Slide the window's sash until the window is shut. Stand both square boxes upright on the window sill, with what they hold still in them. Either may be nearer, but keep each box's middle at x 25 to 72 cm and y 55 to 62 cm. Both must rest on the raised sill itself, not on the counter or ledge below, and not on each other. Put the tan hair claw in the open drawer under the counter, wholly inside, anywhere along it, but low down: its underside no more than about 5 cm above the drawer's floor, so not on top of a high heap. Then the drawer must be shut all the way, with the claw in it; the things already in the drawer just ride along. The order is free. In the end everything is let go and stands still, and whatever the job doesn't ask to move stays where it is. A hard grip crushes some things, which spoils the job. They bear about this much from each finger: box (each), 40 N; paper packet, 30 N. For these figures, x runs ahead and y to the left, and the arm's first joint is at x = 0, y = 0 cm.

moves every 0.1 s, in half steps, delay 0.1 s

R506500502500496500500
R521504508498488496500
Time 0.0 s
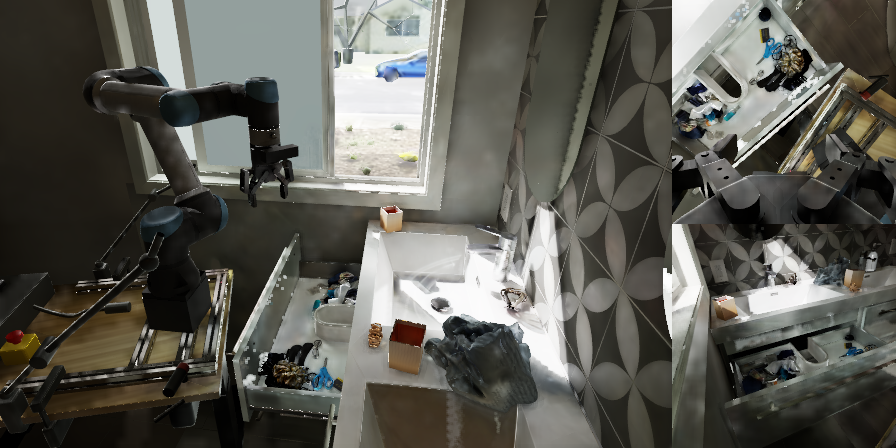C526 R456607495498600502423500436085

R548508519496472492500
R578514538494454488500
R611520561491434481500
R639526590489414478500
R660532627488398472500
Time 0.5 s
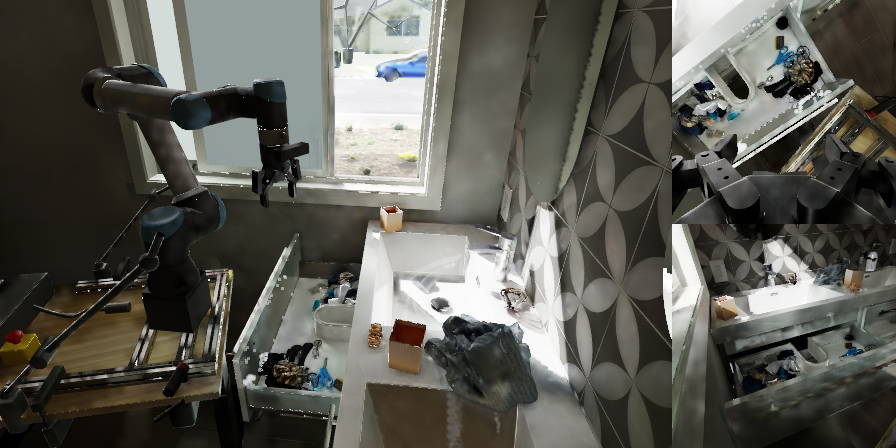C526 R466609500504600499438502421085

R675538669486382468500
R677544714484370464500
R635536680486398471500
R623540718486392468500
R607546756486386464500
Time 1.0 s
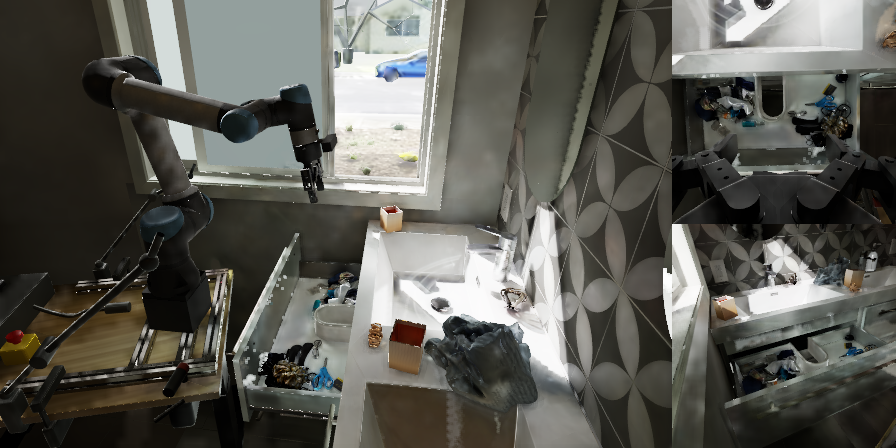C526 R491614525521598499493500400085

R579538712491408471500
R562544756489396468500
R539548793489388463500
R522540740492410470500
R498544777491400464500
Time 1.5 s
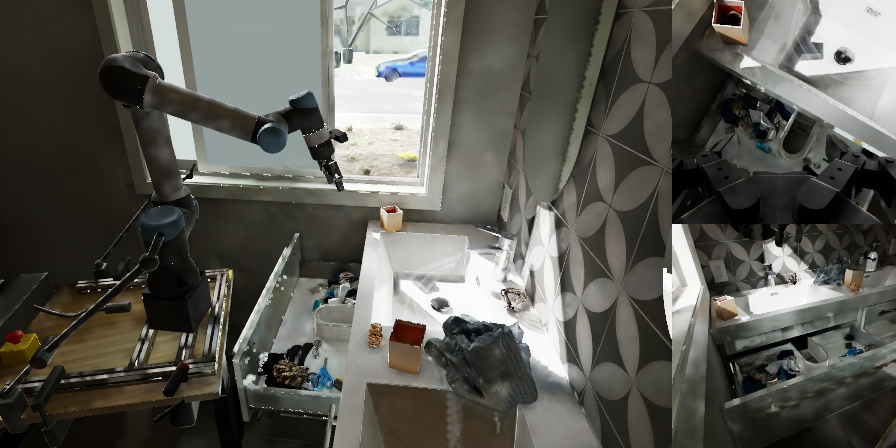C526 R502621562537593509545491411085

R490534706494428474500
R465540742493416468500
R435546770492408465500
R441538720493424471500
R416542739494418467500
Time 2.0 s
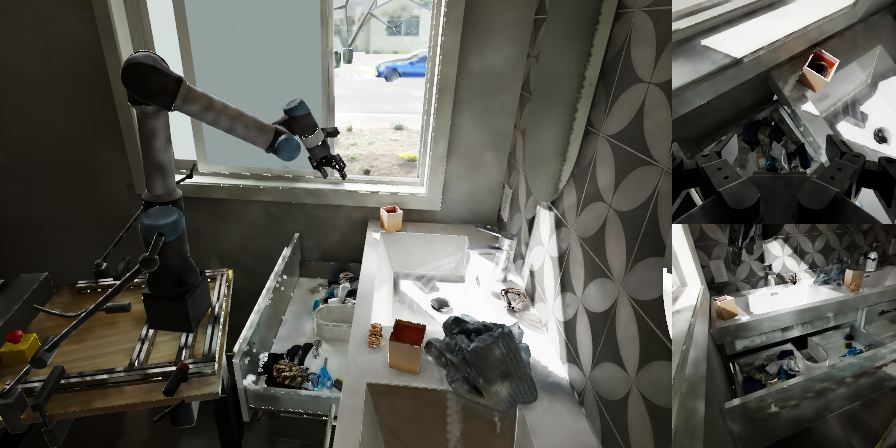C526 R499626599544586524576477439085

R395542737495418465500
R411534687497436473500
R396534683497436473500
R393532667498442474500
R397530647499448477500
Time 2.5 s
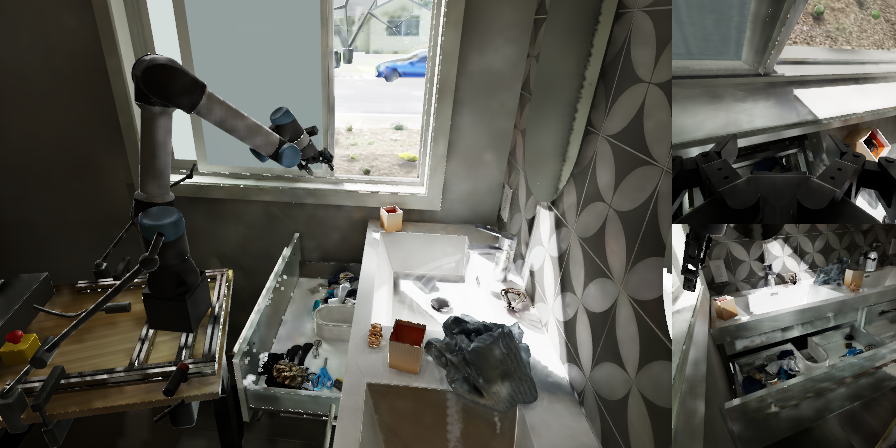C526 R486631629546580539588463470085

R413526617498458482500
R438518578499472487500
R461512546500482493500
R478508524500490497500
R489506512
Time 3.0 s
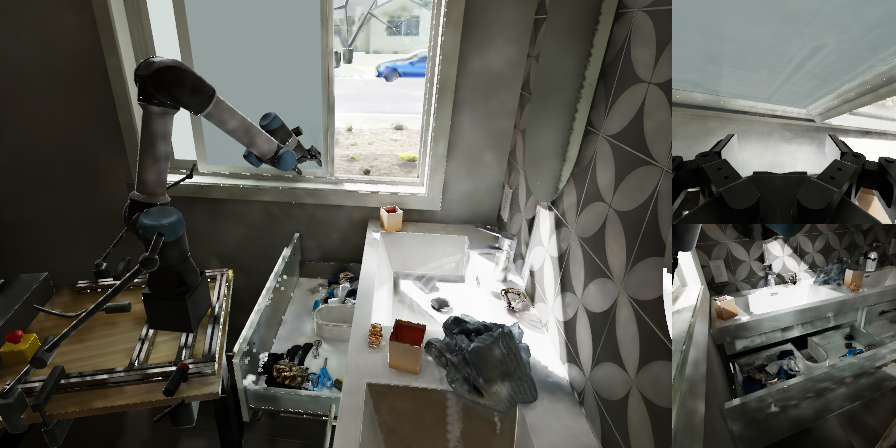C526 R476634643545576547589456486085

R494506505
R495506504
R496504502
R497504500
hold
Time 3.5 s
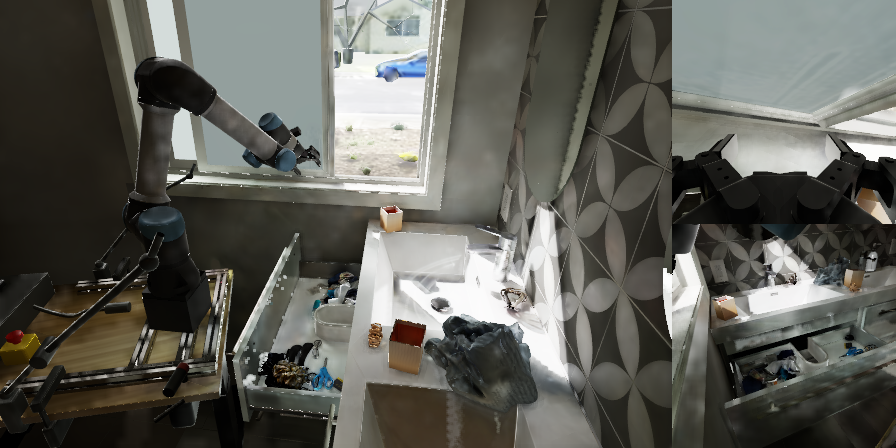C526 R475634644544576547589456487085

hold
hold
R512500501500500500460
R524498504500500500460
R534498507500500500460
R543496508
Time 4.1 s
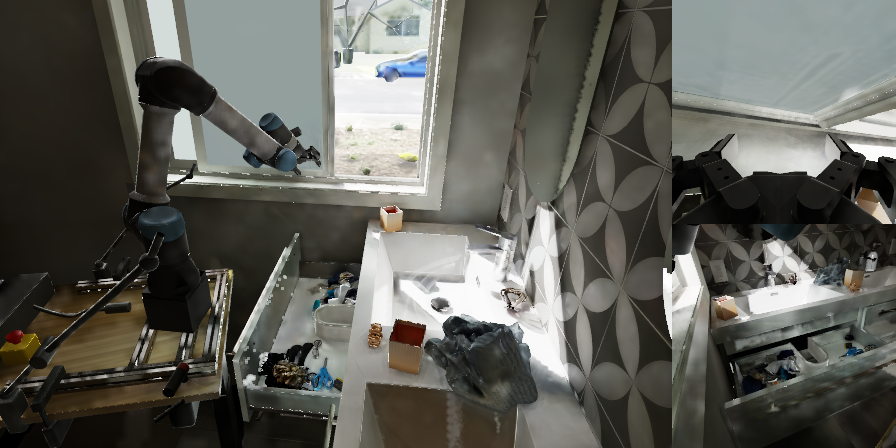C526 R476635644544577547589456488071

R549496507500502500460
R552494510500502500460
R549494507500502500460
R549496507501502498460
R547496506501500498467
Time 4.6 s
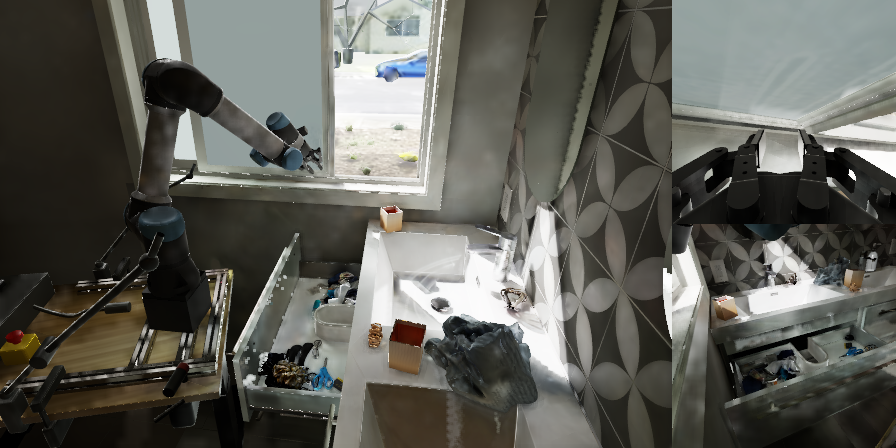C526 R482634646544577547589457487019

R542498503501500498481
R539498500500500500493
R533498499500500500495
R529498496
R528498495
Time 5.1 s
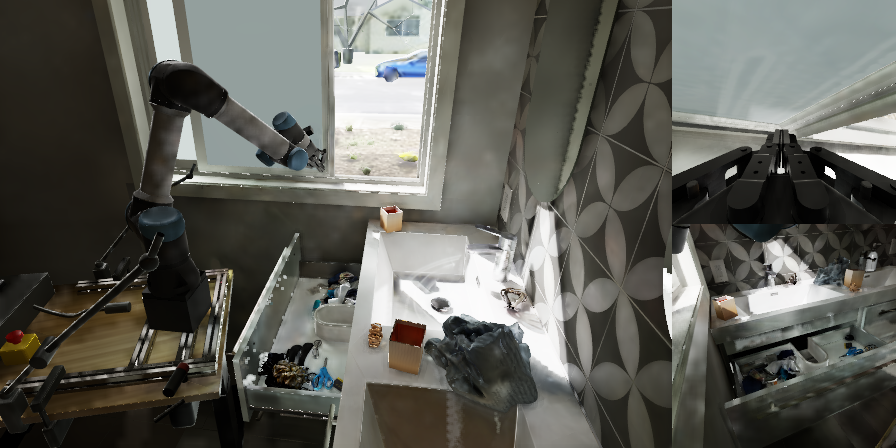C526 R487634647544576547589456488001

R526498494
R526498494
R526498494
R529498493
R532498493
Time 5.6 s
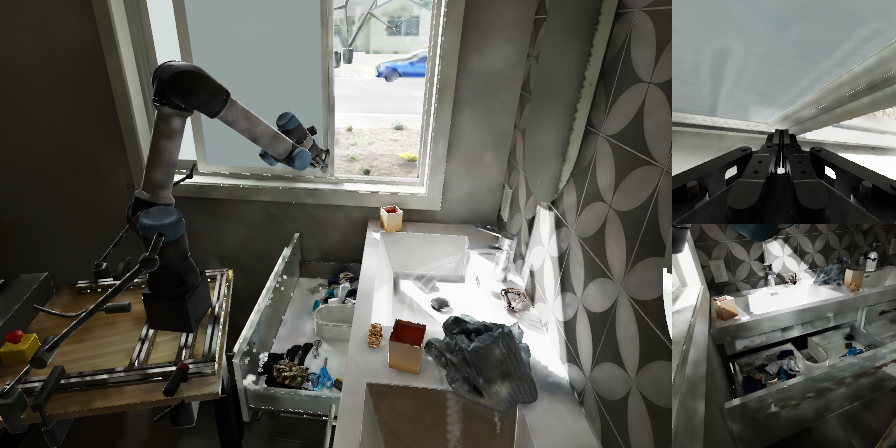C526 R490634646544576547589456488001

R539498493
R546498491
R551498490
R554498489
R557498489
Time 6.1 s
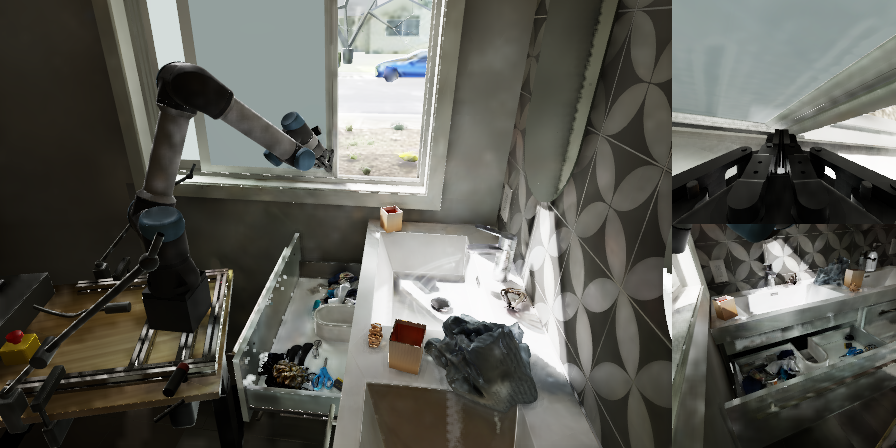C526 R495634646544577547589457488001

R557498489
R559498490
R559498490
R550498491
R549498490
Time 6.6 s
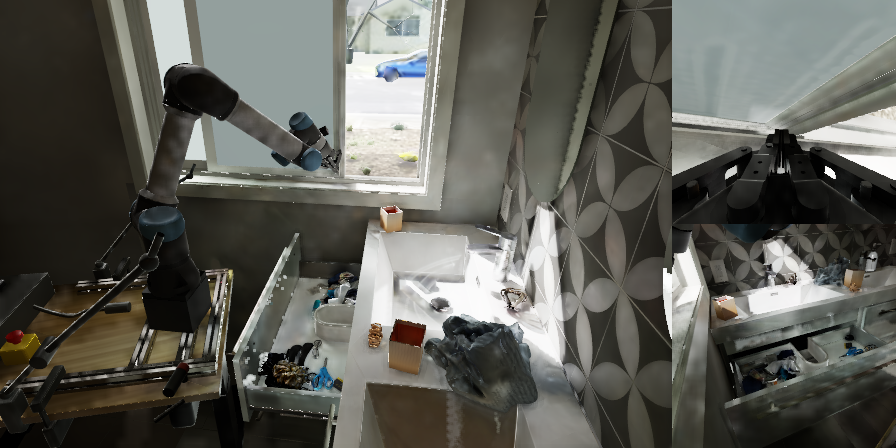C526 R503634645544577547589457488001

R550498488
R552498488
R555498487
R557498489
R558498487
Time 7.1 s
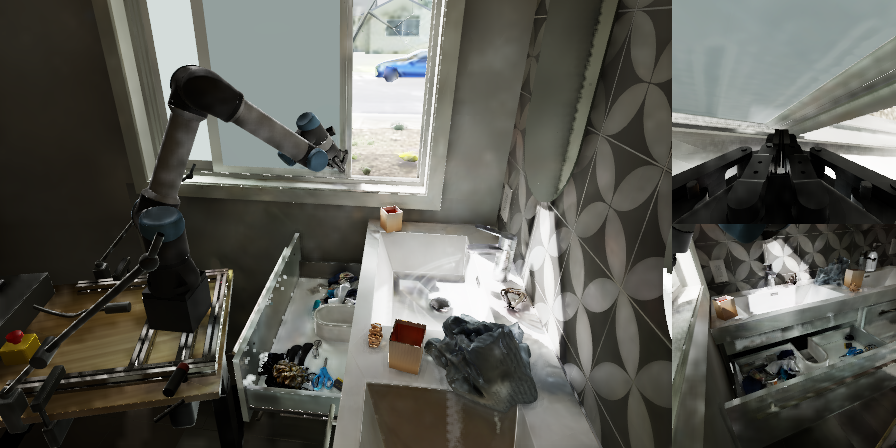C526 R509634644544576547589457488001

R558498487
R558498487
R550498488
R550498488
R550498488
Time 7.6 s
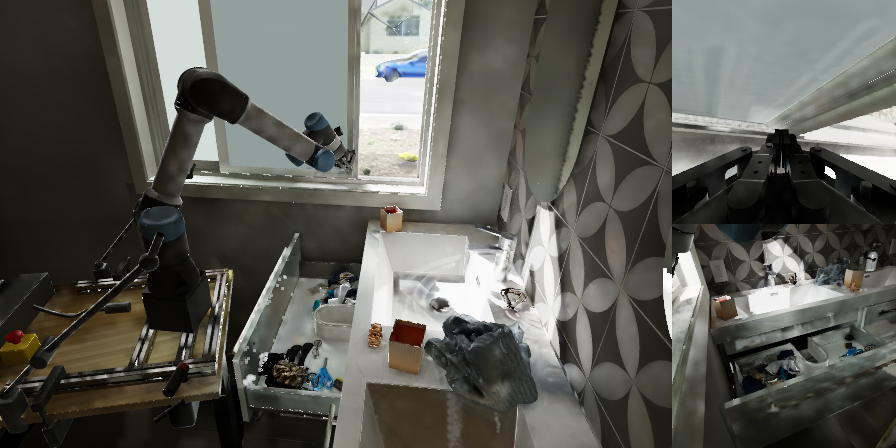C526 R516634643544576547589457488001

R552498488
R555498487
R557498489
R558498487
R558498487
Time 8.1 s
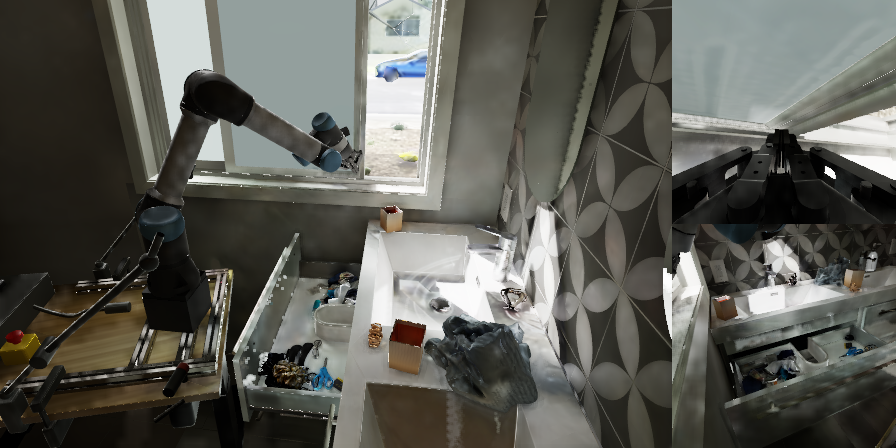C526 R523634642544577547589457488001

R558498487
R550498488
R550498488
R550498488
R552498488
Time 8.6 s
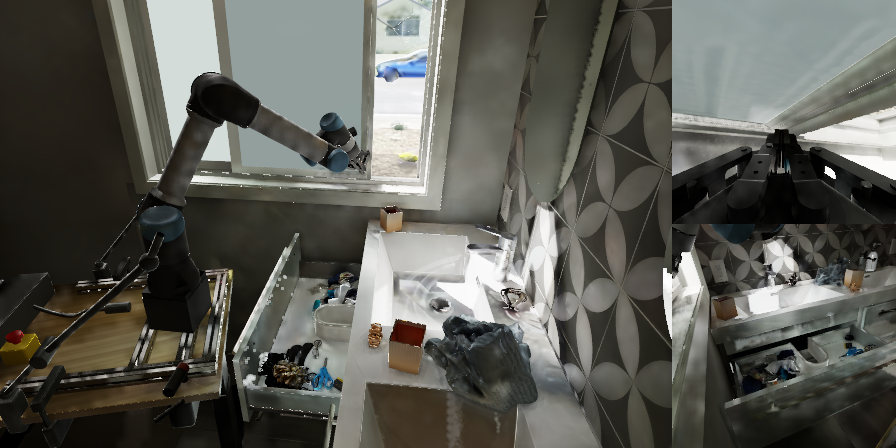C526 R530634641544577547589457488001

R554498489
R555498487
R557498489
R557498489
R557498489
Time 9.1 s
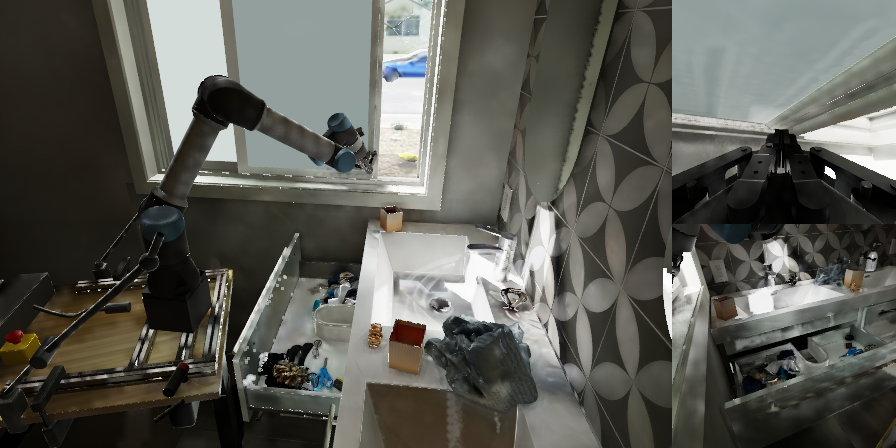C526 R538634640544577547589457488001

R549498490
R547498489
R550498488
R552498488
R555498487
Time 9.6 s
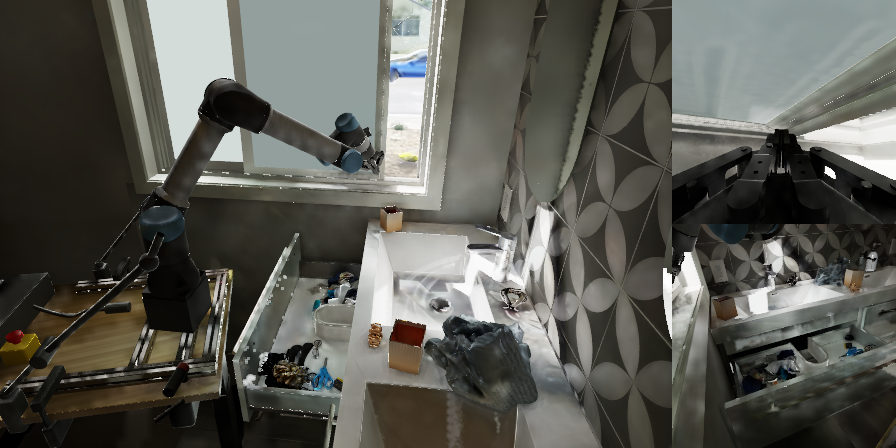C526 R544634639544577547589457488001

R555498487
R555498487
R555498487
R555498487
R547498489
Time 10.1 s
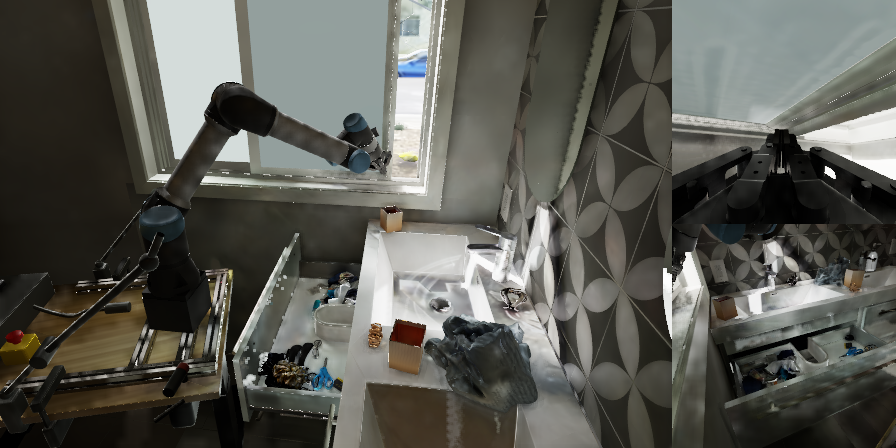C526 R551634638544577547589457488001

R547498489
R550498488
R552498488
R555498487
R555498487
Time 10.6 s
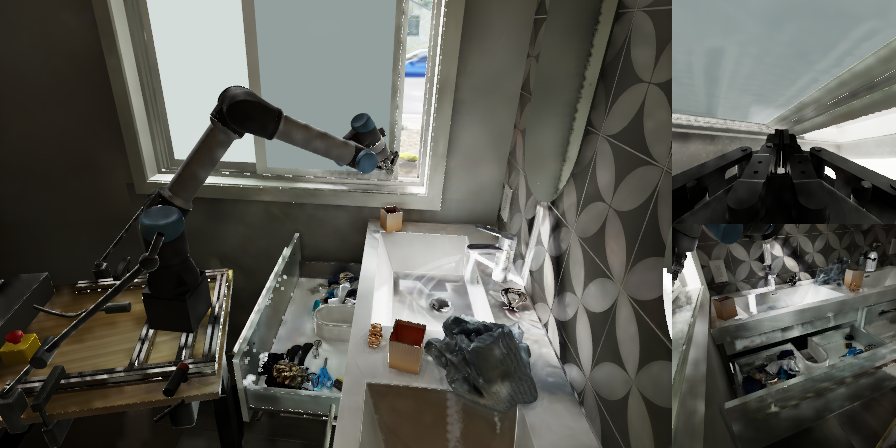C526 R558634637544577547589457488001

R555498487
R555498487
R555498487
R547498489
R547498489
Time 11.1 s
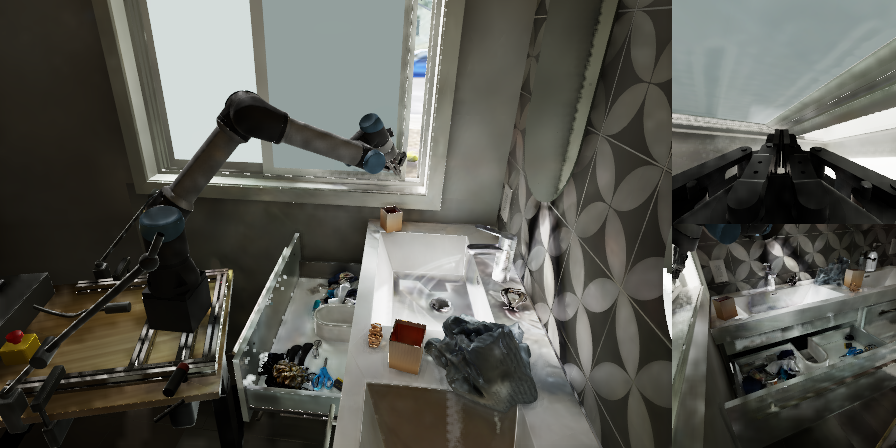C526 R565634636544577547589457488001

R547498489
R550498488
R552498488
R555498487
R555498487
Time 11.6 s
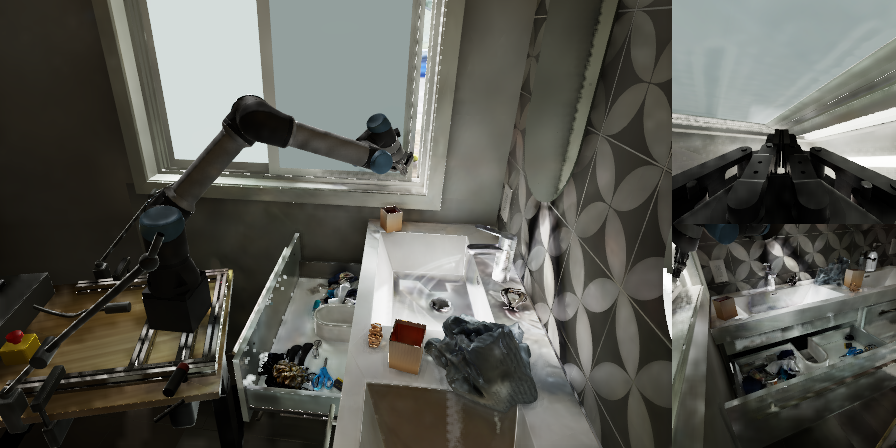C526 R571634635544577547589457488001

R555498487
R548498487
R542498488
R534498490
R529498491
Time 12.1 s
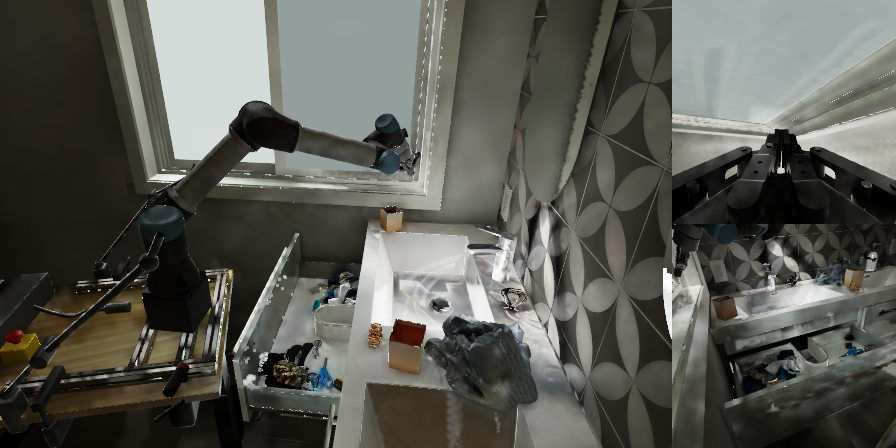C526 R577634634544577547589457488001

R523498492
R517498493
R515498493
R515498493
R512498494
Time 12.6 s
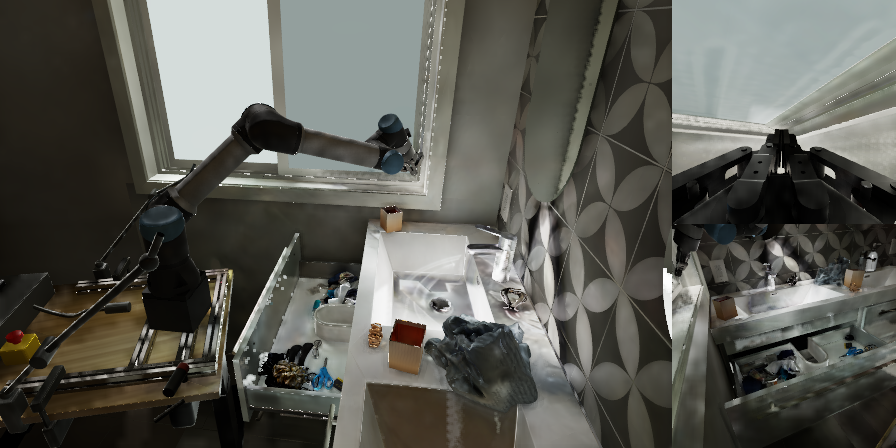C526 R580634634544577547589457488001

R512498494
R512498494
R511498495
R509498494
R500500500
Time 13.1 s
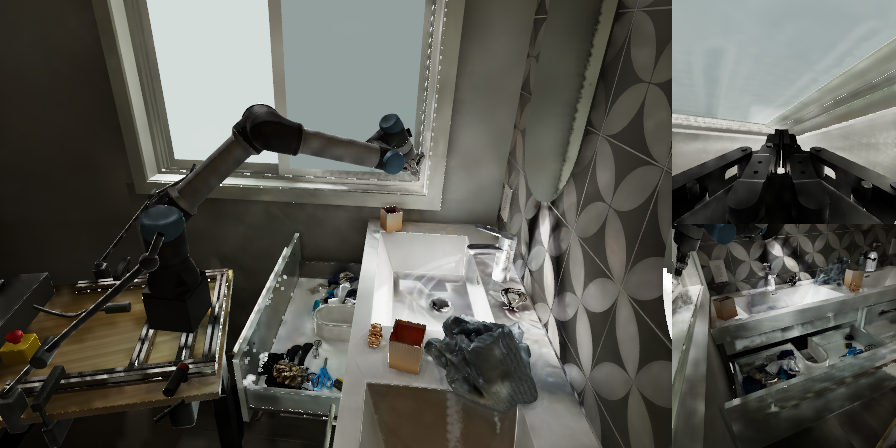C526 R580634633544577547589457488001

R500500500
hold
hold
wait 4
R490496493
R479492488
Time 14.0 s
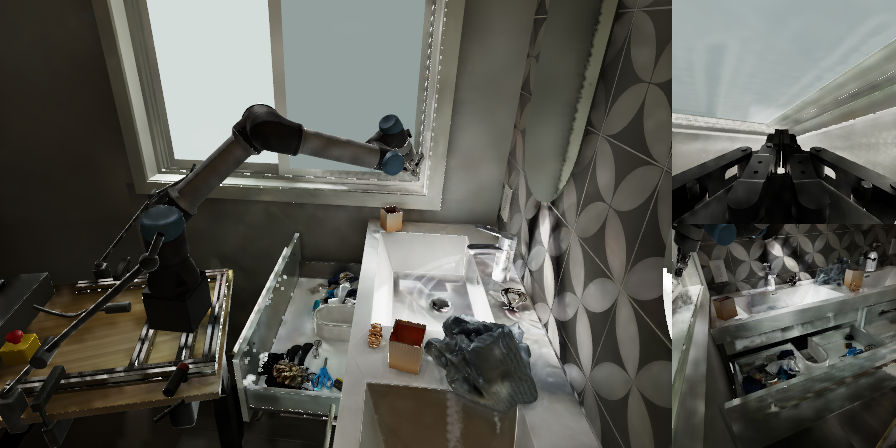C526 R580635633544576547589456487001

R479492488
R475490483500498500540
R474488482500498500540
R472488478500498500540
R472488478500500500540
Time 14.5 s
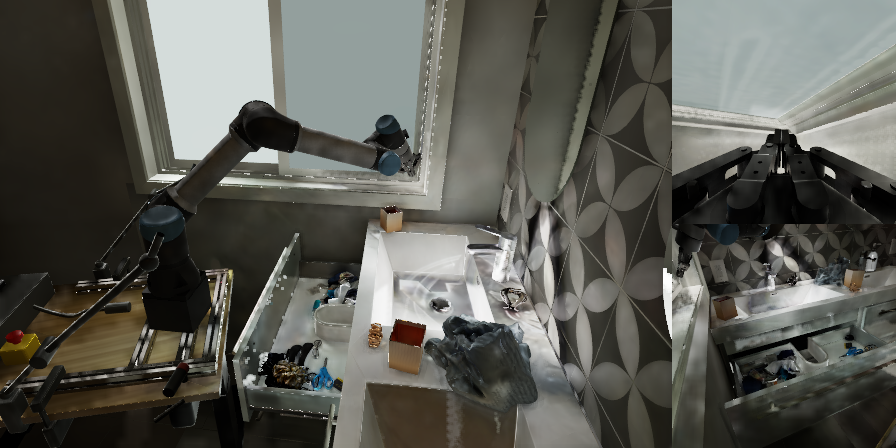C526 R576635632543577547589457488014

R474488477500500500540
R479490481500500500540
R482480477500500500540
R486472475500500500540
R485464472501500498532
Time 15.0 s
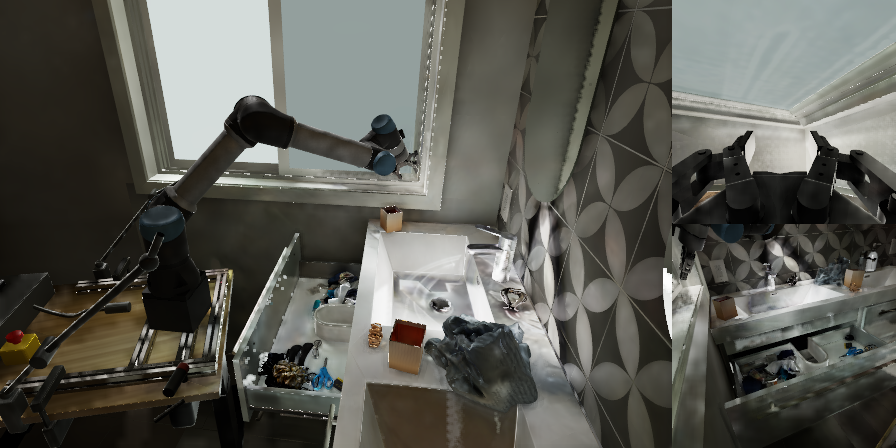C526 R572634629543577547590457488066

R486458471501500498518
R485456470501500498506
R488462475
R494472481
R498480486
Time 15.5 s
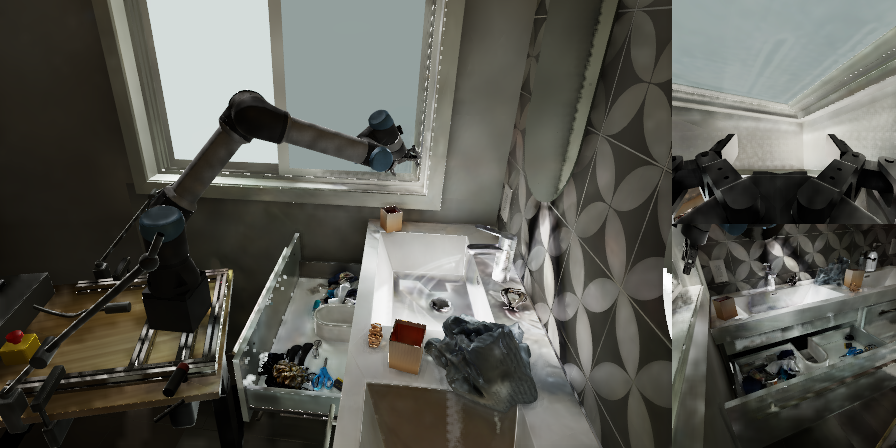C526 R570629626544577547589457488084

R500486490
R500490493
R502492494
R501494496
R502496497
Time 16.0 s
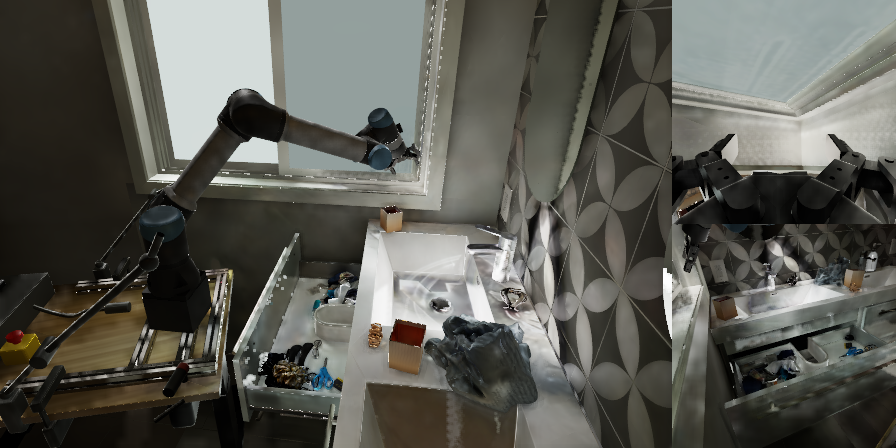C526 R570627625544577547589457488084

hold
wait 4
R500506497499498502500
R496524488494492508500
R492552473489484516500
R485582455484474526500
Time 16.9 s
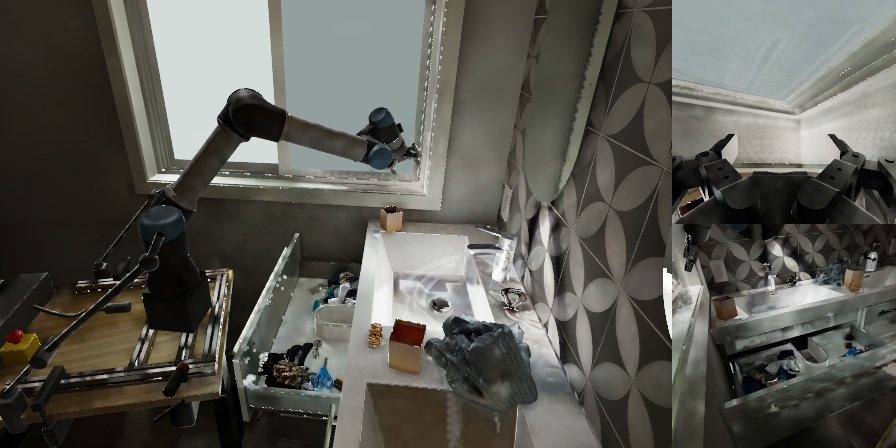C526 R570628623542578547590458490084

R476608437482466536500
R464624423483458545500
R452628412487454550500
R442622408492452553500
R437610412498452552500
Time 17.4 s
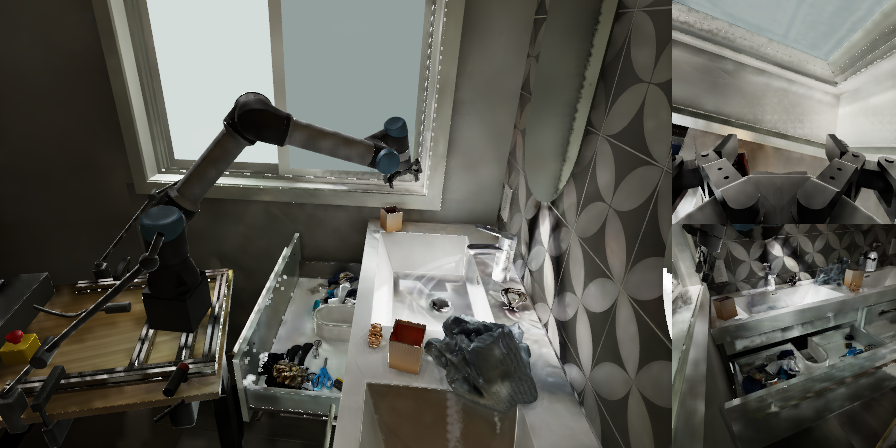C526 R565644613515588546597477511084

R437592419503456548500
R442572433506464541500
R454552451505474531500
R469536468505484521500
R481524482504490512500
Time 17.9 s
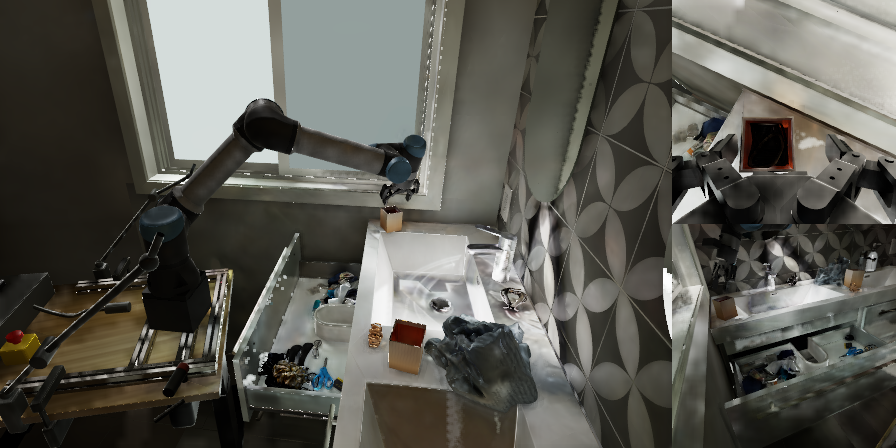C526 R556654603488587547595497530084

R490516490503496507500
R496512495
R500510497
R498510499
R498510499
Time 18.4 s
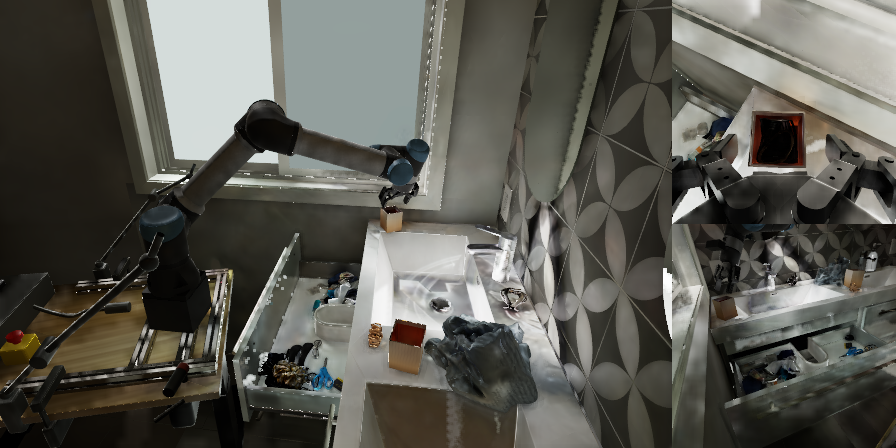C526 R555655601484586548595499532084

R500508500
R500506500
hold
hold
hold
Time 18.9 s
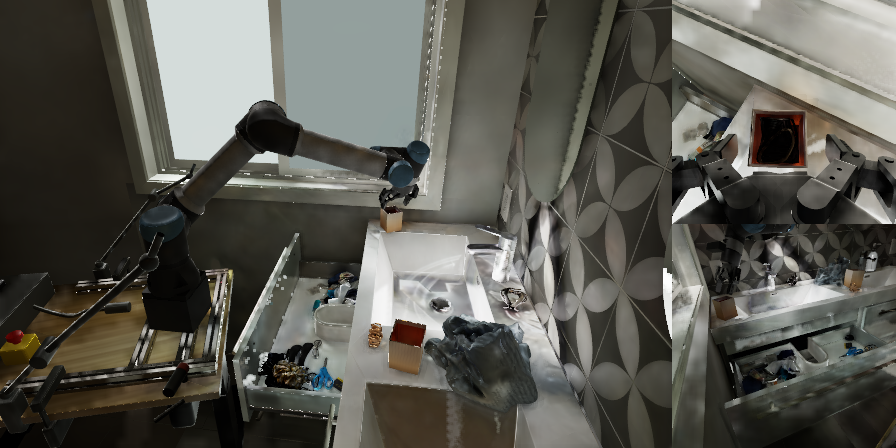C526 R555657601484586548595500532084

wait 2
R498510503
R495520507
R494532508
R492540511499502502500
R491546513
R490548515
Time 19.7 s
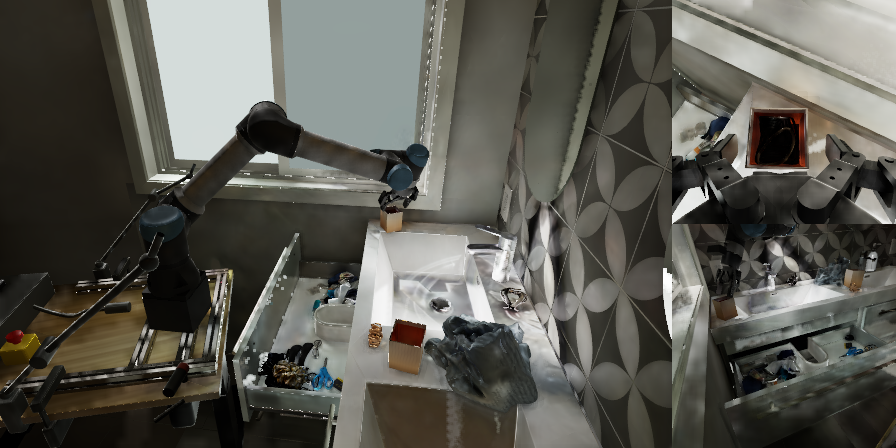C526 R555660602484586548595500531084

R490550515
R490550515500502500500
R491542513
R490532510
R491524509
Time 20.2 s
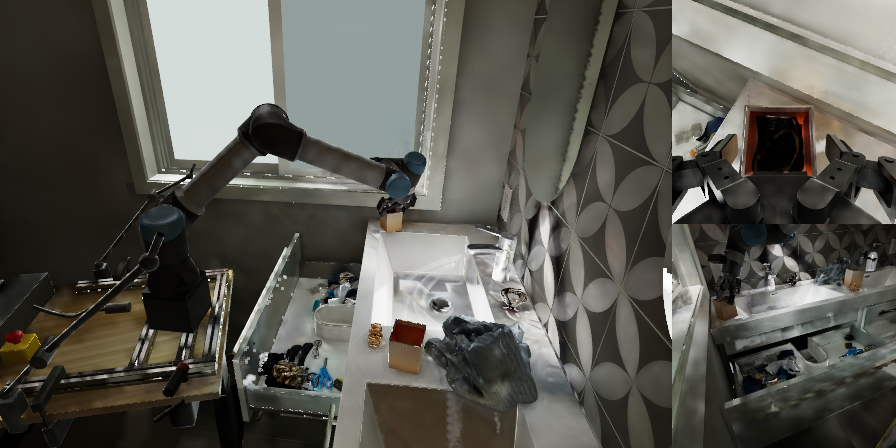C526 R554667603485587548595500530084

R493518510
R493516510
R494512508500500500460
R494510508500500500460
R495506507500500500460
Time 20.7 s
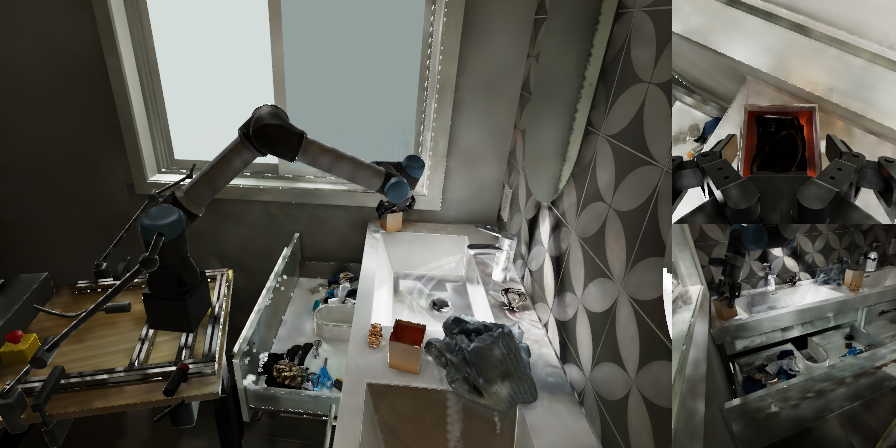C526 R554669604485587548595500530084

R495504507
R495504507499500502460
R497502505499500502460
R495490507499504502460
R495478507499508502460
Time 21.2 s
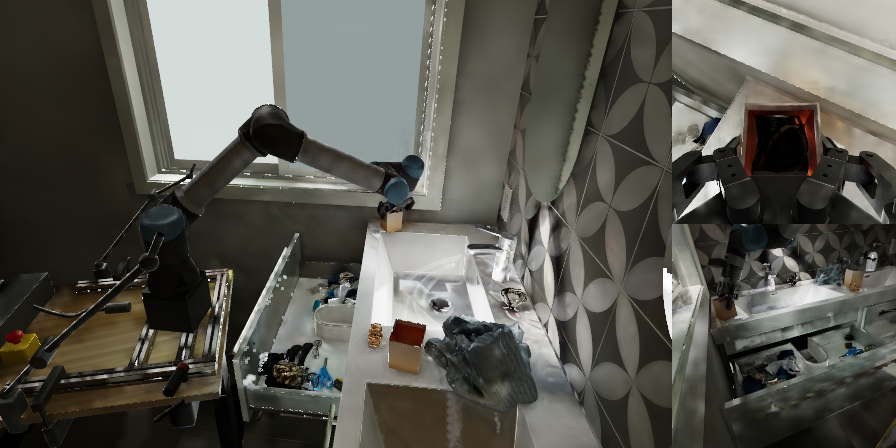C526 R554669604485587548596500530061

R497468508500512500490
R497456508500514500490
R499448509500516500490
R499444509500516500490
R500442510501518498490
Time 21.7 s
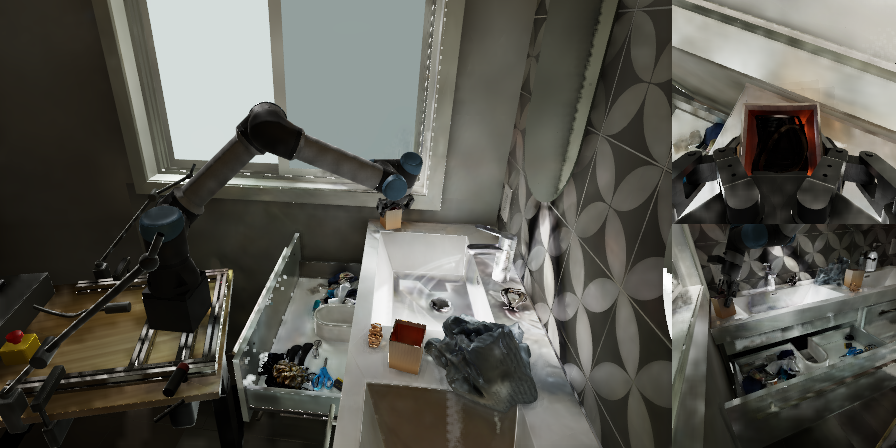C526 R553665605488587548597501523061

R501442508501518498490
R501440508501518498490
R501440508501518498490
R499438509501518498490
R499438509501518498490
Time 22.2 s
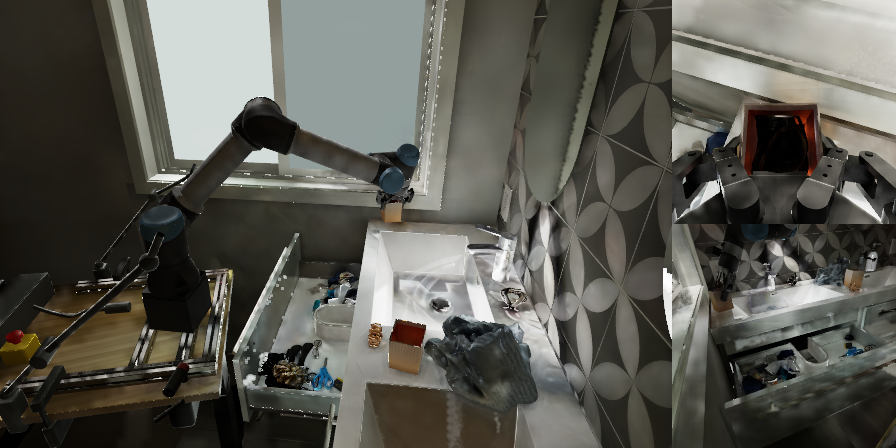C526 R554658606493587550599501513061

R499438509500518497490
R499438509498516499490
R499440509498516499490
R500440507500516500490
R500440507501518498490
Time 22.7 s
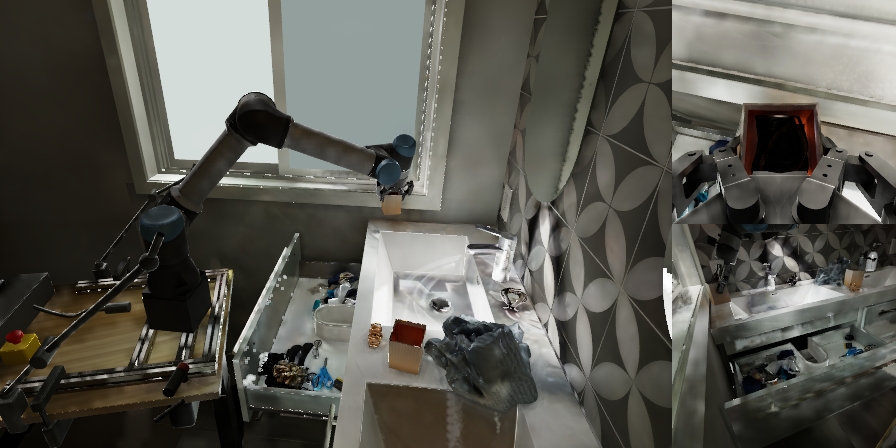C526 R554651606497587550600501504061

R500440507501518498490
R500440507501518498490
R500440507500518497490
R500440507500518497490
R500440507498518499490
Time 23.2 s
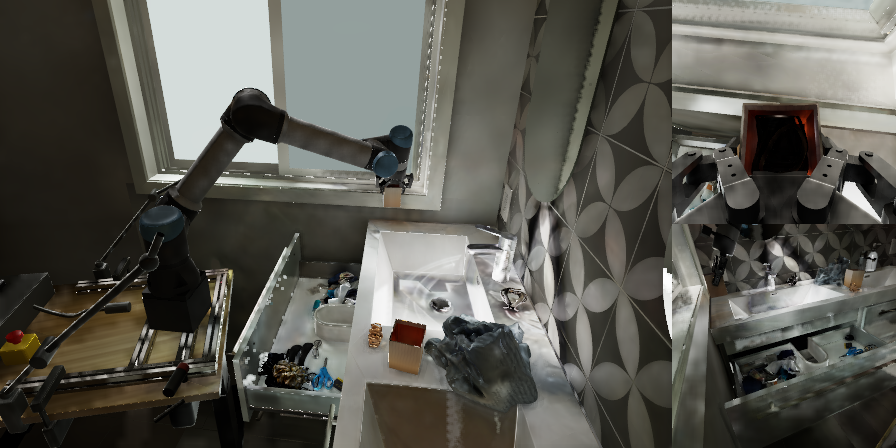C526 R554644607502587550600501495061

R500438507498518499490
R500440507500518500490
R500450507501512498490
R499460504501508498490
R499472504
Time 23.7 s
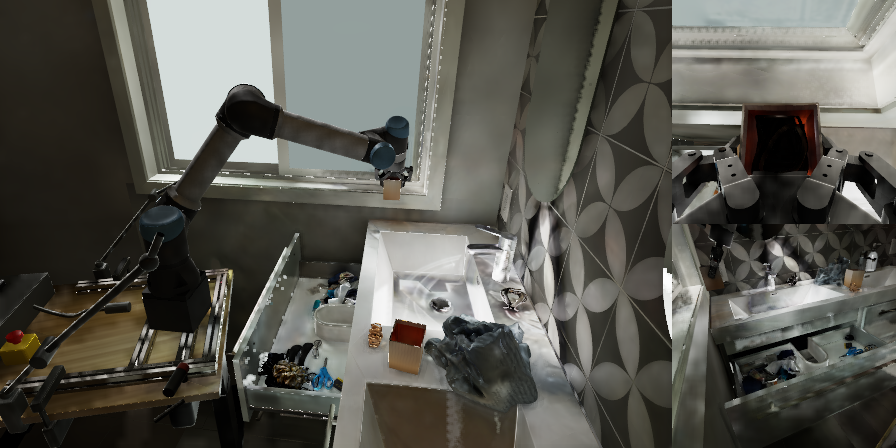C526 R554637608506587550599501486061

R500478503
R500484503
R500484503
R500486503
R499490502
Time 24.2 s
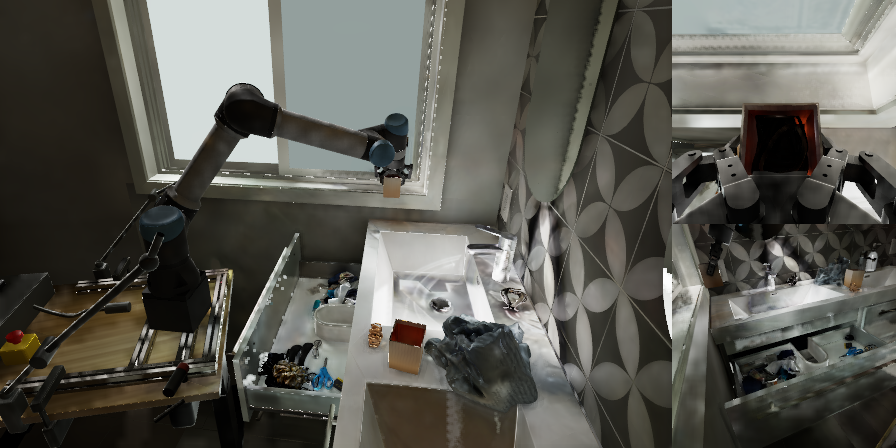C526 R554635608507587550599501485061

R499494502
hold
hold
hold
hold
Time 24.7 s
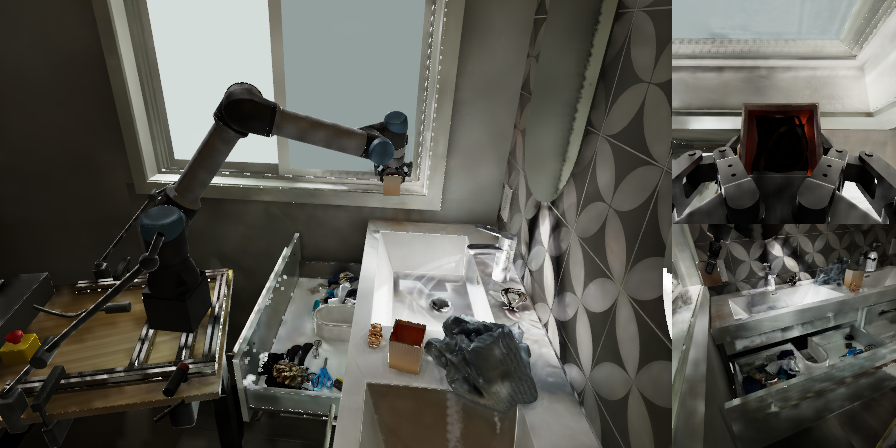C526 R554634608507586550599500486061

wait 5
R502504511
R503504524
R503504534
R505504542
R506504548
R507504549
R506504551
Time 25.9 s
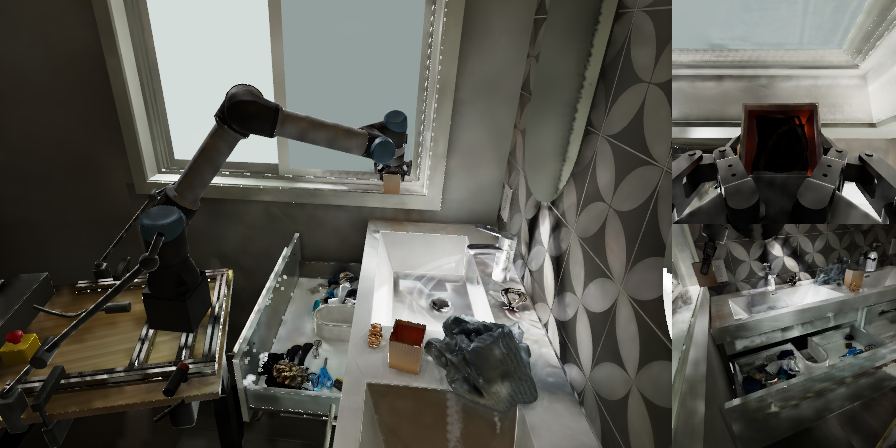C526 R554634614507586550599500486061

R506506551
R505506542
R505506542
R505506542
R505506545
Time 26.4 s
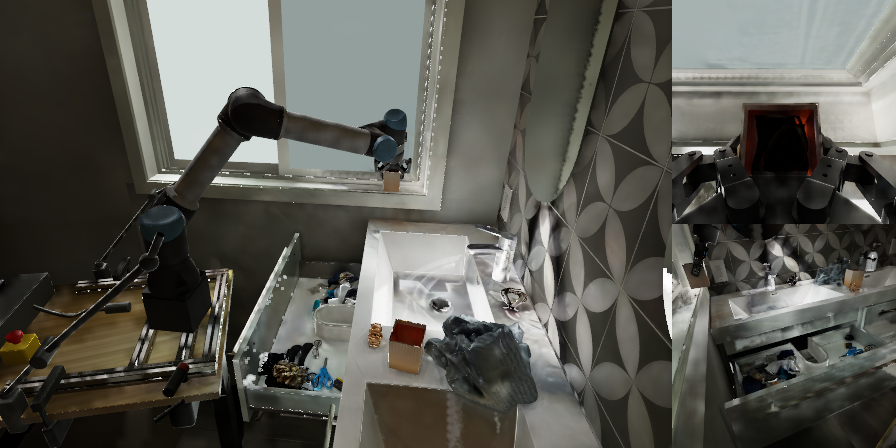C526 R555634621507586550599500486061

R506506548
R504506549
R504504539
R505510535
R504514532
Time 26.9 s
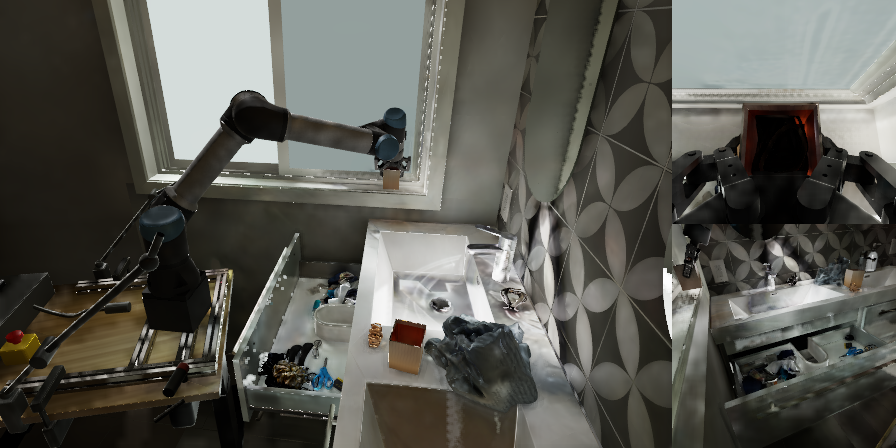C526 R556635627507586550599500486061

R503518527
R504518522
R504514515500500500524
R503510510500500500524
R501508506500500500524
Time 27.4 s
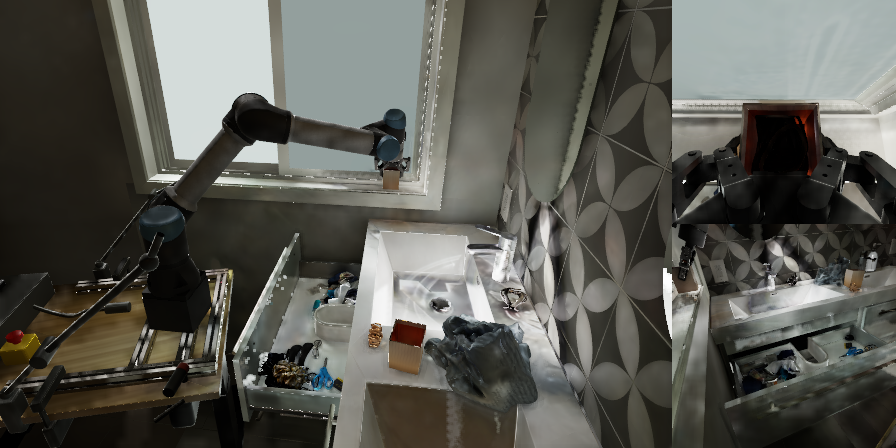C526 R556636630507586550599500486061

R502506504500500500524
R500492500500500500519
R500480497500500500505
R499468494
R499458492
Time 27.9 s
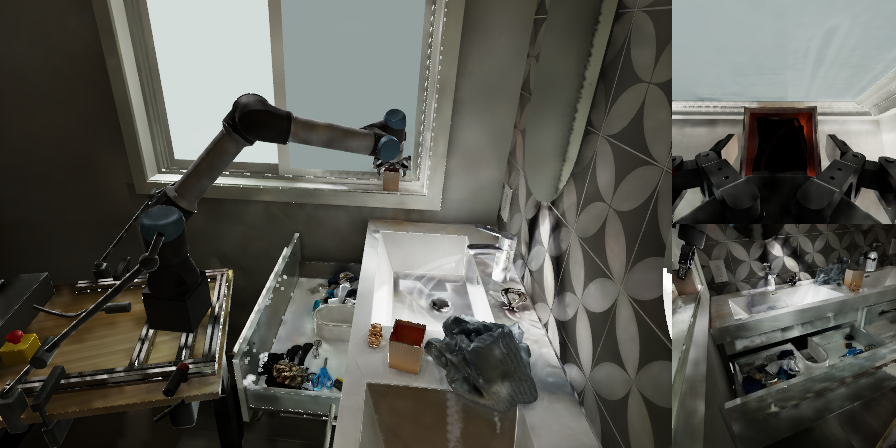C526 R556636631507587550599501486085

R500450490
R499444487
R500442486
R500440486
R502450487
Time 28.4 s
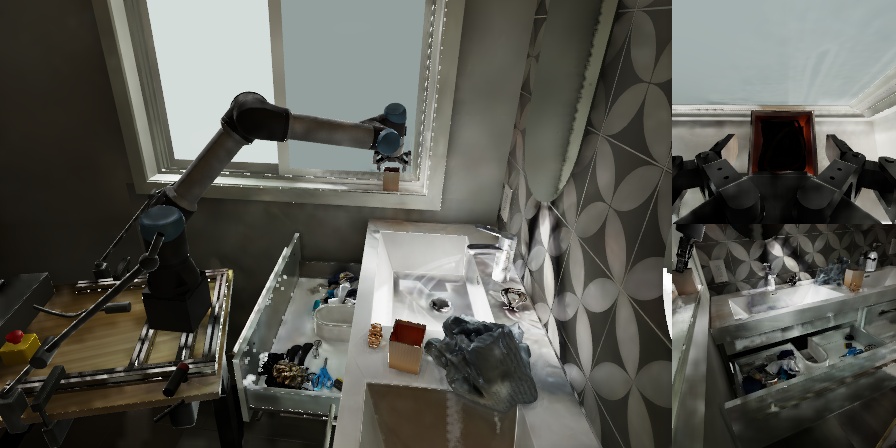C526 R556630630506587549599501486085

R502460490
R501472491
R502480494
R502484494
R502486494
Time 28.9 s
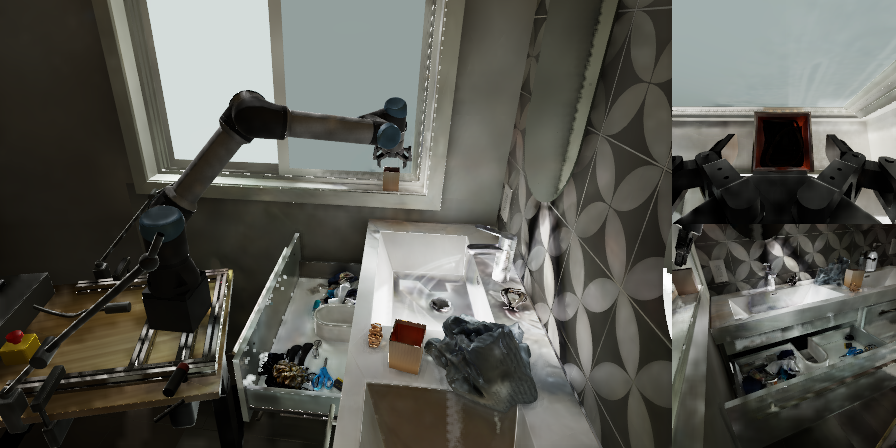C526 R556626629507587549599501486085

R502488494
R501490496
R501494498
hold
hold
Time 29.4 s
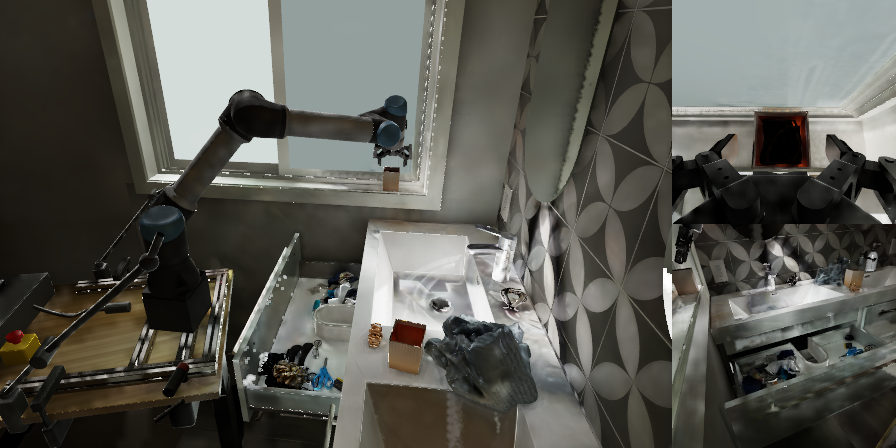C526 R556625628507586550599500486085

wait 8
R510506482500504500500
R538514429499518502500
R575526345499538502500
R611538241499562504500
R597530268499554504500
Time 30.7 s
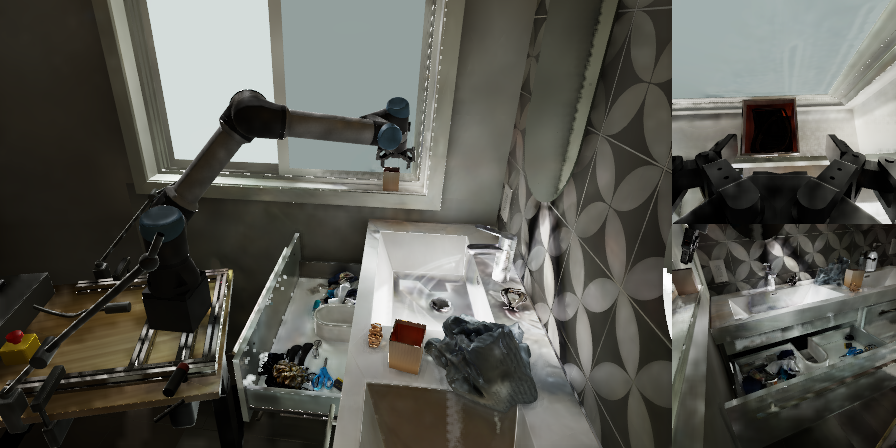C526 R562627618511587549597501476085

R608536185499572504500
R576526255500556503500
R579536164500576503500
R554528235500560503500
R536518298500546503500
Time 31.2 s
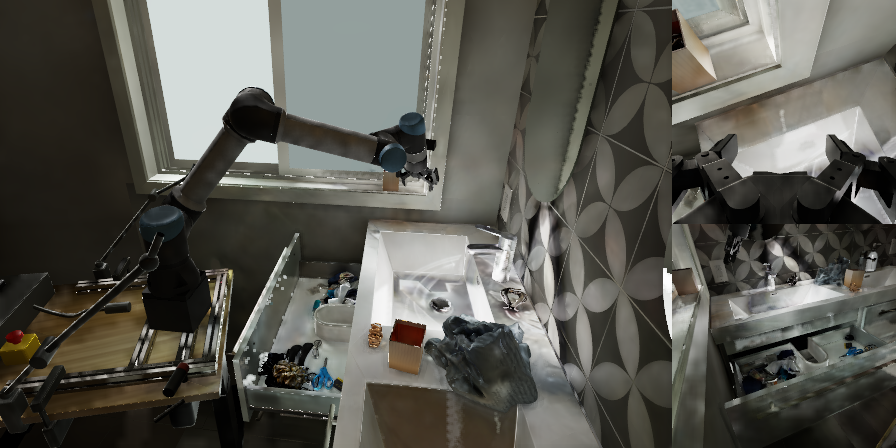C526 R577633571526587542582503442085

R529528215500564503500
R518522273500552503500
R502536152500580503500
R494528220502564501500
R491520286502550501500
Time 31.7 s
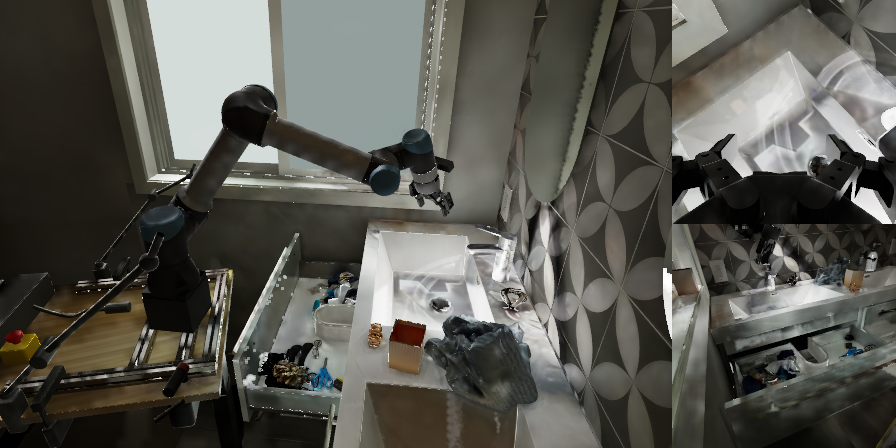C526 R580638535535587533562505422085

R465528209502568501500
R467522272502554501500
R426534170504580501500
R435526237503564500500
R445518303503548500500
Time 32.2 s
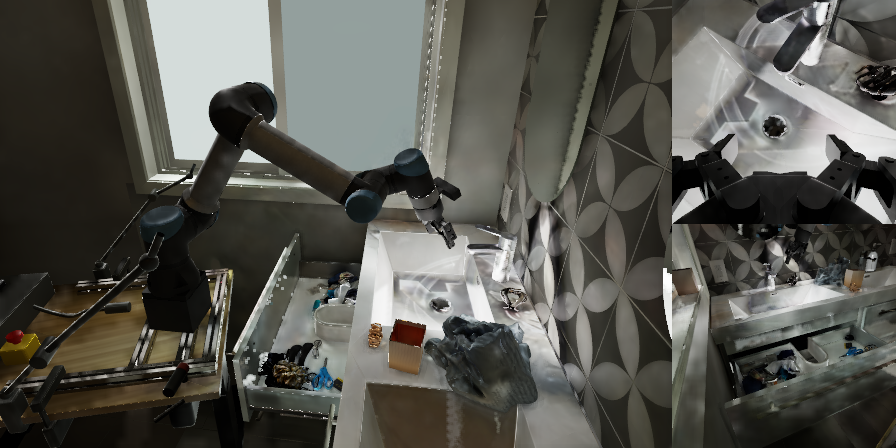C526 R574643492544587520530506405085

R409524250503564500500
R425518308503550500500
R380526240504572498500
R399520295503556500500
R365524261504568498500
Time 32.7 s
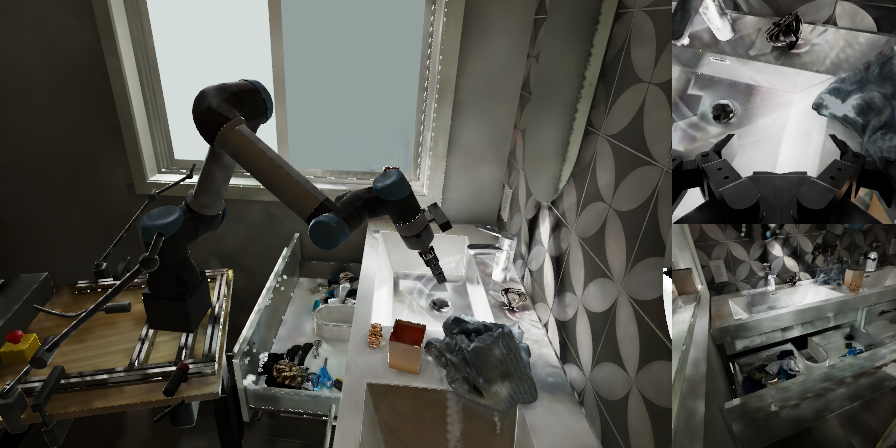C526 R562646462549587509504508400085

R393516322501552498500
R372518310502558497500
R370518323502556497500
R384514352502548497500
R414510396501536498500
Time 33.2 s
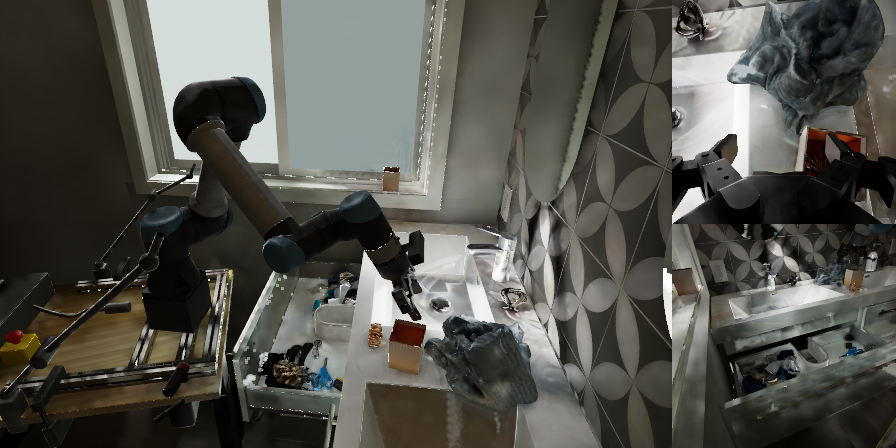C526 R545650433550586495475510404085

R444504437501522498500
R468500465500512500500
R483498483500506500500
R490496490
R493496495
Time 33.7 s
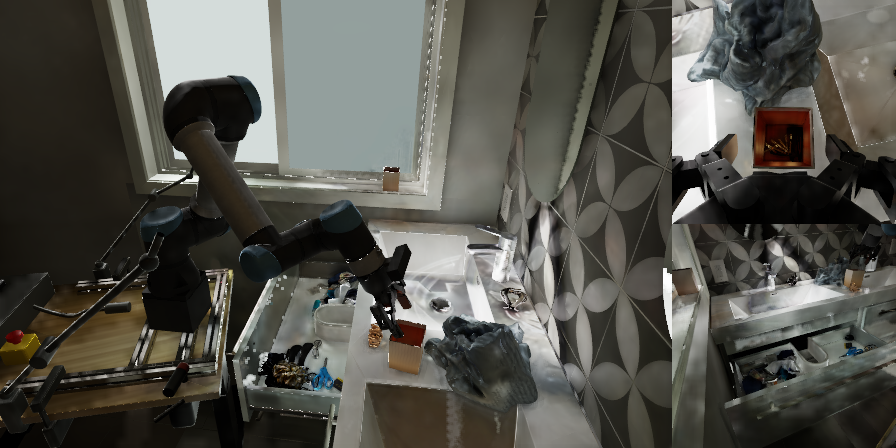C526 R538651426550586491466510406085

R497496498
hold
hold
hold
hold
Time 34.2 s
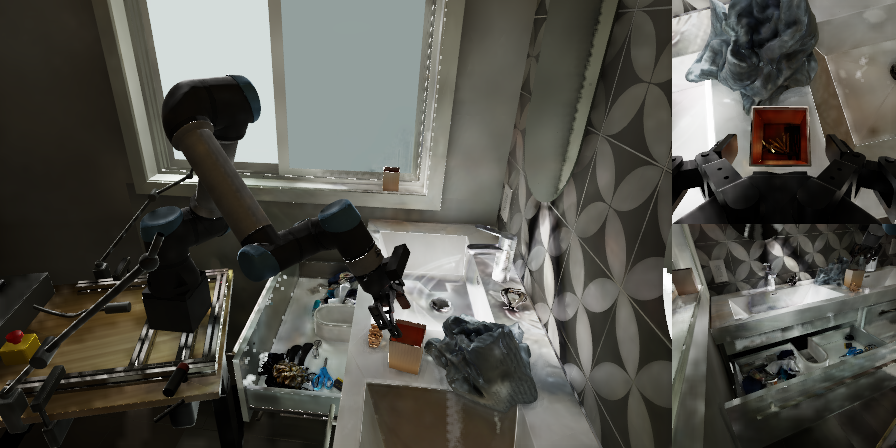C526 R538650425550586491465510407085

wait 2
R504512501
R509524501
R512536501
R516544501
R518548503
R518550503
R518550503
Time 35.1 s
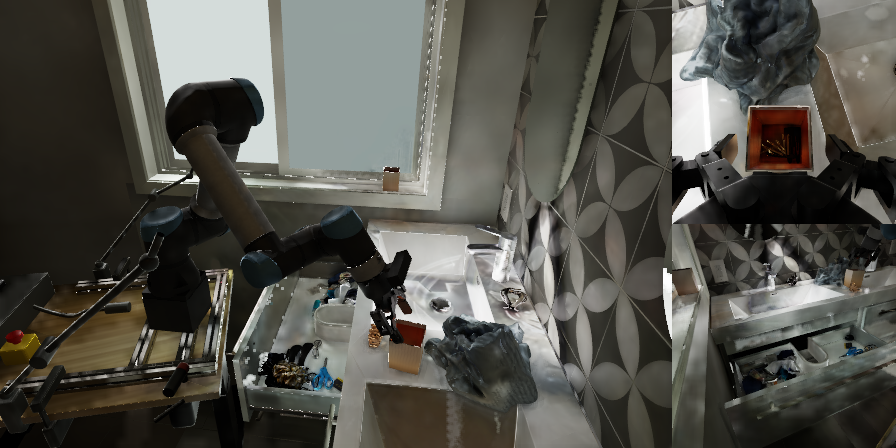C526 R539655425550586491465510407085

R520552502
R518544503
R518544503
R518544503
R515538503
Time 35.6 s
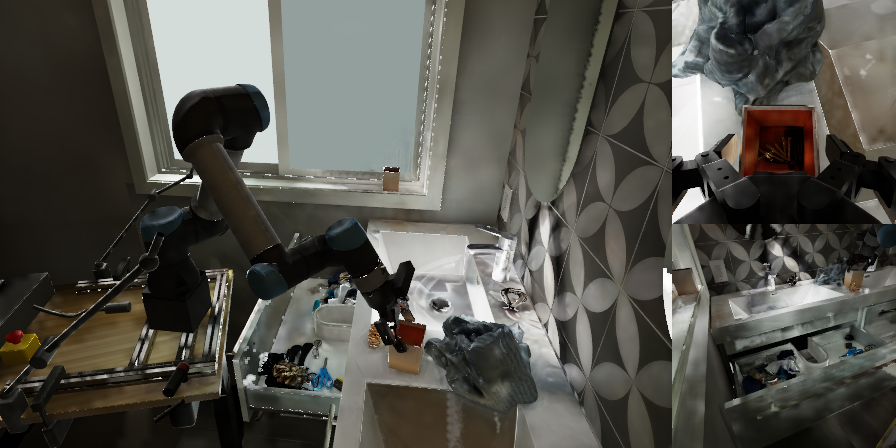C526 R541661425550586491465510407085

R513532502
R510528502
R509520501500500500460
R506514502500500500460
R506510502500498500460
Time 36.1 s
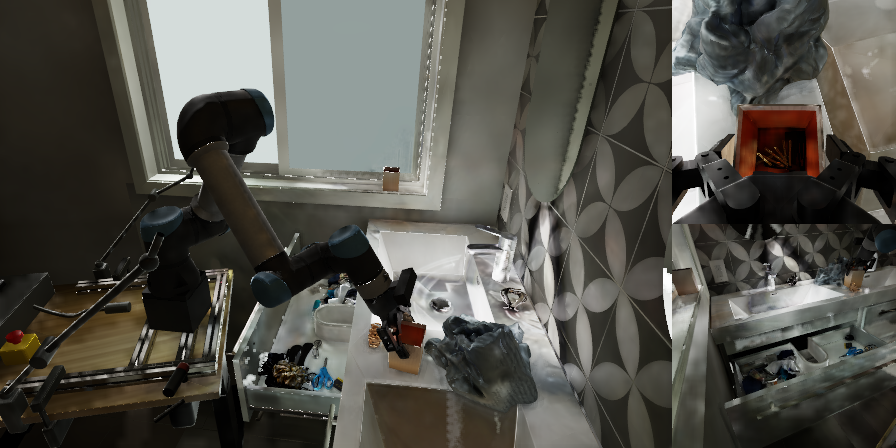C526 R543665425550586491465510407078

R503508502
R503506502500498500460
R503506502500498500460
R500494503500500500460
R498482503502500501460
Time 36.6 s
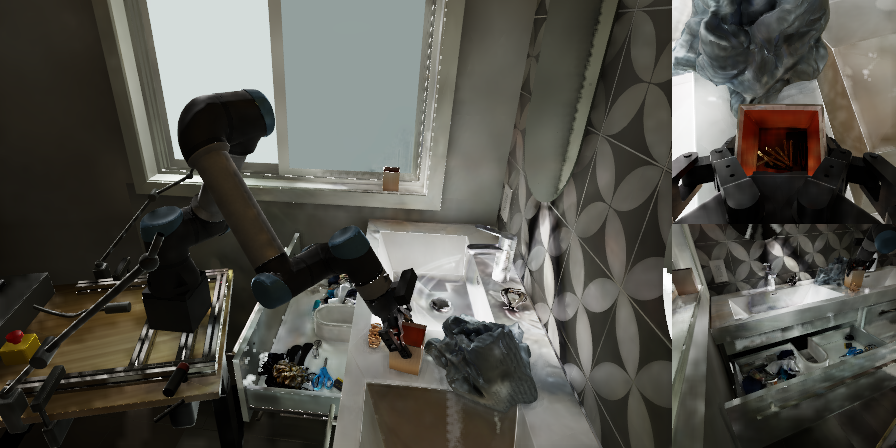C526 R543665425550586491466510407068

R495472504
R492460504
R492452504
R494458501
R490458503497500500490
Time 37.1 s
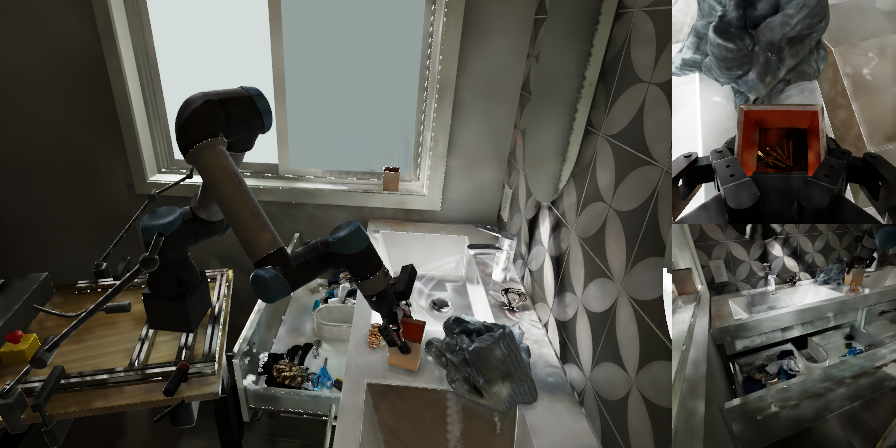C526 R542661426549587491466510407068

R487458505494500501490
R480456508492500501490
R478454511489500502490
R475454514489500502490
R475454514488500504490
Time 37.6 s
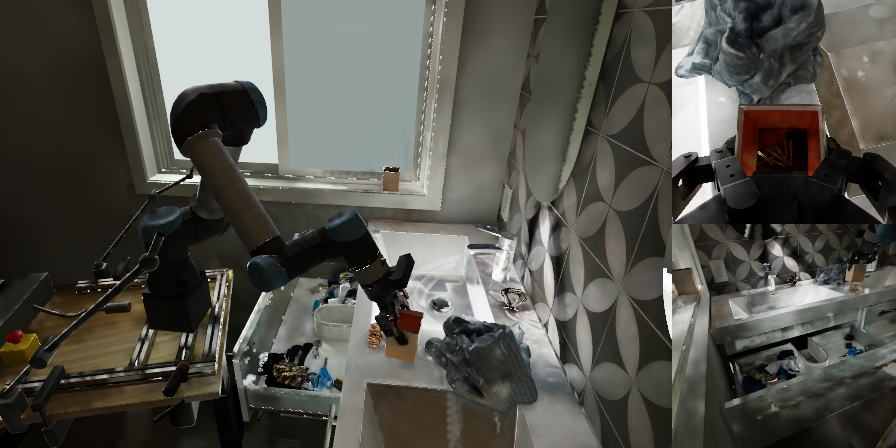C526 R540656427549587488465507406068

R475454514488500504490
R476454517488500504490
R481462513490500503490
R486472510493500503490
R491482506
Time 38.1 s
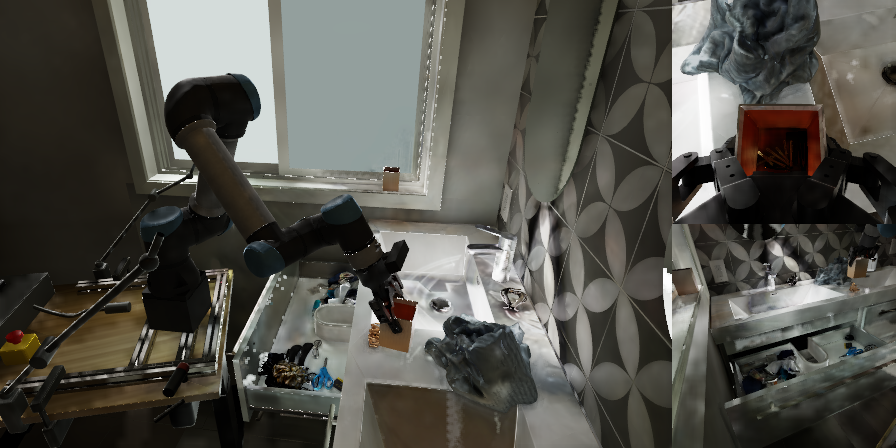C526 R537650428547587483465501406068

R495488504
R497492505
R498494503
R498496503
hold
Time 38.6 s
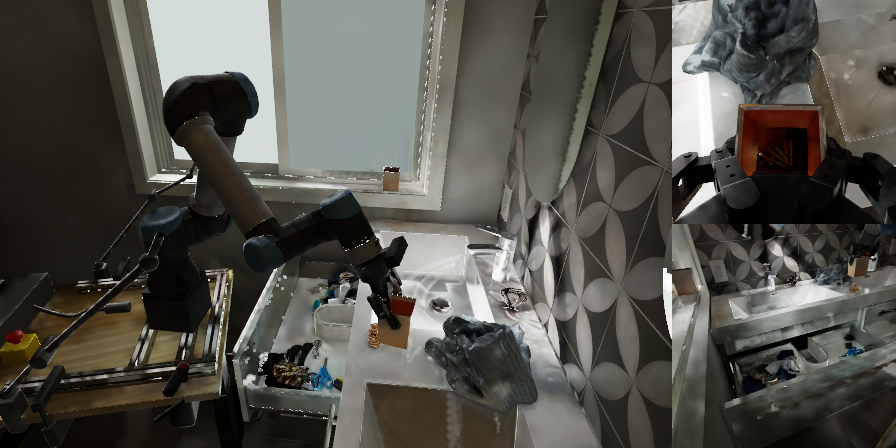C526 R536648429547587482465500406068

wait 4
R508500513500496500490
R529496552502486501490
R557492613502470501490
R588484691500450503490
R610476775500430503490
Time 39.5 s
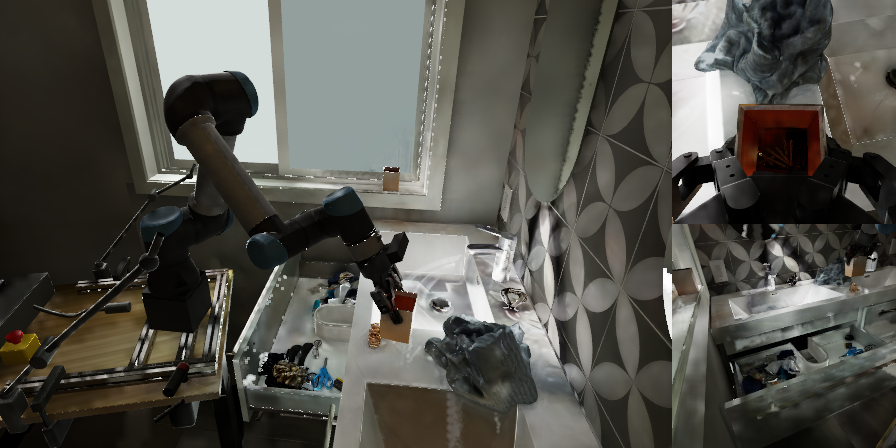C526 R540648437547587486473500404068

R593478736499440502490
R594472798499426502490
R564476726500444500490
R561470799500428500490
R542476732500444500490
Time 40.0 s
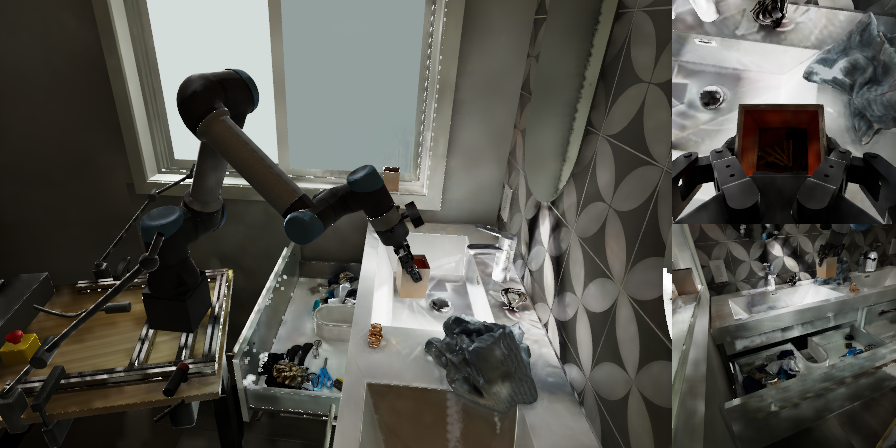C526 R553645477548588503507500400068

R533468819500426500490
R521474749500442500490
R502464836500422500490
R496470761500440500490
R467462840500420500490
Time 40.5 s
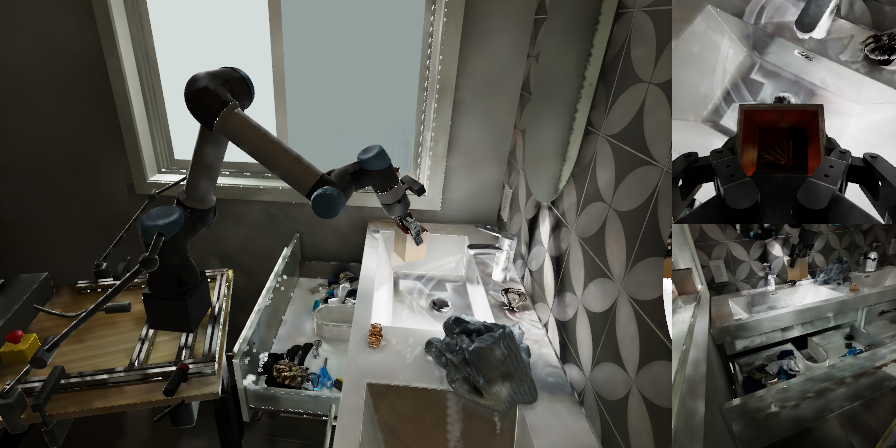C526 R557641520544588519541500409068

R467470763500438500490
R432462834501422498490
R442468757501440498490
R402460817503424500490
R419468741503442500490
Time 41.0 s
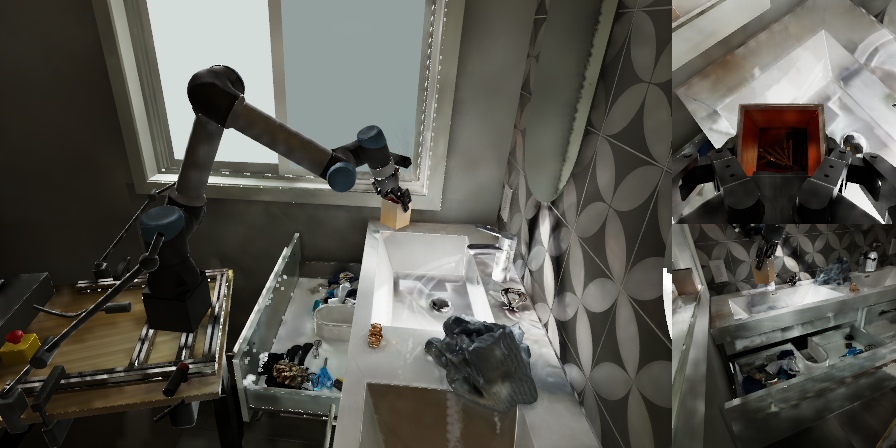C526 R550637565534588533571500429068

R380462790503428500490
R403470718501446498490
R366464753501436498490
R395472688501452498490
R366468712503444500490
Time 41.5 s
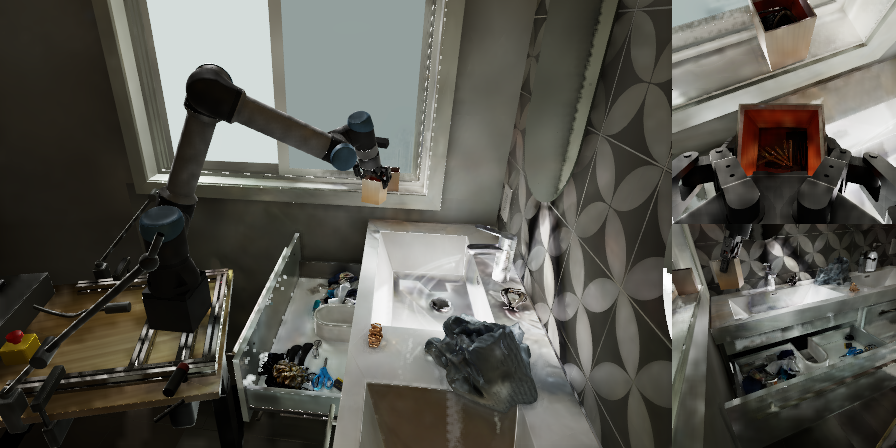C526 R533632603521588543590500456068

R352466711504442498490
R380472668504454498490
R383472653504458498490
R408478614503468500490
R436482577503478500490
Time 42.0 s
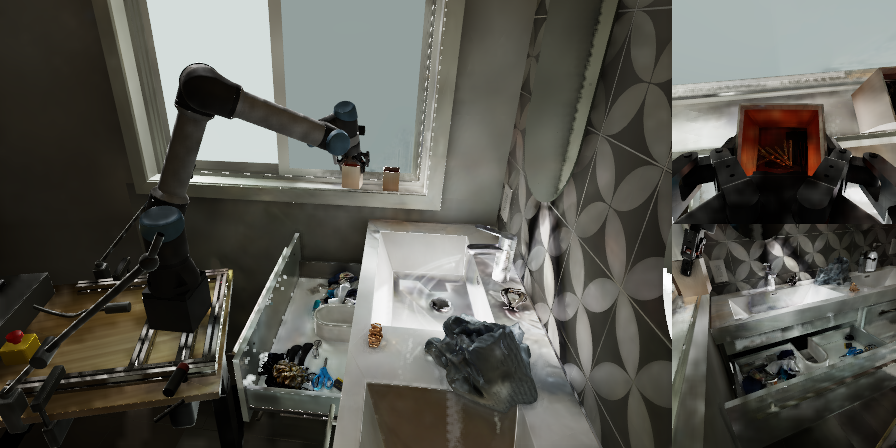C526 R514629629510587548598500479068

R461488548501486498490
R479490527501492498490
R492492514
R497494508
R499494504
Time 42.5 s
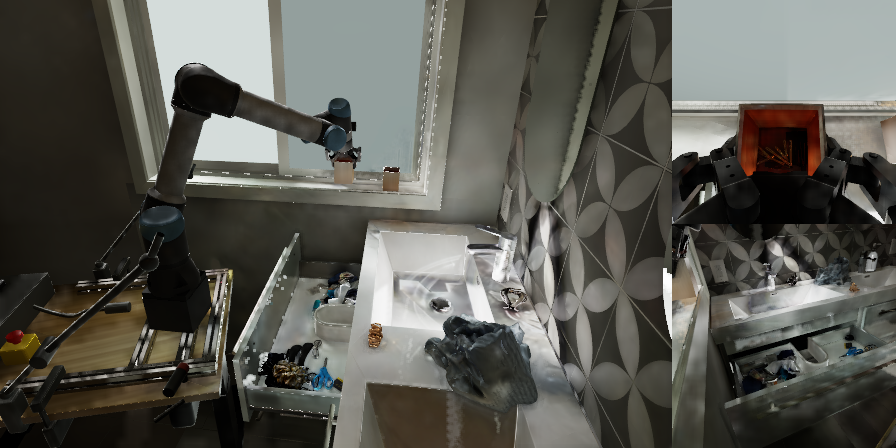C526 R509628635507587549599500485068

R500496503
R502496501
hold
hold
hold
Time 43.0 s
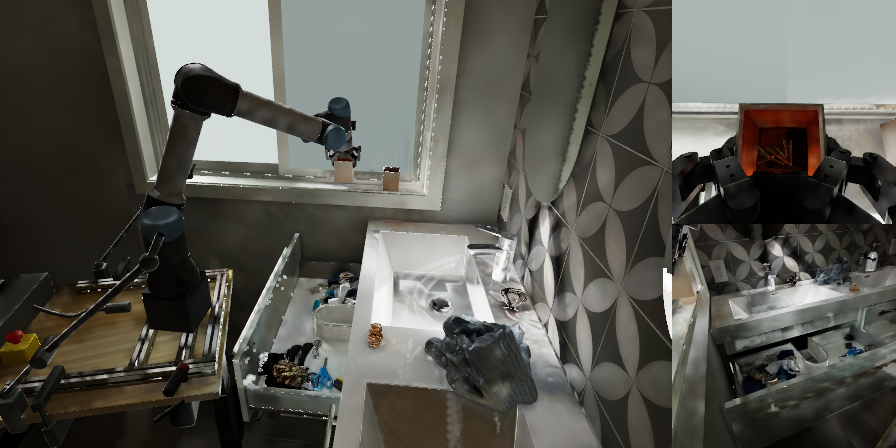C526 R509627635508587549599500486068

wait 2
R502512504
R503524510
R505534513
R505544518
R503544517
R502540514
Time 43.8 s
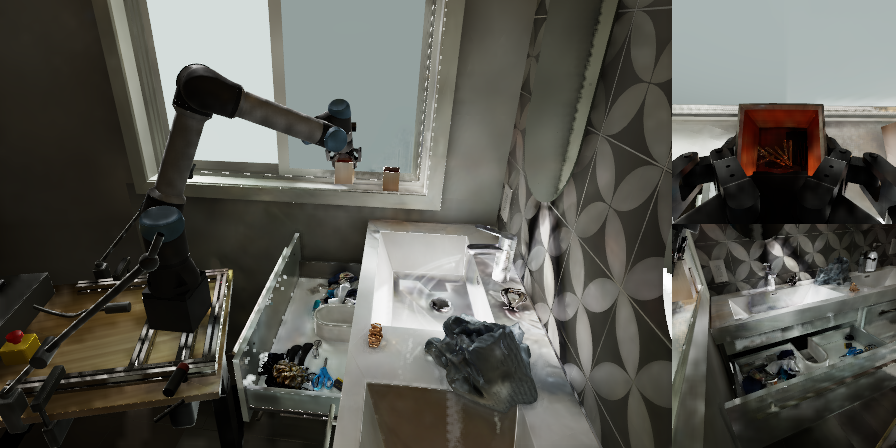C526 R510630637508586550599499486068

R501534513
R500528507499500502517
R498522506499500502517
R498518503499500502517
R499514502499500502517
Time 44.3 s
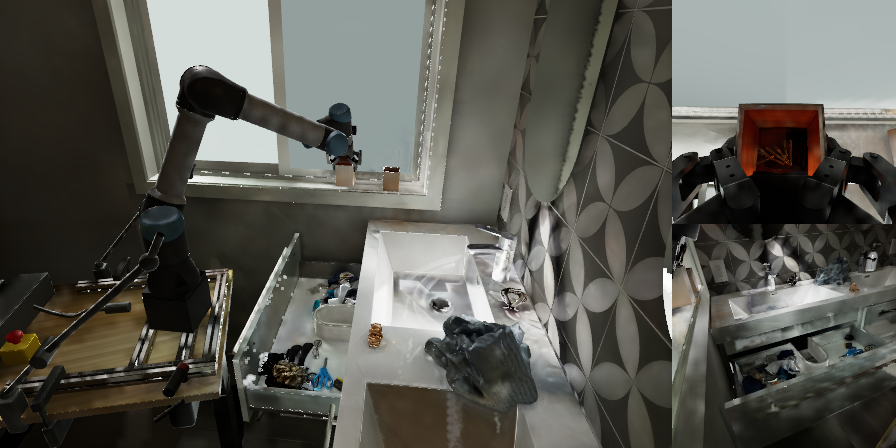C526 R510632638508586550599499486071

R498502499499500502513
R498490496
R497476493
R499466492
R500456490
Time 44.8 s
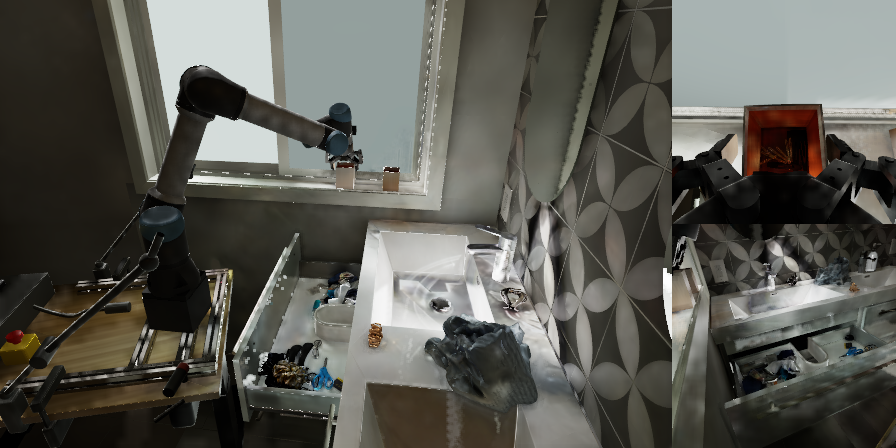C526 R510631638507587549599500486084

R501452488
R501450488
R501448488
R501456488
R501468491
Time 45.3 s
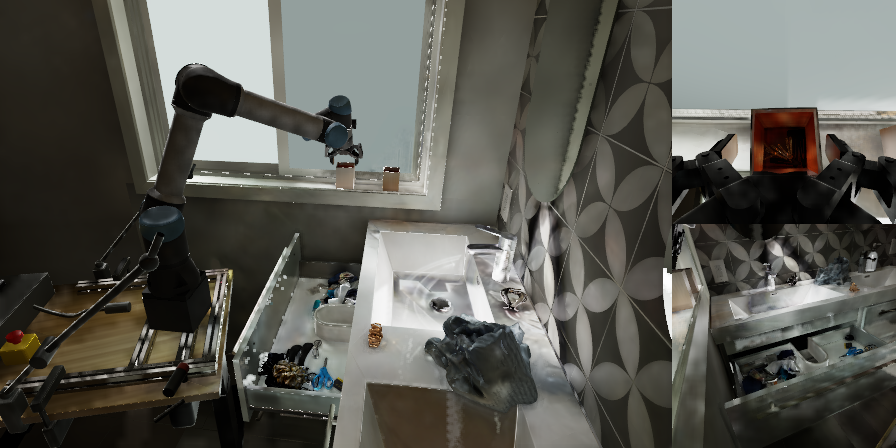C526 R509625637507587549599500486084

R502478494
R503486495
R502492497
R502494497
R502494497
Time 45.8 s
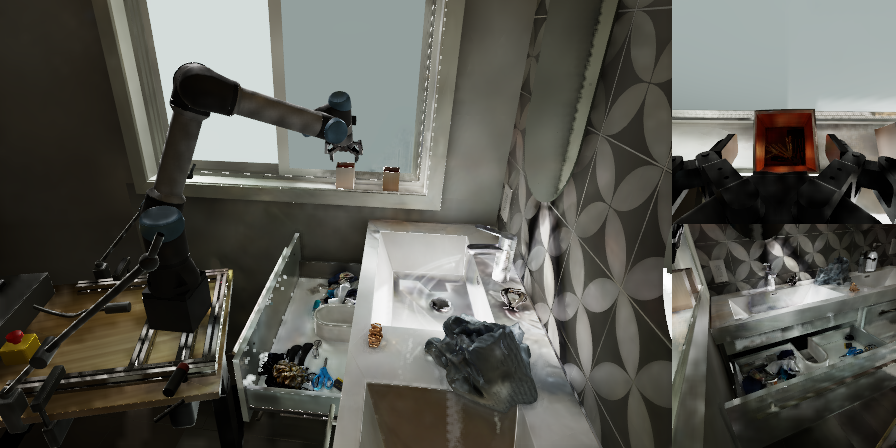C526 R509622636507587549599500486084

R502496497
R502496497
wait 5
R512506486498502499500
R545520443494504498500
R593538375487506494500
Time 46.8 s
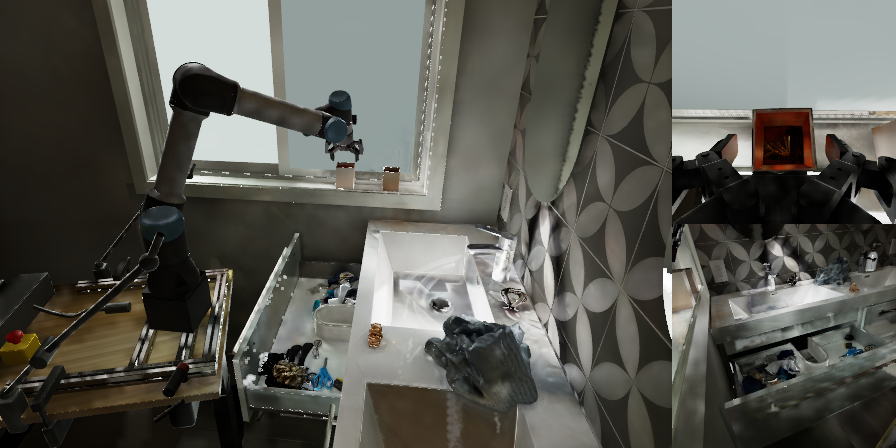C526 R511622635508587549599499485084

R642564287480510491500
R624560309481508492500
R647580234474510492500
R607566292479508495500
R626584209472510495500
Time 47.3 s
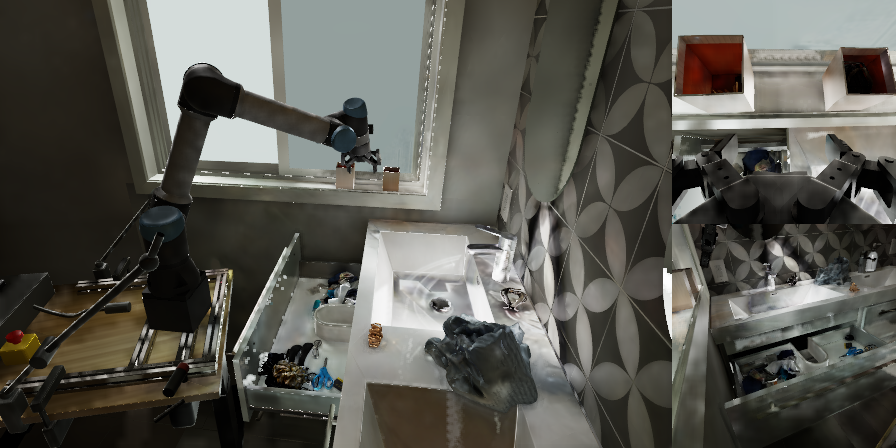C526 R530629605515590540598493481084

R590568270477508498500
R599588178471510499500
R570572246477508501500
R547556308482506502500
R543572230477506506500
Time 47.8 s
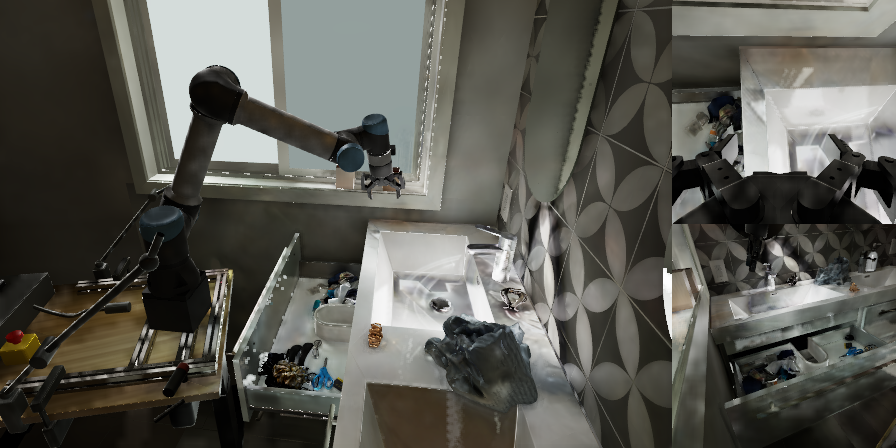C526 R545638566518594528597488478084

R528560285482504505500
R520582175474506509500
R509568240480506508500
R500554302485504507500
R479568234480506511500
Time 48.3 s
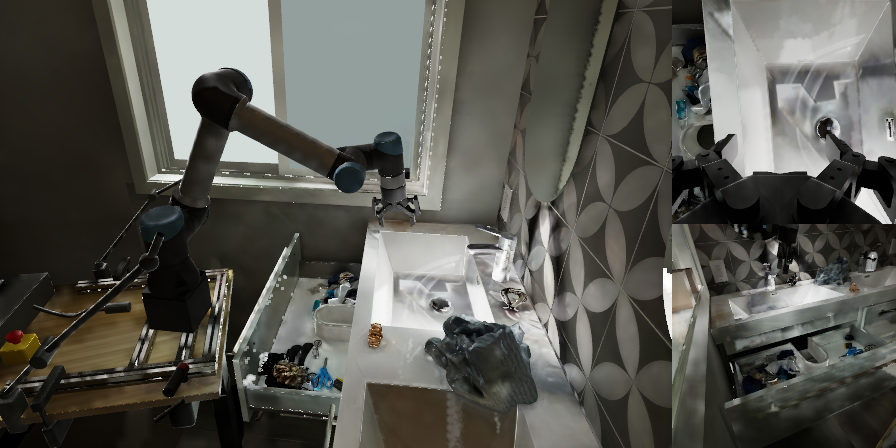C526 R549647525517597516596487477084

R479556293486504510500
R451572204480504515500
R454560265484504513500
R422570211482504519500
R434556280487502515500
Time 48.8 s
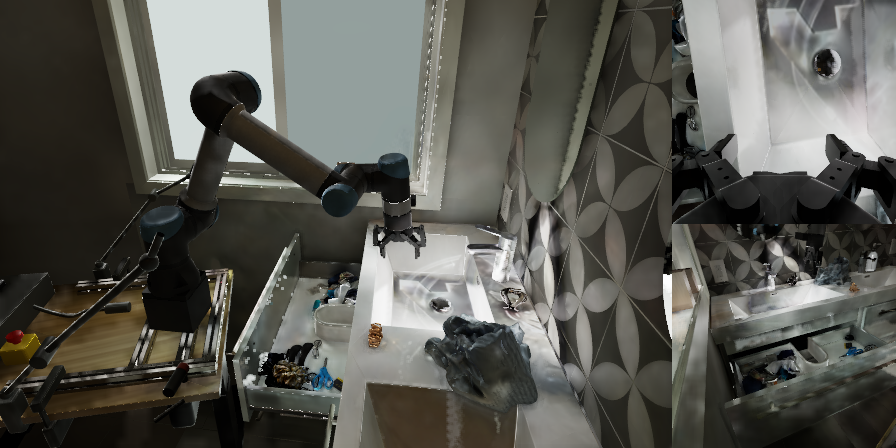C526 R545654491512599508596490476084

R407562249487502518500
R426550313491502516500
R406552300491502516500
R402550312493502517500
R410544342494502515500
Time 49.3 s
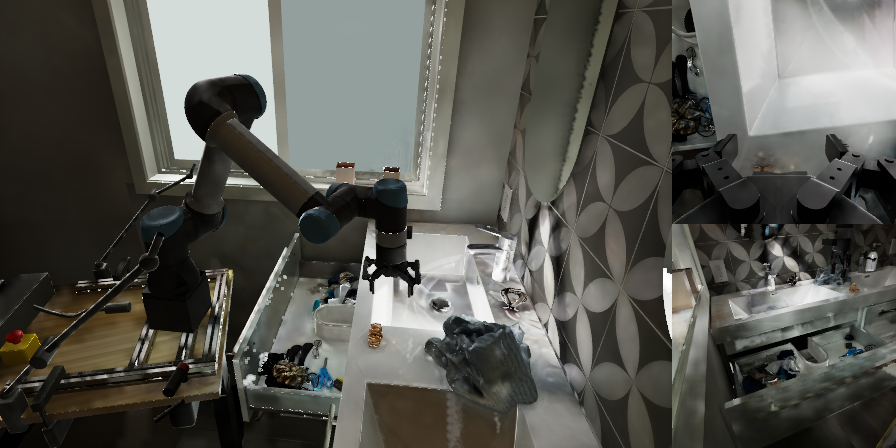C526 R533660458505600502597495475084

R433536387496502512500
R455526432499500509500
R472520466
R483516486
R489514495
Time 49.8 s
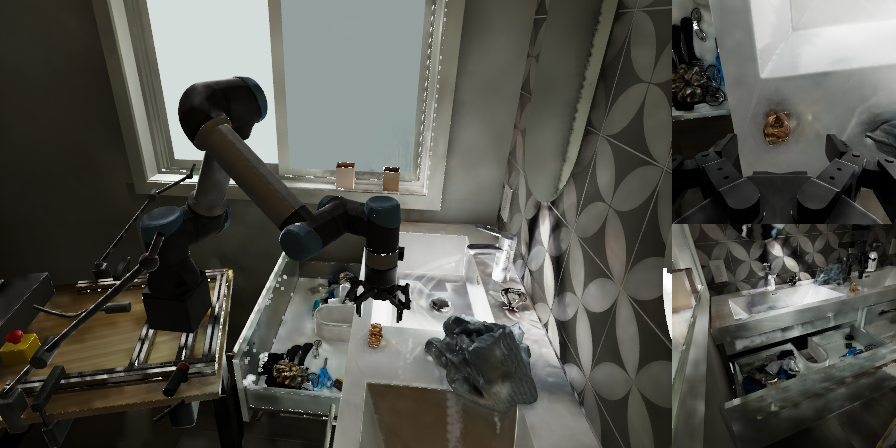C526 R526663444501600500597499475084

R493512500
R494512501
R496508502
R499506502
hold
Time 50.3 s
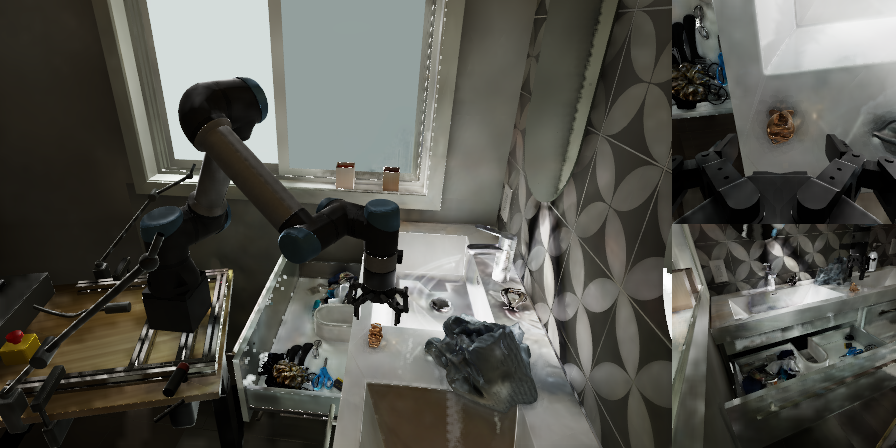C526 R525665444500600500597500475084

hold
hold
hold
R502496501
R502496501
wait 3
R502508501498500499479
R502520501498500499479
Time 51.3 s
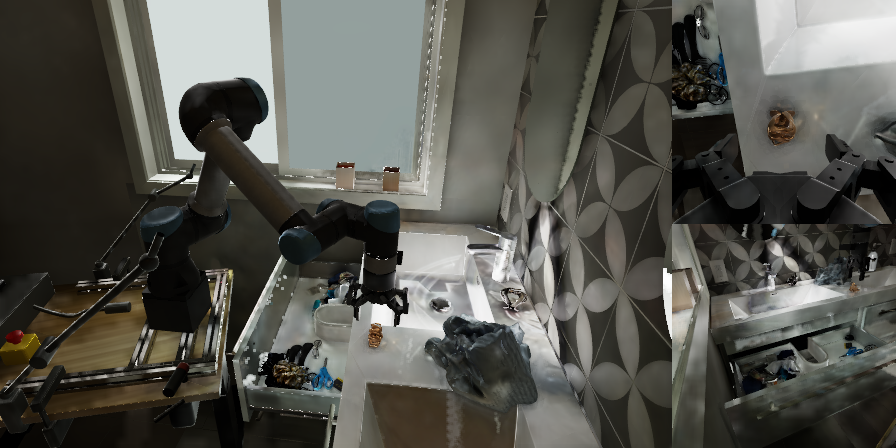C526 R525665444500600500597500475084

R500532500500500500479
R500544500
R497550500500500500493
R497554500
R497556500
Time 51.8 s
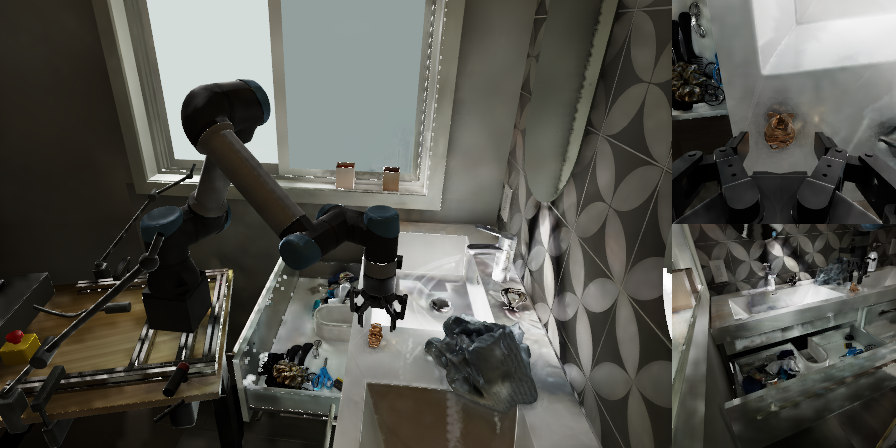C526 R525670444500600500597500475063

R497556500
R497544500
R497536500
R497528500
R497522500502500501460
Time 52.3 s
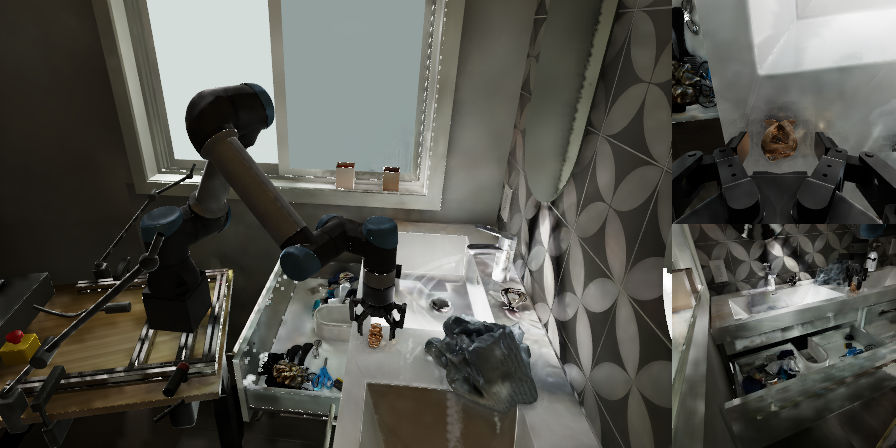C526 R525676444501600500597499475064

R497516500502500501460
R497512500502500501460
R497510500
R497508500502500501460
R497506500502500501463
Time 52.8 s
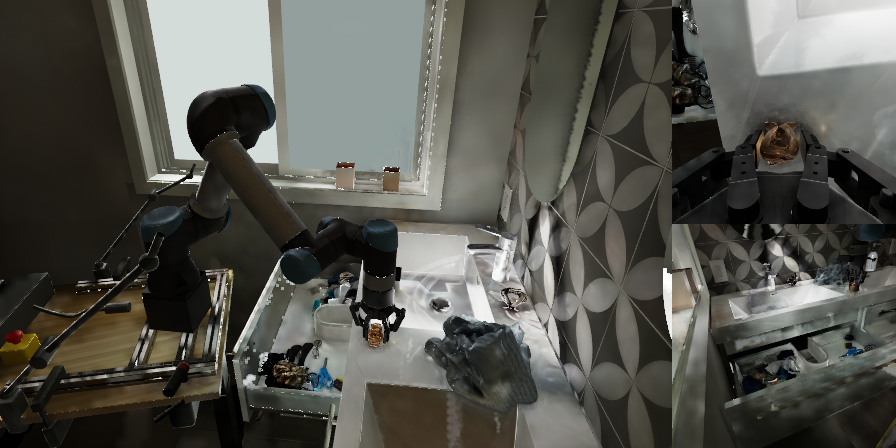C526 R525677444500600500597500475031

R494494501500500500469
R490482503500500500469
R488470504500500500469
R487460505
R487452505
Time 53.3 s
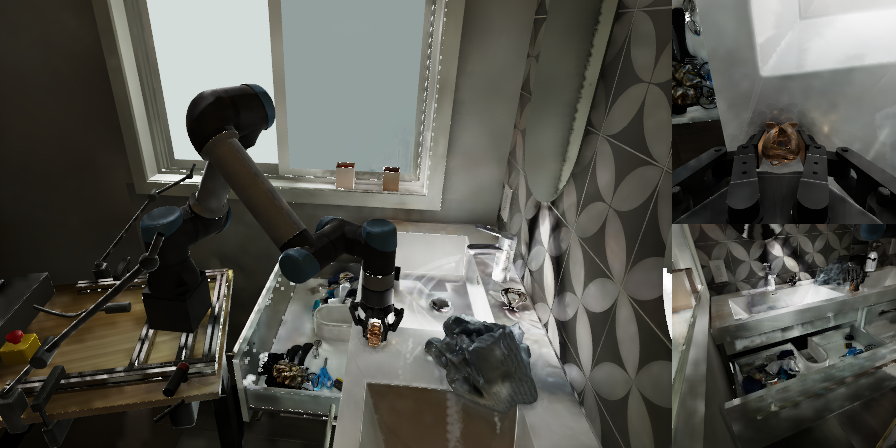C526 R524676444500600500597500475031

R487448505
R487446505
R487444505
R489452502
R492464501
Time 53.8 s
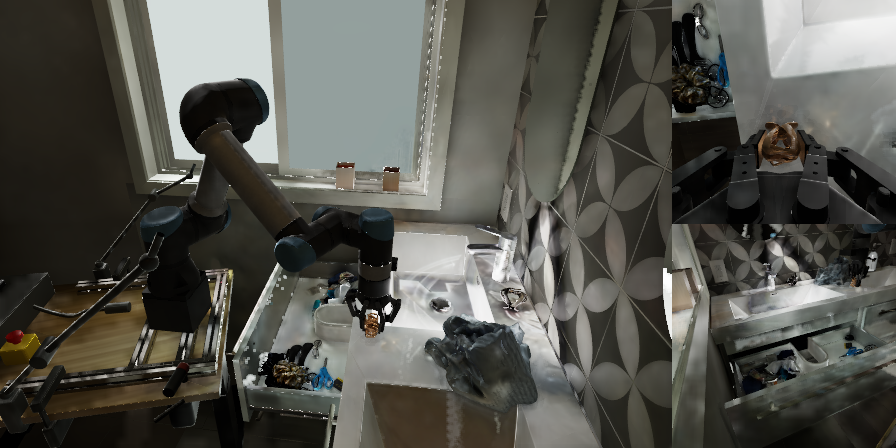C526 R522669445500600500597500475031

R496474499
R497482500
R498488499
R498490499
R498492499
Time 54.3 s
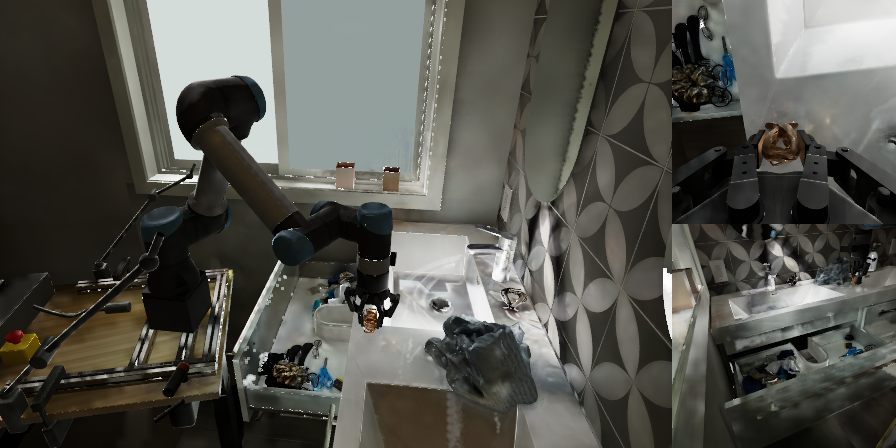C526 R521667446500600500597500475031

R501494498
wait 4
R500500503
R500502510500504500490
R499504526500510500490
R496508544500516500490
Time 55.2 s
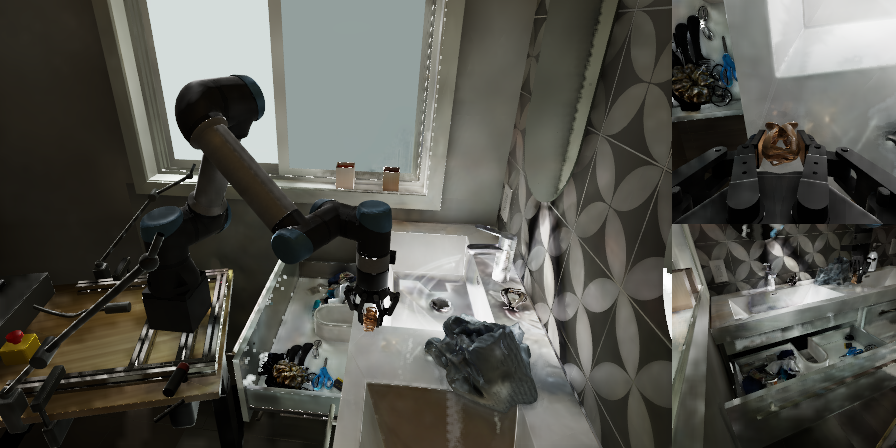C526 R521666446500600500597500474031

R494510564500522500490
R490514584500528500490
R486516600500534500490
R480518615500538500490
R475520629500544500490
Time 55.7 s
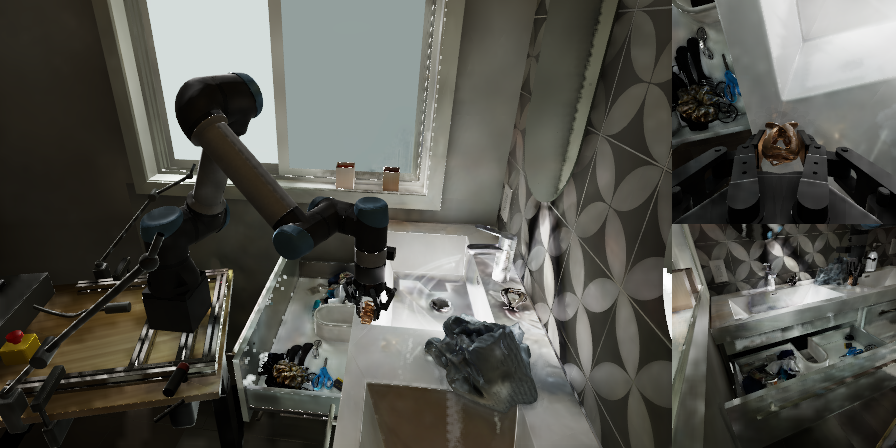C526 R520668456500600500592500461031

R467522641500548500490
R460524651500554500490
R451526656500556500490
R444526661500560500490
R434528664500562500490
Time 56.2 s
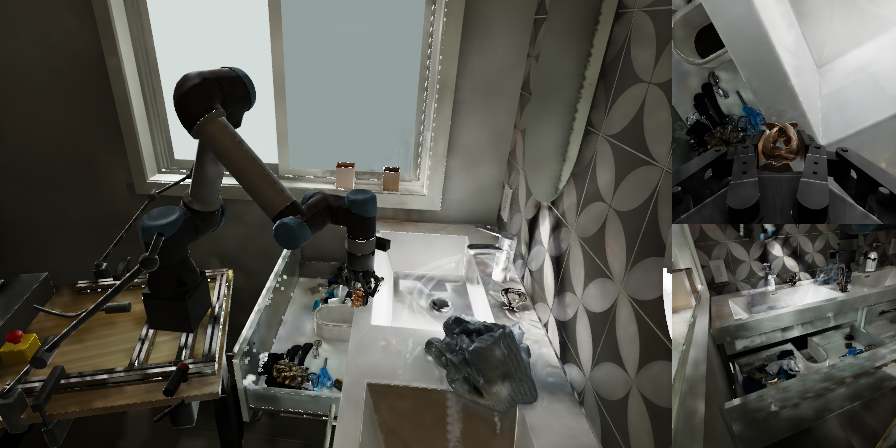C526 R514671478500600500578500438031

R426528665500564500490
R417528664500566500490
R409528661500566500490
R403528656500566500490
R397528650499566502490
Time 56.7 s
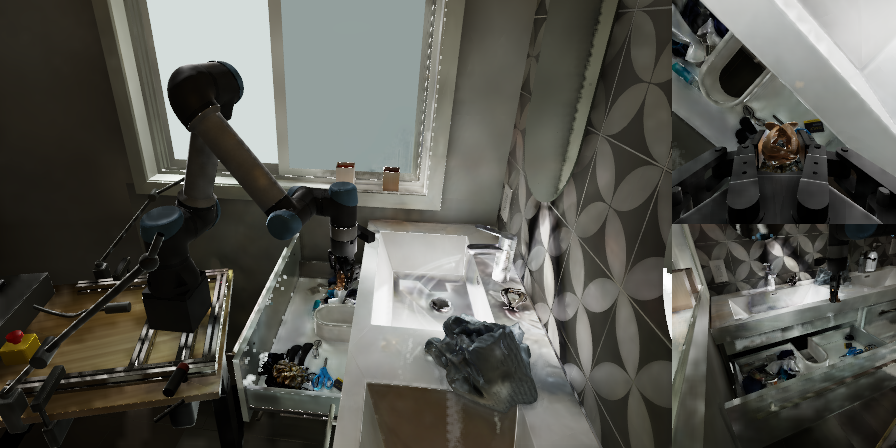C526 R503675502500600500553500415031

R393528642499564502490
R390526633500562500490
R387526623500560500490
R386524613500558500490
R389522603500556500490
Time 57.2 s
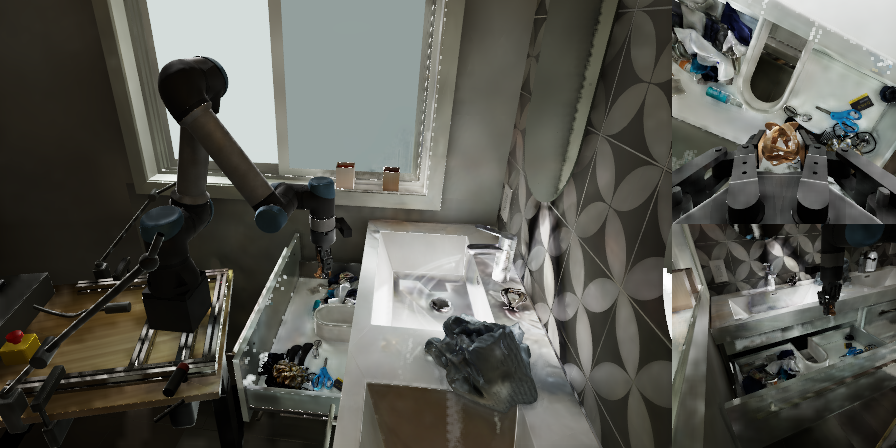C526 R487679522500600500522500402031

R394520592500552500490
R399520581500548500490
R409518571500542500490
R418516557500538500490
R430514548500532500490
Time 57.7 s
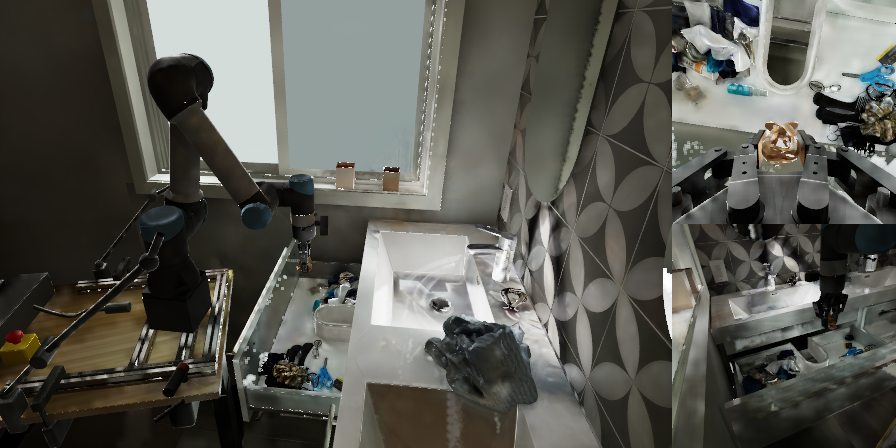C526 R472681535500600500497500400031

R443510536500524500490
R459508527500518500490
R473506518500510500490
R482504512500506500490
R490502508
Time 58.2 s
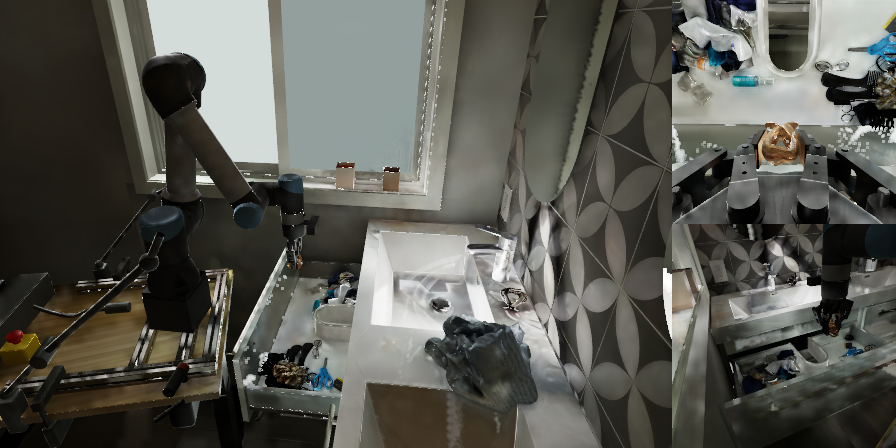C526 R466683539500600500486500401031

R492502504
R495502504
R496502502
R496502502
hold
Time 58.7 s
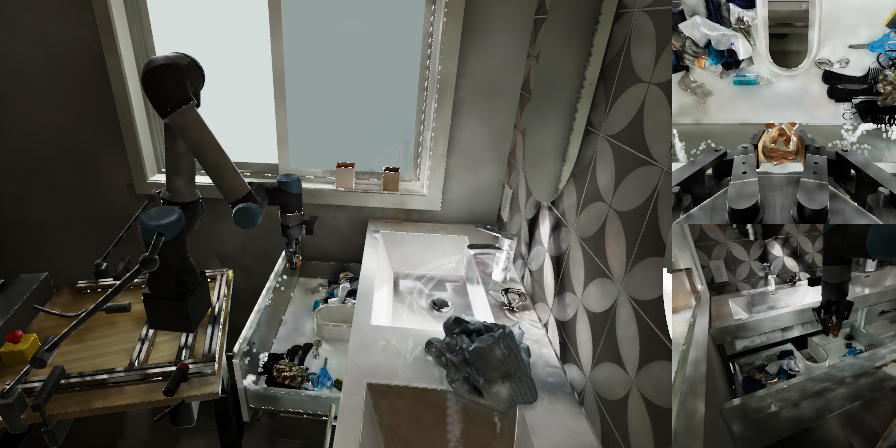C526 R465683539500600500485500401031

hold
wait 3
R504506501
R513524499
R523552499
R533588499
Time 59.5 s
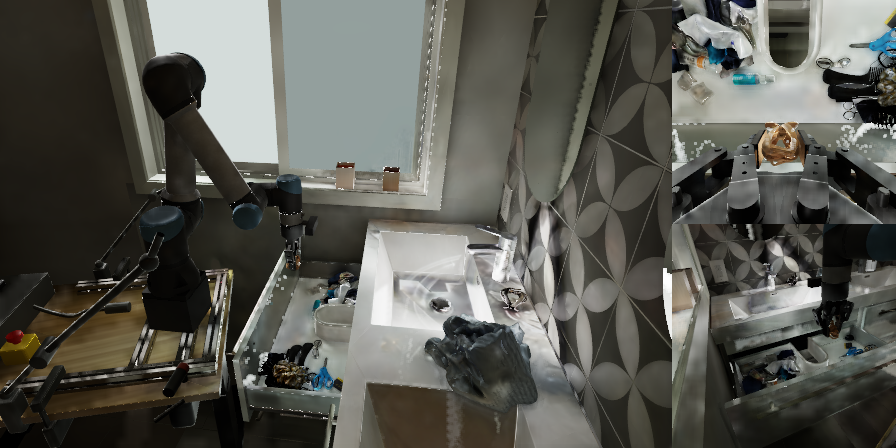C526 R465684540500600500485500401031

R540622499
R538654498
R530680499
R518696498
R501702498
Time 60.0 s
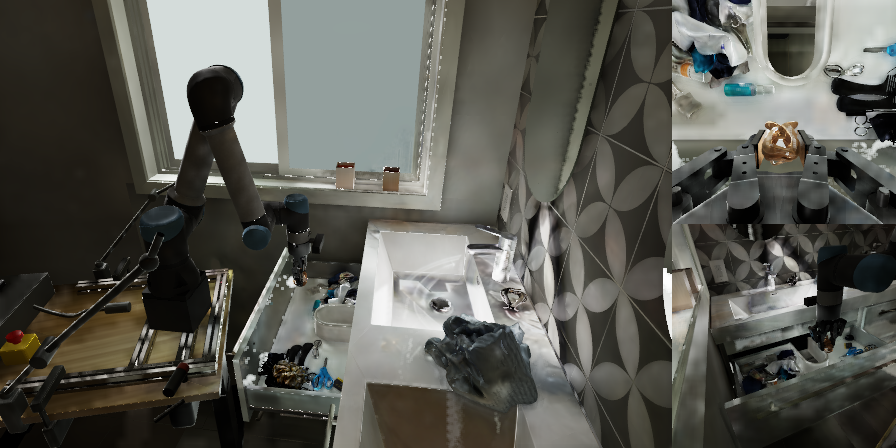C526 R471705540500600500485500401031

R487696498
R474678499
R470652498
R471614499
R480574498
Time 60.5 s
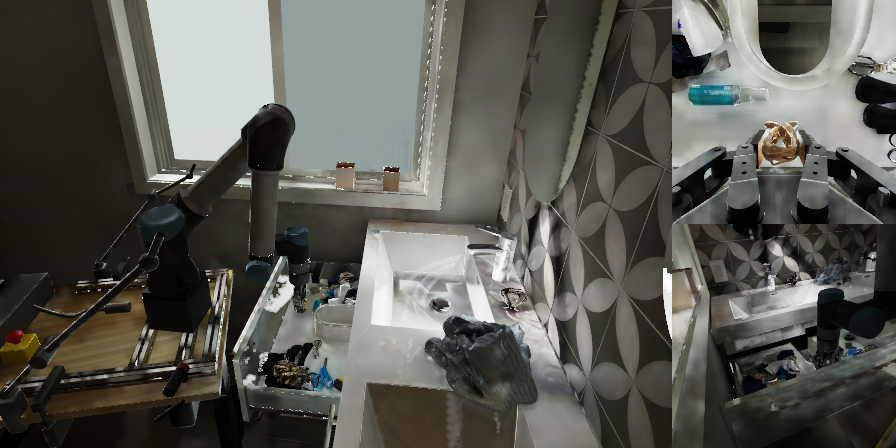C526 R468732540500600500485500401031

R487544498
R494524498
R497512498
R500506497
R501504498
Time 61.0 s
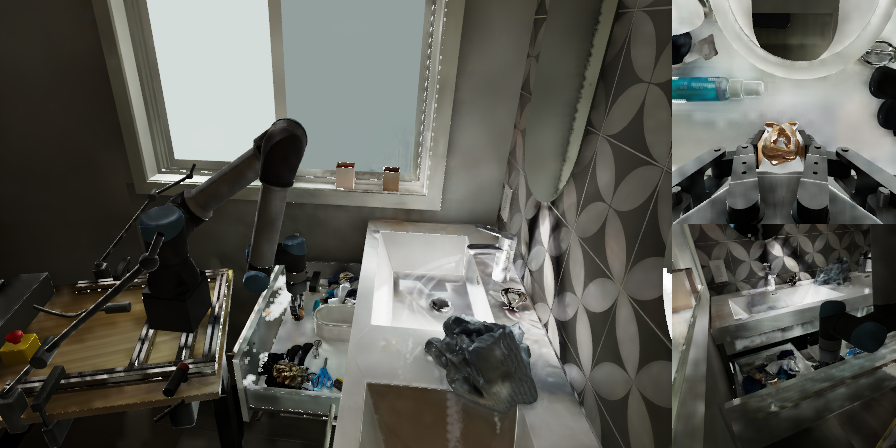C526 R466737540500600500485500401031

hold
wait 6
R498510499
R500520500
R500528500
R500532500
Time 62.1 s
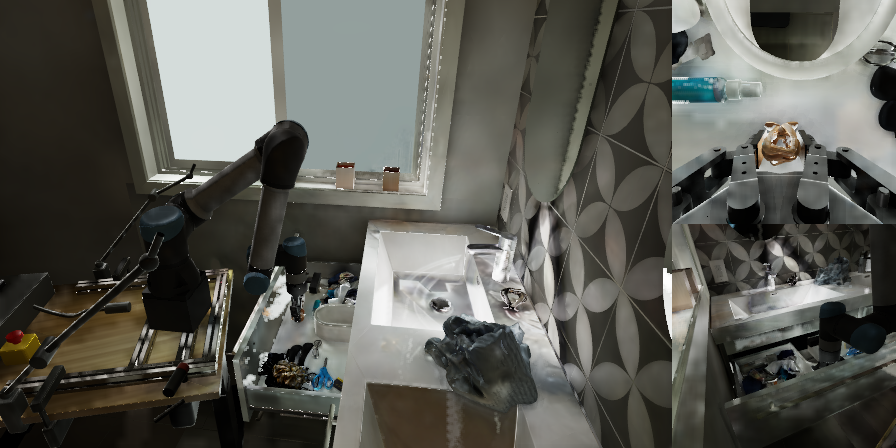C526 R467739539500600500485500401031

R500524500
R500520500
R500518500
R500512500500500500528
R500508500500500500528
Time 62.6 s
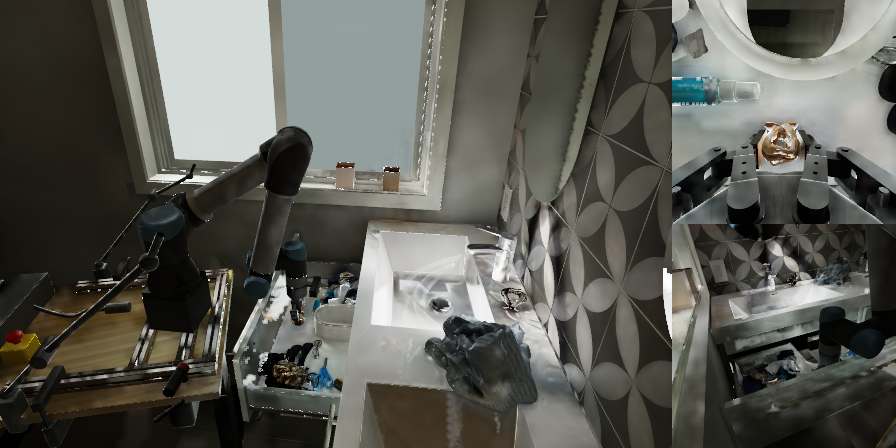C526 R466742539500600500485500401031

R500504500500500500528
R502502501500500500528
R502502501500500500522
R502500501500500500508
hold
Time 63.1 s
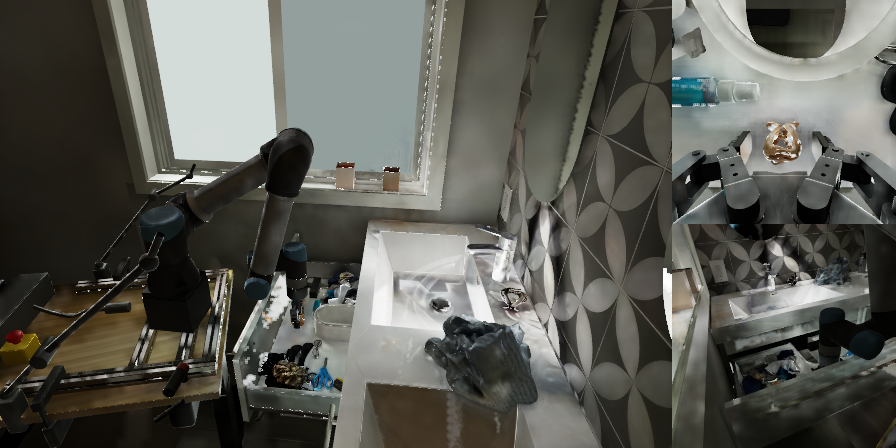C526 R467743539500600500485500401059

hold
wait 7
R500488500500500500525
R500476500500500500525
R500464500500500500525
R500456500500500500525
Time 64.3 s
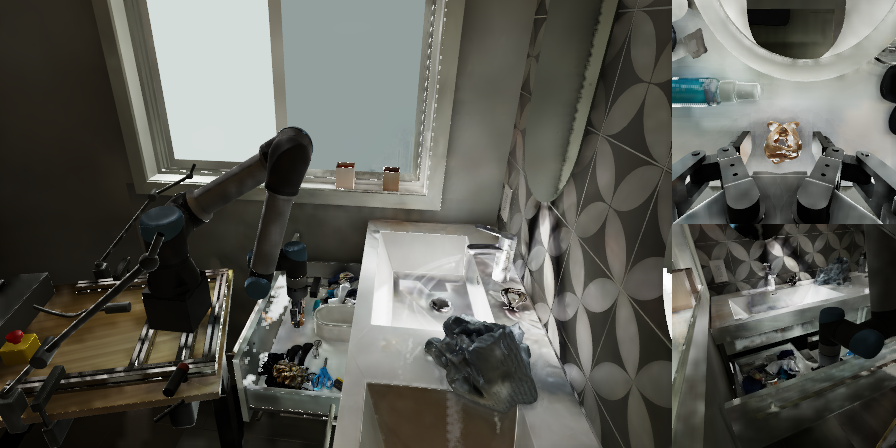C526 R467741539500600500485500401073

R500452500500500500512
R498464499
R498474499
R498486499
R498492499
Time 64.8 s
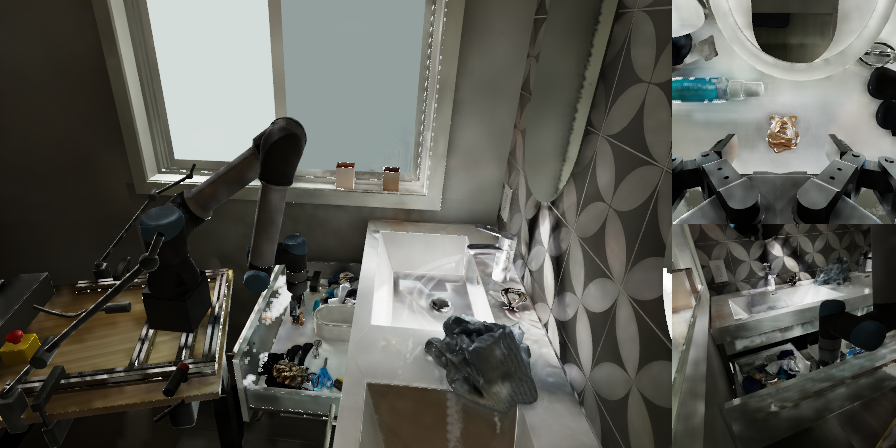C526 R467736539500600500485500401084

hold
hold
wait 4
R502490504
R503462517500500497500
R500420534
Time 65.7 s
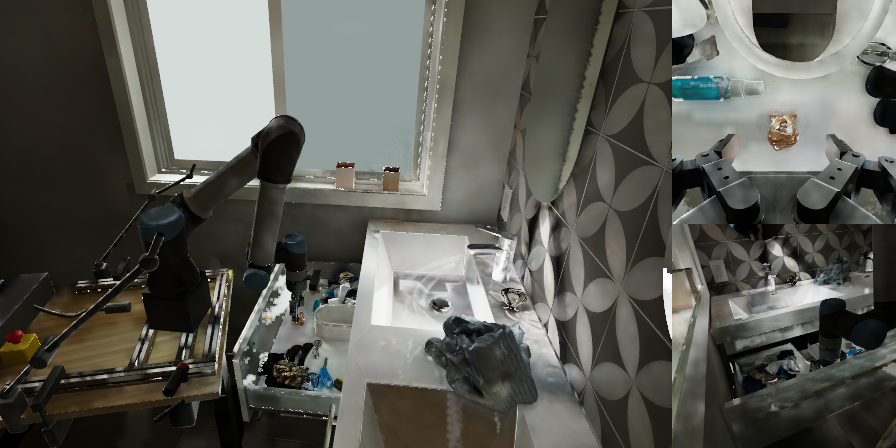C526 R467734540500600500485500401084

R494374554497500493500
R478334573497500490500
R459310583498500489500
R440304585498500489500
R425316579498500489500
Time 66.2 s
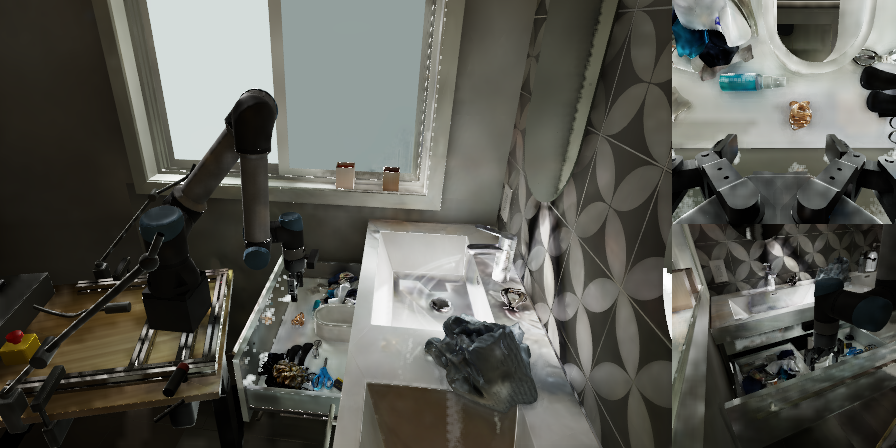C526 R464712549504600499485500401084

R421342567500500490500
R433382551500500493500
R453424533
R470458518
R483480510
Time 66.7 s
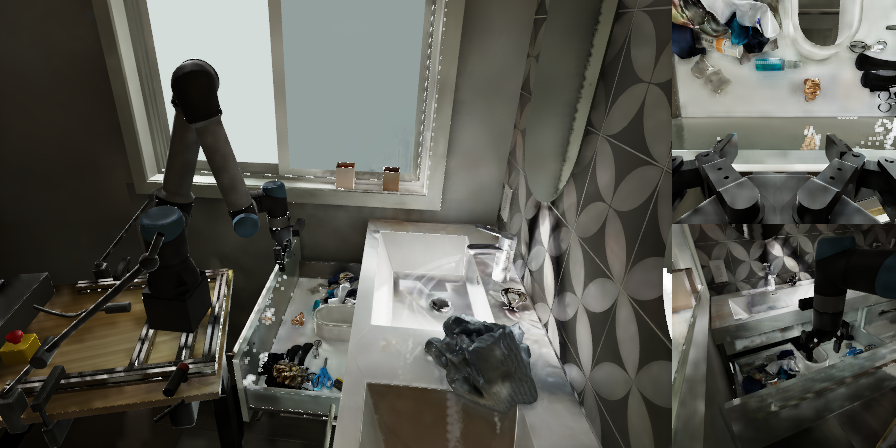C526 R455692557508600499485500401084

R491490506
R495496504
hold
hold
hold
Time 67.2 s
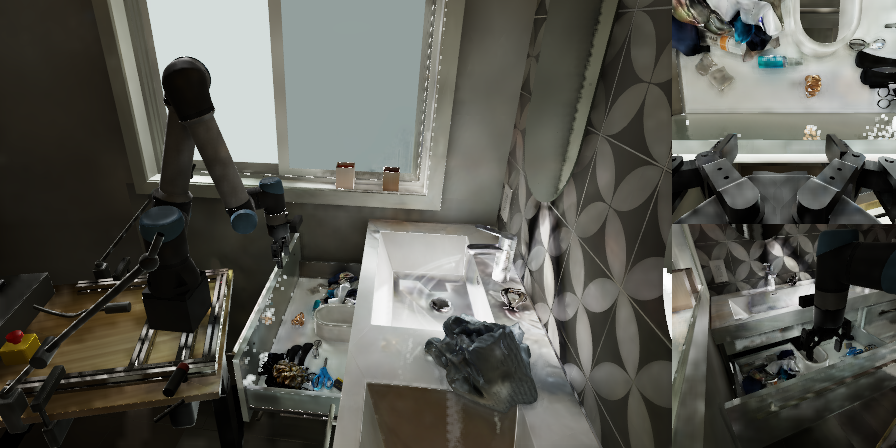C526 R454692558508600499485500401084

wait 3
R490506503
R480510508
R470514511
R464518514
R460520516
R458520515
R457522516
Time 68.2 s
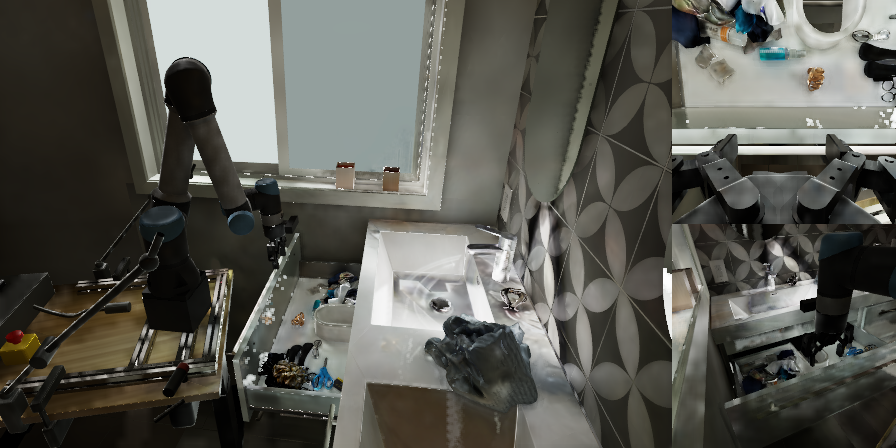C526 R449694560508600499485500401084

R457522516
R464518514
R473514510
R480510508
R483516507
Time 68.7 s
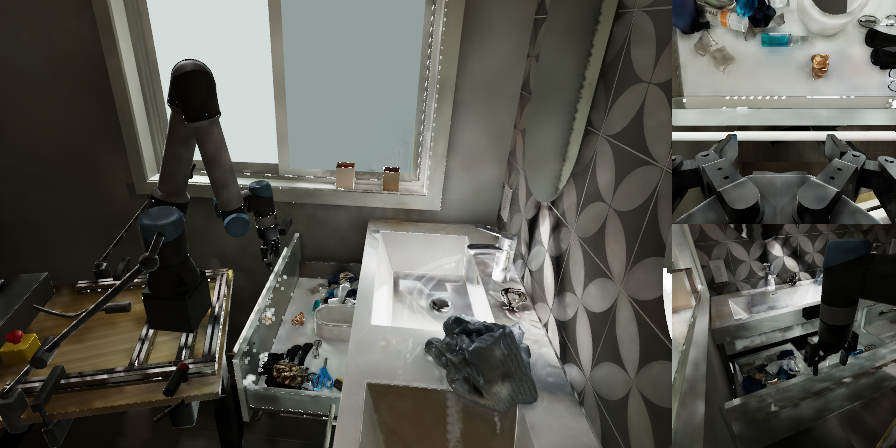C526 R443696562508600499485500401084

R479524509
R476530510
R475536512
R472538512
R472540512
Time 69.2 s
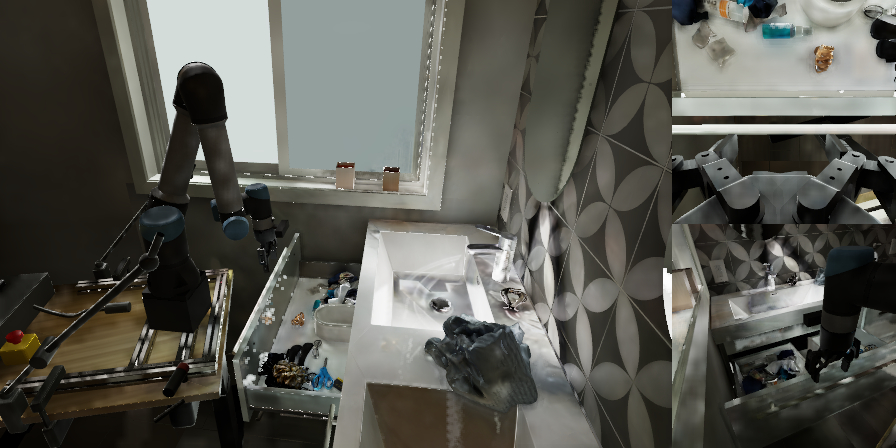C526 R440701564508600499485500401084

R471540514
R471540514
R478534511
R483526507
R487518505
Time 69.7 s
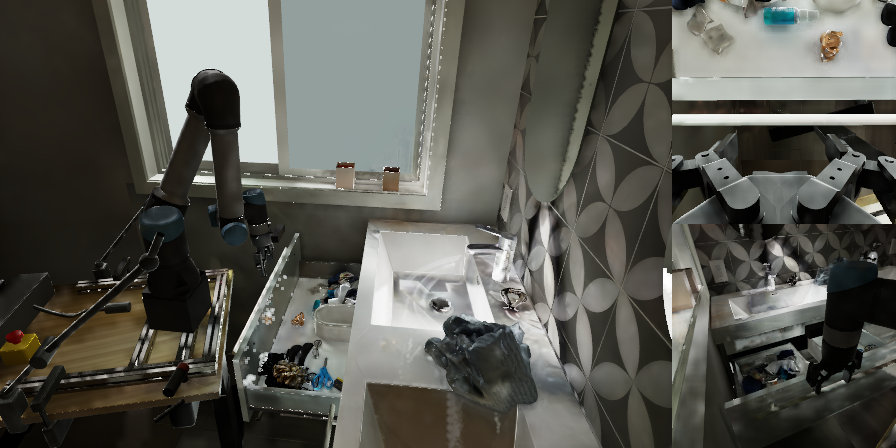C526 R437705565508600499485500401084

R492524504
R497532505
R501540506
R503544507
R505540506
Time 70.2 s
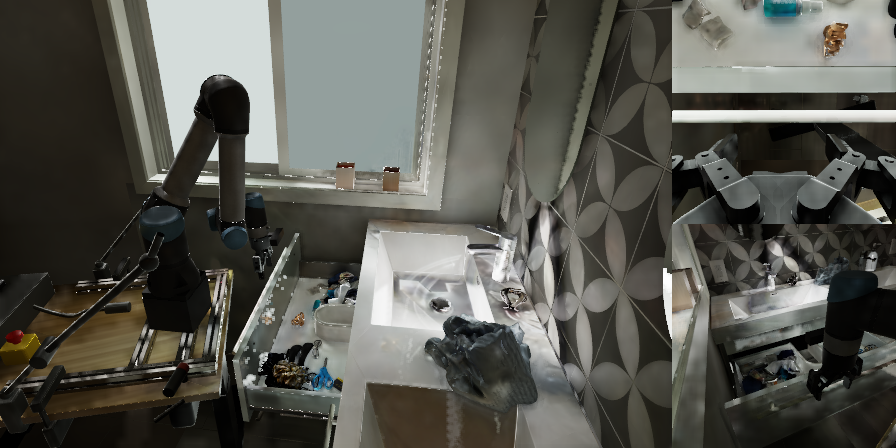C526 R436710566508600499485500401084

R509536504
R513530502
R517524500
R518520498
R524514497
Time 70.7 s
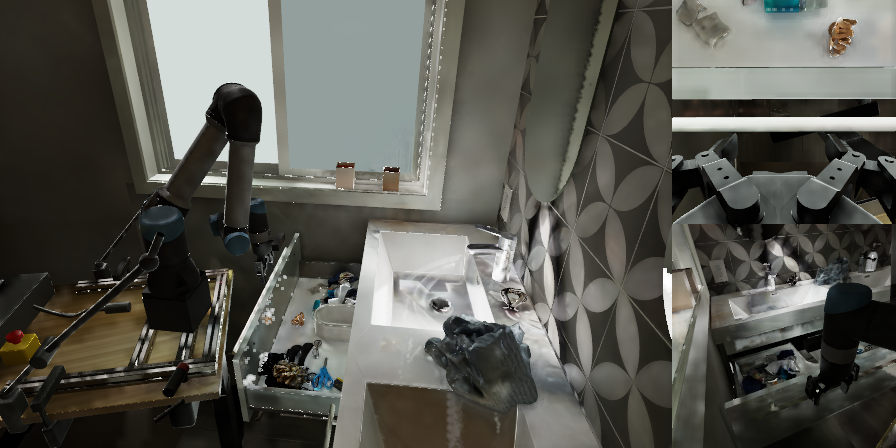C526 R437714566508600499485500401084

R527510497
R535506495500500497500
R542504493
R547502492499500494500
R550502491
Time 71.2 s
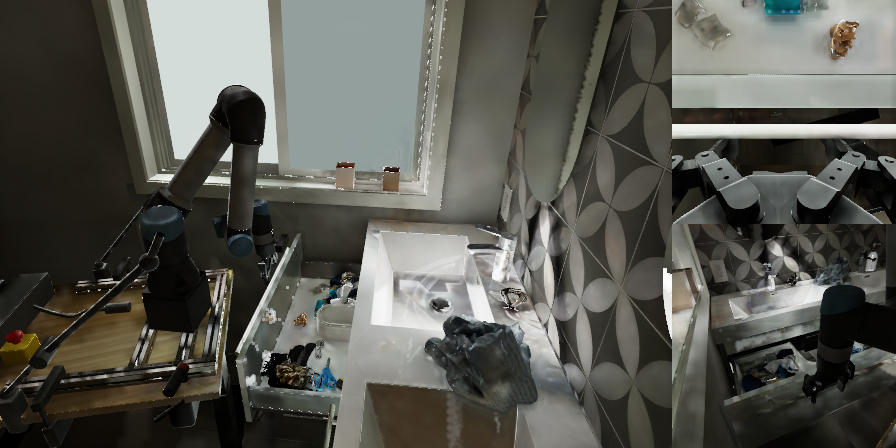C526 R441715566509600499486500401085

R553502491499500494500
R555502492499500494500
R556502490500500493500
R556502490500500493500
R547502492499500494500
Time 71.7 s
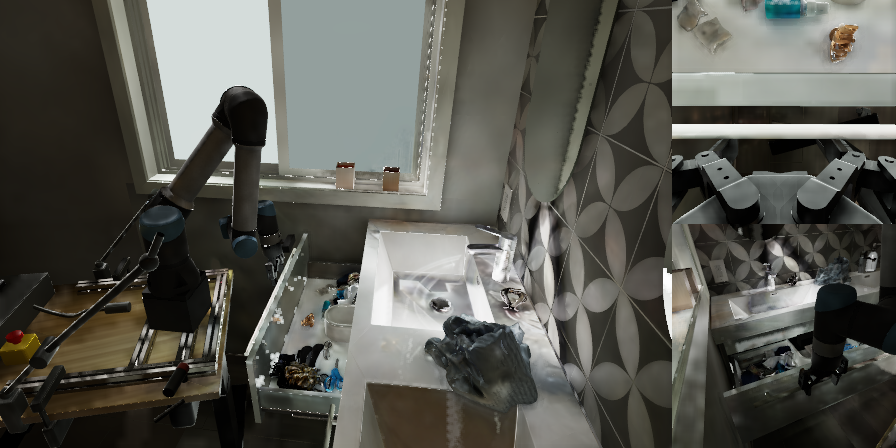C526 R448715565512599498486500401085

R547502492499502494500
R547502492499502494500
R550502491499502494500
R551502490499500494500
R553502491497500493500
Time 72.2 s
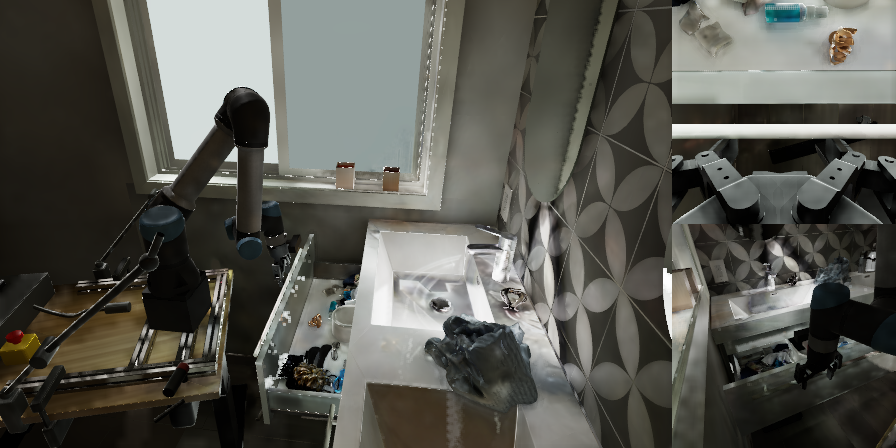C526 R455715564515599498485500401085

R554502489499500492500
R554502489499500492500
R556502490500500493500
R547502492
R547502492499500494500
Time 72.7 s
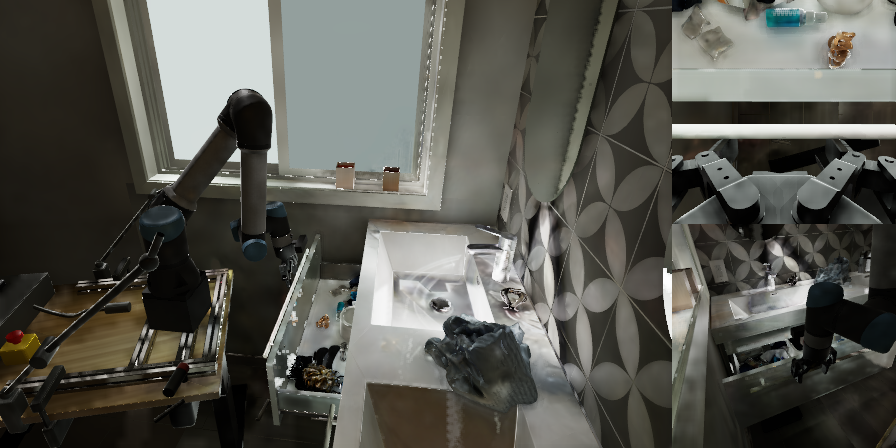C526 R463715563519598498486500401085

R547502492
R550502491499500494500
R553502491499502494500
R554502489499502494500
R554502489499502492500
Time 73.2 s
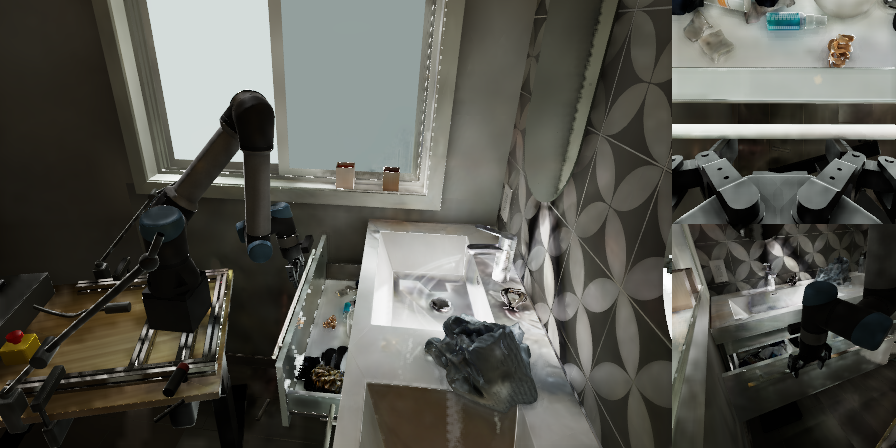C526 R469716562521598497486500401085

R554502489499500492500
R554502489499500492500
R546502491
R547502492
R549502490499500494500
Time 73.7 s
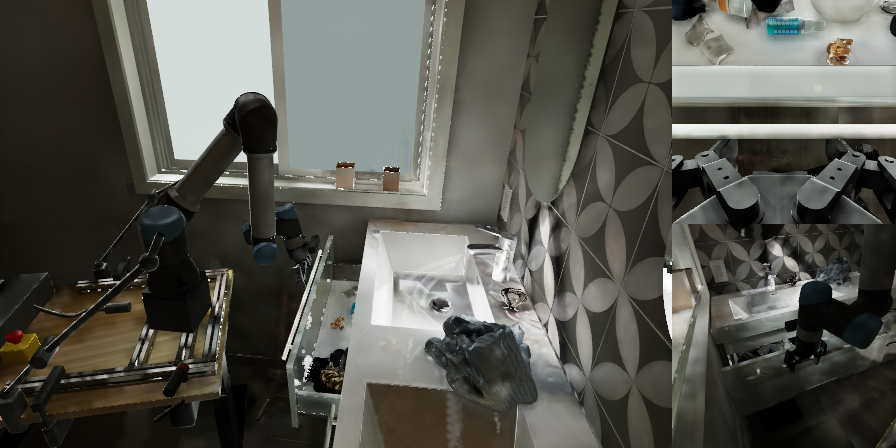C526 R476716561524597497486500401085

R551502490
R553502491499500494500
R554502489499500494500
R554502489499500494500
R554502489500502493500
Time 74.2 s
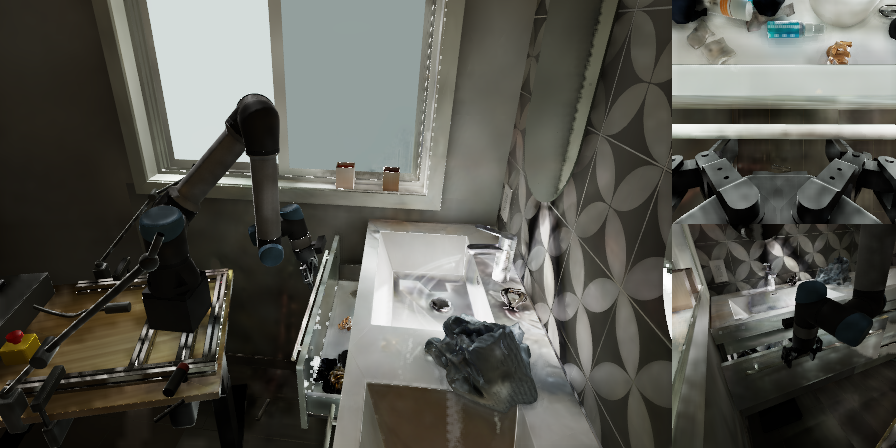C526 R484716560527596496486500401085

R554502489499502492500
R546502491499502494500
R546502491499500494500
R547502489499500494500
R550502488499500494500
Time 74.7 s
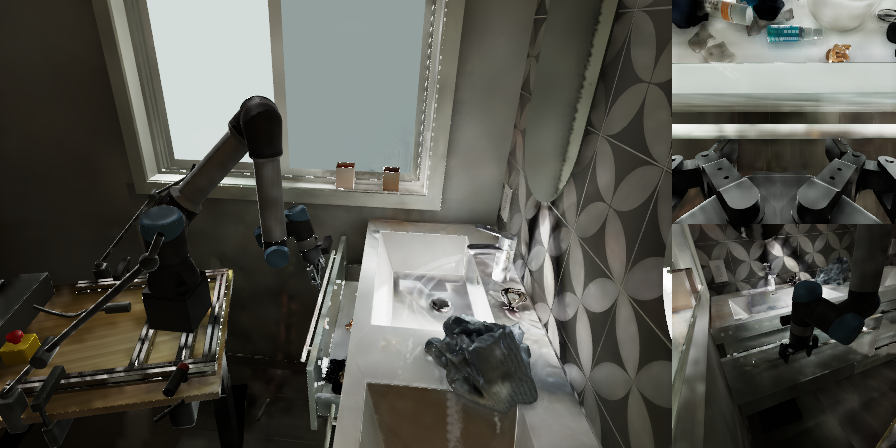C526 R489716559530595496486500401085

R552502488499500494500
R554502489497500493500
R554502489497500493500
R554502489499500492500
R554502489500500493500
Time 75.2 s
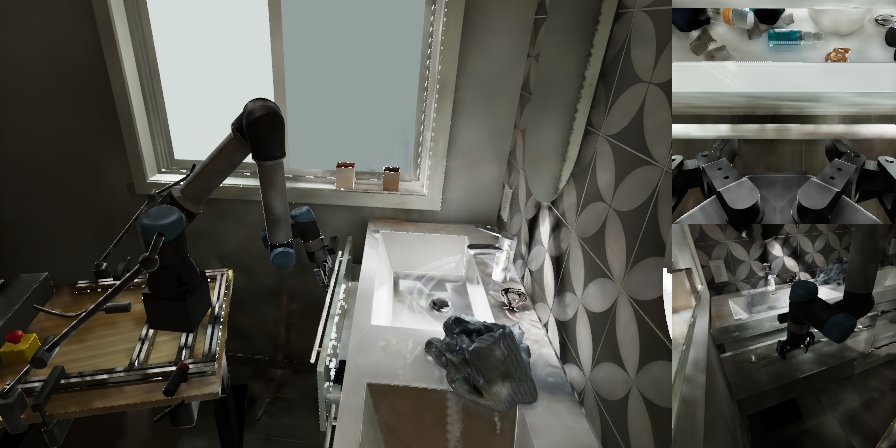C526 R497716558533594495486500401085

R547502489499502494500
R547502489499502494500
R547502489
R550502488499500494500
R552502488499500494500
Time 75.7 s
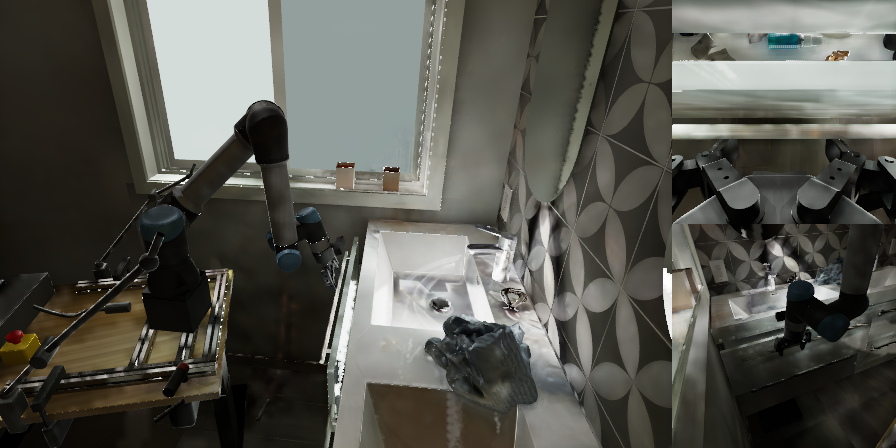C526 R503716557535593495485500401085

R552502488500500493500
R554502489500500493500
R554502489500500493500
R555502487499500492500
R547502489499500494500
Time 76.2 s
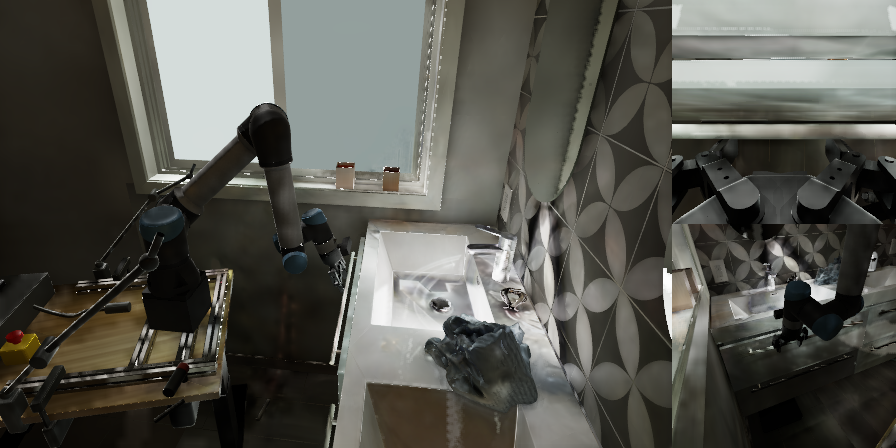C526 R511716556538592495486500401085

R541502490
R536502491
R533502491
R530502492
R523502492
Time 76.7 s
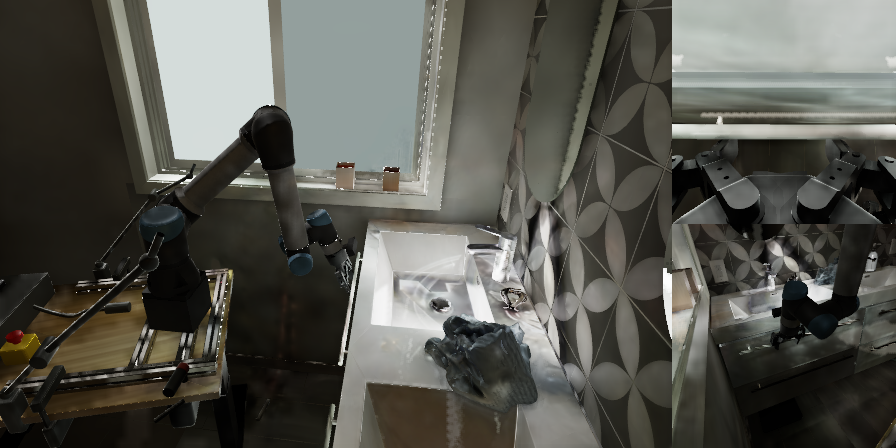C526 R516716555540591494486500401085

R517502493
R512502494
R508502496
R498498496
R487496498
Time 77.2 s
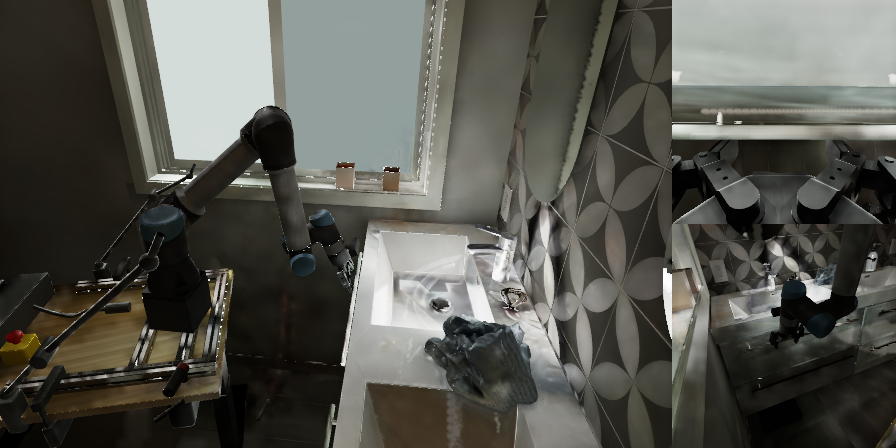C526 R517716555540592494486500401085

R478494499
R473492500
R474490502
R476482503
R476472503
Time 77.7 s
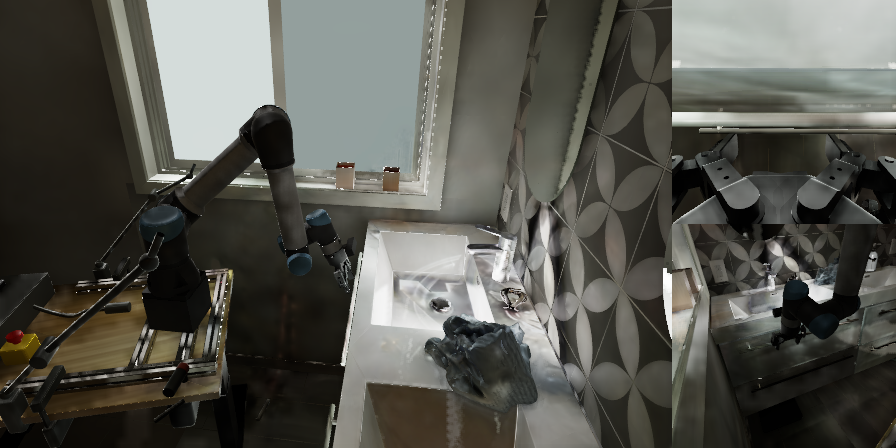C526 R513716555540592494486500401084

R476466503
R476460503
R476458503
R478460504
R483468503
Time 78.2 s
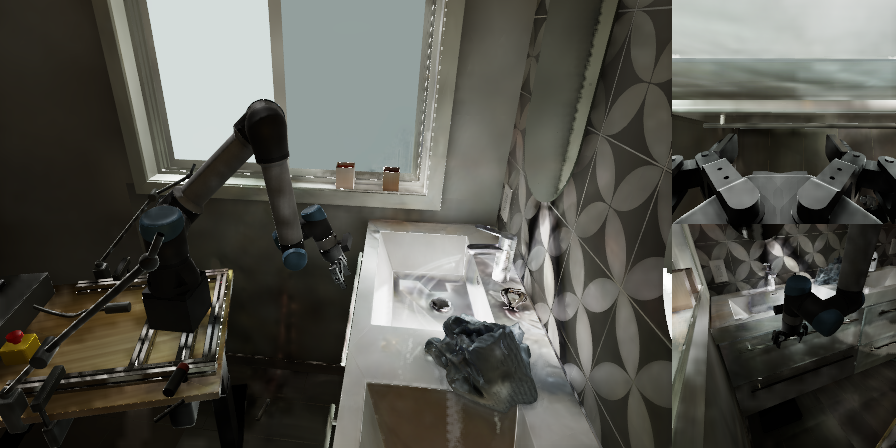C526 R510711556540592494486500401084

R489478502
R494486501
R498492499
R500496500
hold
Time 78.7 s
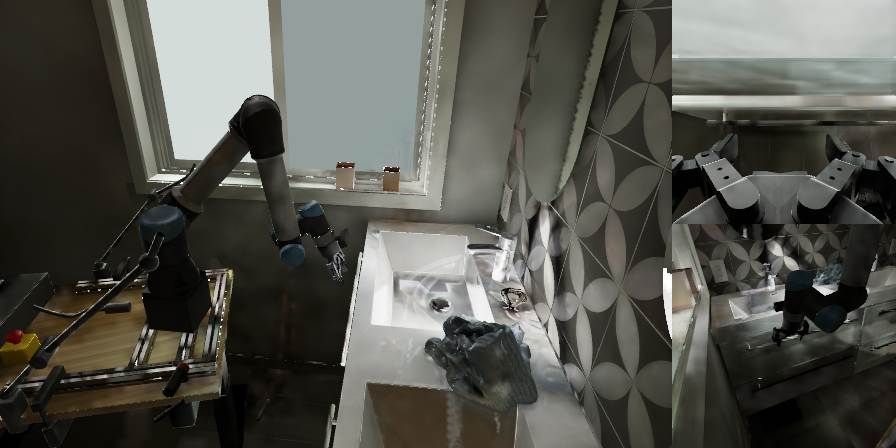C526 R508708556540591494486500401084

hold
hold
hold
hold
hold
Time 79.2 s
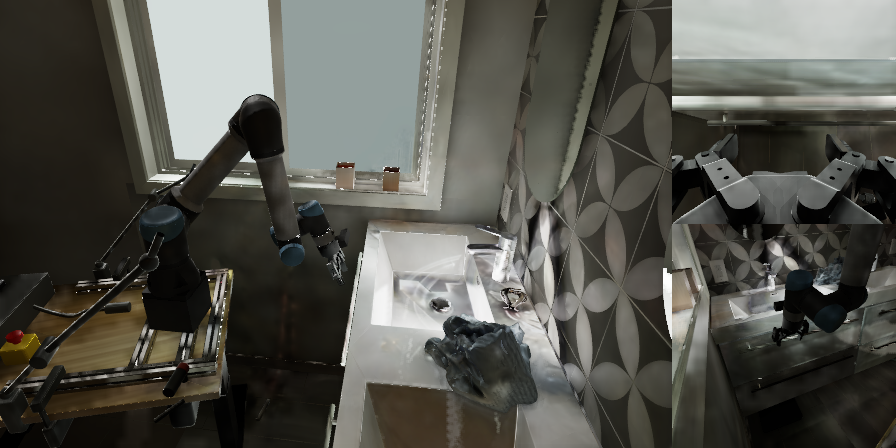C526 R508708556540591494486500401084

hold
hold
hold
hold
hold
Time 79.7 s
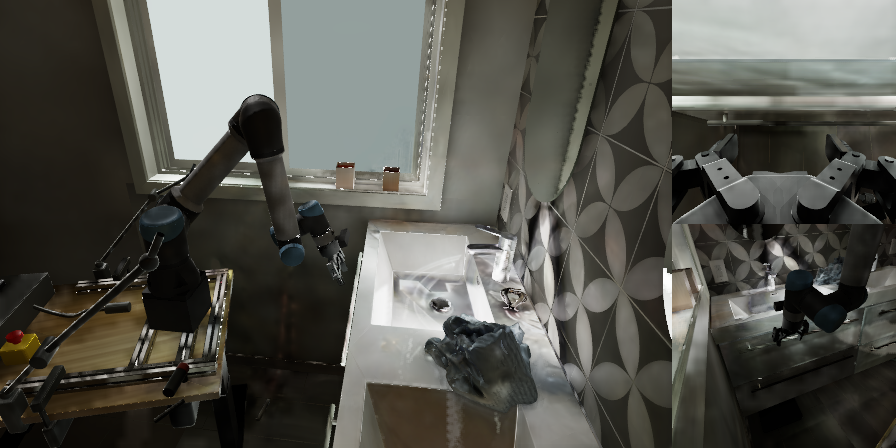C526 R508708556540591494486500401084

hold
hold
hold
hold
hold
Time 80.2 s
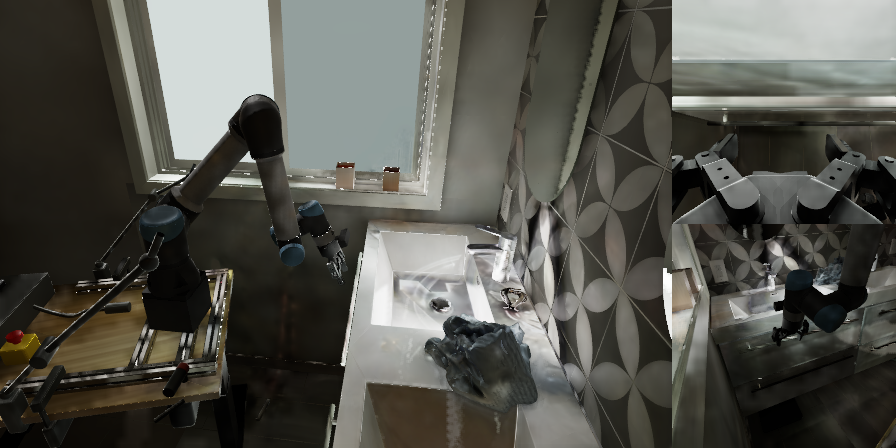C526 R508708556540591494486500401084

done
